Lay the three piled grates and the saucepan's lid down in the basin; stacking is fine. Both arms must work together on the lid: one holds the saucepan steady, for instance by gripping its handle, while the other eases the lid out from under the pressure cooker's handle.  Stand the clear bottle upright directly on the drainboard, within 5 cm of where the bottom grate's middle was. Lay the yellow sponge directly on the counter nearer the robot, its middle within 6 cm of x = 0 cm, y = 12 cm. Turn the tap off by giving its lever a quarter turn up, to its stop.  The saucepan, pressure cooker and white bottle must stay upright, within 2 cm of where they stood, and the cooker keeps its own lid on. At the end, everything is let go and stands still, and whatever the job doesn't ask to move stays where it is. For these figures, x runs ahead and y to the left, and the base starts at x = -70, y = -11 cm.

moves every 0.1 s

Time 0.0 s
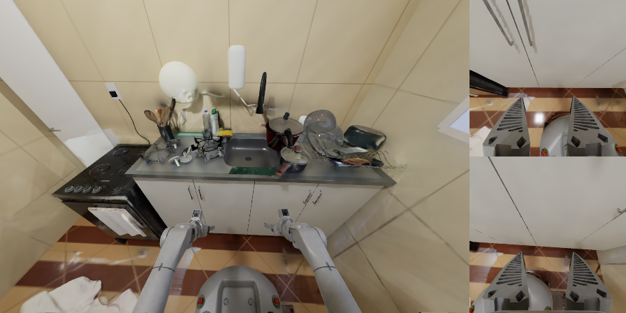C538 R565715346503585552600496501119e554607228 L452715344504590544600499492119e437607230 E500539

R505500500e503500499 B500500498 E497498
R518498500502500502500e513501495
R537493502505500504500e527501490
R556483504508498504500e540499485
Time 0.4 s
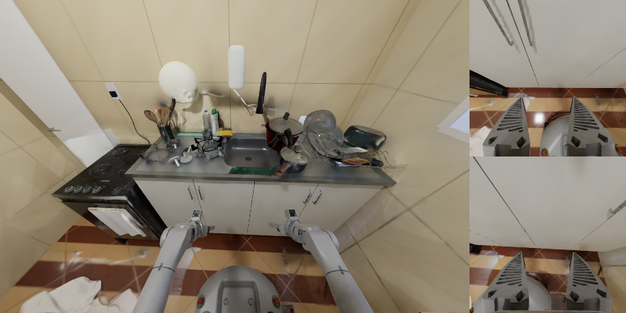C538 R575713346499583556600501501119e561607226 L452715344504590544600499492119e437607230 E500539

R569468507511496504500e550496482
R575449512515493503500e558490480
R573427516517488502500e564484480
R563405518519484500500e567476483
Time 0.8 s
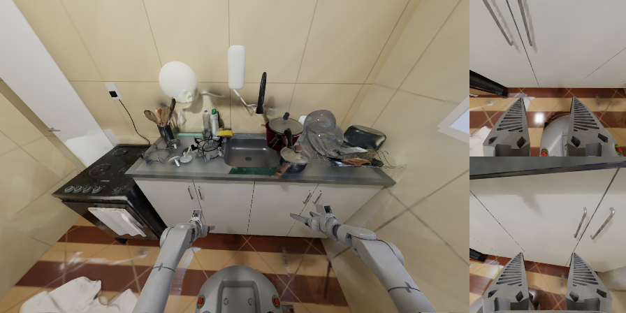C538 R603688353487567573599505513119e584602219 L452715344504590544600499492119e437607230 E500539

R546387518520479498500e566469487
R525378514519474496500e563464492
R502377508518472495500e557461497
R483385501516471494500e549460501
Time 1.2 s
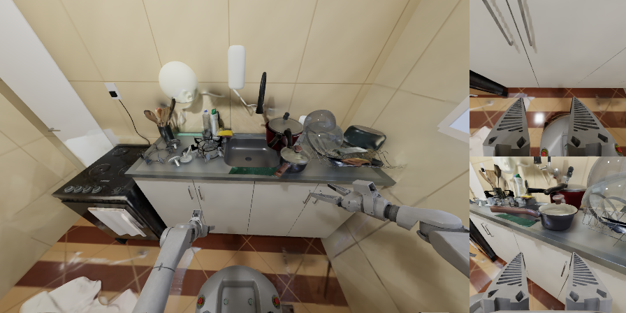C538 R612637358461547580588493547119e607589216 L452715344504590544600499492119e437607230 E500539

R470402493513471493500e541462505
R466421489510474493500e532467507
R470444488507480495500e522475507
R480469492504488497500e513484504
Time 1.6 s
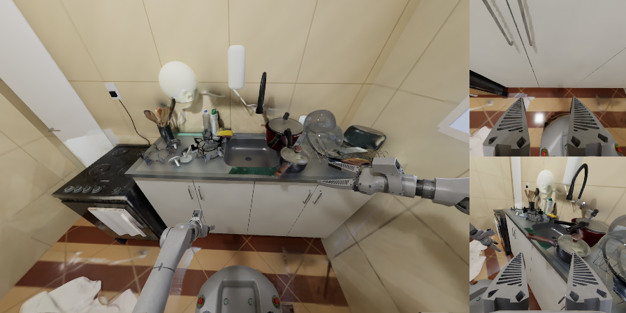C538 R601608355442540570569480569119e619577218 L452715343504590544600499492119e437607230 E500539

R491489496501495498500e505493501
R497498498
hold
hold
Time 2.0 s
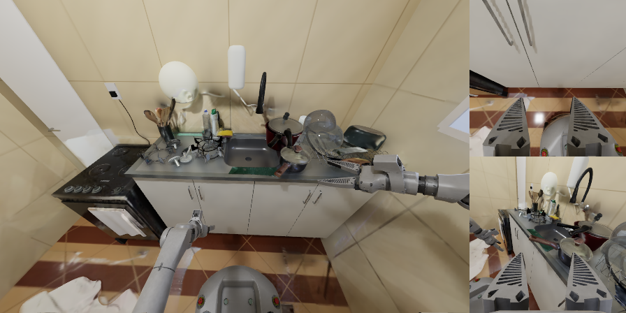C538 R598605355439540568566478572119e620576218 L452715343504590544600499492119e437607230 E500539

hold
L502495505501501501500e499500501
L509479519506504502500e495499502
L521458535511509504500e489498504
L536437545516513506500e485497506
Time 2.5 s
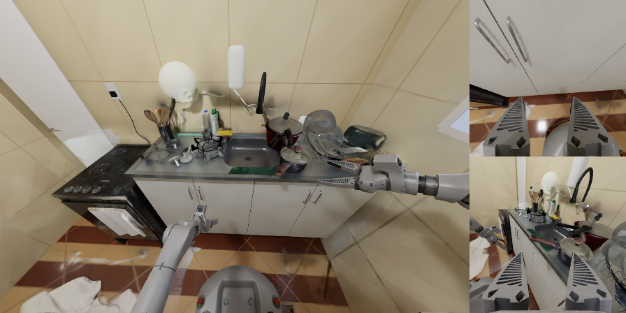C538 R599605355439540568566478572119e620576218 L459703353505585552599504483119e434606231 E500539

L554420545520516505500e481496507
L573409534522518503500e478495506
L589404513522520501500e476494506
L599403488520521498500e476492505
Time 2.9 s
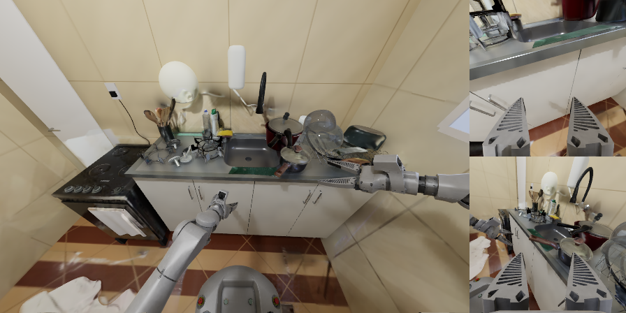C538 R599605354439541568566478572119e620576218 L494666362521566572591515460119e426604233 E500539

L601406463517521495500e475491504
L595412441514520492500e475490503
L582420427510519490500e475489501
L565430422506516489500e477489500
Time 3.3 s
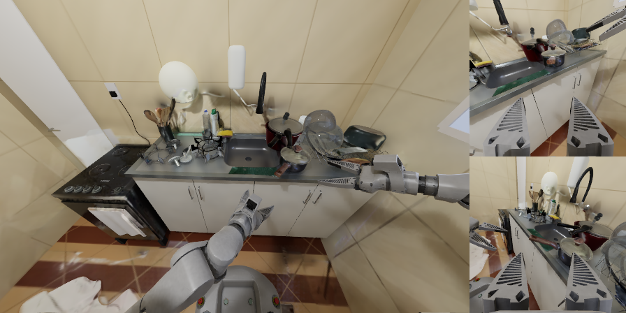C538 R599605354439541568566478572119e620576218 L532632336549549572578512439119e418601234 E500539

L548441425503513489500e480490499
L532453435501511491500e483491499
L520466451499508493500e487492499
L510480471499504495500e492495500
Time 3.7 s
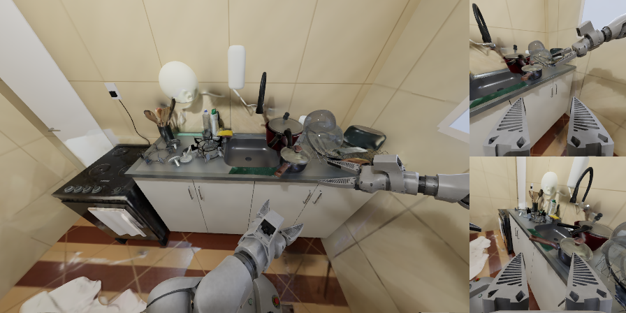C538 R599605354439541568566478572119e620576218 L545614312564541565570504428119e412598234 E500539

L503492489e497498500
L500498497
hold
hold
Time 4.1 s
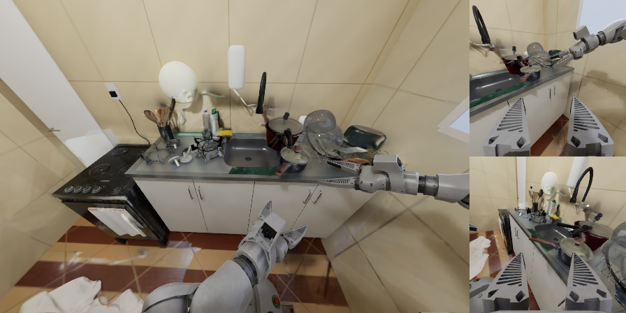C538 R599605355439541568566478572119e620576219 L545613310565541564569503428119e411597234 E500539

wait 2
B505500500
B510499500
B514499500
B518499500
B520498500
B521498500
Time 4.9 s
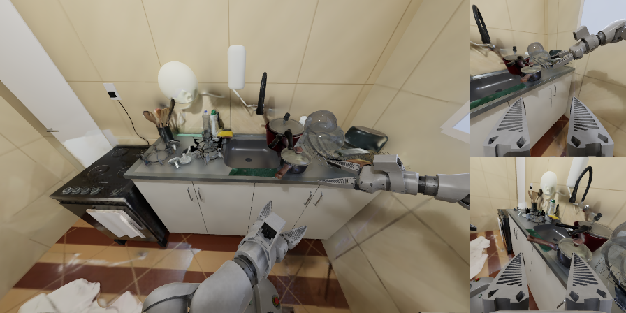C539 R599606353438541567565478573119e623577217 L547614308565541565570503429119e413598231 E500539

B522498500
B522497500
B522497500
B522497500
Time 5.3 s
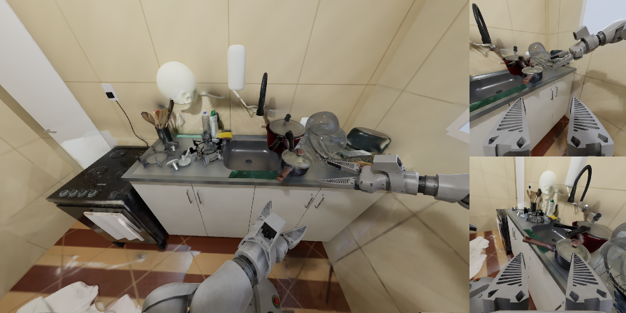C539 R598606358438541567565478573119e622576222 L545614312564541565570503429119e412598234 E500539

B522497499
B522497500
B522497500
B522496500
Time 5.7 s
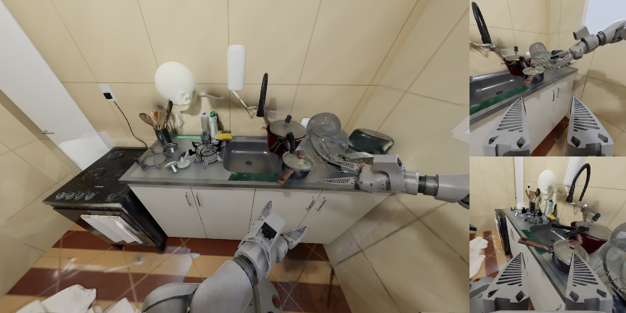C539 R598606356438541567565478573119e622577220 L545614310564541565570503429119e412598232 E500539

B522496500
B522496500
B522496500
B522497500
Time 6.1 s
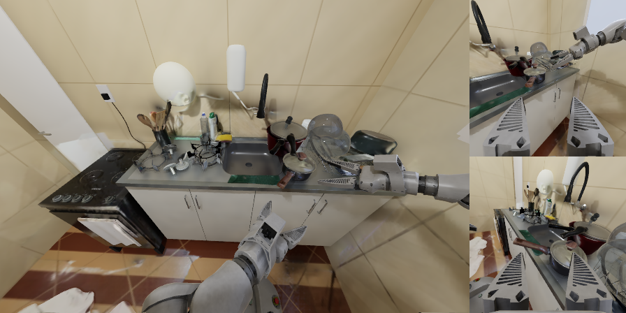C537 R599603359437541566564478574119e624574224 L547611314563541566571503430119e414595234 E500539

B522497500
B522497500
B521497500
B521496500
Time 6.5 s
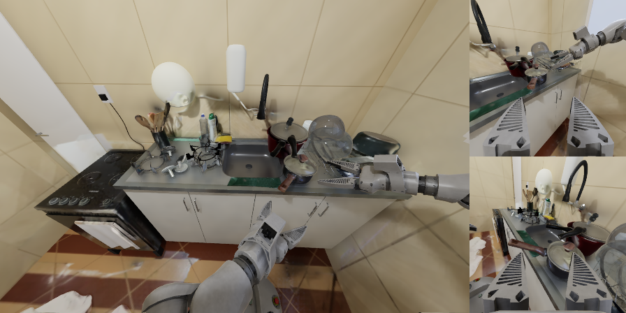C538 R596606357438541567565478573119e620576222 L544614312564541565571503429119e410598233 E500539

B521496500
B522496500
B522497500
B522497500
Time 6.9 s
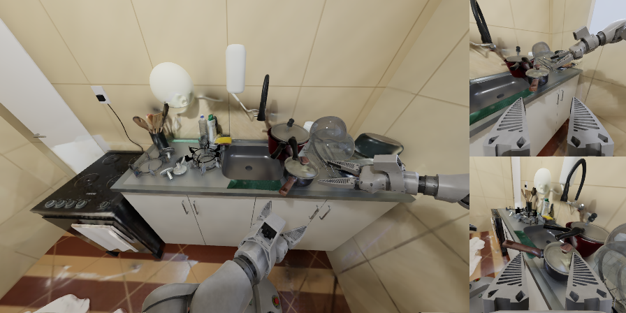C539 R594604354438541568565478573119e617574219 L542611309565541565570503429119e408595232 E500539

B522497500
B522497500
B522496500
B522496500
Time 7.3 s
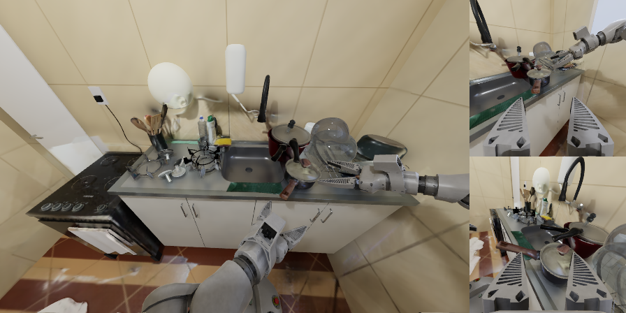C538 R599605356438541567565478573119e623575220 L547613311564541565570503429119e413597233 E500539

B522496500
B522497500
B522497500
B522497500
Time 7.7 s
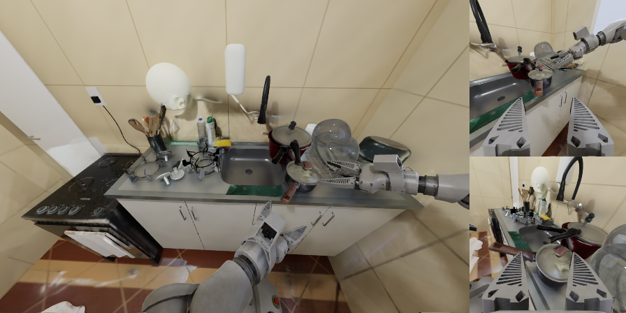C538 R598606357438541567565478573119e622576221 L545614311564541565570503429119e412598233 E500539

B522497500
B521496500
B521496500
B521496500
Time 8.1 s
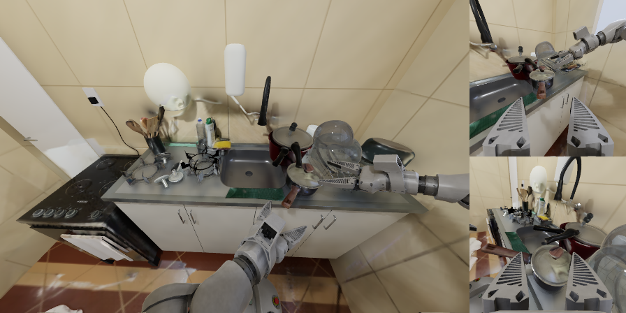C538 R598606354438541567565478573119e621576218 L545614309564541565570503429119e412598231 E500539

B522496500
B522497500
B522497500
B522497500
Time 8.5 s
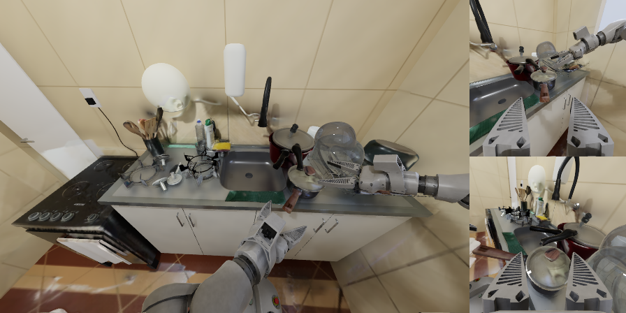C539 R595608358438541567564478573119e620578222 L543616312564541565571503429119e410599233 E500539

B522497500
B522496500
B517497500
B512497500
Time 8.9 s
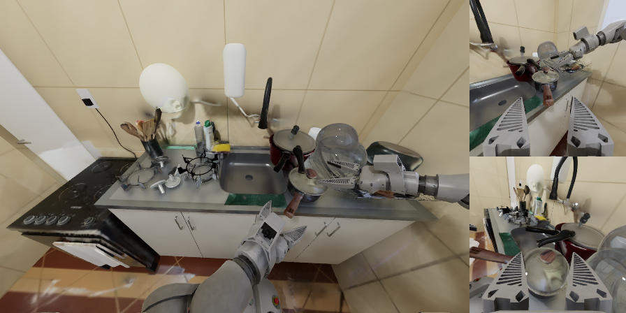C538 R597604355439541568566478572119e620575219 L544612310565541565570503428119e410596233 E500539

B507498500
hold
hold
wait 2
R499504502500501500492 L503504503500500501492
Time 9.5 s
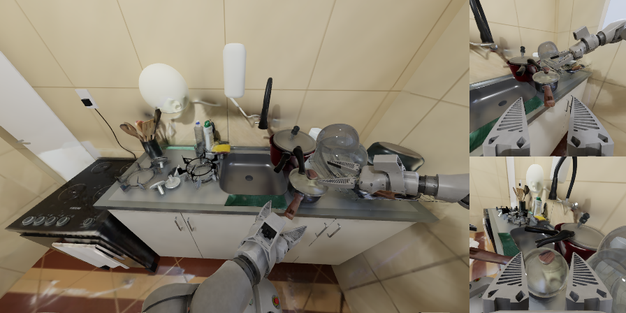C538 R600609357438541568565478573117e623579221 L547617312564540565570503429117e414601234 E500539

R497508504501501500492 L507508505499500501492
R497511505500501501484 L508511506499501501488
R497509506501502501488 L508511507500501500492
R498508507501502500485 L507511508500500500488
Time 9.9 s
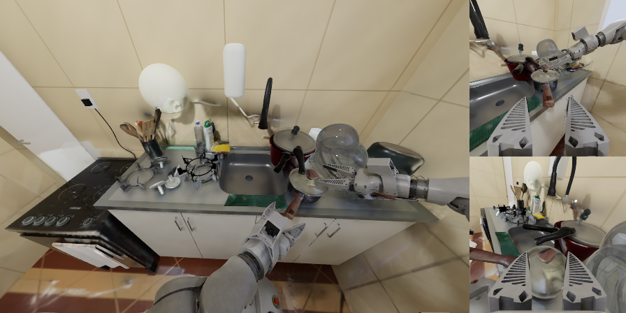C538 R599614358440541569567479571094e622581221 L550620314565541564570502428100e416602236 E500539

R497509506501501500490e500499499 L508510508500500500491
R497508507501501500487e500499500 L509509507500500500487
R496508506501502500492 L509509507500501500492
R495507507501501500492 L509509507500501501488
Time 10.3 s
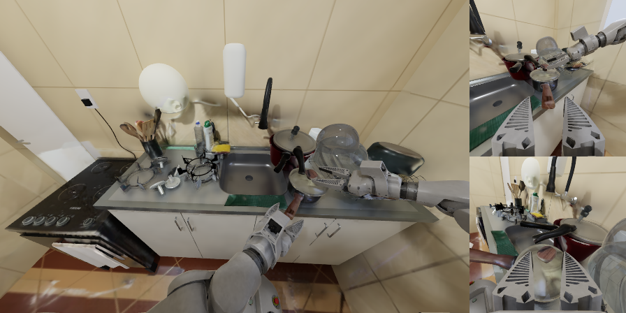C538 R597618361441541570568479570077e622581221 L553624317565541564569502428082e419604238 E500539

R494507507 L508510508500500501492
R495505509 L508510508500500500490
R495505510 L509509508500500500494
R495504510 L509508508500500500492
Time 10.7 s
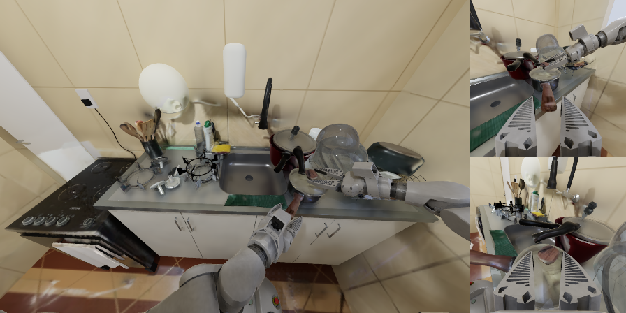C538 R595621363441541570568479570073e622582223 L556627320564542564570502428068e422605240 E500539

R495503510 L509508508500501500495
R497501507501501500492 L506505505501501500484
R500498504501501500492 L502502502501500500484
R500498502501500500484 L501501500500500501484
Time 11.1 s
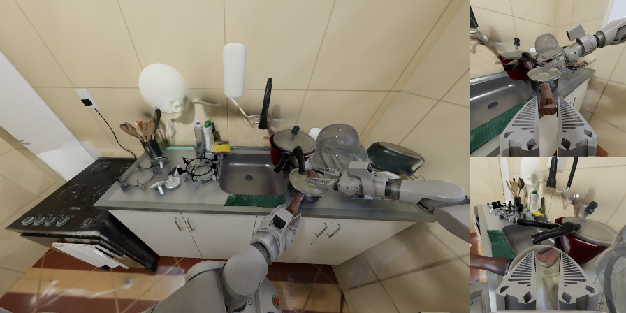C538 R593622365441540570568478570062e621583224 L559629321565541564569502428046e423606241 E500539

R500499501501500500484 L500501501500500501484
R500499501501500500484 L500501501500500501484
R500499501500500500492 L499501501500500500492
R500500501500500500492 L499501501500500500492
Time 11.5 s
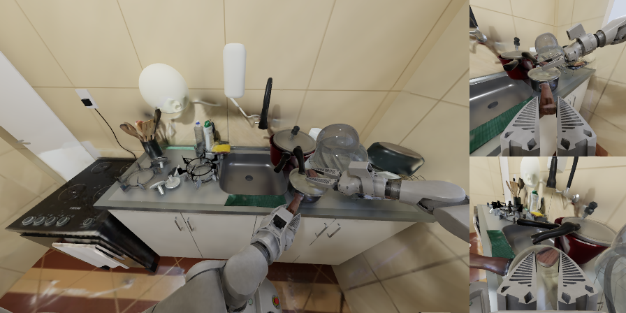C538 R594622365441540570568478570060e621583224 L559629321565541564569502428045e424606241 E500539

R501494500500500500492 L500501500500500500492
R502488499
R500491498
R500495493
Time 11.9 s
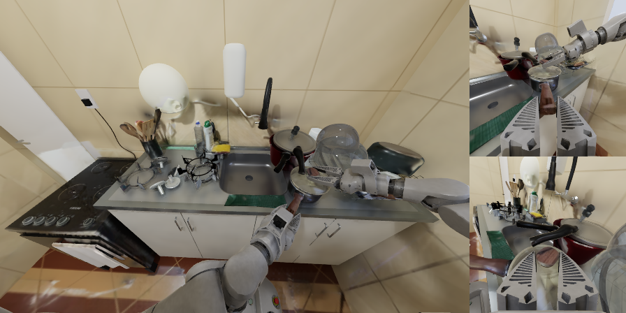C538 R595619365442540571568477569060e622582223 L559629321565541564569502428045e424606241 E500539

R502494488
R501496489
R500499488
R502498486
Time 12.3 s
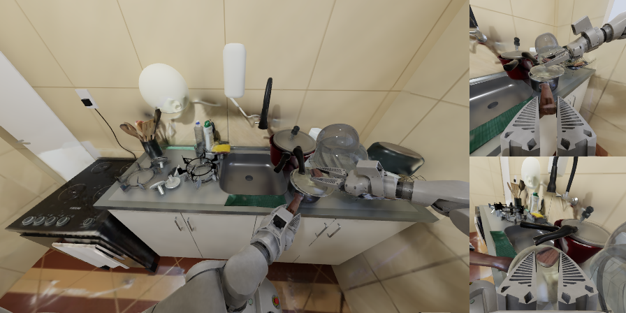C538 R596617361442540571568478569060e622581220 L559629322565541564569502428045e424606241 E500539

R502499486
R501499486
R501498486
R501498487
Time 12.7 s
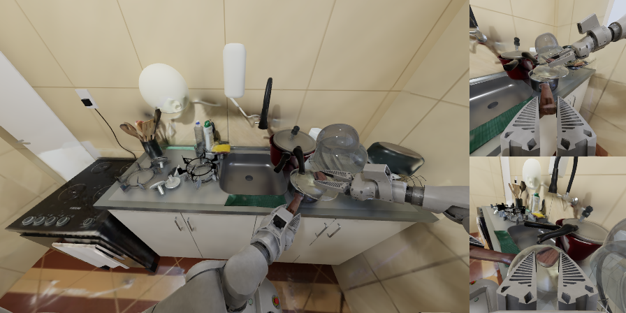C538 R597617356442540570569478569060e621581216 L559629322565541564569502428045e424606241 E500539

R502498486
R502498485
R501499487
R502499487
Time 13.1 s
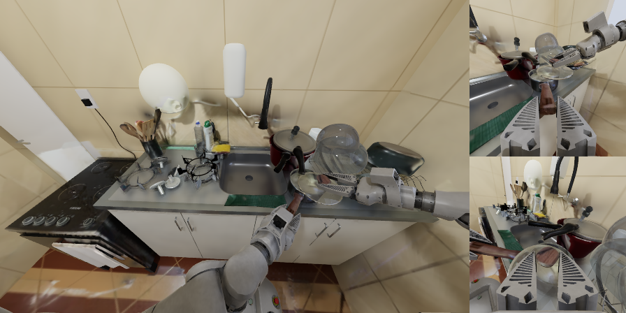C538 R599616351442540570569479569060e619580212 L559629322565541564569502428045e424606241 E500539

R503498486
R502499487
R502499487
R503498485
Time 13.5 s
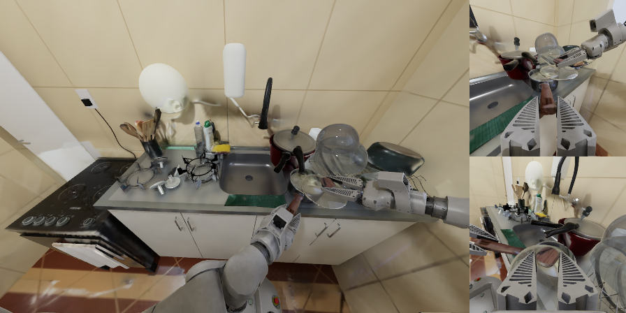C538 R600616346442540570569479569060e618580208 L559629322565541564569502428045e424606241 E500539

R503498487
R502494490
R501488491e503489490
R500489493e504488491
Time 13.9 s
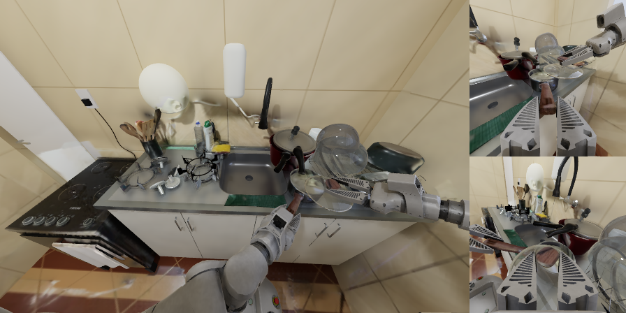C538 R602613342442540570569478569060e618578205 L559629322565541564569502428045e424606241 E500539

R498490496
R498486499
R498486500
R497488500
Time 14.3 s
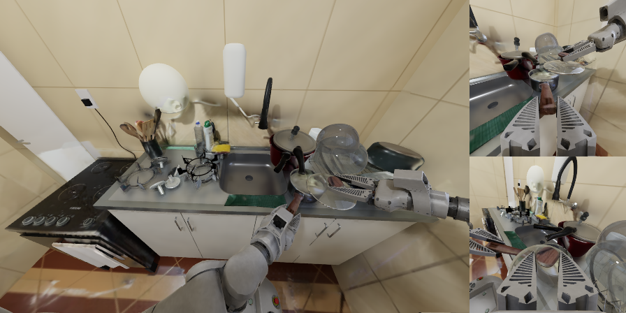C538 R602608341442540571569478569060e619575204 L559629322565541564569502428045e424606241 E500539

R497487501
R497486501e506489498 L500500500500500500514
R497486501e507488498 L500500500500500500510
R497488501 L499496500500500500518
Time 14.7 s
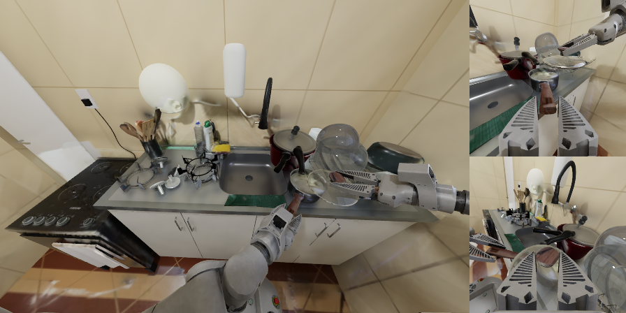C538 R601603342442540571568478569060e621572204 L559629322565541564569502428053e424606241 E500539

R497488501 L499492499500500500513
R498487501 L498487498500500500507
R498487501 L498484497
R497492501 L499488498
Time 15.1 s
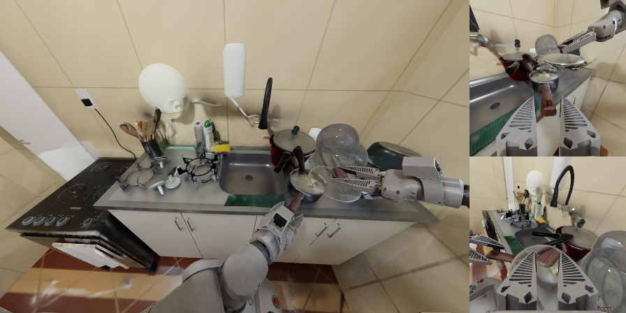C538 R601598343442540571569478569060e622571204 L557625321565542564569503428064e424606241 E500539

R497492500 L499488498
R498489501 L498485497
R497491501e504491499 L499487497
R497491500e504490498 L499487497500500499492
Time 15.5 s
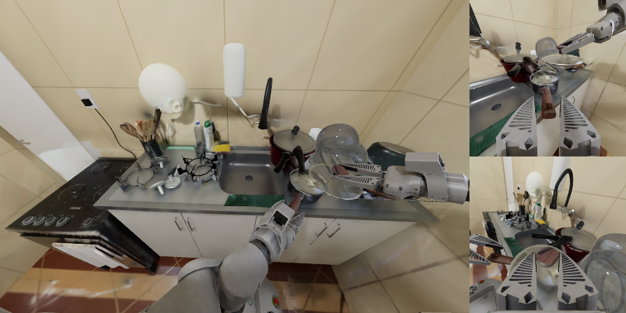C538 R601595343442540571569478569060e623569205 L557622320565542564569503428064e424606241 E500539

R497489500 L498485496500500499492
R497492501 L499489497500500499493
R498492501 L499489497500500499484
R498488501 L498487497500500500484
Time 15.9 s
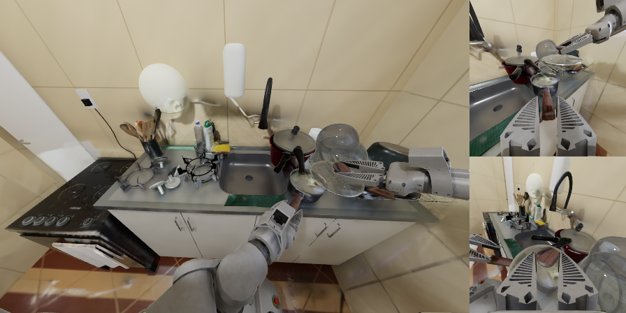C538 R601591344442540571569478569060e625567205 L556617319564542564569503428042e425607240 E500539

R497491501 L499490497500500499487
R497498499 L501494499500500499493
R498499499 L501497499
R498499499 L501497499
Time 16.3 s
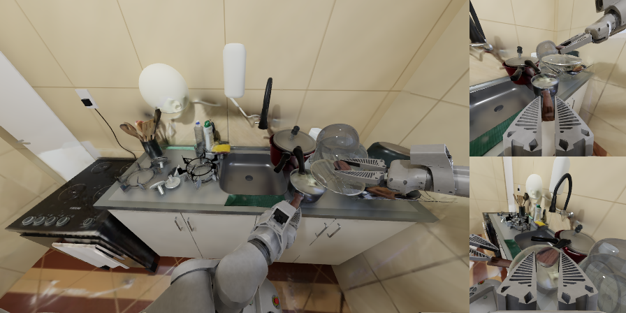C538 R600590344442540571569478569060e625567205 L555616319564542564570503428032e425607240 E500539

R498499499 L501497499
R498499499 L501497499
L501498499
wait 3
R498500502501500501490e499502500
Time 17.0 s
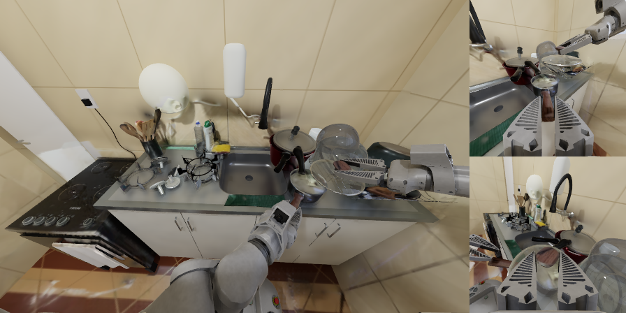C538 R600590344441540570568478570060e625567206 L555615319564541564570503428032e426607240 E500539

R494500509501501502490e498506504
R488499518502503504490e498512509
R480496527502504506490e497517514
R473495534503504508490e496522521
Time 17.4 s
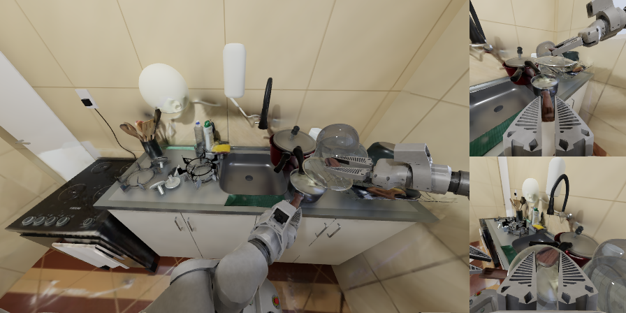C538 R593591351442535573573483566060e624572210 L555615319565541564570503428032e426607240 E500539

R467493539503503509490e495524526
R461490543503503509490e495525532
R454489545503503507490e494525537
R448487544502503506490e493524541
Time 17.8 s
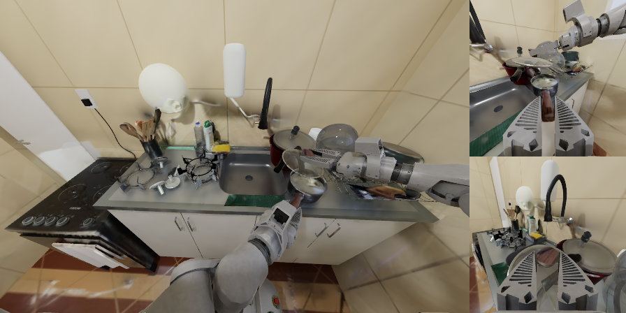C538 R576591368441527576577492563060e621582222 L555615319565541564570503428032e426607240 E500539

R443485542501502505490e493521545
R440485538e493517549
R438484533502499500490e493513551
R439483528502499497490e493508552
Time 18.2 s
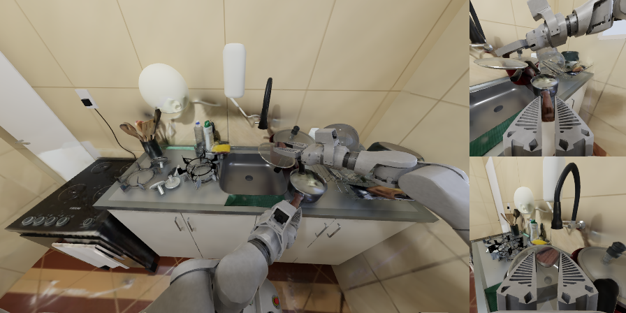C538 R550590381441527576578495563060e618588240 L555615319565541564570503428032e426607240 E500539

R442485523502499494490e494503553
R447485517502498492490e494498552
R455486513503498490490e495494549
R463487510505499488490e496490545
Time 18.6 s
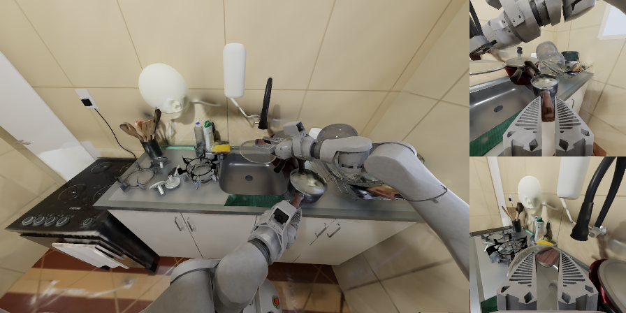C538 R528590385443535574575486565059e616588259 L555615319565541564570503428032e426607240 E500539

R470488507506499487490e497488541
R478488506506500487490e497486537
R485488506506500487490e498485533
R491488505506500488490e498486527
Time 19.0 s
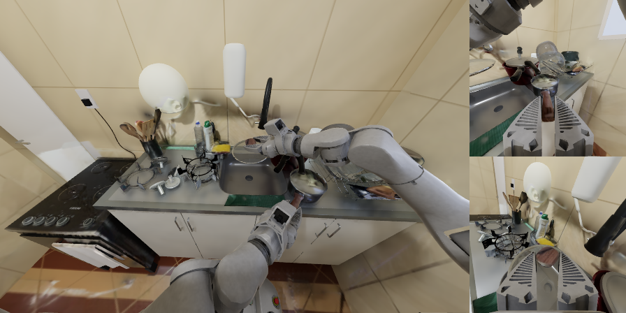C538 R520590386448540575571472565059e615584271 L555615319565541564570503428032e426607240 E500539

R496488505506500490490e499488521
R498490504505500493490e500491514
R500492504504501496490e500494508
R500495503e500497504
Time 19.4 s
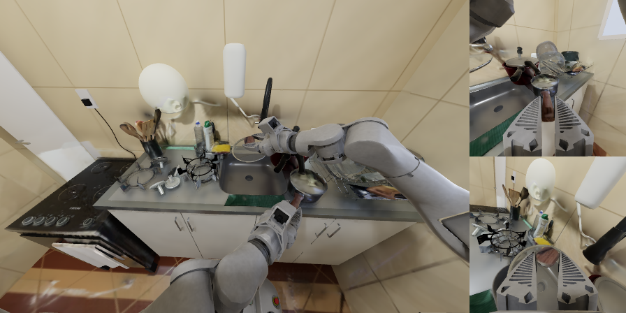C538 R518588387452541578567461562059e615580277 L555615319565541564570503428032e426607240 E500539

R500497502
R501497502
R501498502
R500498502
R500498501
R500497502
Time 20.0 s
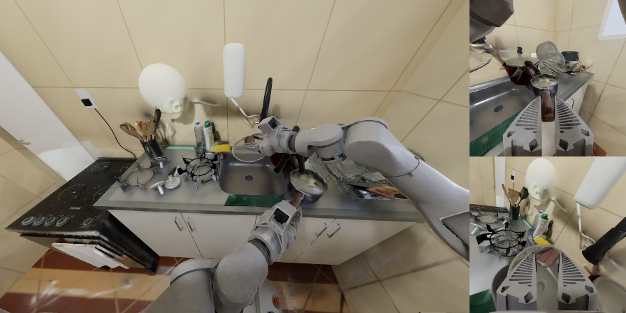C538 R518588387453541578567460562059e615580277 L555615319565541564570503428032e426607240 E500539

R500498501
hold
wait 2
L498500503e498499500
L491500511502500501500e492497501
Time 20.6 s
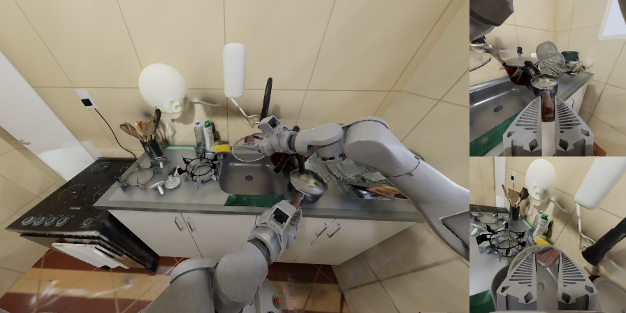C538 R518587387453541578567460562059e615580278 L555615320565541564569503428032e424606240 E500539

L482499522505500502500e484493501
L473497531508500503500e477489502
L466495536510501505500e471485502
L460491539512502507500e468481502
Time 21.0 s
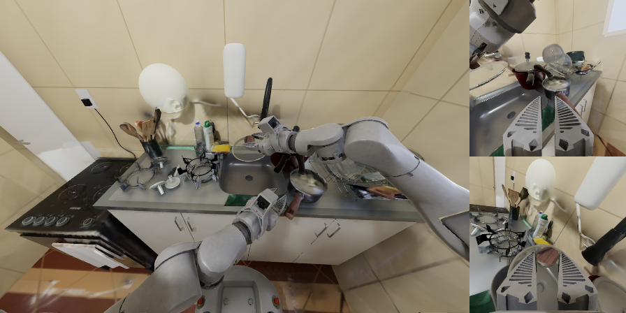C538 R518587387453541578567460562059e615580278 L543613333563537568568516428032e415601242 E500539

L457487538514504510500e465477502
L457484533515507512500e464473502
L458481528516508515500e463469502
L461481521516510518500e465466503
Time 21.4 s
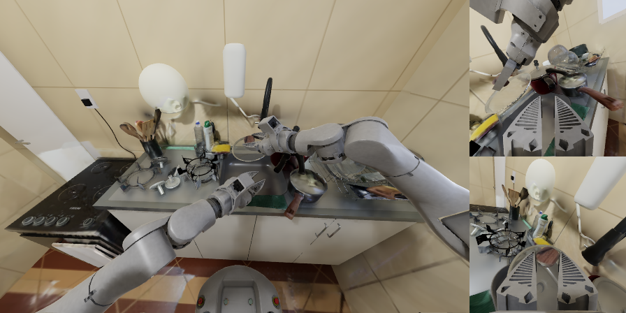C538 R518587387453541578567460562059e615580278 L525605348563533570556543429032e401590243 E500539

L464481515515511520500e468464503
L467484510515512521500e471463502
L470487505513512522500e474463501
L473493501511510522500e479465502
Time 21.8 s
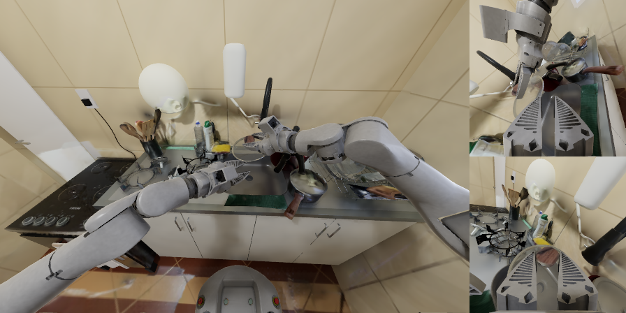C538 R518587387453541578567460562059e615580278 L512597353564538567528570434032e390576244 E500539

L476493500509509520500e484469502
L481496498507508518500e488474501
L485498499506505514500e492481501
L491498499503503508500e495488500
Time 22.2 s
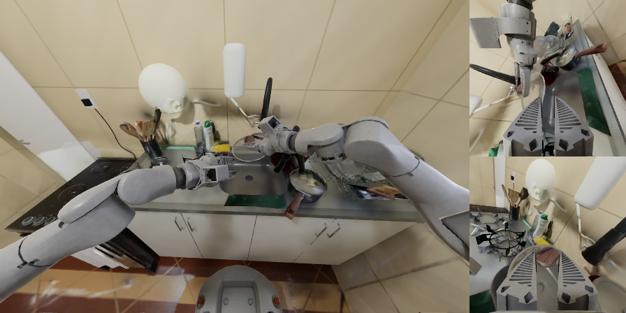C538 R518587387453541578567460562059e615580278 L504595353560546566506579440032e385567244 E500539

L496500499501502504500e498494500
hold
hold
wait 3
L483507511501498504500e499497498
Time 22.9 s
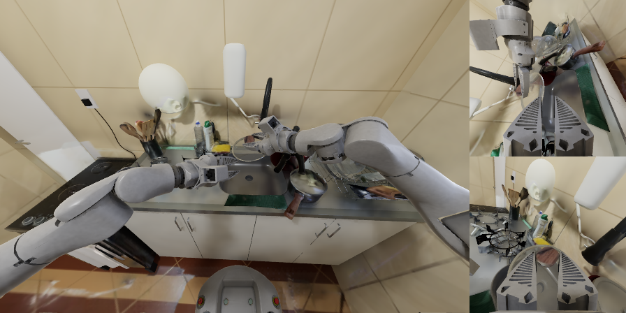C538 R518587387453541578567460562059e615580278 L503595353559547565502580440032e384565244 E500539

L439524537501492515500e496490497
L387538559500485527500e493481497
L352534563499481532500e492476496
L354522548498482529500e493477495
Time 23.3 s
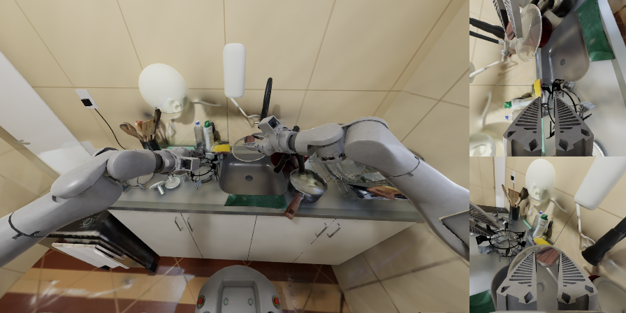C538 R518587387453541578567460562059e615580278 L455605376523562575485579440032e382559243 E500539

L398513525497487519500e496484496
L457507507498495507500e498493498
L491503501
L500503499
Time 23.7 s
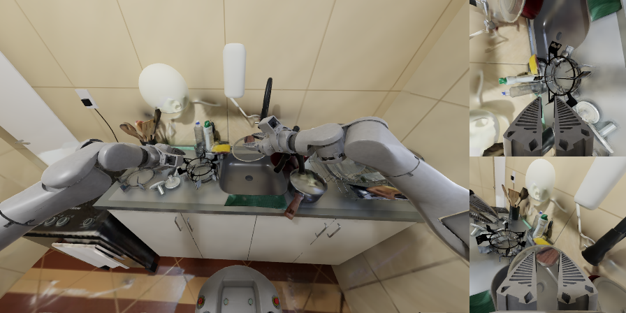C538 R518587387453541578567460562059e615580278 L437607380510565576481576438032e381555242 E500539

L501502499
L501502499
L501502499
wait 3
R500501504500500501490e499501500
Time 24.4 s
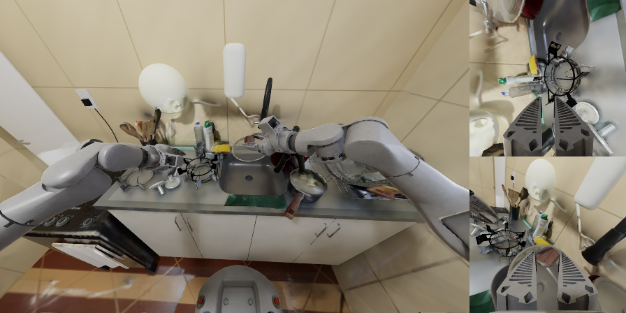C538 R519587387453541578568460562059e614581278 L437607380510565575481576437032e381555242 E500539

R502503516500503504490e494506501
R503507530499507508490e485514502
R505514543499510510490e477521503
R507524551498513512490e470526502
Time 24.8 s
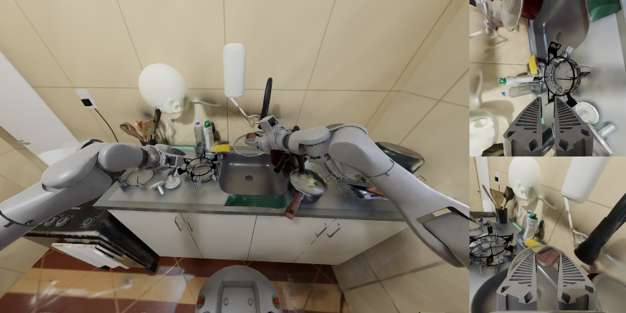C538 R522591402459536584578467553059e608586278 L437607380510565575481576437032e381555242 E500539

R508538552497515512490e464528500
R507553549497515511490e459529497
R502566541496515509490e455529494
R496576529495514506490e451526493
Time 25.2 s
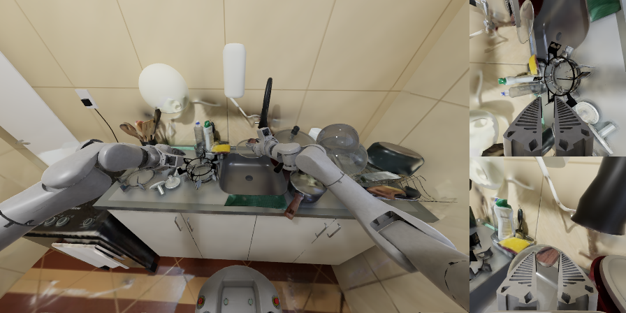C538 R527610420473535590591478536059e594596277 L437607380510565575481576437032e381555242 E500539

R488580517495512504490e451523491
R481579506496510502490e452519489
R475572497496507500490e455514488
R471562491497505499490e459510489
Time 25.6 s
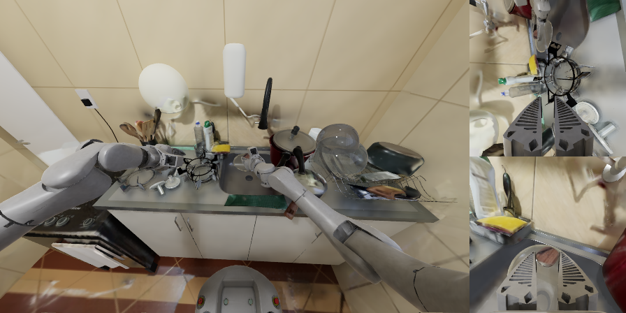C538 R522644424487540591595480522059e574604273 L437607380510565575481576437032e381555242 E500539

R470549488498503499490e466507490
R475535488e475504492
R483520492e485502494
R491508496e493501498
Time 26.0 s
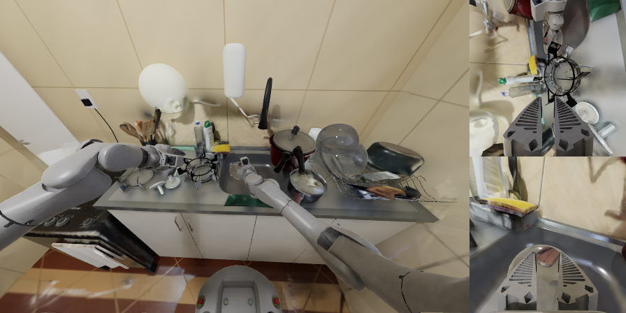C538 R515657421490542590596479520059e565606270 L437607380510565575481576437032e381555242 E500539

R494501498
R496499499
R496499499
R496499499
R496498500
R497499500
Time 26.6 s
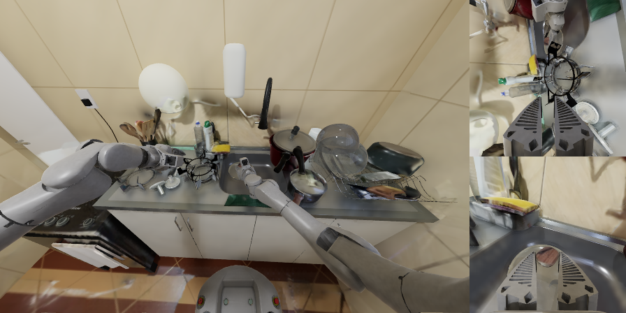C538 R514657420490542590596479521059e564606270 L437607380510565575481576437032e381555242 E500539

R498499500
hold
hold
R497504502
R494508505
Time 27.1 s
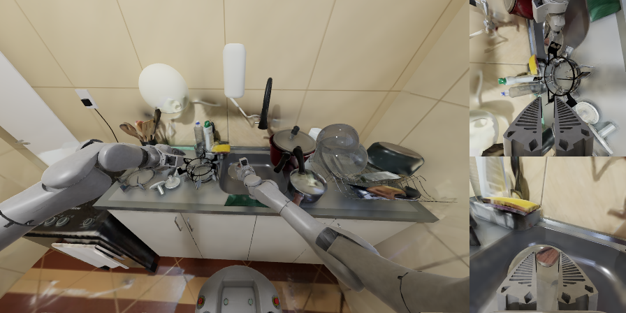C538 R513659421489542590596480521059e563606270 L437607380510565575481576437032e381555242 E500539

R494510507
R494508509
R495508508
R495508507
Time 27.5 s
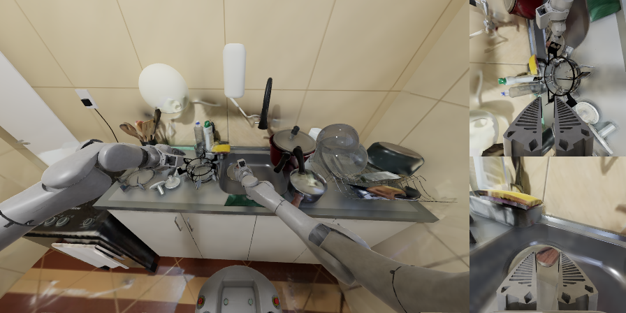C538 R511662423489542590596480521059e560605272 L437607380510565575481576437032e381555242 E500539

R497508505
R498508504
R499508502
R500508501
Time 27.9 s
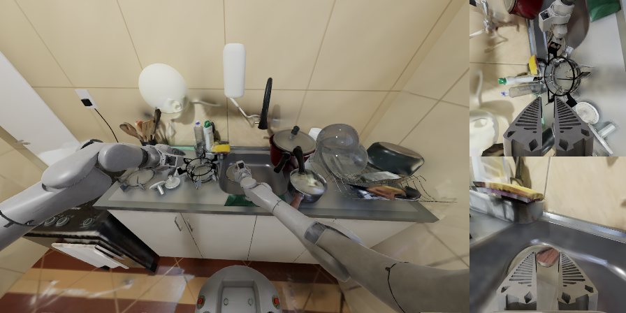C538 R510666424489542590596480521059e557604274 L437607380510565575481576437032e381555242 E500539

R501505501500501499520
R500501501500501499520
R500500501500500500515
R502501501
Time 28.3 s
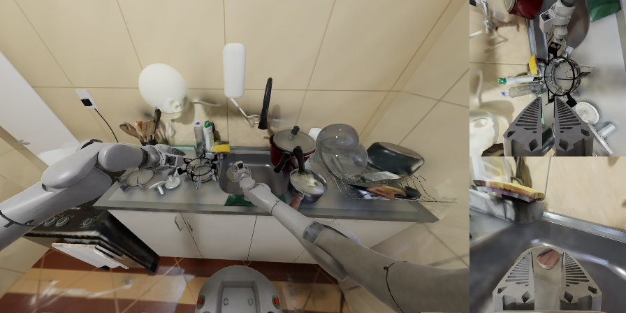C538 R509667424489541591596480521077e556604274 L437607380510565575481576437032e381555242 E500539

R503502500
R503502500
R502502500
R502498495
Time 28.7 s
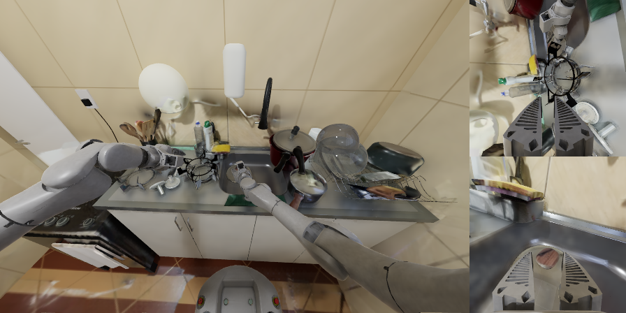C538 R509667424490541590596479520078e557604274 L437607380510565575481576437032e381555242 E500539

R502494491
R503494487
R504495487
R503494488
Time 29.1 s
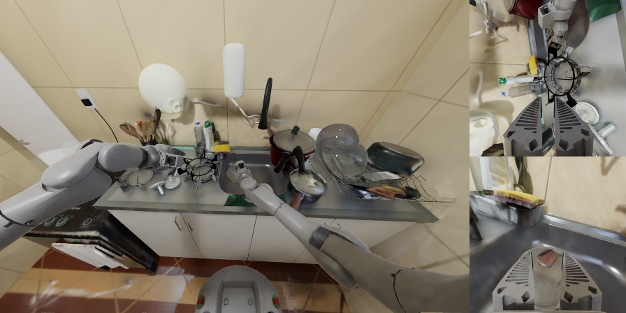C538 R510662420489541591596479521078e560606270 L437607380510565575481576437032e381555242 E500539

R503493488
R503492489
R503492490
R503491492
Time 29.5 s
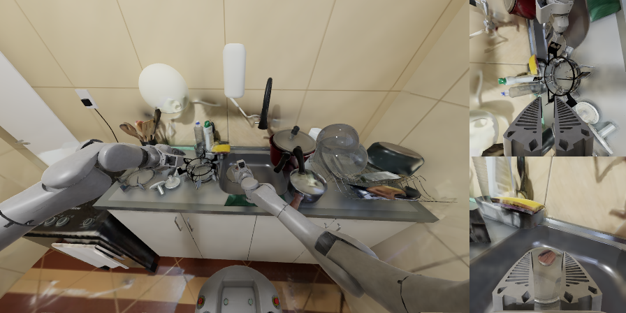C538 R510658417489541591596479521078e563607267 L437607380510565575481576437032e381555242 E500539

R503490493
R503489493
R502489493
R502495495
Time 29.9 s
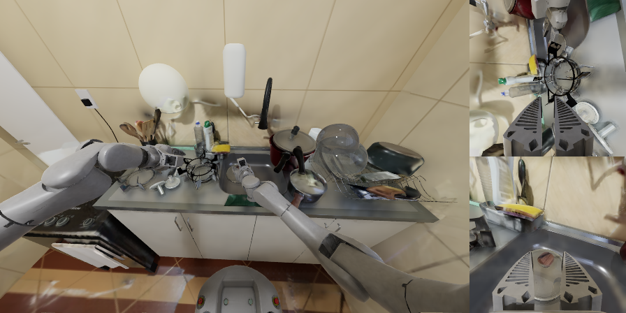C538 R510653415489541591596479521078e565607266 L437607380510565575481576437032e381555242 E500539

R502500497
R502503498
R502502498
R502502498
R501502499
R501502499
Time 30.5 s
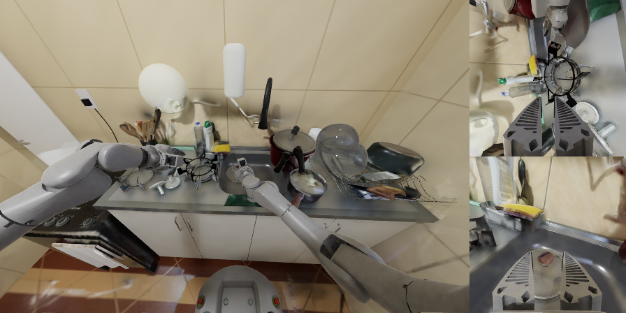C538 R511653414489541590596479521078e565608266 L437607380510565575481576437032e381555242 E500539

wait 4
R499497500e499500500
R496489499500499503500e499501497
R492477497501497507500e498502492
R490467495502496510500e498504487
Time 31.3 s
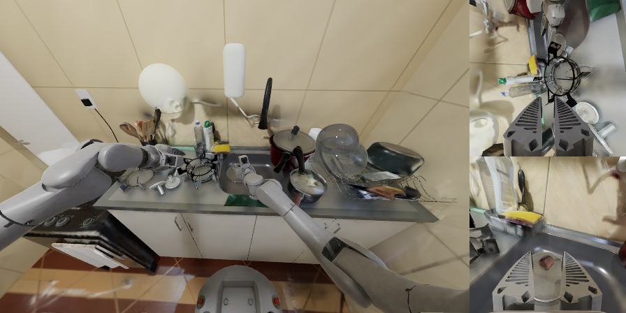C538 R510647414485540590596486522078e565608264 L437607380510565575481576437032e381555242 E500539

R494458492502496511500e498505483
R502449490503496511500e498505480
R511443487505496511500e498505476
R522440482506497511500e499505473
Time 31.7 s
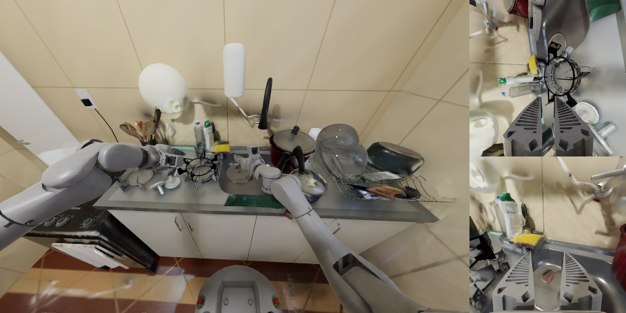C538 R514624411475531592596500526078e564610256 L437607380510565575481576437032e381555242 E500539

R533440477506498509500e500505471
R540442471507499506500e501504470
R545446466507499504500e502503469
R546452462506499501500e502502470
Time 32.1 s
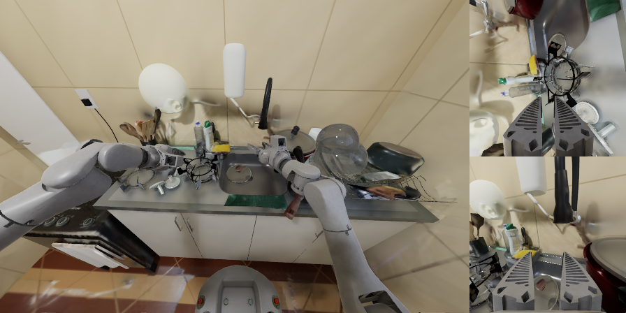C538 R530602402472520594596505528078e565611246 L437607380510565575481576437032e381555242 E500539

R545458459505500499500e502501472
R539464459504501498500e502500473
R532471461503501497500e502499475
R524478466502500497500e502499479
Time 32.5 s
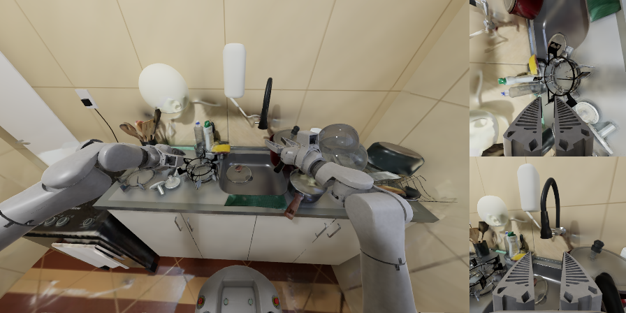C538 R549585385473515595596500527078e566612236 L437607380510565575481576437032e381555242 E500539

R517485475502500497500e501499484
R509492485e500499489
R503497493e500500495
R500499498
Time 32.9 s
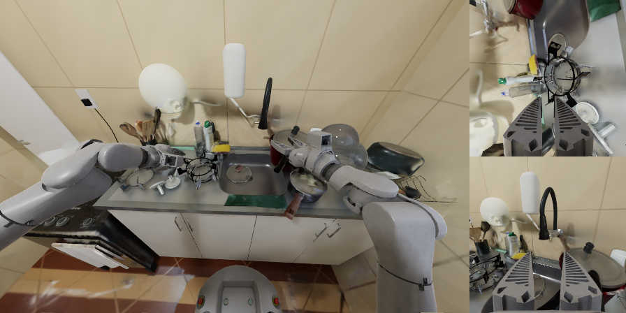C538 R553582380474514596596498527078e567611232 L437607380510565575481576437032e381555242 E500539

hold
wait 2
L501504503
L501508507
L500508509
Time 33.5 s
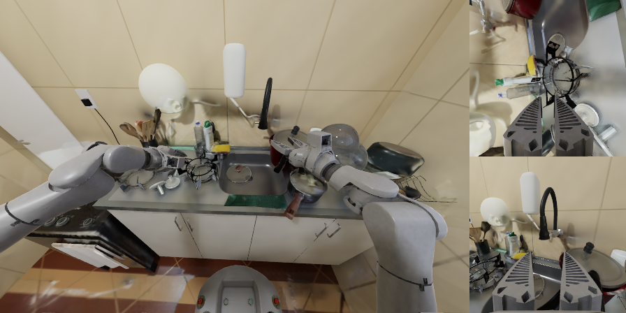C538 R553582380474514596596498527078e567611232 L438610381511566575481575437032e381555243 E500539

L500507510500500499500
L500507510e503509506
L501506511e503511506
L501505511
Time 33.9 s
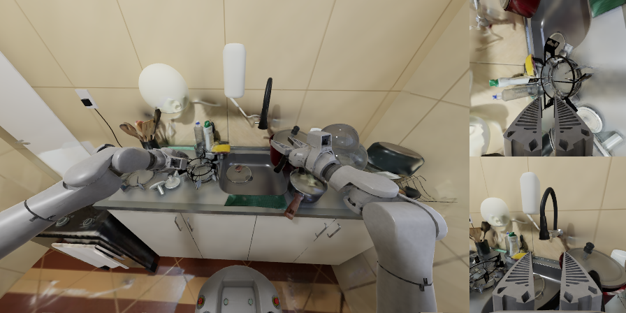C538 R553582380474514596596498527078e567611232 L438615384512566574482575436032e382558247 E500539

L500504512501501499500
L500504512
L502506511
L502505511
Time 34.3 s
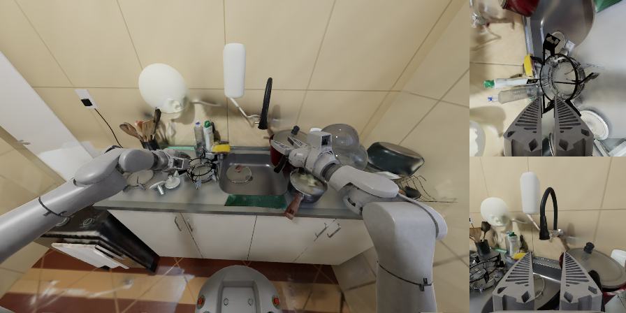C538 R553582380474514596596498527078e567611232 L439619388513566574482575436032e383559250 E500539

L501503513
L501504513
L501503513
L500499509
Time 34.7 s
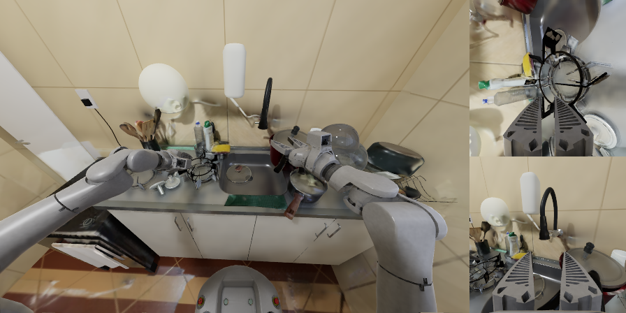C538 R553582380474514596596498527078e567611232 L440622392513566574482575436032e384561254 E500539

L499496505501499500468
L499497502501500501468
L499500500500500501489
L500502499500500500495
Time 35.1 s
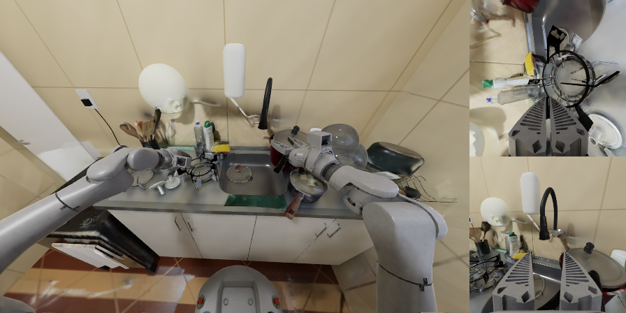C538 R553581380474514596596498527078e567611232 L440620393513565575482576437006e384561254 E500539

L500502499500500500495
L500502499499500500495
L500496499
L500490499
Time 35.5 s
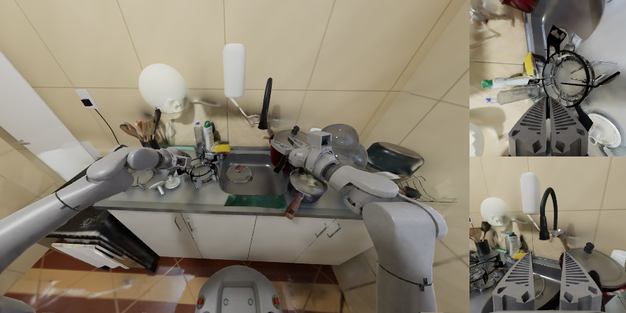C538 R553581380474514596596498527078e567611232 L440620393513566574482575437006e384561254 E500539

L501486500
L501482502
L500479503
L500479503
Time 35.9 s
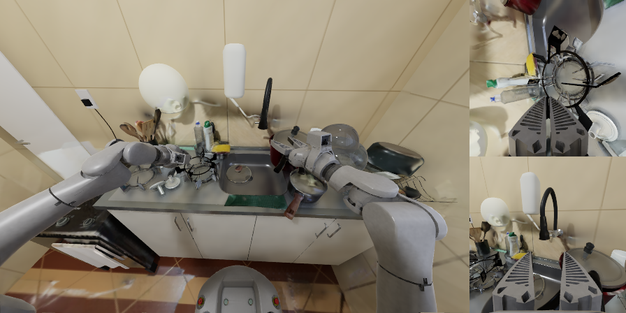C538 R553581380474514596596498527078e567611232 L439615392513567574482574436006e384559254 E500539

L501480503
L501480503
L501485503e500502500
L501491503e501504499
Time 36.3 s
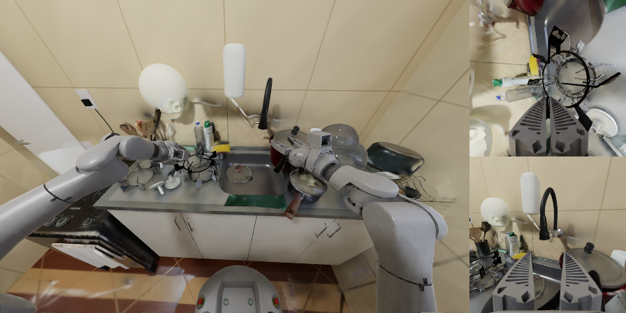C538 R553581380474514596596498527078e567611232 L439612392513567573482574435006e383559255 E500539

L501493503
L500493503
L500493503
L500494503
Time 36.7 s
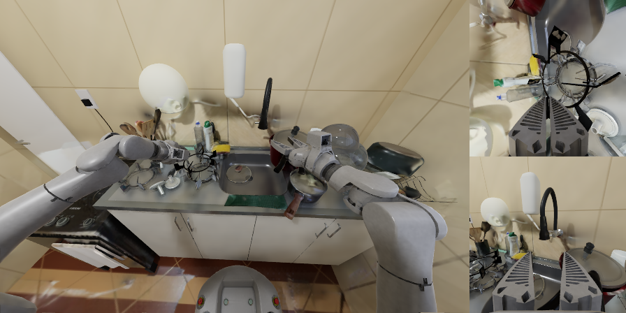C538 R553581380474514596596498527078e567611232 L439611392513567574482574436006e384559255 E500539

L501496502
L501496502
L500497501
hold
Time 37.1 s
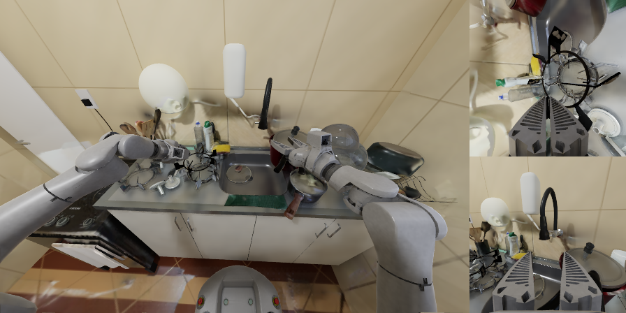C538 R553581380474514596596498527078e567611232 L440610393513566574482575436006e384559255 E500539

hold
hold
hold
L506501503501501500495e502504502
L522502510501505498495e507515510
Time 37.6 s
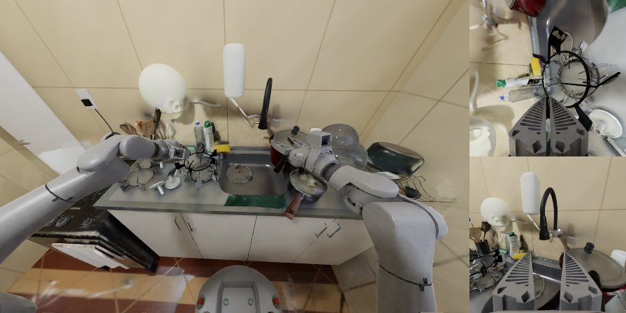C538 R553581380474514596596498527078e567611232 L442610393514565574481576437006e385561256 E500539

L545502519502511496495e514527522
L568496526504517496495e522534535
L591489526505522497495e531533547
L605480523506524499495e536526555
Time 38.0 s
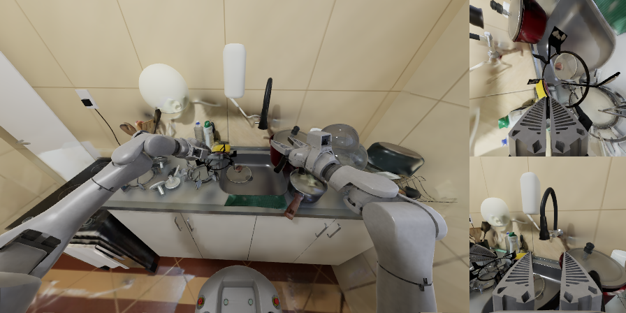C538 R553581380474514596596498527078e567611232 L473611401536562570468578447005e393572269 E500539

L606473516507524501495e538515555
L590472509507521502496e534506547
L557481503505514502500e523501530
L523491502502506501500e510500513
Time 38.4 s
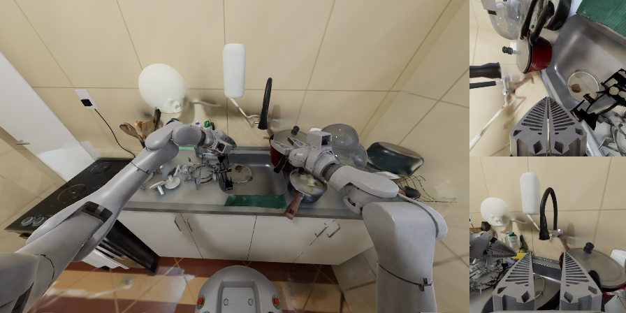C538 R553581380474514596596498527078e567611232 L503603404551557564455581463000e404576285 E500539

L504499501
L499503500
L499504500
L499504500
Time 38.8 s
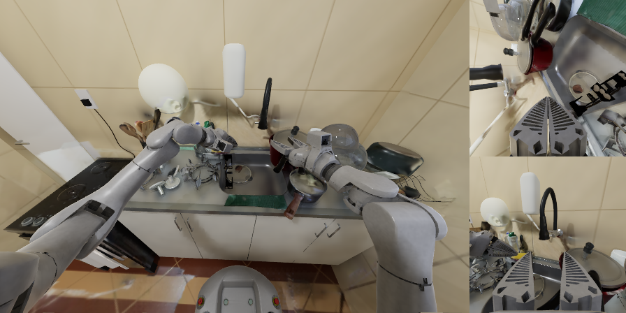C538 R553581380474514596596498527078e567611232 L504602404552557564455581464000e405576286 E500539

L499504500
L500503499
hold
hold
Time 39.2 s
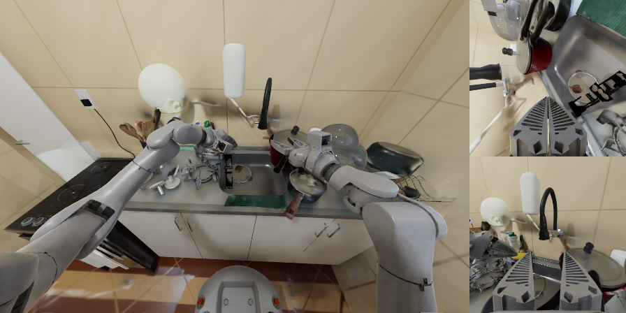C538 R553581380474514596596498527078e567611232 L504603404551558564454581463000e406577286 E500539

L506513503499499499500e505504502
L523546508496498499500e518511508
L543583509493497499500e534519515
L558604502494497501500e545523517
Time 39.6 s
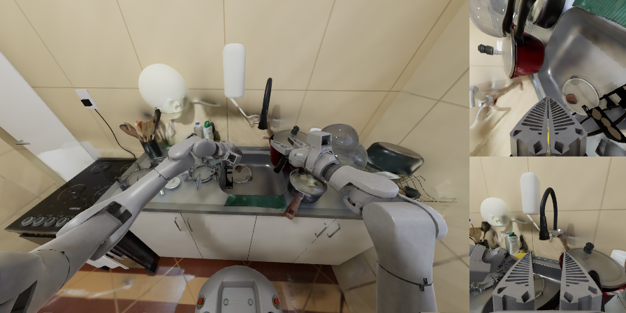C538 R553581380474514596596498527078e567611232 L516629406549562561454578458000e413581289 E500539

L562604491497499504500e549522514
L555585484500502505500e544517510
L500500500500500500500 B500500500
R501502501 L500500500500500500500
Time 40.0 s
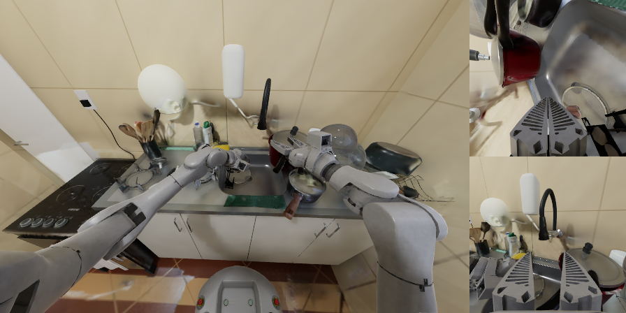C538 R553581380474514596596498527078e567611232 L525636406550561562454579459000e420583292 E500539

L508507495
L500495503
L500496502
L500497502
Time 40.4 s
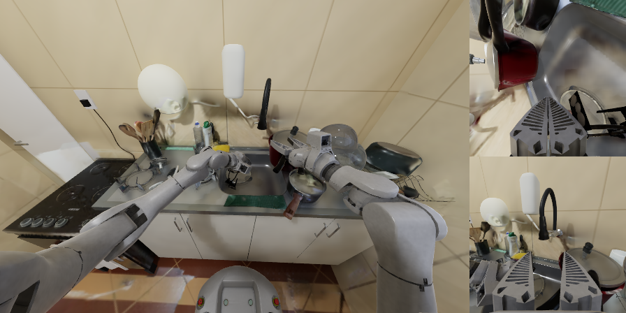C538 R553581380474514595596498527078e567611232 L526637405550561561454579459000e421584292 E500539

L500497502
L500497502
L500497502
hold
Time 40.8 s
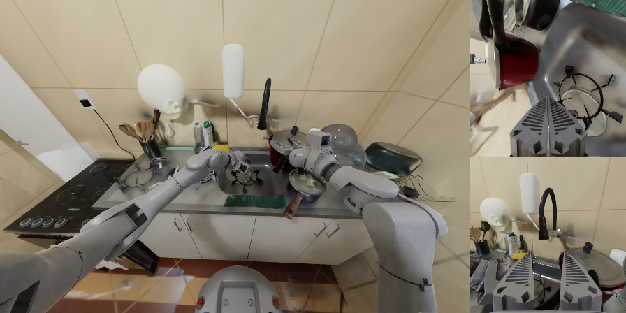C538 R553581380474514595596498527078e567611232 L526636405550561561454579459000e421584292 E500539

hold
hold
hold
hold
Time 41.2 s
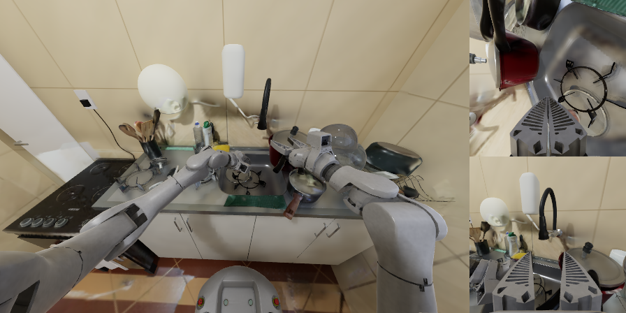C538 R553582380474514595596498527078e567611232 L526636405550561561454579459000e421584292 E500539

hold
L504503498499501500500e501498503
L514509491495504502500e505492512
L524519481491507505500e511484523
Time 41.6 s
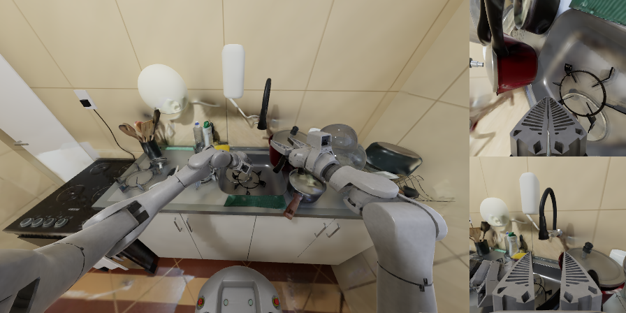C538 R553582380474514595596498527078e567611232 L530639402551565557451576458000e422581295 E500539

L527523475488509509500e515474531
L519526473486510512500e519465537
L505524476486510516500e520457538
L485522480486508520500e522451537
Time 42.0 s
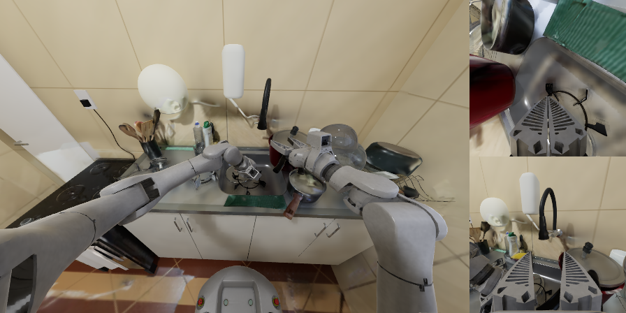C538 R553582380474514596596498527078e567611232 L537651389545582536434558452000e429570307 E500539

L468515487488505521500e521447532
L452507497490502522500e519447527
L441497507492500521500e517449521
L443489512494498518500e514456515
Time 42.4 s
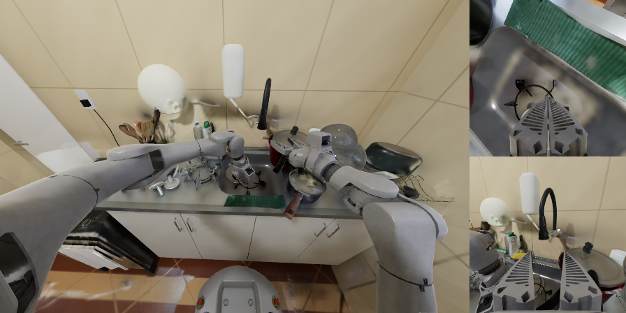C538 R553581380474514596596498527078e567611232 L517658383516597517418523447000e437549318 E500539

L452487512496497514500e511466509
L470489509499498508500e506479505
L487494505500499503500e502490502
L496499501
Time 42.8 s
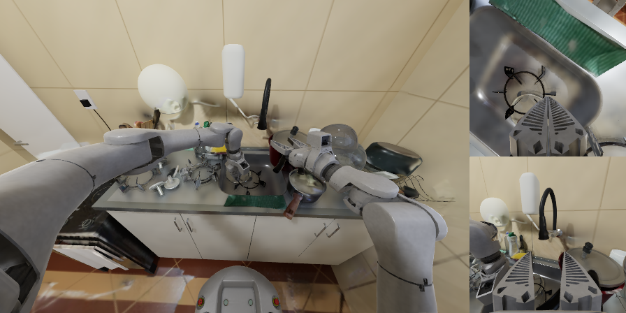C538 R553581380474514596596498527078e567611232 L507654386506599515417514445000e440541320 E500539

L498502499
L498502498
L498502498
L498502498
L498502499
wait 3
L500505500499500501540
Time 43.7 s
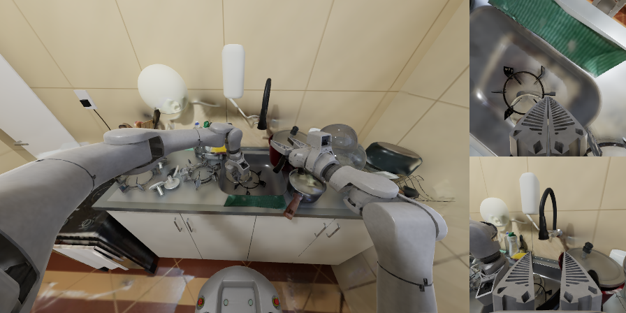C538 R553581380474514596596498527078e567611232 L507655386505599515418513445007e440541320 E500539

L500510500499500500540
L502512500500500500540
L501513499500500500540e509495502
L501513500500501500530e511494503
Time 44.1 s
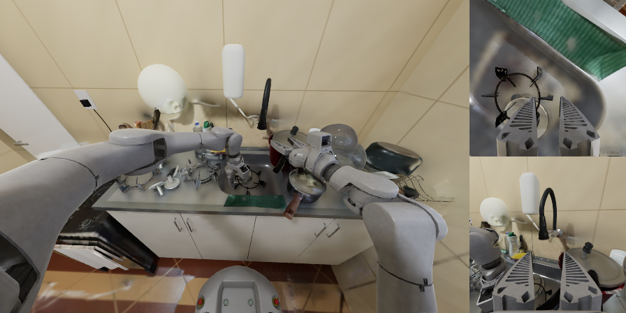C538 R553581380474514596596498527078e567611232 L506661385505599513418512445067e443541321 E500539

L502505507501500499513
L504508504
L503513501
L503515500
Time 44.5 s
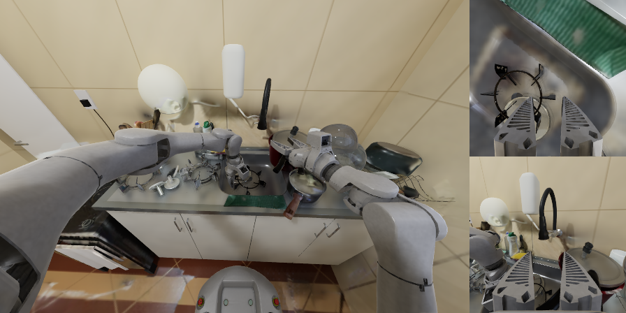C538 R553581380474514596596498527078e567611232 L507664387506599514418513444074e446541321 E500539

L502515500e514501501
L502515501e515501501
L504508505
L504505502
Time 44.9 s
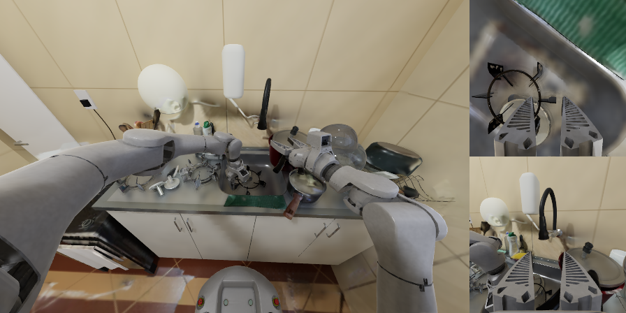C538 R553581380474514596596498527078e567611232 L507669388506599514418513444074e449542321 E500539

L503508499
L503510500
L502511500
L501507500500501500460
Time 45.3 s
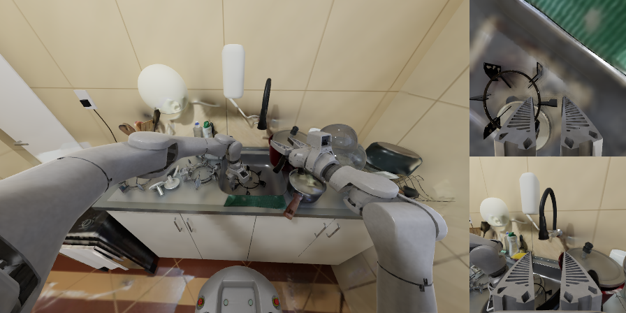C538 R553581380474514596596498527078e567611232 L507672388506599514418513444064e452544321 E500539

L501503500500501501460e506500500
L501501500500501501460
L501501500500500500460
L500501500500500500460
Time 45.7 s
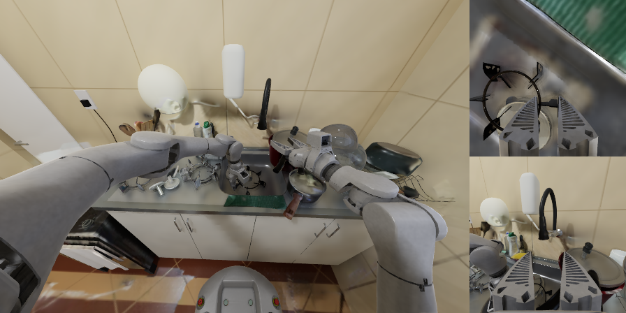C538 R553581380474514596596498527078e567611232 L508672388505599514418512445052e453544321 E500539

L500501500500500500460
L500496500
L500491500
L503487500
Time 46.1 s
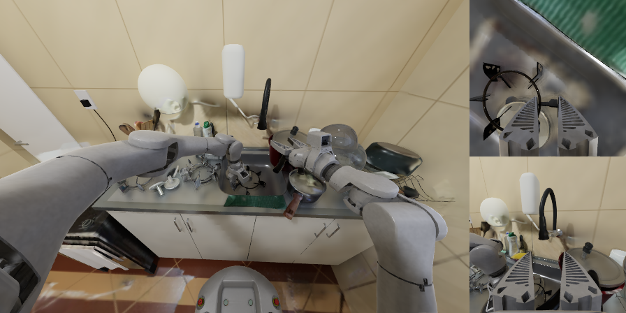C538 R553581380474514596596498527078e567611232 L507671387505599514418512445052e452543321 E500539

L506486500
L509486499
L511487499
L508491500
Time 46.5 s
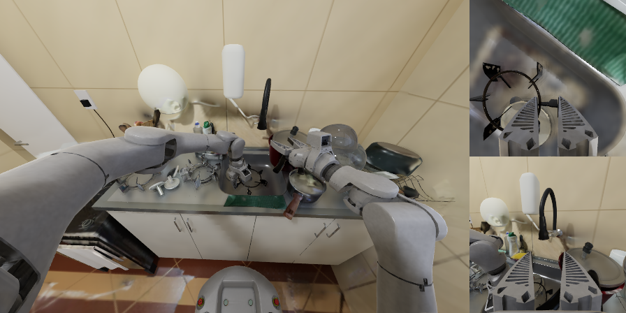C538 R553581380474514596596498527078e567611232 L509667386505599514418511445052e451541321 E500539

L505495501e503493501
L503497501e504494501
L503496504
L504497503
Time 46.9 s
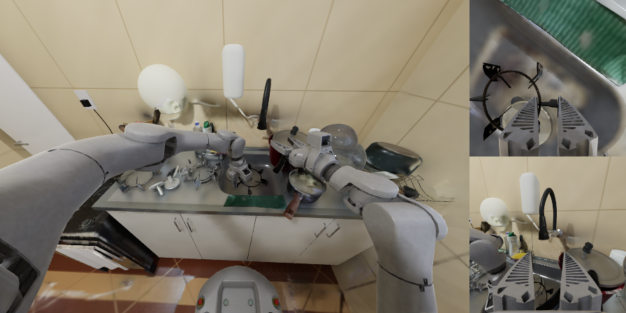C538 R553581380474514596596498527078e567611232 L510666386505599514418512444052e451539321 E500539

L503498501
L502499501
L502499501
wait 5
L505501498499499499490
L510502496498498498490
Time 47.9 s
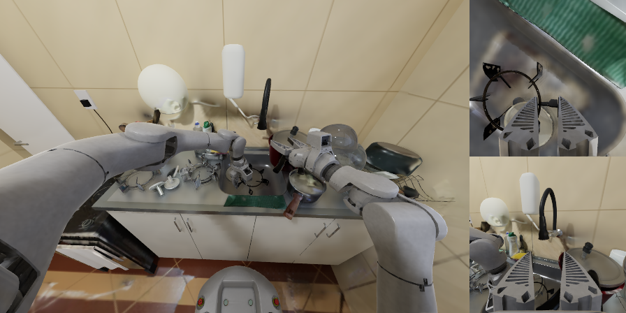C538 R553581380474514596596498527078e567611232 L512665386506599513418513444052e452539321 E500539

L512503496498497498490
L511504495497496499490
L511504494497496499490
L512504494498496498490
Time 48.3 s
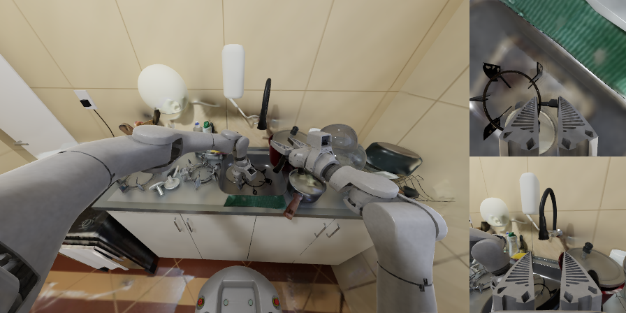C538 R553581380474514596596498527078e567611232 L516666384508599511421513440052e455540321 E500539

L512504494498497498490
L512504494497497498490e513500499
L512504494497496498490e514500499
L511501498499497499490
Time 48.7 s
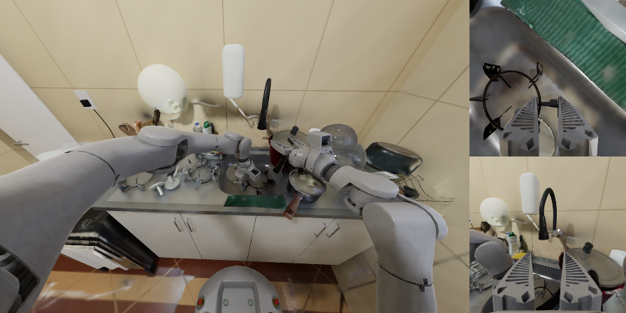C538 R553581380474514596596498527078e567611232 L522667381511599507425513435052e460541321 E500539

L511503498499497499490
L511506496498497499490
L510509495
L508511495
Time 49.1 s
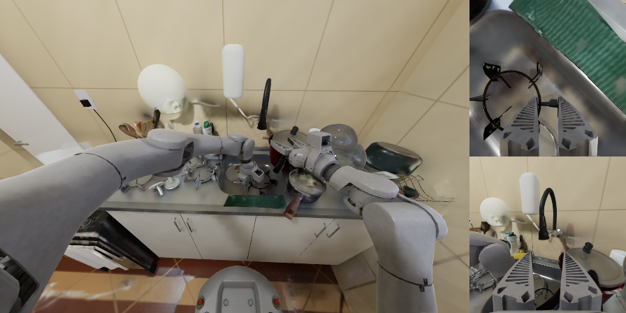C538 R553581380474514596596498527078e567611232 L526669380511599506427513433052e464543320 E500539

L507513496
L506513497
L503513498
L500513499
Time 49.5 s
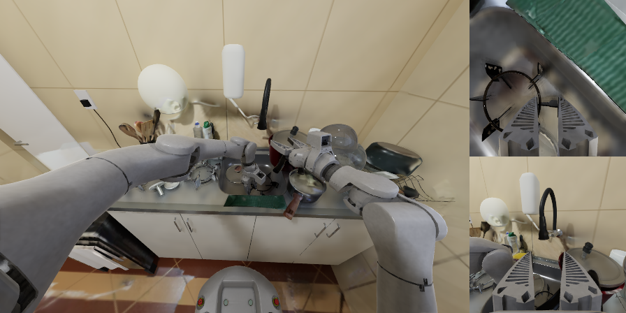C538 R553581380474514596596498527078e567611232 L529673380512599506427513432052e467545319 E500539

L498509499500500500517
L500500500500500500517
L500500500500500500516 B500500500
hold
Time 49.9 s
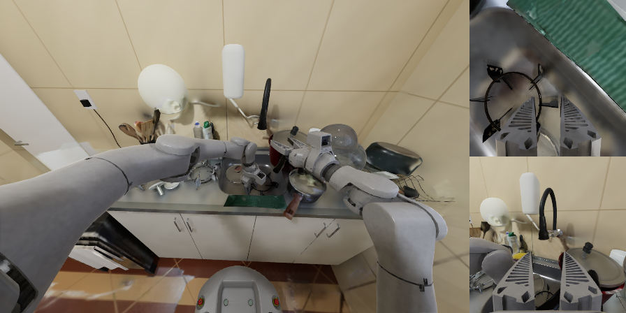C538 R553581380474514596596498527078e567611232 L529673380512599506428514432066e467545318 E500539

L498502500
L498502500
L498502500
L498501500
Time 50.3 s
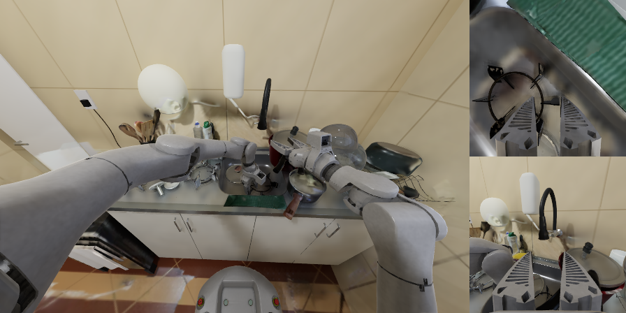C538 R553581380474514596596498527078e567611232 L529673380512599507428514432067e467545319 E500539

L498501500
hold
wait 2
L499495500
L498490499
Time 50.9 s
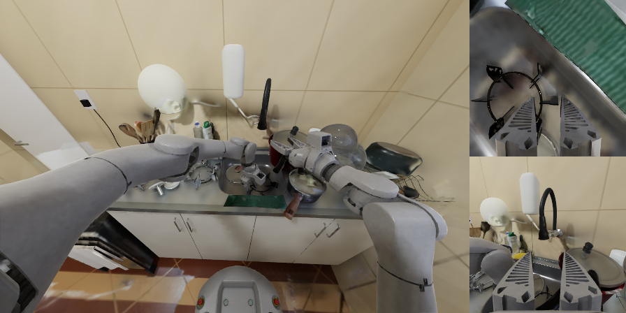C538 R553581380474514596596498527078e567611232 L529672379512599506427513432067e466545319 E500539

L498486501
L498485501
L498484501
L498484501
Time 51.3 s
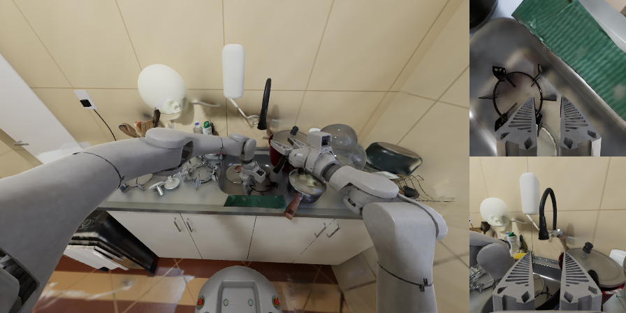C538 R553581380474514596596498527078e567611232 L528667379512599506427513433067e462541320 E500539

L498485502500500500496
L498485503
L497485503500499499488
L497485503500499499490
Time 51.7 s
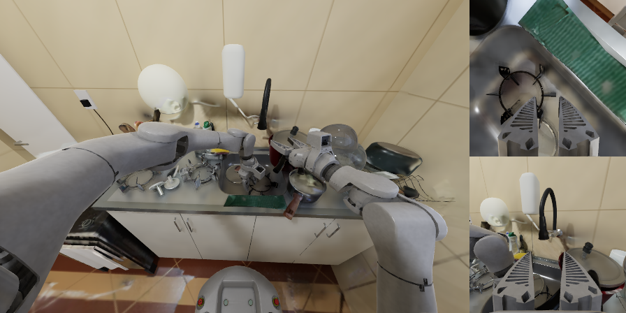C538 R553581380474514596596498527078e567611232 L526662379512599506428513432055e459538321 E500539

L496485504500500500486e498485502
L497485505500500500490e501484501
L498483507501500500485
L498485505501500500490
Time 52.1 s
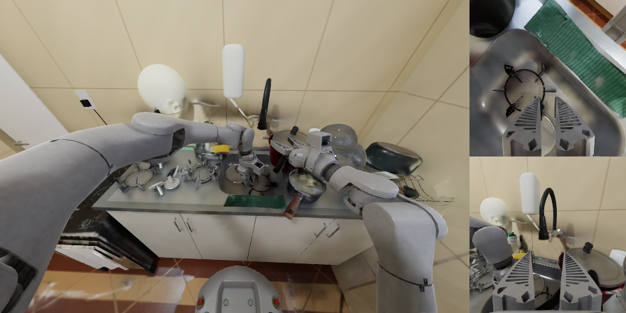C538 R553581380474514596596498527078e567611232 L525657381512599506428513432036e458533321 E500539

L497492502
L499496501
hold
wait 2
L502501498499500499500e497502501
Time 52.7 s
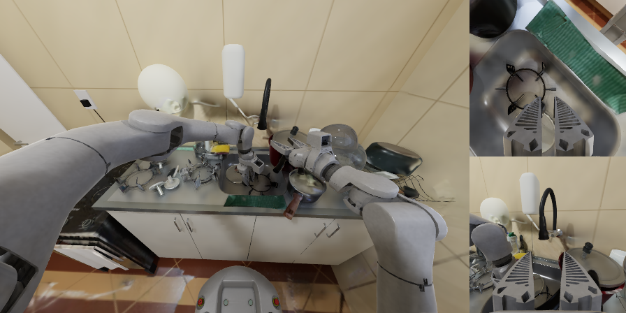C538 R553581380474514596596498527078e567611232 L525655381512599507428514432031e457532322 E500539

L506506491498500495500e488509501
L510512484497500491500e475518500
L513514479497499487500e463527498
L512512478497497484500e452535493
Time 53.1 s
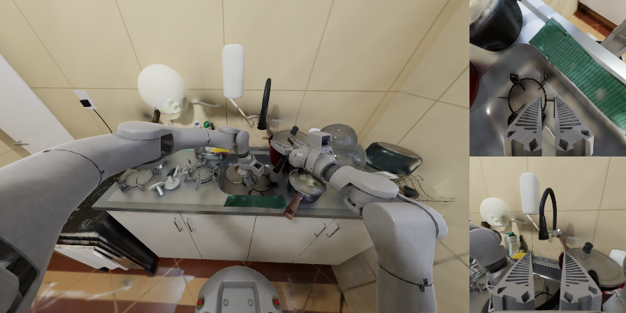C538 R553581380474514596596498527078e567611232 L530656377525597504430521431031e448537321 E500539

L505507483499495483500e444539486
L493501493502492482500e437541477
L478494503505490483500e433539467
L459489512509489486500e432534457
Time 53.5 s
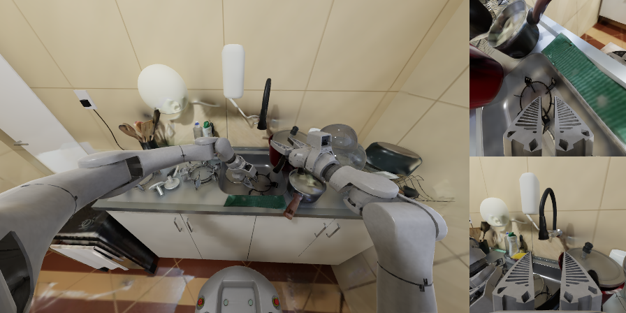C538 R553581380474514596596498527078e567611232 L528650377551585515448544427031e421553310 E500539

L444484516513488491500e434526449
L432480515515489495500e439515444
L427476511516491499500e446504442
L429474505517493503500e454494444
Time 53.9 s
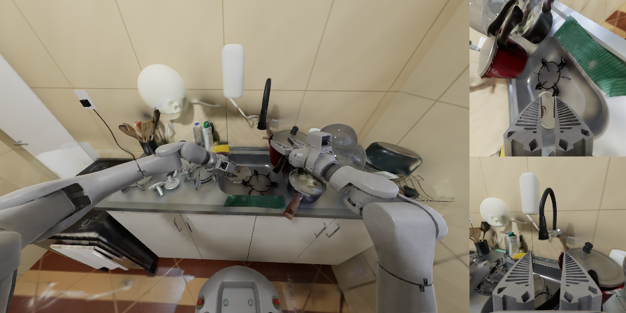C538 R553581380474514596596498527078e567611232 L503636386553573543462565435031e397557290 E500539

L439473498517496506500e463487450
L450475493515499508500e472482457
L464479490512501508500e480481467
L477485490509501506500e487484476
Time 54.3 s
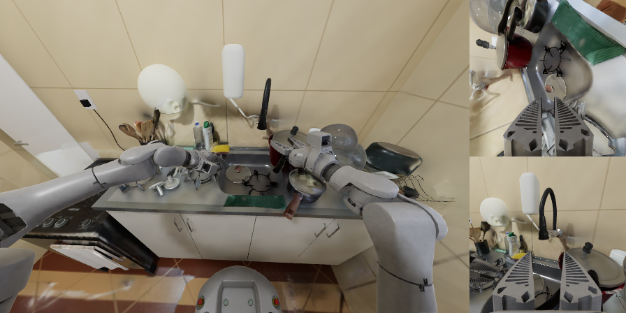C538 R553581380474514596596498527078e567611232 L486624386546567558458574448031e387552274 E500539

L488493492505501504500e493490486
L495500495e497496495
hold
hold
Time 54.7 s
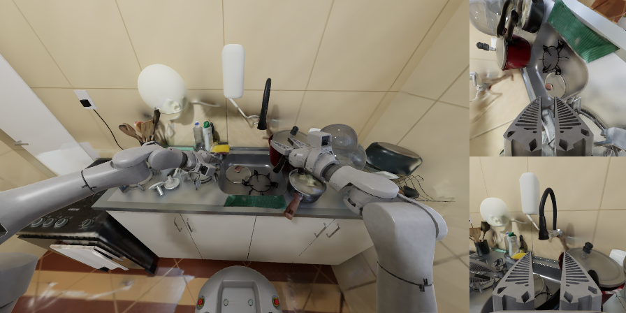C538 R553581380474514596596498527078e567611232 L483622383544566560455575451031e385549271 E500539

hold
hold
Le500501499
L501499500501498498500e500505496
L503500499501496496500e500511492
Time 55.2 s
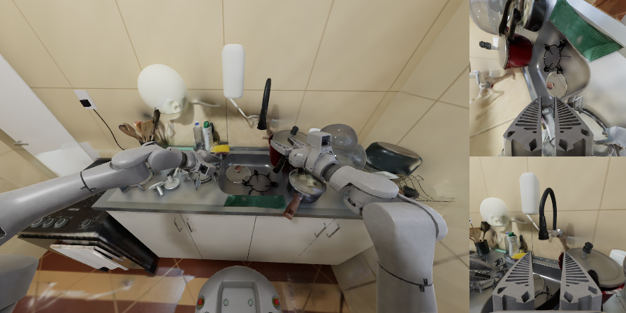C538 R553581380474514596596498527078e567611232 L483621384544564563457576452031e385550269 E500539

L502503496501494495500e500517488
L499504494500491493500e500521483
L493506492500489492500e500523478
L484507491500487492500e500524472
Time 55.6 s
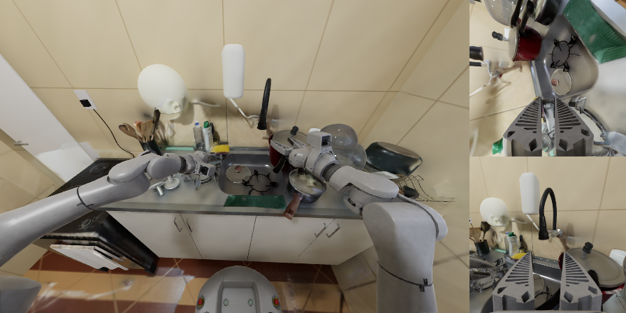C538 R553581380474514596596498527078e567611232 L480618385540558571471582450031e385558262 E500539

L473510488499485493500e500523467
L463512486498483493500e500520463
L455513484498482494500e500515460
L448514481498482496500e500511460
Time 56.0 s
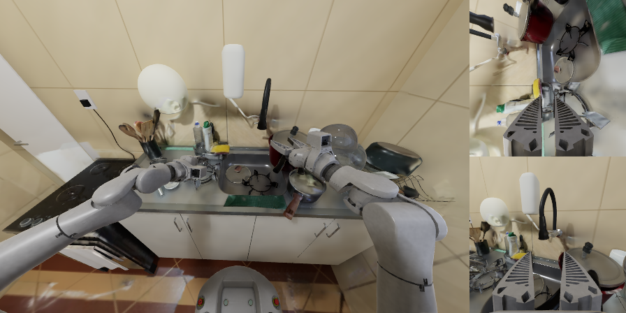C538 R553582380474514596596498527078e567611232 L462617382526553580491584447031e384564248 E500539

L445513479498482498500e500506460
L447513478498484499500e500502464
L452510480498486499500e500499469
L463510482498489500500e500498476
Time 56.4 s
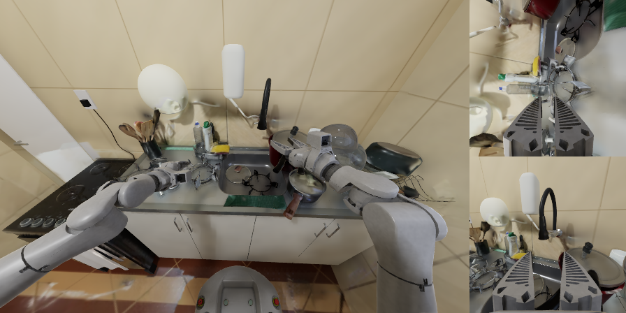C538 R553582380474514596596498527078e567611232 L441619375509554584504584446031e384565235 E500539

L478507488499494500500e500498485
L491504494e500499493
L499503497
L501502499
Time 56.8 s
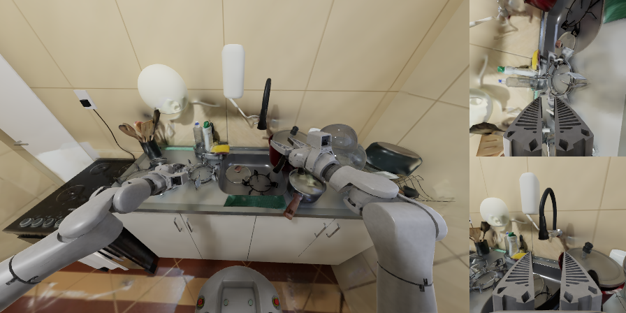C538 R553582380474514596596498527078e567611232 L437620373505554584506584446031e384564232 E500539

hold
hold
L501502499
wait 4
L501504505
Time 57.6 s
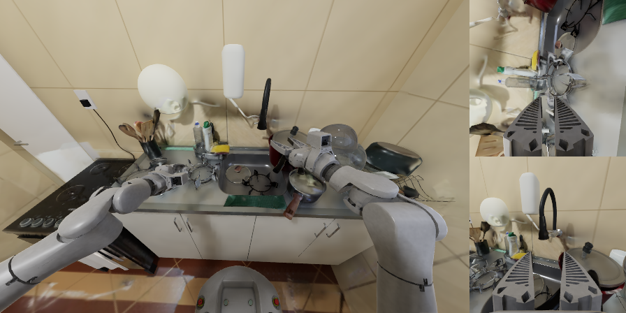C538 R553582380474514596596498527078e567611232 L437620373506554584506584446031e384564232 E500539

L502507510
L502507513500501501500
L501505515
L502506514
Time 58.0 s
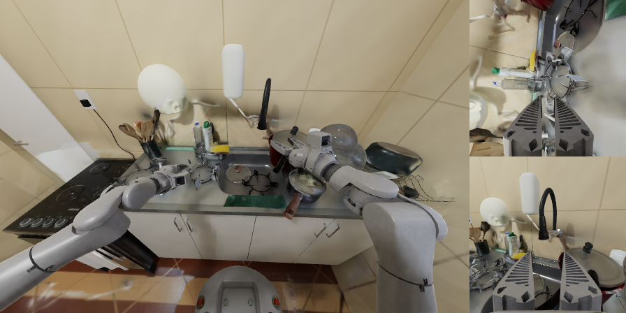C538 R553582380474514596596498527078e567611232 L439624377506555583505583445031e385566237 E500539

L501505514500501501500
L501505514
L502506514
L501505515
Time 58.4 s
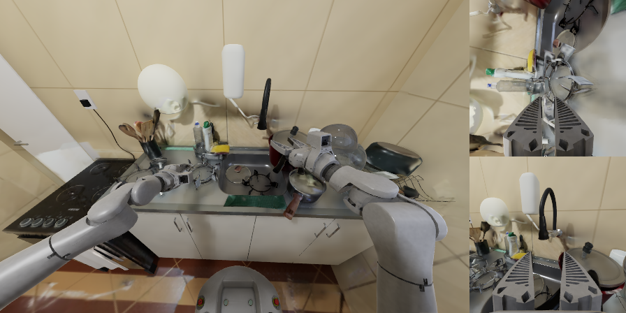C538 R553582380474514596596498527078e567611232 L440628382507556583504583444031e385568242 E500539

L500504516501501501500
L500503516
L500504515
L500504515
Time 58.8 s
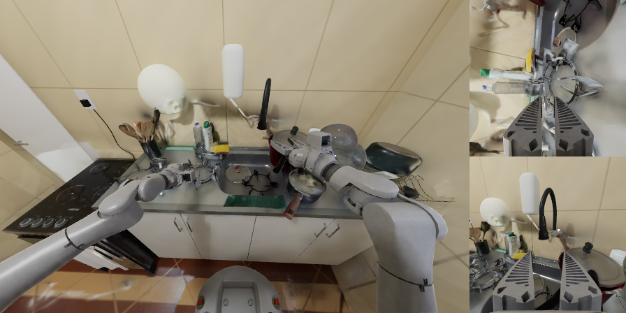C538 R553582380474514596596498527078e567611232 L441631387508556583503583444031e386570246 E500539

L499504515
L499501511
L499498506501499501468
L499499502501500501469
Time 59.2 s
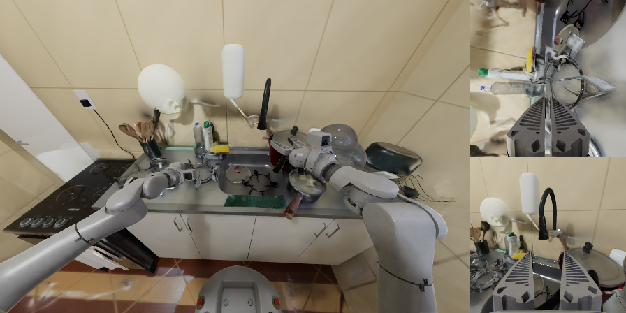C538 R553582380474514596596498527078e567611232 L441632390507555583503583445009e387571249 E500539

L499500501500500500489
L499500500500500500495
L499500500500500500495
L499500500500500500495
L499495500
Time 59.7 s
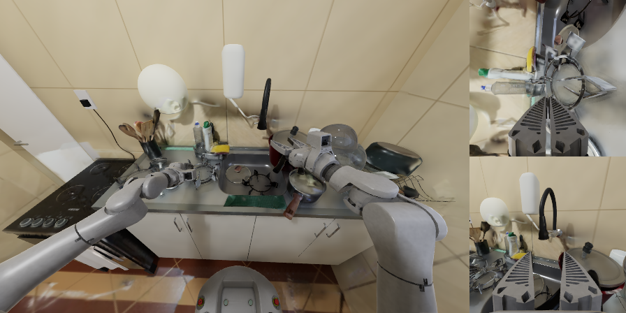C538 R553582380474514596596498527078e567611232 L441631390507555583503583445006e387571248 E500539

L500489500
L501485501
L501484501
L501484501
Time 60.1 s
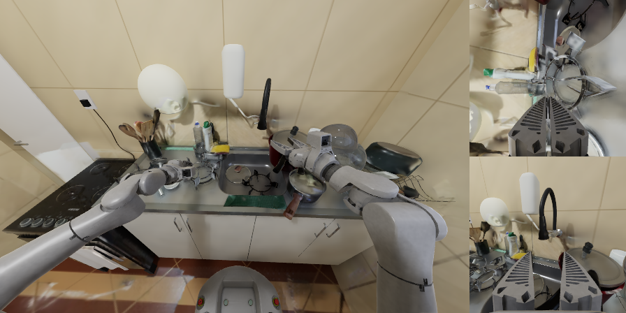C538 R553582380474514596596498527078e567611232 L440627390507555583503583444006e386569248 E500539

L501483501
L501483501
L501483501
L501489501
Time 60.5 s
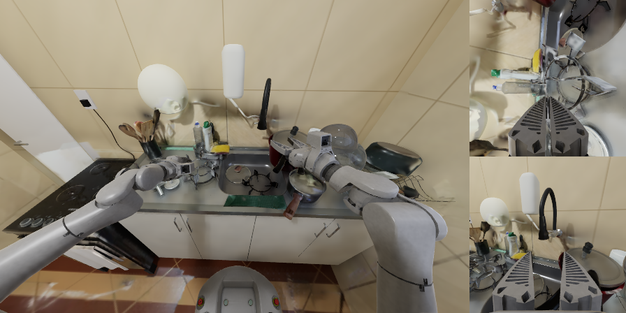C538 R553582380474514596596498527078e567611232 L440622390507555583503583444006e386568249 E500539

L501494501
L501497501
L501497501
L500498501
L500498501
L501498500
hold
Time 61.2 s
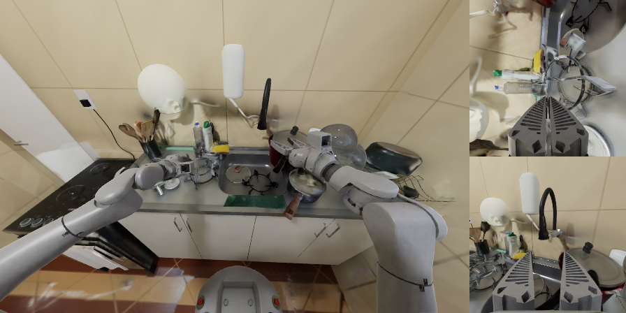C538 R553582380474514596596498527078e567611232 L440621390507555583503583445006e386567249 E500539

hold
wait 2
L510501503500502500495e502504504
L538503510501509499495e507514513
L574504516502518498495e515523524
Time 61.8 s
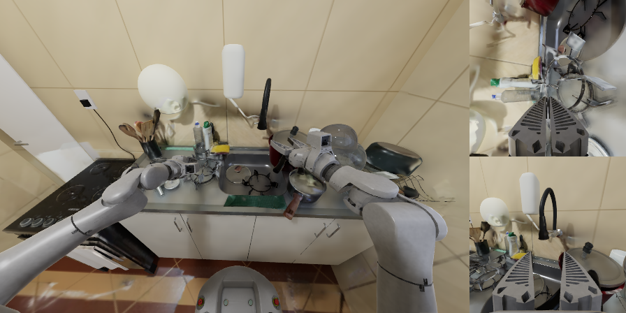C538 R553582380474514595596498527078e567611232 L452623391515555582499583445006e388571253 E500539

L599498517503524498495e521526535
L610490513505526499495e524523542
L599485507506524501495e523517540
L566486503504517501495e516509528
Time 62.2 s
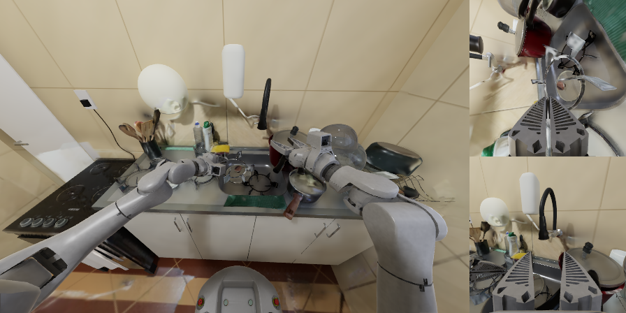C538 R553582380474514596596498527078e567611232 L492622394542551575481586452006e396579265 E500539

L527490504502507501495e508503514
L505497503
hold
L501502500
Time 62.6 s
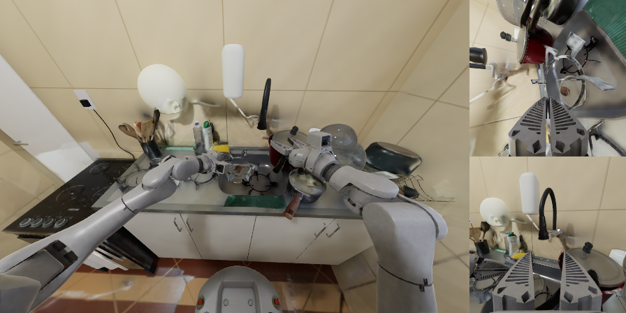C538 R553582380474514596596498527078e567611232 L496620394545550574479586454006e397580268 E500539

L501502500
L500502500
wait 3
L506508504499500499495e505504505
L523526511498501498495e516510517
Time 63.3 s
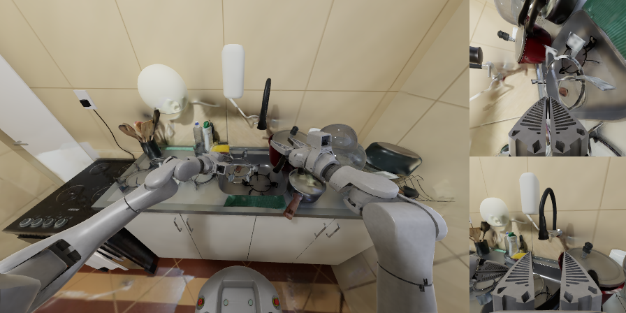C538 R553582380474514595596498527078e567611232 L498624395545552573479585452006e400581271 E500539

L546544517497502497495e531515533
L565551519497504498495e542514544
L571546517498506500495e548508547
L564533513501507502495e543501542
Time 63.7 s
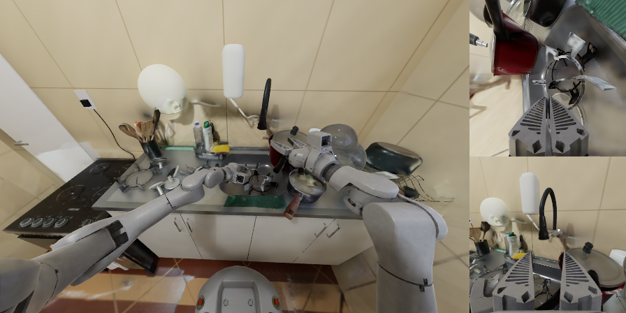C538 R553582380474514595596498527078e567611232 L523648399550556566476583449006e414585285 E500539

L543516509502506502495e530498528
L518500508502502501495e513498513
L505496505
L502498501
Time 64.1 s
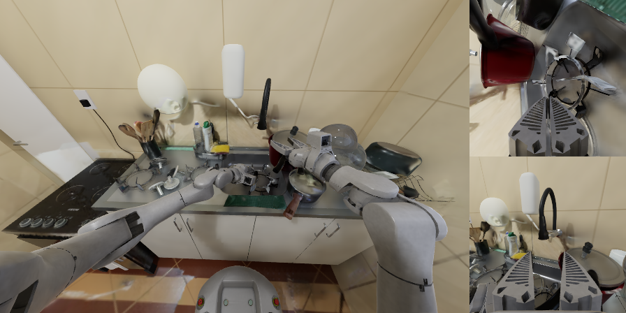C538 R553582380474514595596498527078e567611232 L531650400551556566472583451006e421585291 E500539

L501498501
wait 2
L503504499
L505509497
L505512496
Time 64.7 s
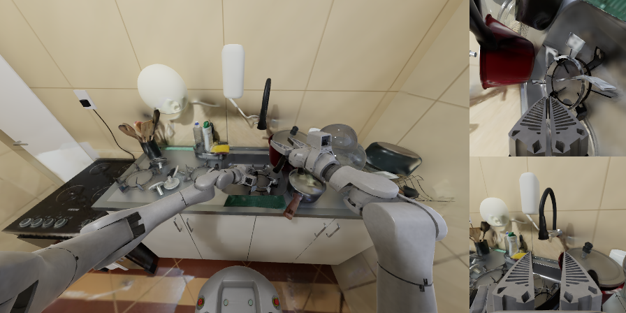C538 R553582380474514595596498527078e567611232 L532651401551555566473583452006e422585291 E500539

L504513496
L504512497
L502512498
L501511498
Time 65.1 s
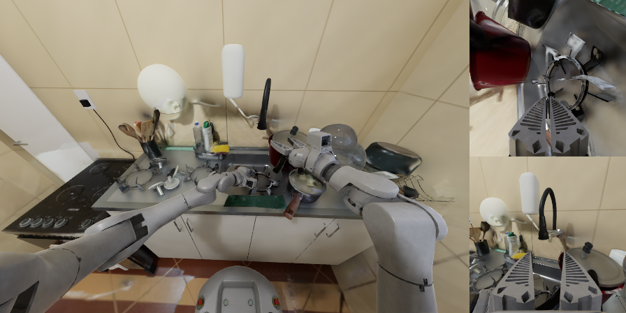C538 R553582380474514595596498527078e567611232 L533656400551555566473583452006e424587291 E500539

L501511498
L501507498499501500527
L501504498499501500527
L500502499500500500519
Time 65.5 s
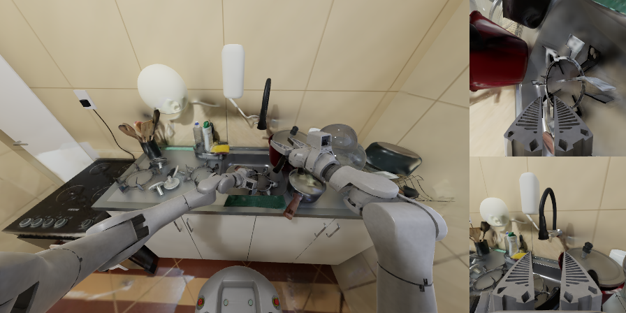C538 R553582380474514595596498527078e567611232 L533657400552555566473583452029e424587291 E500539

L500502499
L500503498
L500503498
L500502498
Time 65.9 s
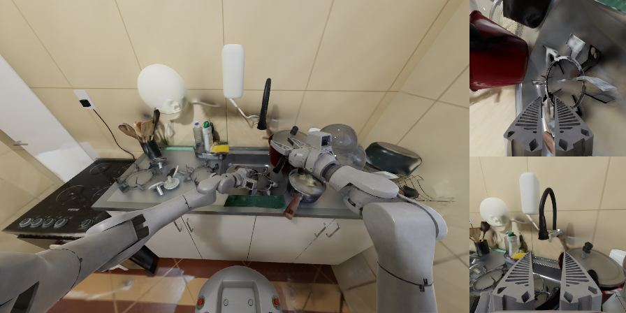C538 R553582380474514595596498527078e567611232 L533658400551555566473583452031e424587291 E500539

L497499495
L493495492
L491493491
L490492492
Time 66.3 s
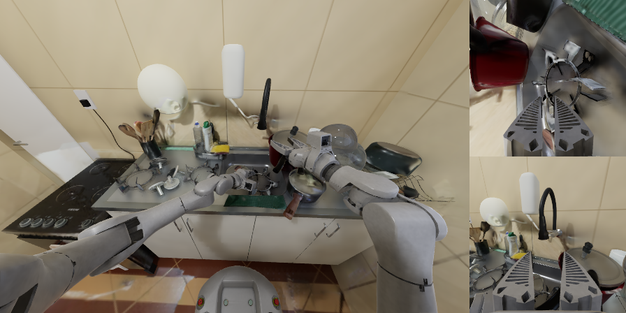C538 R553582380474514595596498527078e567611232 L531656396552555566473583452031e421587289 E500539

L491492492
L490491493
L491490493
L491490493
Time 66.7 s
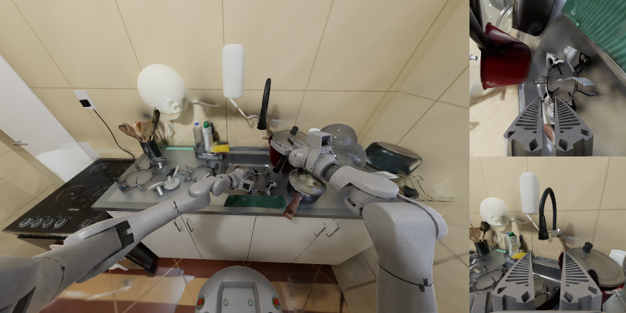C538 R553582380474514595596498527078e567611232 L528652393552555566472583452031e416586286 E500539

L492490494
L492489494
L493489493
L493489493
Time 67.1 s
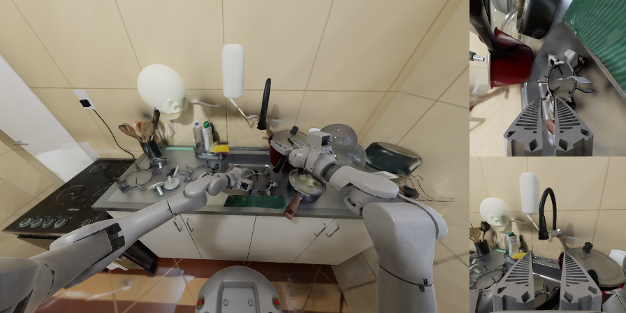C538 R553582380474514595596498527078e567611232 L526647390551555566472583452031e413585284 E500539

L493490493
L492490493
L495494496
L498498499
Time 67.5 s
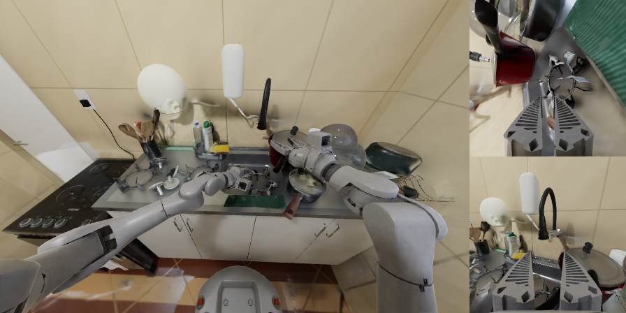C538 R553582380474514595596498527078e567611232 L524644388551555566472583452031e410584282 E500539

hold
hold
L498498501e499500499
L496493503500499499500e498502496
L493488504500499497500e497505491
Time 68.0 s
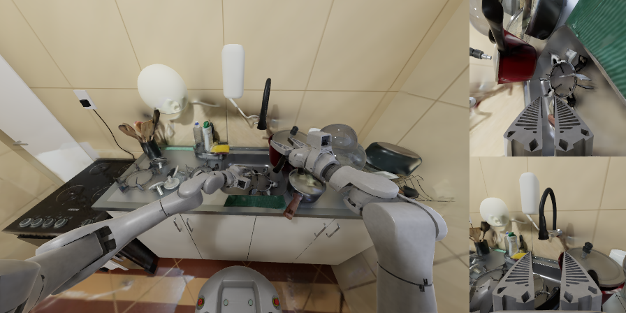C538 R553582380474514595596498527078e567611232 L522642390551554567474584452031e409585280 E500539

L489484505500498497500e497508485
L482484505500497497500e496511480
L474483506501497497500e495512474
L463486505501496498500e494512469
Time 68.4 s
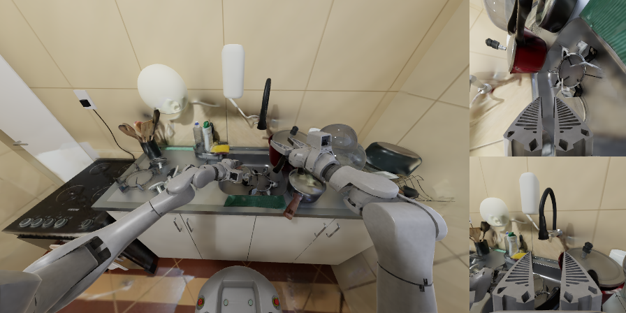C538 R553582380474514595596498527078e567611232 L510632395549551571481586452031e407588272 E500539

L453489503500494499500e494512466
L443494500500493501500e494511462
L435498497500492502500e493509460
L429504492499492504500e493507458
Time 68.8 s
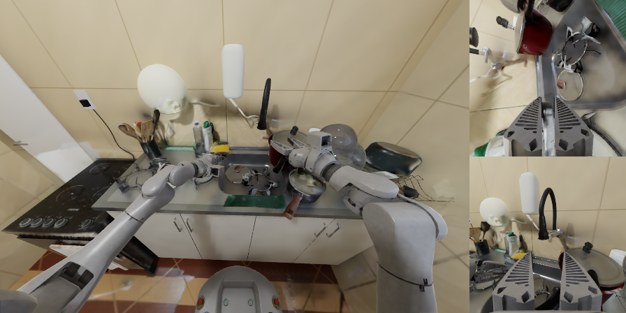C538 R553582380474514595596498527078e567611232 L483627397539550577485586452031e404591257 E500539

L424507488498492506500e494505458
L424510483498492506500e495502459
L428511480498492507500e496500461
L436513478497493507500e497499466
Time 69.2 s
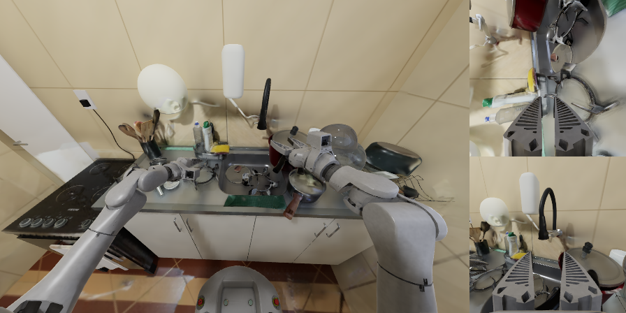C538 R553582380474514595596498527078e567611232 L451628392524554580484584448031e402592242 E500539

L446511479497494506500e498498472
L460509483497496505500e499498479
L477506489498498503500e500499488
L492503495e500500495
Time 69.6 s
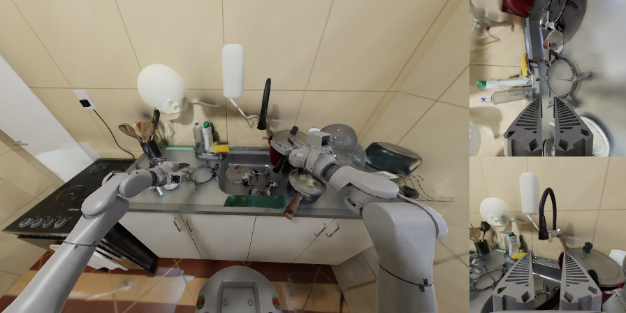C538 R553582380474514595596498527078e567611232 L436631387517558580482581445031e401591234 E500539

L499502498
hold
hold
hold
L501503504
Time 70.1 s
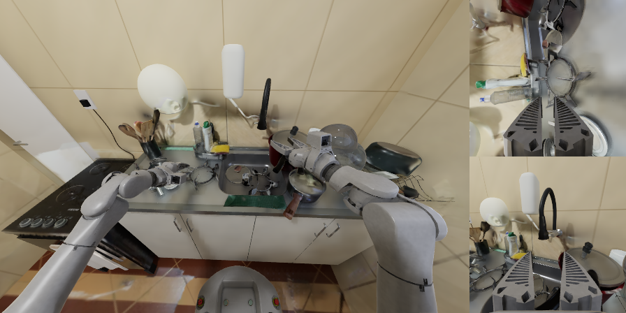C538 R553582380474514595596498527078e567611232 L436631386517558580482581445031e401591234 E500539

L502507508
L502509510500499501500
L502509511
L502508511
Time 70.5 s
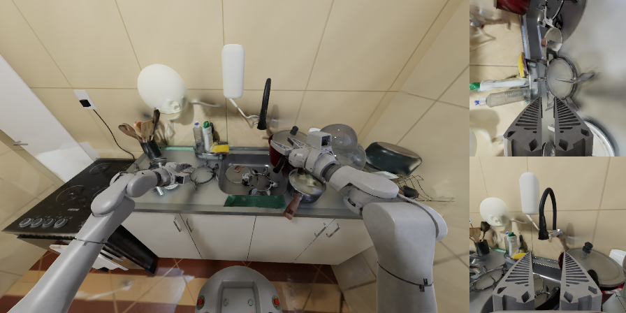C538 R553582380474514595596498527078e567611232 L437634390516558580481581445031e402592237 E500539

L500509511
L500509511
L501509511
L502508511
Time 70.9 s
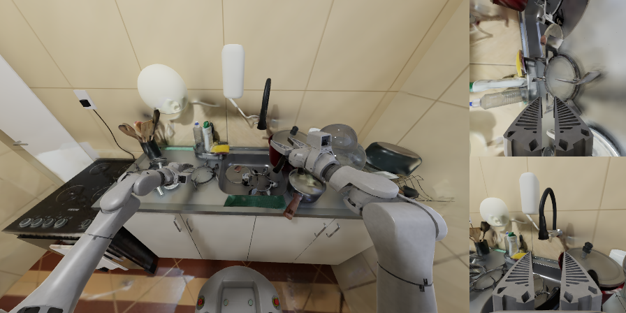C538 R553582380474514595596498527078e567611232 L438638393516558580481581445031e403593241 E500539

L502507512
L502507512
L502507512
L503508512
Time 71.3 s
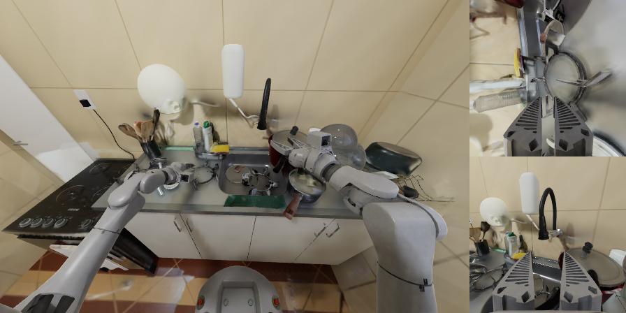C538 R553582380474514595596498527078e567611232 L439641398516558580481581445031e404594245 E500539

L503508512
L501504507500500500469
L500501503500500500469
L500501501500500500489
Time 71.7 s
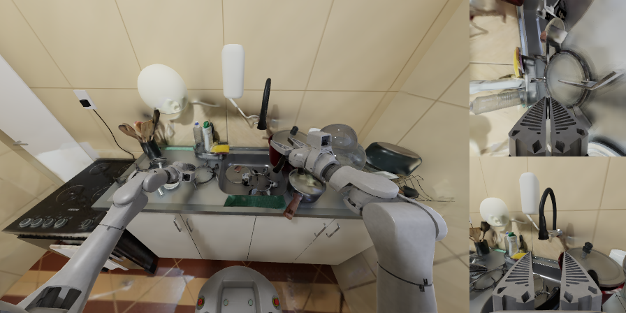C538 R553582380474514595596498527078e567611232 L439642400516558580481581445006e405594247 E500539

L500502500500500500495
L500502500500500500495
L500502501500500500495
L500497500
L500492500
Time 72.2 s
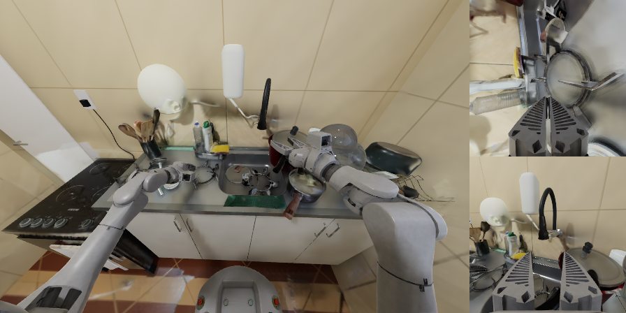C538 R553582380474514595596498527078e567611232 L440642400516558580481581445006e405594247 E500539

L500488500
L499484500
L500482500
L500484498
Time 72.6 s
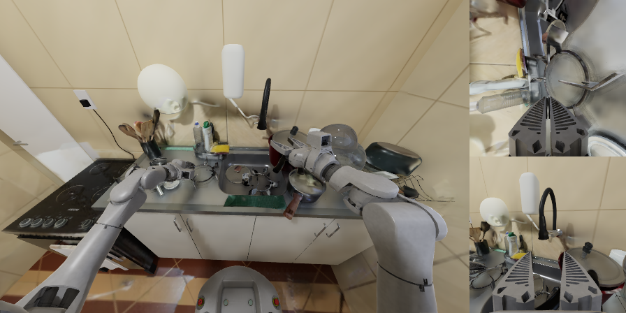C538 R553582380474514595596498527078e567611232 L439637399515558580481581444006e404594247 E500539

L500486496
L501487495
L501487494
L500487494
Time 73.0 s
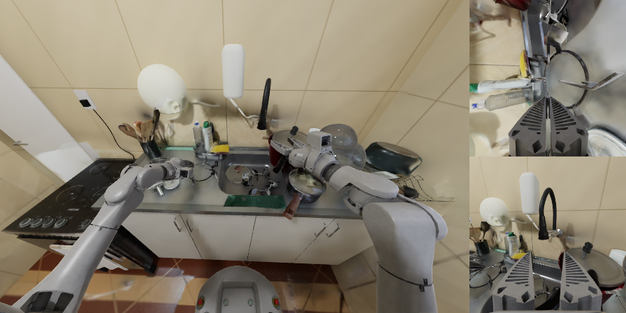C538 R553582380474514595596498527078e567611232 L439633397515558580481581445006e404593245 E500539

L500491497
L501495499
L501497500
L500497501
L500496501
L500496501
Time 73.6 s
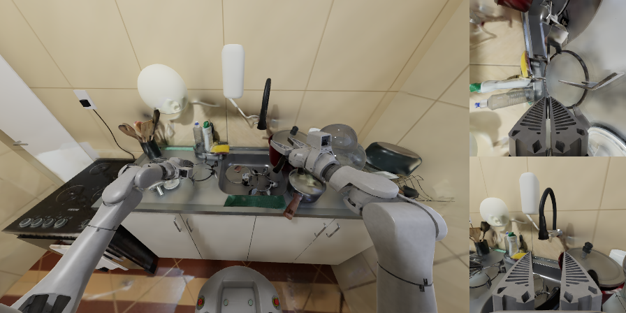C538 R553582380474514595596498527078e567611232 L439632396515558580481581445006e403593244 E500539

L500497501
hold
hold
L515501502500501499495e504503505
L554505506500506496495e514511516
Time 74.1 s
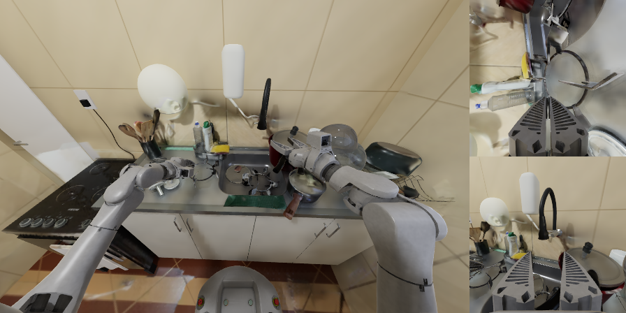C538 R553582380474514595596498527078e567611232 L445632396518558579482581445006e405594246 E500539

L598504509501512492495e526517528
L620496509502515491495e533518535
L615487506503515492495e533515535
L579484504503511495495e524509525
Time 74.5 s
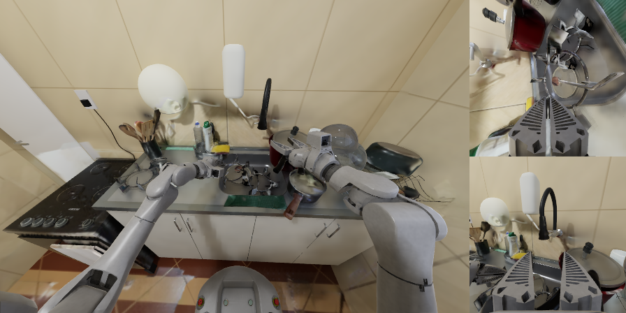C538 R553582380474514596596498527078e567611232 L489631398540553575480584450006e415600257 E500539

L532490504502504498495e511503512
L506498503
L501502501
L500502501
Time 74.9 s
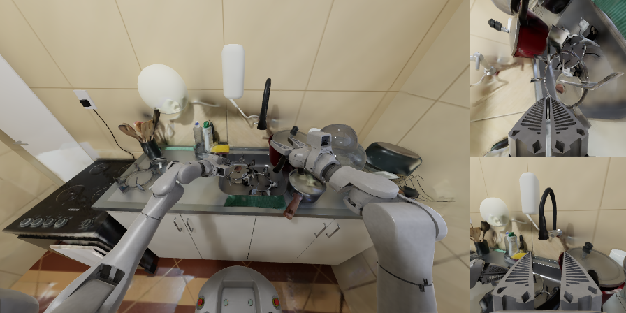C538 R553582380474514595596498527078e567611232 L494630398542552574481585451006e418601259 E500539

L501502501
hold
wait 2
L511518507498496499495e513505507
L534547517495490499495e540513517
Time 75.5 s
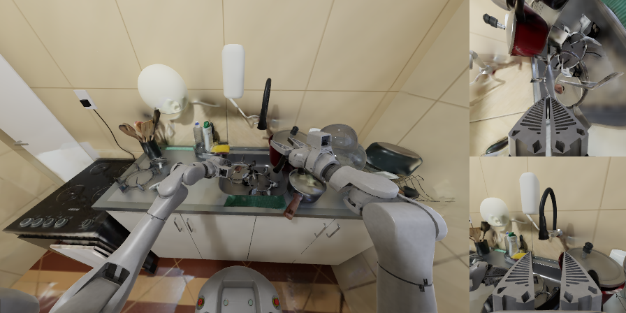C538 R553582380474514595596498527078e567611232 L497636400538554575482584449006e421602261 E500539

L543548516495489499495e548514519
L526520509498494499495e528507511
L506501505
L499499502
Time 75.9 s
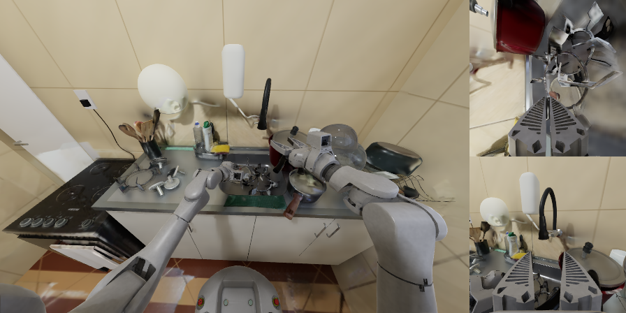C538 R553582380474514595596498527078e567611232 L506645403533556576487583445006e432605265 E500539

hold
hold
L499505500
L499510500
L499514500
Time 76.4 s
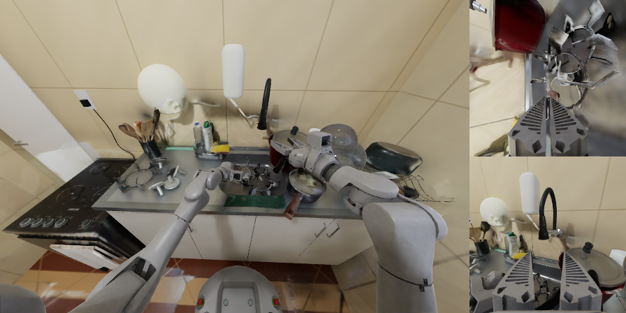C538 R553582380474514595596498527078e567611232 L505647404532555577487583446006e432605265 E500539

L500515499
L501515498
L502515497
L502515497
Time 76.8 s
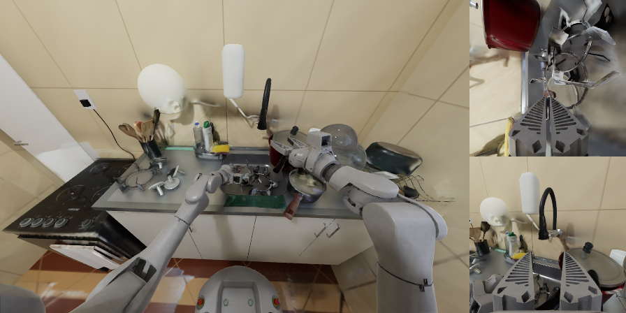C538 R553582380474514595596498527078e567611232 L505651404532555577487583446006e432605264 E500539

L502515497
L502513498
L503512498
L503510498
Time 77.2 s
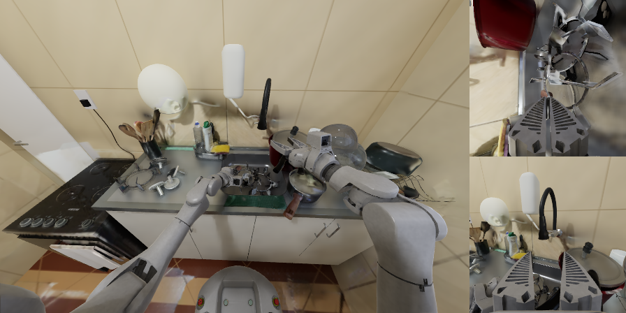C538 R553582380474514595596498527078e567611232 L505655404532555577487583446006e432605264 E500539

L501512497
L501509497499501500527
L501506497499501499527
L501504498499500499519
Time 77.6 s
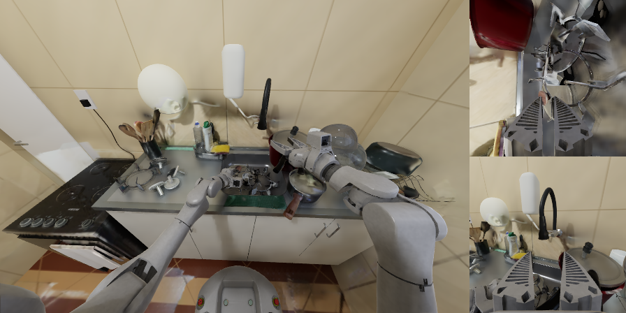C538 R553582380474514595596498527078e567611232 L506658404533555577487583446029e432605264 E500539

L500503498
L500503498
L500503498
L500502499
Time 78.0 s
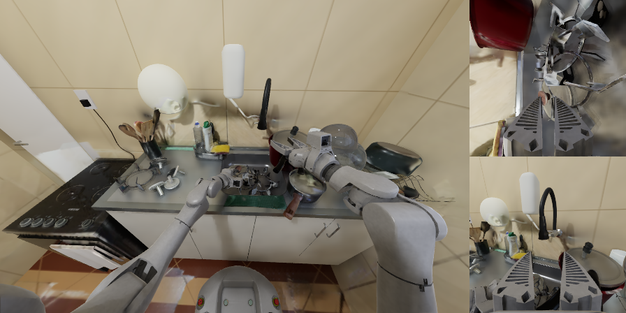C538 R553582380474514595596498527078e567611232 L506658404533555577487583446031e432605264 E500539

L498498495
L496495492
L494493491
L494494490
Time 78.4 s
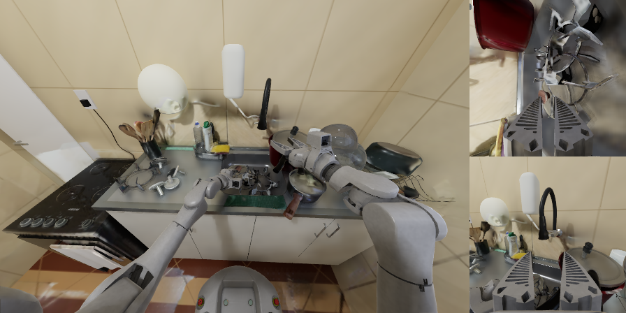C538 R553582380474514595596498527078e567611232 L504656401533555576487583446031e431606261 E500539

L495493490
L496492490
L496491491
L495491492
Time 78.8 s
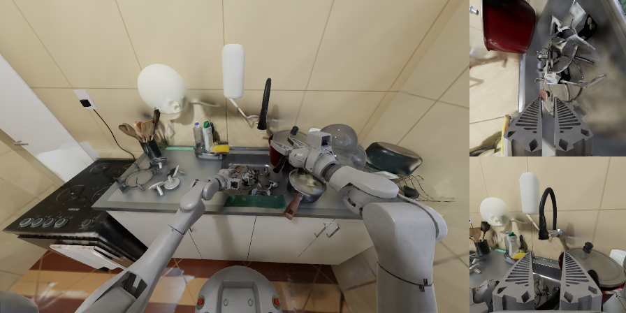C538 R553582380474514595596498527078e567611232 L503653397533555576487583446031e429606257 E500539

L496490493
L496490493
L496489493
L496489493
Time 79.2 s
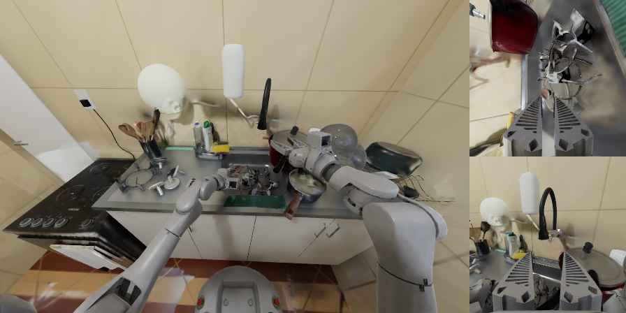C538 R553582380474514595596498527078e567611232 L501649394533555576487583446031e427606255 E500539

L497489493
L497489493
L498494496
L499498499
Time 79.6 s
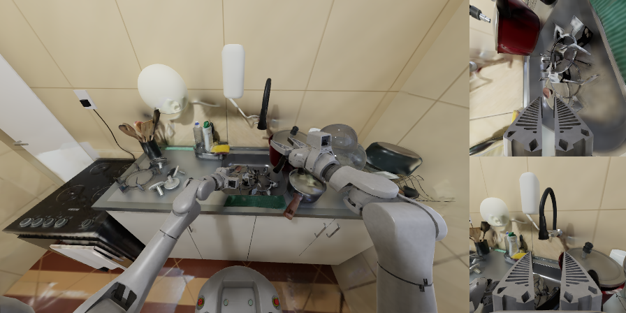C538 R553582380474514595596498527078e567611232 L500645392533555576487583446031e426606253 E500539

hold
hold
L498499503e499499501
L496498511504500500500e499499503
L493496522508499500500e499499505
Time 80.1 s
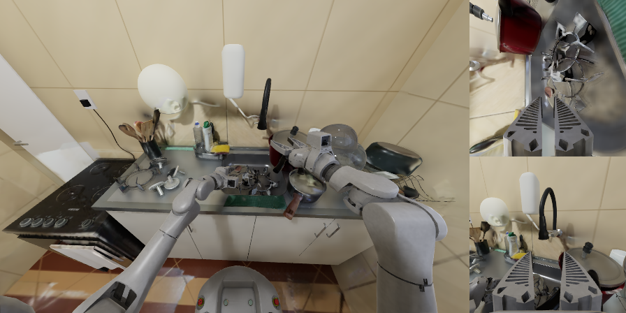C538 R553582380474514595596498527078e567611232 L499645395533552579488585449031e426606254 E500539

L490495529510498500500e499498508
L487491534513498500500e499498510
L486490535515498500500e499498511
L484489533515498500500e500497511
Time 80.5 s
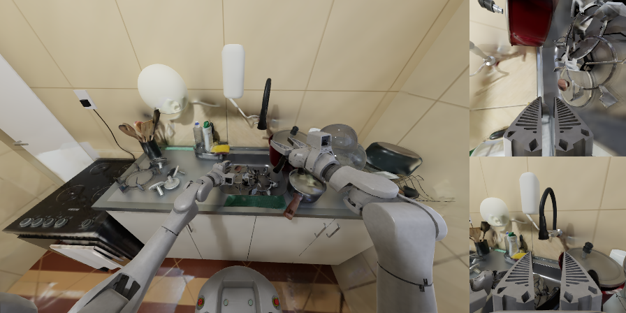C538 R553582380474514595596498527078e567611232 L494640408531535588491593466031e426605257 E500539

L484487530515499499500e500497512
L485486525515499499500e499497511
L487488519513499499500e500497511
L490490514511500500500e500497509
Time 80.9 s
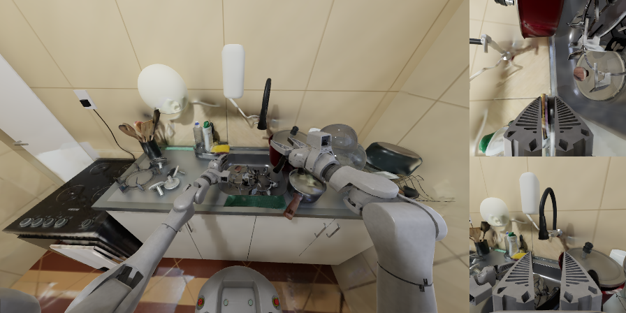C538 R553582380474514595596498527078e567611232 L488634418530516594494599485031e425604261 E500539

L494492509509501500500e500498507
L497495505505501500500e500499505
L499498502e500499502
hold
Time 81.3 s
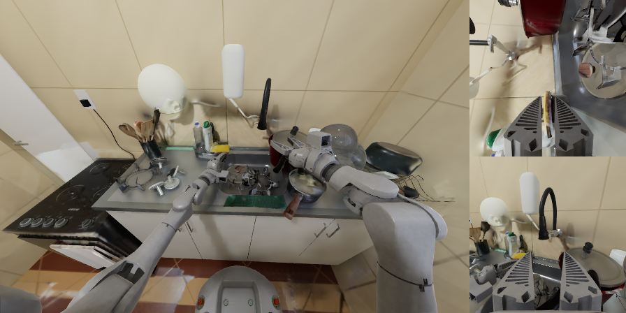C538 R553582380474514595596498527078e567611232 L486633419530510595494599491031e425604262 E500539

hold
hold
hold
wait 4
L502502506500500500507
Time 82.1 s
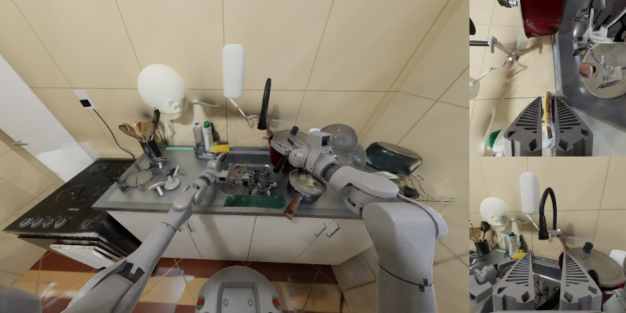C538 R553582380474514595596498527078e567611232 L486632419530510595493599492031e425603262 E500539

L504503512500500500507
L506502514500500500509
L508502513500500500506
L508502513500500500506
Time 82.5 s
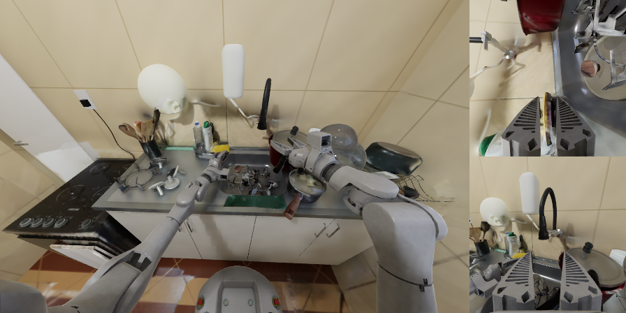C538 R553582380474514595596498527078e567611232 L488634425530510595493599491041e428602268 E500539

L507501514500500500505
L507501514
L507500514
L508500514
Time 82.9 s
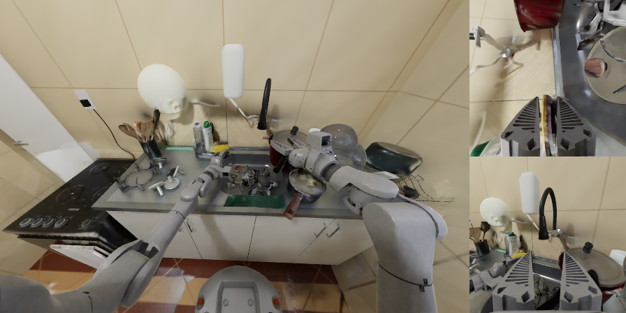C538 R553582380474514595596498527078e567611232 L489634430529510595493599491044e431601274 E500539

L508500514
L508501513
L507500512
L506500508
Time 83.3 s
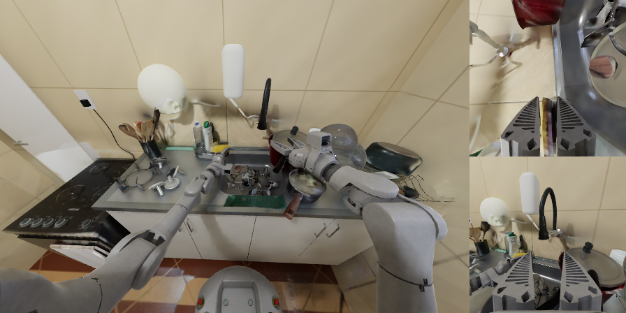C538 R553582380474514595596498527078e567611232 L491635435529510595493599491044e433599279 E500539

L504499504500501500495
L503500501500501500495
L503501500500500500492
L502501499500500500492
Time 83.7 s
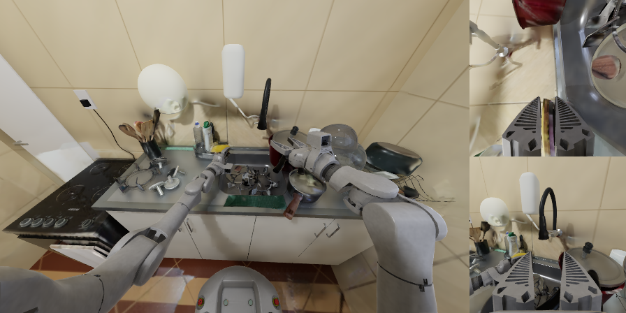C538 R553582380474514595596498527078e567611232 L492634436530510595493599492037e433598281 E500539

L502501499500500500492
L501501499500500500492
L501501500500500500492
L500501500500500500492
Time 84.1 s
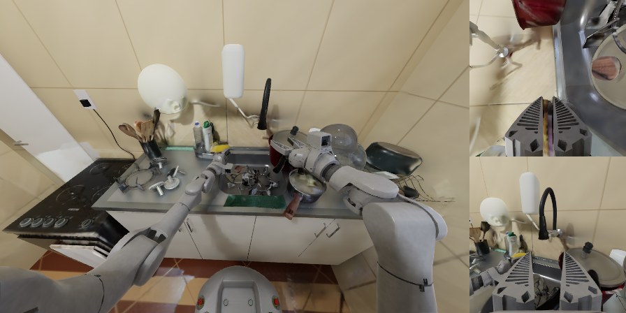C538 R553582380474514595596498527078e567611232 L492634436530510595493599492021e434598281 E500539

L500501500500500500492
L500501500500500500492
L500501500500500500493
L500501500500500500494
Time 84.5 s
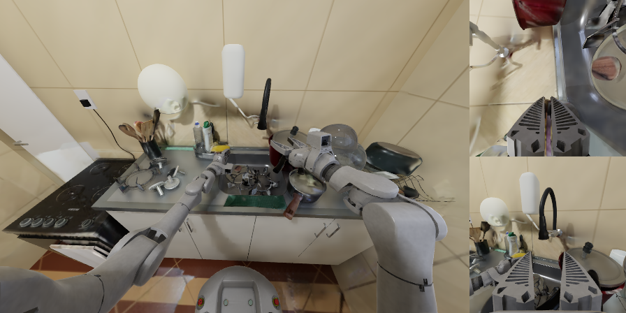C538 R553582380474514595596498527078e567611232 L492634436530510595493599492013e434598281 E500539

L500501500500500500495
L500501500500500500495
L500501500500500500495
L501495499500500500506
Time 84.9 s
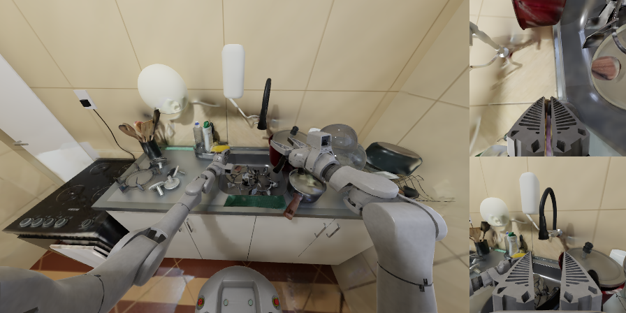C538 R553582380474514595596498527078e567611232 L492634436530510595493599492013e433598280 E500539

L502490498
L503486496
L502486496
L501486496
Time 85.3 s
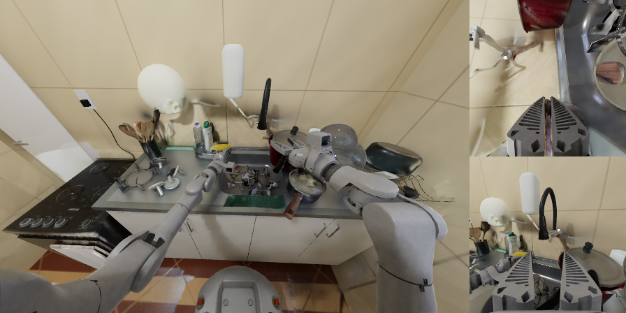C538 R553582380474514595596498527078e567611232 L494630434531510595493599492013e433600278 E500539

L501486496
L501486495
L501486495
L499491498
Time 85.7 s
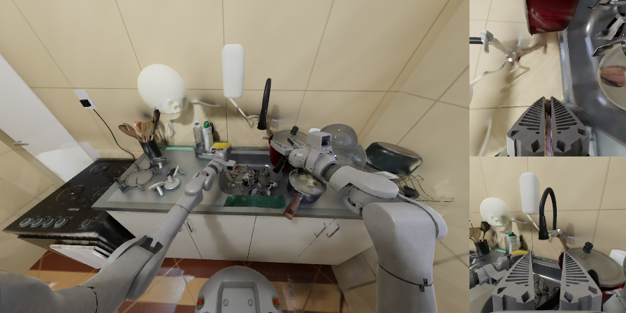C538 R553582380474514595596498527078e567611232 L495625432531510595493599492013e432601276 E500539

L498496500
L498498500
L498498500
L498497501
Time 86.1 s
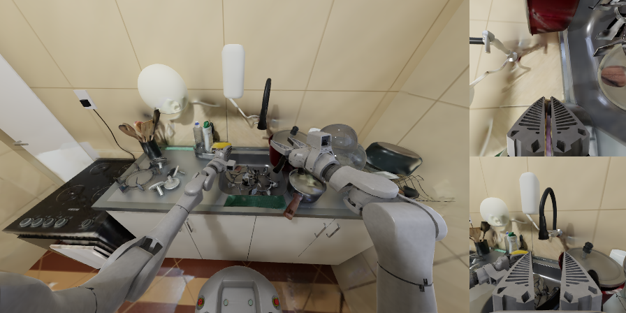C538 R553582380474514595596498527078e567611232 L495625432530510595493599492013e432601275 E500539

L498498501
hold
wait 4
L504500495500501499500e501503495
L513498480500503495500e505511480
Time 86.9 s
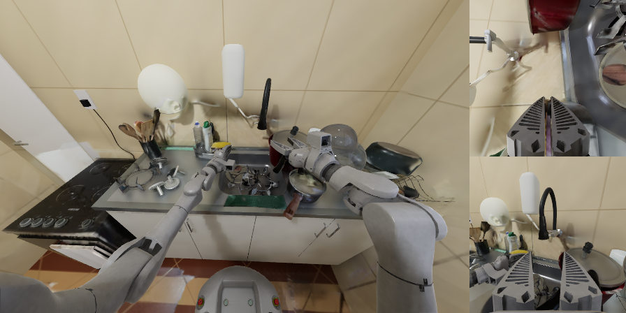C538 R553582380474514595596498527078e567611232 L494624432530509595494600492013e432601275 E500539

L522496459500505491500e511519460
L521497443499505489500e516523441
L509499432499504489500e519522427
L493501428499502491500e521515419
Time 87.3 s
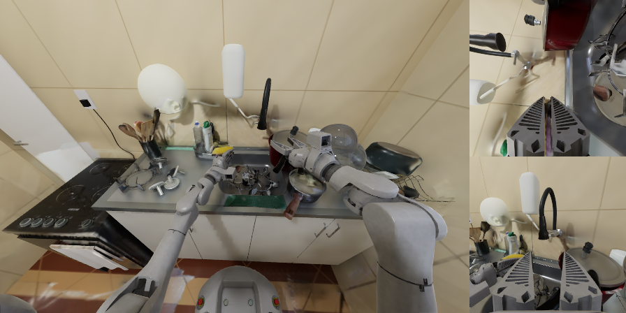C538 R553582380474514595596498527078e567611232 L498620413536503593506600494013e437609254 E500539

L481507428498500495500e522507418
L475511433498499499500e521499425
L477512444497498501500e517494440
L487509464e511494462
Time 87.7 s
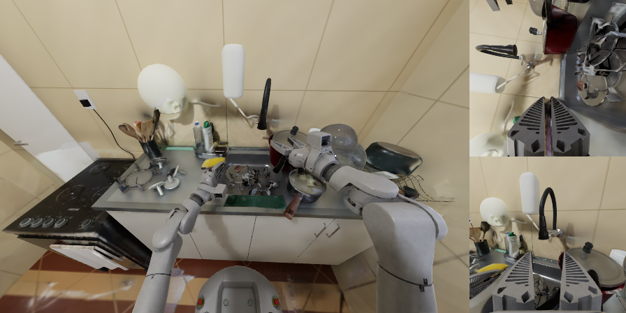C538 R553582380474514595596498527078e567611232 L486622387534505594508599492013e445610224 E500539

L497505484e505497484
L501502495
L502500499
L502499500
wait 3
L487512483498501503500e494496485
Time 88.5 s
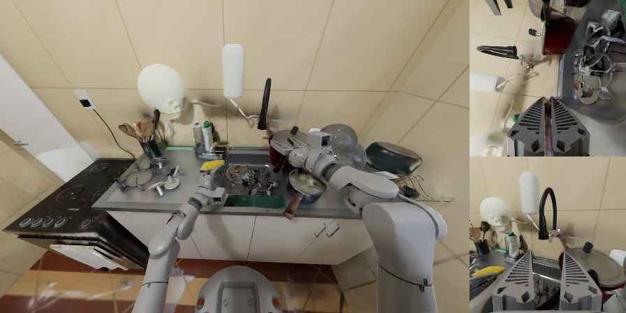C538 R553582380474514595596498527078e567611232 L486624384534506594508599491013e446609221 E500539

L458536444494503511500e482483454
L441550411490506518500e473469432
L459541418490507516500e477468442
L487520457494505507500e489482472
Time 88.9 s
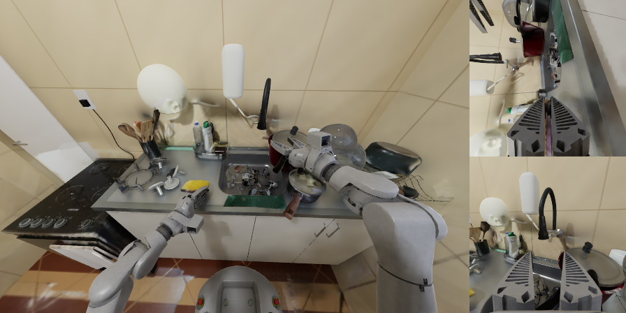C538 R553582380474514595596498527078e567611232 L467639357537523590487597481013e437600200 E500539

L500506487
hold
hold
hold
L499503500
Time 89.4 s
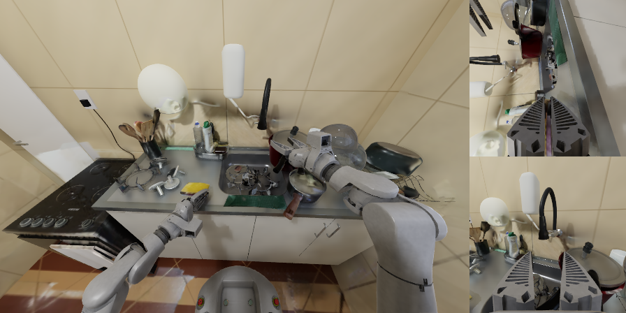C538 R553582380474514595596498527078e567611232 L467639355538524590487597480013e437599199 E500539

L499508500
L500511500
L500512501
L501512501
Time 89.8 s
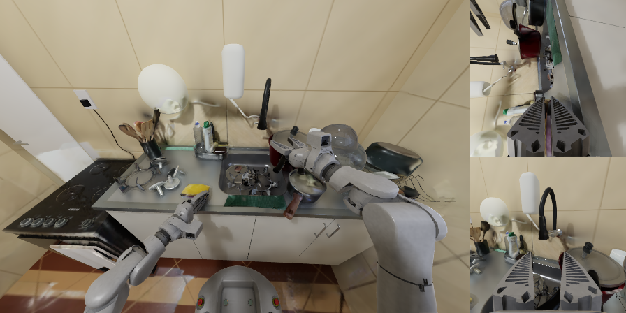C538 R553582380474514595596498527078e567611232 L467643355538524589487597480013e436599199 E500539

L500512501
L500507501500499500515
L500503501500499500515
L500502501500500500509
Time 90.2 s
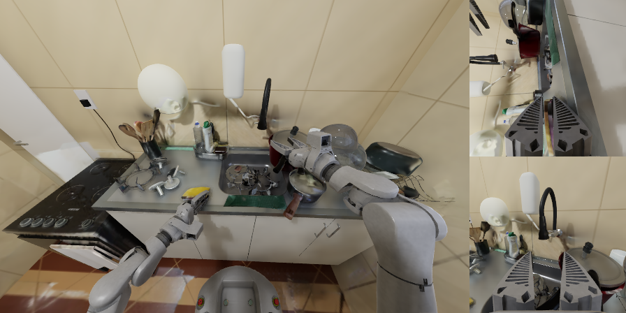C538 R553582380474514595596498527078e567611232 L467644355537523590487597481024e436599200 E500539

L500504500
L500505500
L500504500
L499505498492500504508
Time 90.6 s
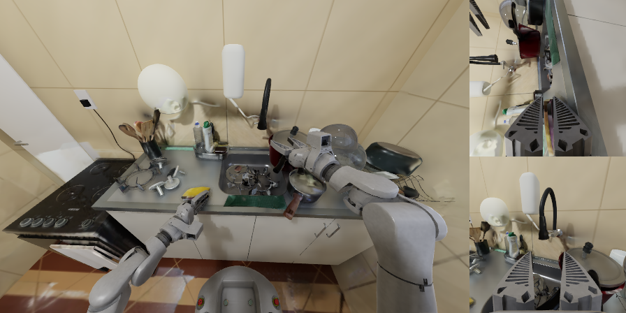C538 R553582380474514595596498527078e567611232 L467644355537525589487597479026e436599200 E500539

L498505496484500507508
L496502492483500508511
L495500490485500508508
L494499490492500505505
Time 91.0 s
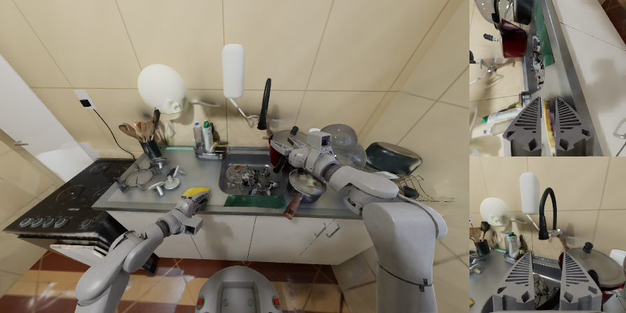C538 R553582380474514595596498527078e567611232 L466646352534547581477588459035e437599199 E500539

L493499490
L496500493
L497500492
L496499491
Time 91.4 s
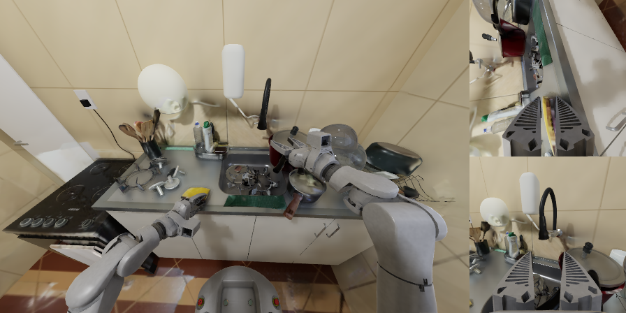C538 R553582380474514595596498527078e567611232 L464645349533548581476588458036e437598197 E500539

L496499491
L497495492500500500495
L497490492500500500495
L498486495500500499492
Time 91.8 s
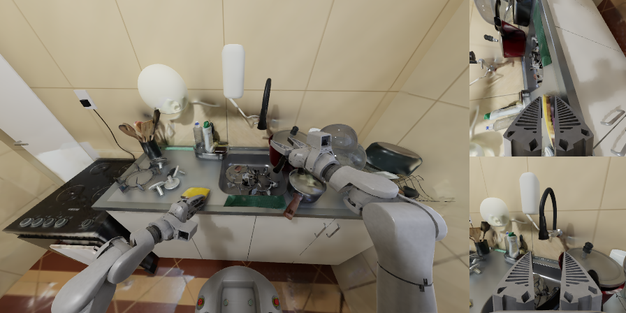C538 R553582380474514595596498527078e567611232 L462644346533548581476587458032e437596194 E500539

L499486497500500499492
L499485498501500500492
L499485498501500500492
L499491499500500500492
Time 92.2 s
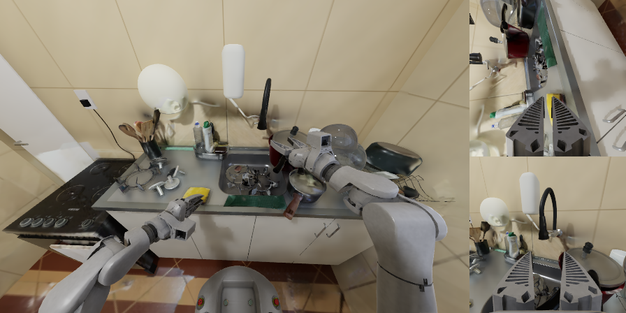C538 R553582380474514595596498527078e567611232 L462638345534548581477588458017e436595193 E500539

L499497501500500500492
L499498501500499500494
L499498501500499500495
L499498501500500500495
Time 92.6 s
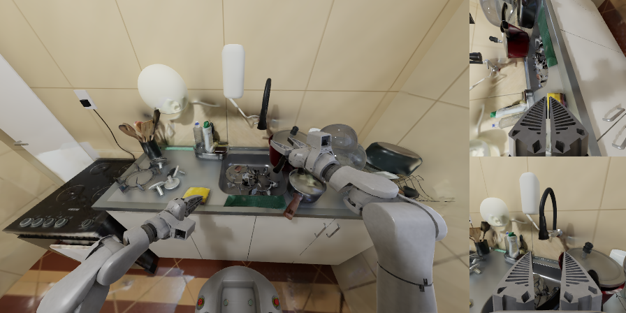C538 R553582380474514595596498527078e567611232 L462637345533548581477588458006e436595193 E500539

L500500501500500500495
hold
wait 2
L501499503500500499506e500502502
L505497511501499495500e500506509
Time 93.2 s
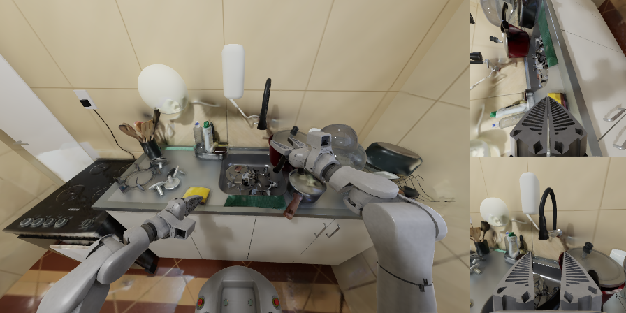C538 R553582380474514595596498527078e567611232 L462637346534548581478588458000e436596194 E500539

L512495522501498489500e500512518
L518491534501498484500e499518529
L522488544501498481500e498521539
L527485552500499477500e498523548
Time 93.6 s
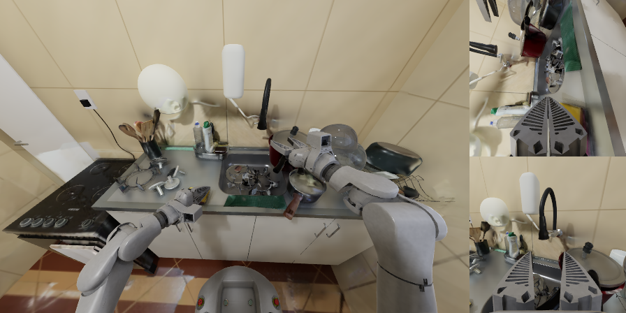C538 R553582380474514595596498527078e567611232 L471633360542537583501591458000e436602206 E500539

L532482558498500474500e498522557
L537479563497501473500e498520565
L542476565495502473500e499515571
L546475565493504473500e499509576
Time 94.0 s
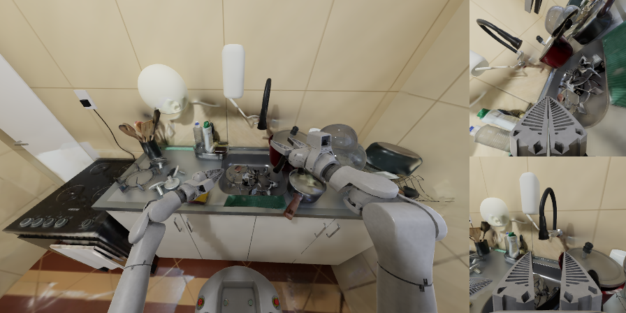C538 R553582380474514595596498527078e567611232 L488626384556523579535580452000e436609232 E500539

L550472564491507474500e499502581
L551471562489509476500e499494583
L551469558488509478500e499485582
L549469552487509481500e499478579
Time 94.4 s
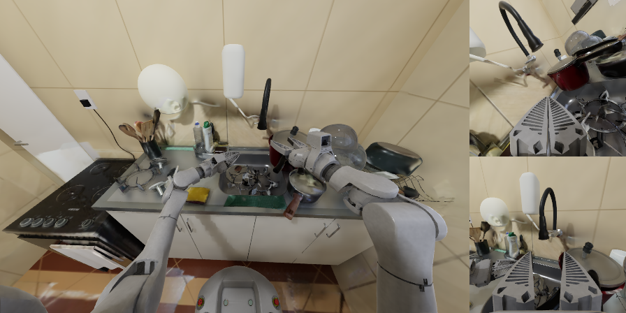C538 R553582380474514595596498527078e567611232 L508617404570514570552557436000e436608260 E500539

L544470547485510484500e500470575
L538469542485510486500e500464570
L532468537486509488500e500460563
L523470532486507491500e500458555
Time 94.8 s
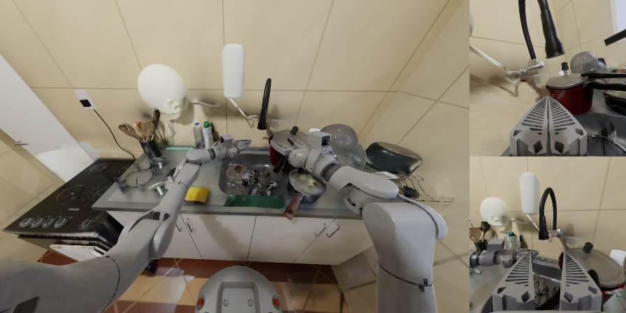C538 R553582380474514595596498527078e567611232 L527606421583511554550526418000e436593289 E500539

L516471528487505493500e500458546
L510473524488504494500e500460539
L504476521490504495500e501463532
L501478517492503497500e501468525
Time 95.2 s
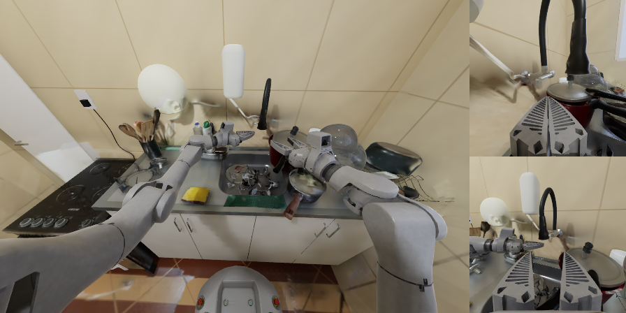C538 R553582380474514595596498527078e567611232 L531597429587513547547508412000e436578304 E500539

L502481512495501497500e500477516
L500488507497500498500e499487509
L497497504e499494504
L498499501
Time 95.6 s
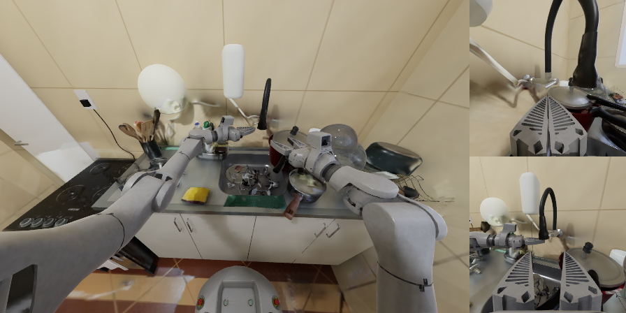C538 R553582380474514595596498527078e567611232 L531593431588513546546503411000e436573308 E500539

L499500501
hold
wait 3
L504498502500500500490
L507495504
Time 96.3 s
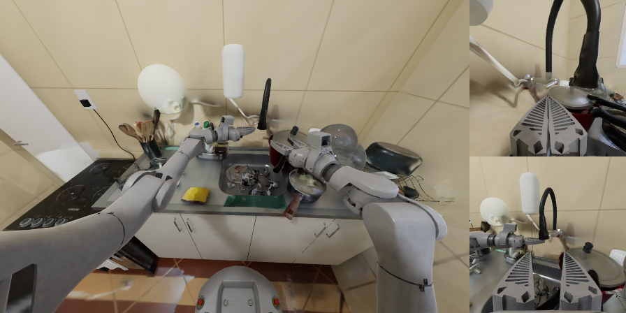C538 R553582380474514595596498527078e567611232 L532593432588513546546503411000e436572308 E500539

L509492505
L509492506
L505491505
L501489503
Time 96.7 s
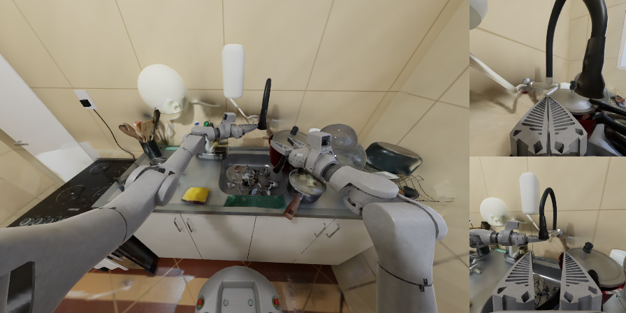C538 R553582380474514595596498527078e567611232 L535590434588512546546503411000e438570310 E500539

L499489502
L497487502
L498486503
L499484503
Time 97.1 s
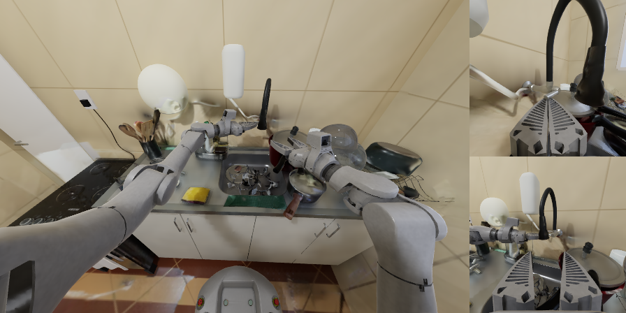C538 R553582380474514595596498527078e567611232 L534586434588513546546503411000e437569310 E500539

L501484502
L503484502
L505484501
L506484500
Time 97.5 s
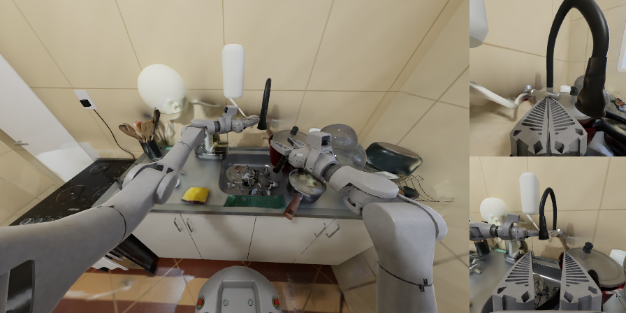C538 R553582380474514595596498527078e567611232 L536582435588514546546503411000e437568311 E500539

L508486499
L510487498
L512489498
L512490497
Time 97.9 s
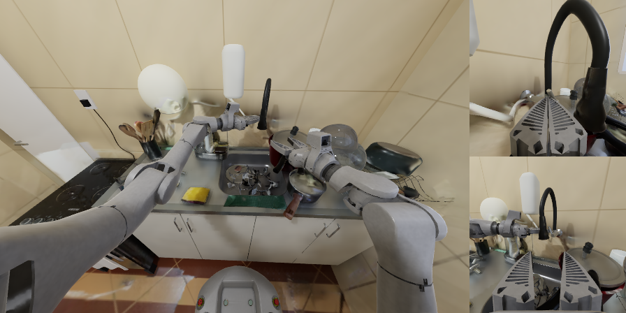C538 R553582380474514595596498527078e567611232 L539578434587513547547503412000e438569311 E500539

L513493497
L514495497
L506497496
L497498496
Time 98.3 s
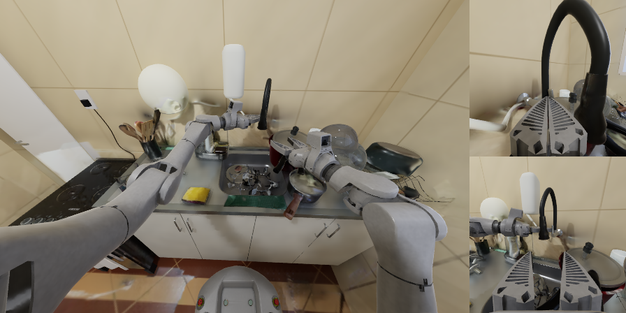C538 R553582380474514595596498527078e567611232 L542576434587513547547503412000e439569311 E500539

L493498496
L492498496500501500514
L491498497500500500507
L491498497
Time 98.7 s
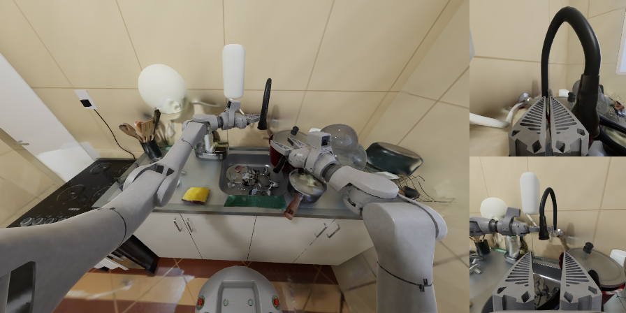C538 R553582380474514595596498527078e567611232 L539575432588513546546504411007e437570310 E500539

L493499497
L494499498500500500509
L494498498500500500510
L495497498500500499506
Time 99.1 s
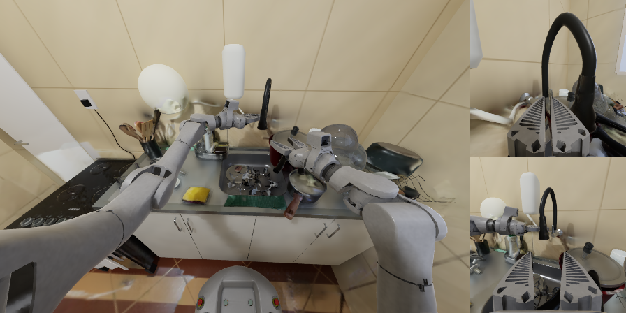C538 R553582380474514595596498527078e567611232 L537574431588513546546504411012e436571309 E500539

L495498498
L496498497
L496498498
L497499498
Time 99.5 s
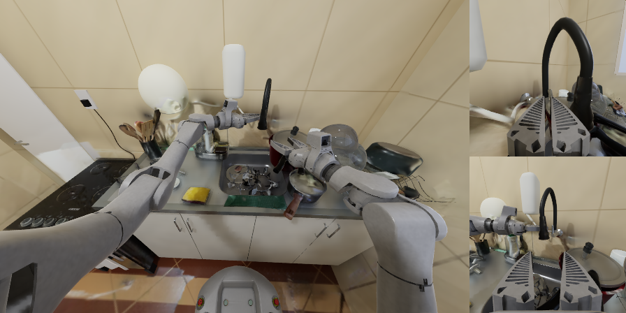C538 R553582380474514595596498527078e567611232 L536573431588512546546504411013e434572308 E500539

L494496496499500500512
L490493494500500500512
L492495496500500500507
L496500499
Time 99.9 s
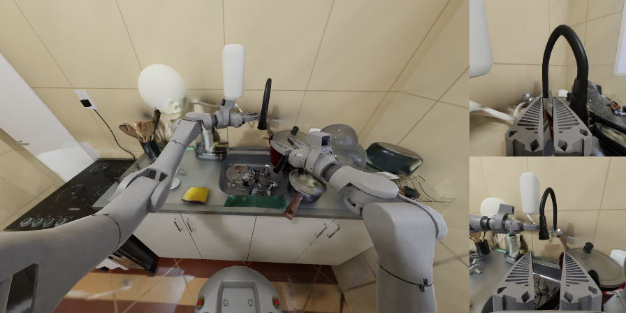C538 R553582380474514595596498527078e567611232 L533572429588513546546504411023e433573307 E500539

hold
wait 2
L476510503499498500500e491506493
L418535506497491500500e469520474
L357562501495484504500e447531448
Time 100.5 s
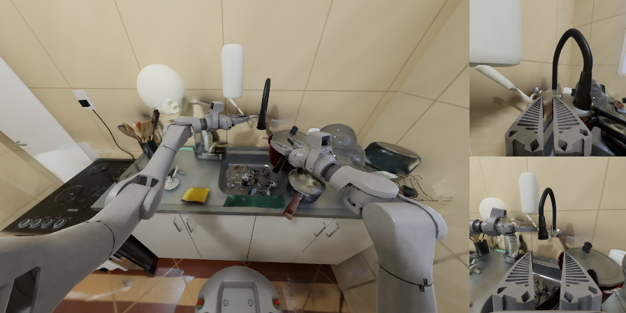C538 R553582380474514595596498527078e567611232 L519575431585512551551502414024e427576303 E500539

L401550496496489504500e463521462
L396552483495489507500e462515455
L375546472497487510500e456512444
L397540472497489510500e463506452
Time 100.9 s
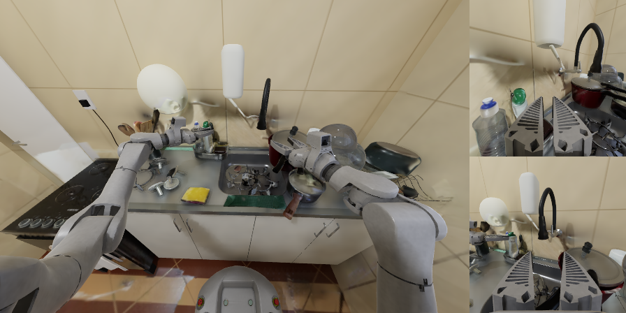C538 R553582380474514595596498527078e567611232 L463595424571523567568503427024e409583282 E500539

L460524483497497506500e484501478
L493509494
hold
L499502501
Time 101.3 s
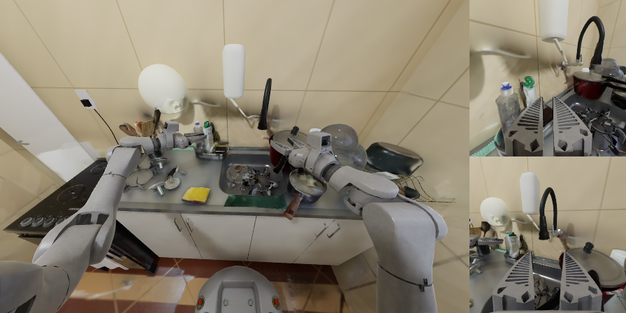C538 R553582380474514595596498527078e567611232 L458599421570526567568504427024e405584277 E500539

L499502501
L499501501
hold
hold
L474503513499492501500e501502499
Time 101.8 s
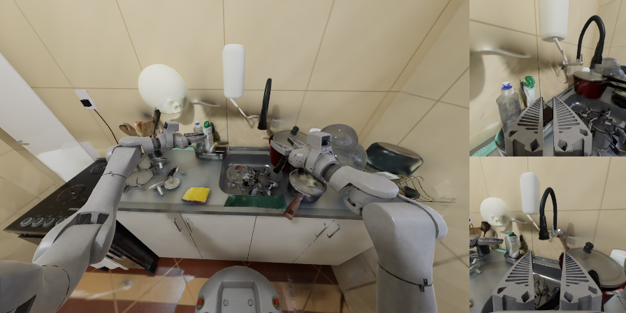C538 R553582380474514595596498527078e567611232 L455599423568527568570505429024e406584277 E500539

L425510534497478501500e504504500
L416513535496476500500e505504501
L459509516498488499500e503502502
L493501504
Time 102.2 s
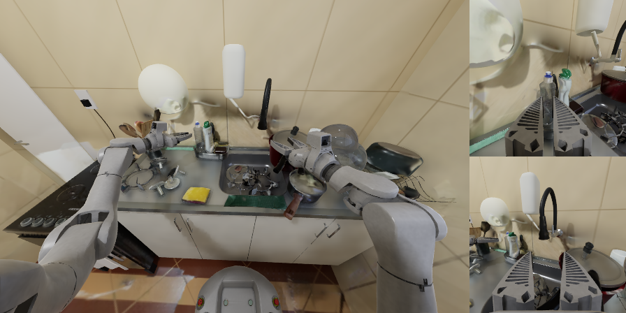C538 R553582380474514595596498527078e567611232 L432603432550530581585503447024e407585277 E500539

hold
hold
hold
L503500505500500500515
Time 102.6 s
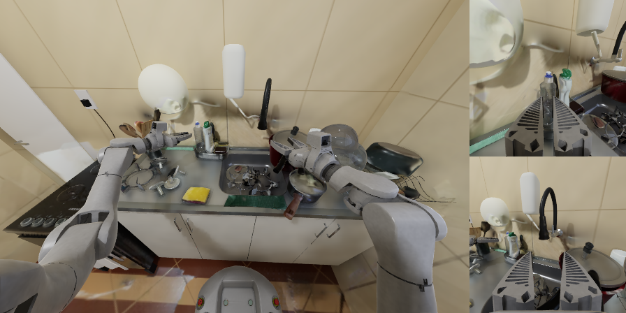C538 R553582380474514595596498527078e567611232 L432603432550530581585503447027e407585278 E500539

L506502510500500500515
L507502512500500500523
L506502512500500500517
L506502513501500500521
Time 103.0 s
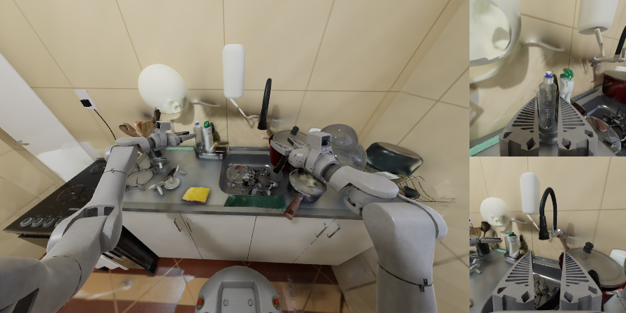C538 R553582380474514595596498527078e567611232 L434604436550530581585502447055e408583281 E500539

L506502513501500500514
L506502513500500501514
L506502513500500501509
L506501513500500500507
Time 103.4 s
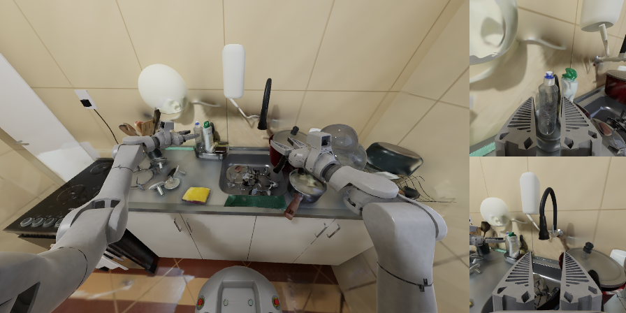C538 R553582380474514595596498527078e567611232 L437606441550530581585502447071e410581286 E500539

L507502512
L507502512
L507502512
L507502513
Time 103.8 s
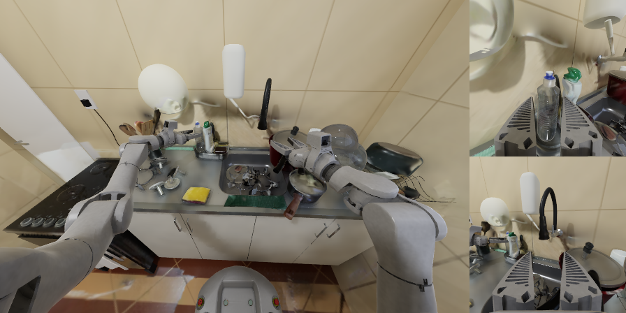C538 R553582380474514595596498527078e567611232 L440607446550530581585502447073e412579290 E500539

L507502513
L507502512
L507502512
L504500508501500501494
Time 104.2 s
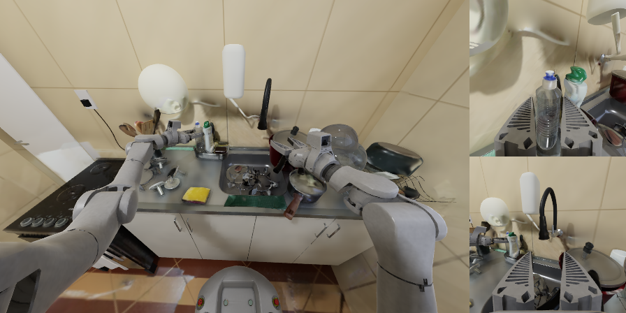C538 R553582380474514595596498527078e567611232 L442609449550530581585502447073e414577294 E500539

L501498504501500501494
L500500501500500500488
L500501501500500500488
L500501501500500501488
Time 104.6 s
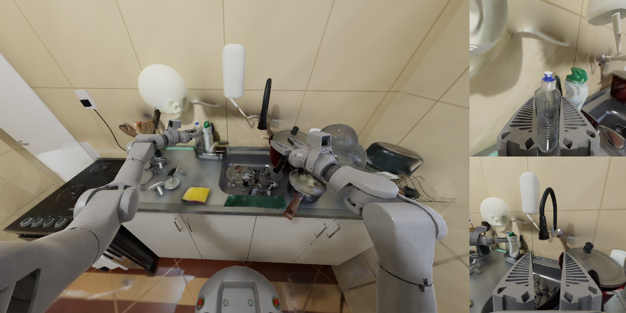C538 R553582380474514595596498527078e567611232 L442608450550529581585503447061e414576295 E500539

L500501500500500501488
L500500500500500500494
L500500500500500500494
L500495500500500500494
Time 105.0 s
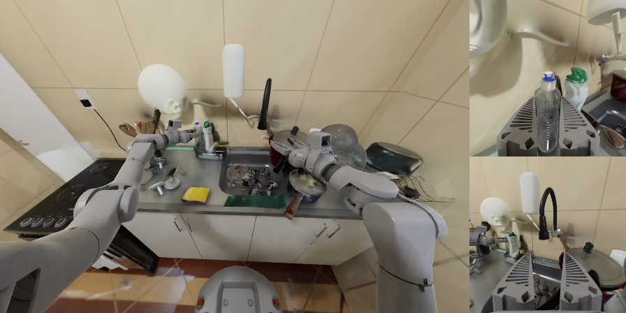C538 R553582380474514595596498527078e567611232 L442608450550529581585503447061e414576295 E500539

L500489500500500500504
L499485499
L497485498
L496485497
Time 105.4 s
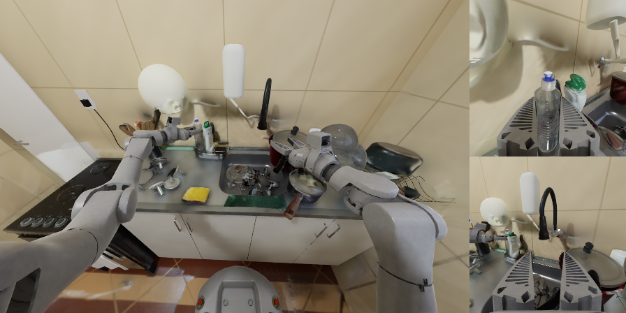C538 R553582380474514595596498527078e567611232 L442603450550530581585503447061e414576294 E500539

L496486495
L495486494
L495486494
L496486494
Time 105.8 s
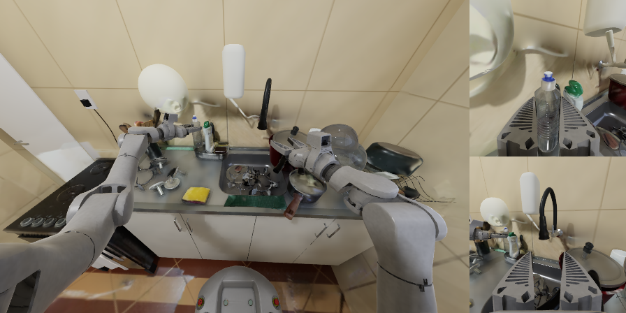C538 R553582380474514595596498527078e567611232 L440597448550530581585503447061e412576292 E500539

L497485495
L499491497
L500496499
hold
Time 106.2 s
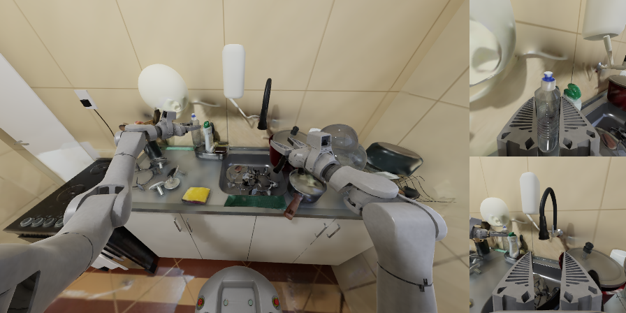C538 R553582380474514595596498527078e567611232 L440595447550530581585503447061e411577292 E500539

L500498499
L500498499
L500498499
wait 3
L496500499500499500500e498500498
L485500497502497502500e492503490
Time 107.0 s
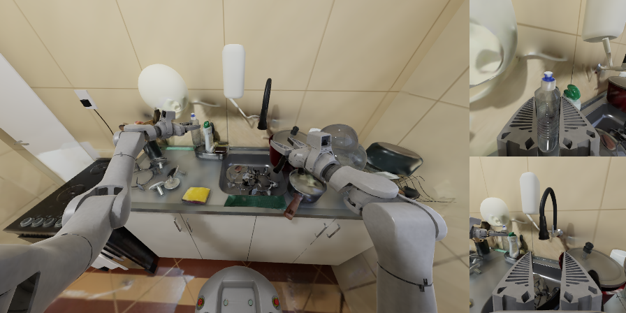C538 R553582380474514595596498527078e567611232 L438594447549529582585503448061e410577290 E500539

L473501493505494504500e486507479
L468501486507492506500e479509468
L469502477507492507500e474507459
L478503469507493507500e472503453
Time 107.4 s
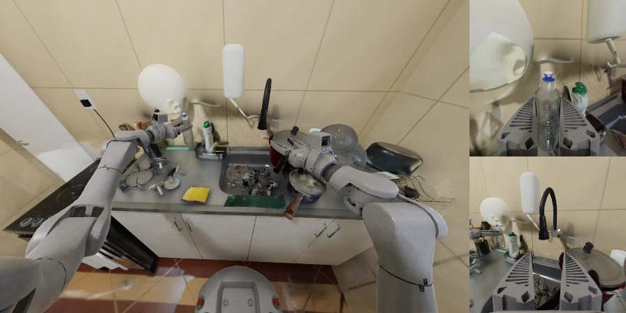C538 R553582380474514595596498527078e567611232 L428591442540523589589512457061e403579279 E500539

L494507462506495506500e471497450
L511513455503497504500e472490450
L526521450500499501500e474484454
L538529446496501499500e477479459
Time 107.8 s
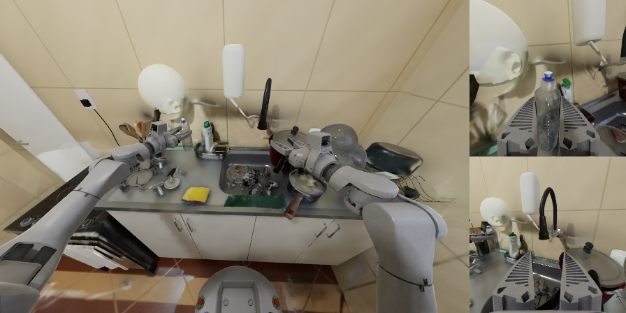C538 R553582380474514595596498527078e567611232 L433593423534519592592516463061e391575259 E500539

L543537444493501497500e480476466
L544541445491501496500e484475474
L539541449490501496500e488478481
L529534459491501496500e492482488
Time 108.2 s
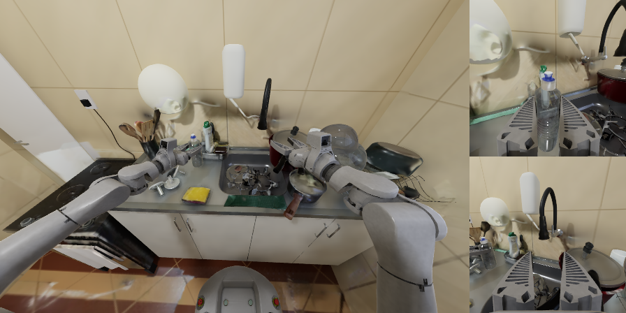C538 R553582380474514595596498527078e567611232 L449607403536527589592505461061e385567249 E500539

L518523473494501498500e495489493
L507510489e498496497
L502503497
hold
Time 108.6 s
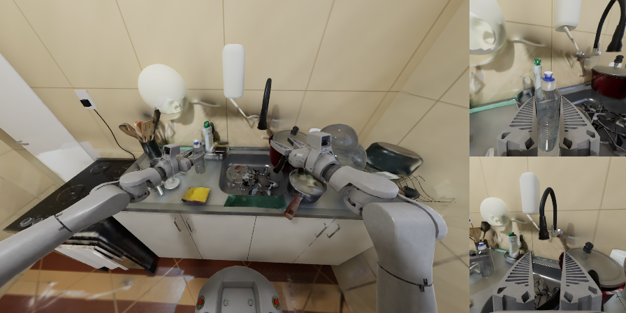C538 R553582380474514595596498527078e567611232 L452612398537530588592503460061e384564248 E500539

hold
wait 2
L500504501
L500509500
L499512501
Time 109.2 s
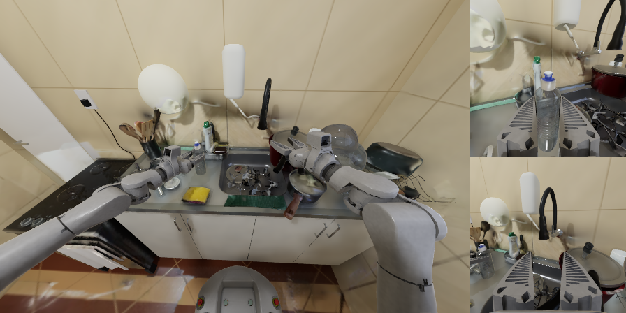C538 R553582380474514595596498527078e567611232 L452614398537530588592503460061e385565248 E500539

L498511502
L498509502
L498507501
L499504501501500500528
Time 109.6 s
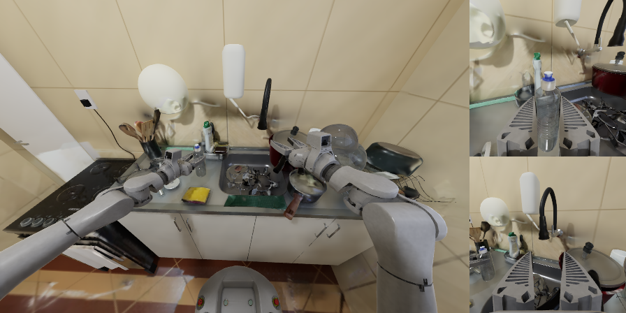C538 R553582380474514595596498527078e567611232 L452617398537530588592503461061e386567248 E500539

L499502501500500500528
L499501501500500500517
hold
hold
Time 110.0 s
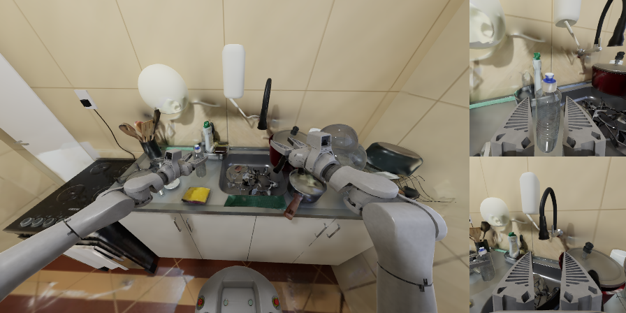C538 R553582380474514595596498527078e567611232 L452618398537530588592503460087e386568248 E500539

hold
hold
L498499495
L496498490
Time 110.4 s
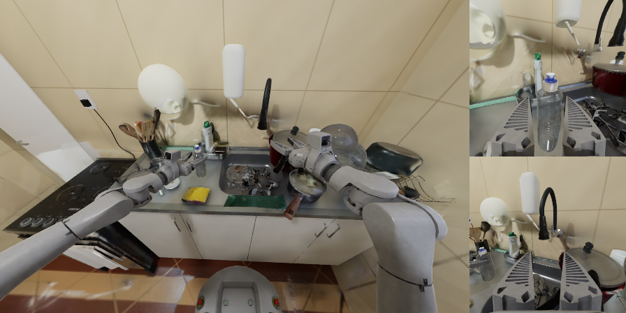C538 R553582380474514595596498527078e567611232 L451617398537529588592503461087e386567247 E500539

L496498486
L496499485
L496499485
L497500485
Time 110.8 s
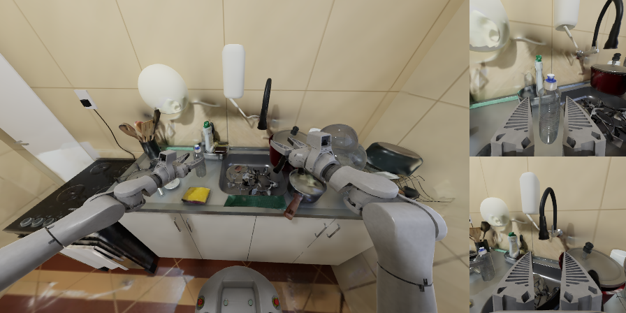C538 R553582380474514595596498527078e567611232 L449615393537529588592503461087e384563243 E500539

L497500485
L497499486
L499501490
L500499490
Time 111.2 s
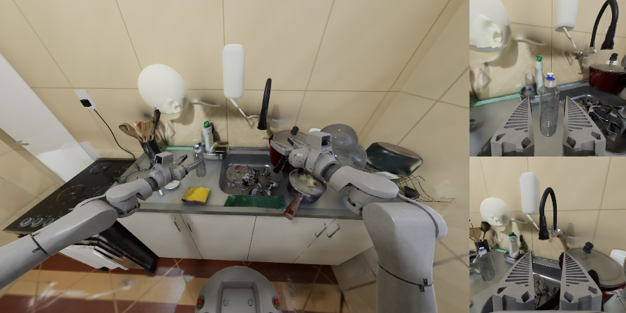C538 R553582380474514595596498527078e567611232 L447614388537529588592503461087e383560239 E500539

L498493490
L499492489
L500493489
L501494489e500498487
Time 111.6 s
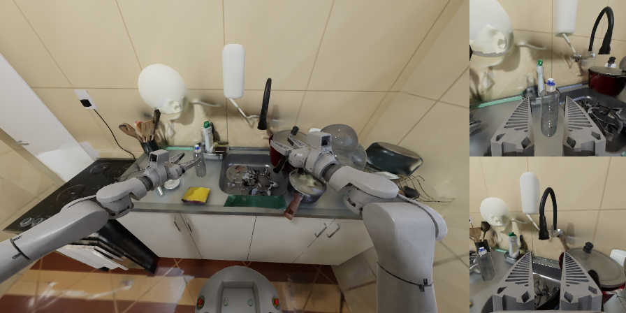C538 R553582380474514595596498527078e567611232 L446609385537529589592503461087e382557235 E500539

L500494489e500499487
L499493490
L500493490
L501498493
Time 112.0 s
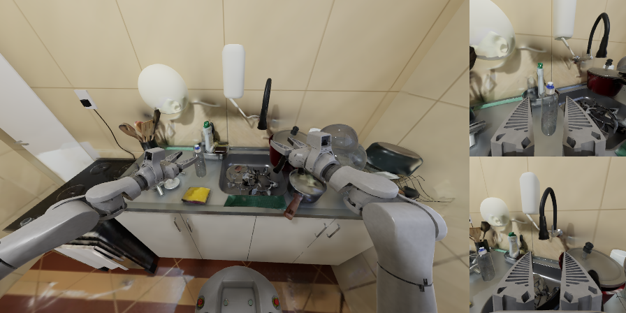C538 R553582380474514595596498527078e567611232 L445605382537529588592504461087e382556230 E500539

L502502496
L502502498
L502501499
hold
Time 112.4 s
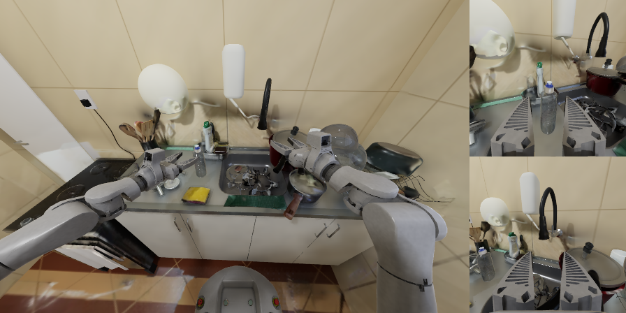C538 R553582380474514595596498527078e567611232 L445606381537529588592503461087e382556230 E500539

hold
hold
hold
hold
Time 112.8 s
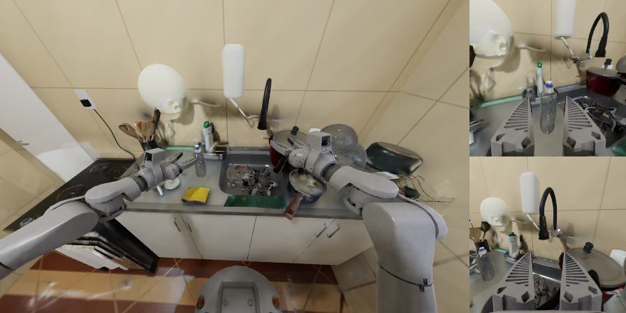C538 R553582380474514595596498527078e567611232 L445606381537529588592503460087e382556230 E500539

hold
hold
hold
hold
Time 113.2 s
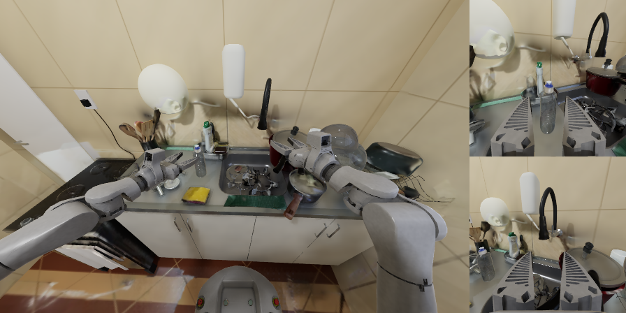C538 R553582380474514595596498527078e567611232 L445606381537529588592503460087e382556230 E500539

hold
hold
hold
hold
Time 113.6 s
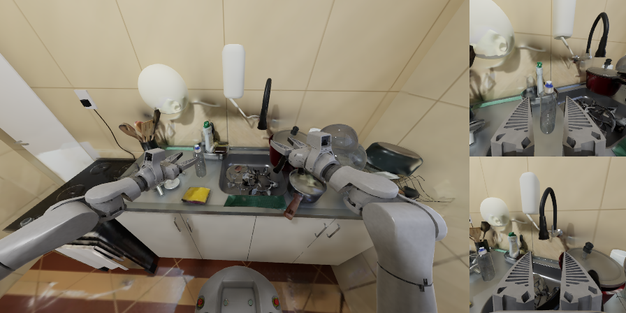C538 R553582380474514595596498527078e567611232 L445606381537529588592503460087e382556230 E500539

done
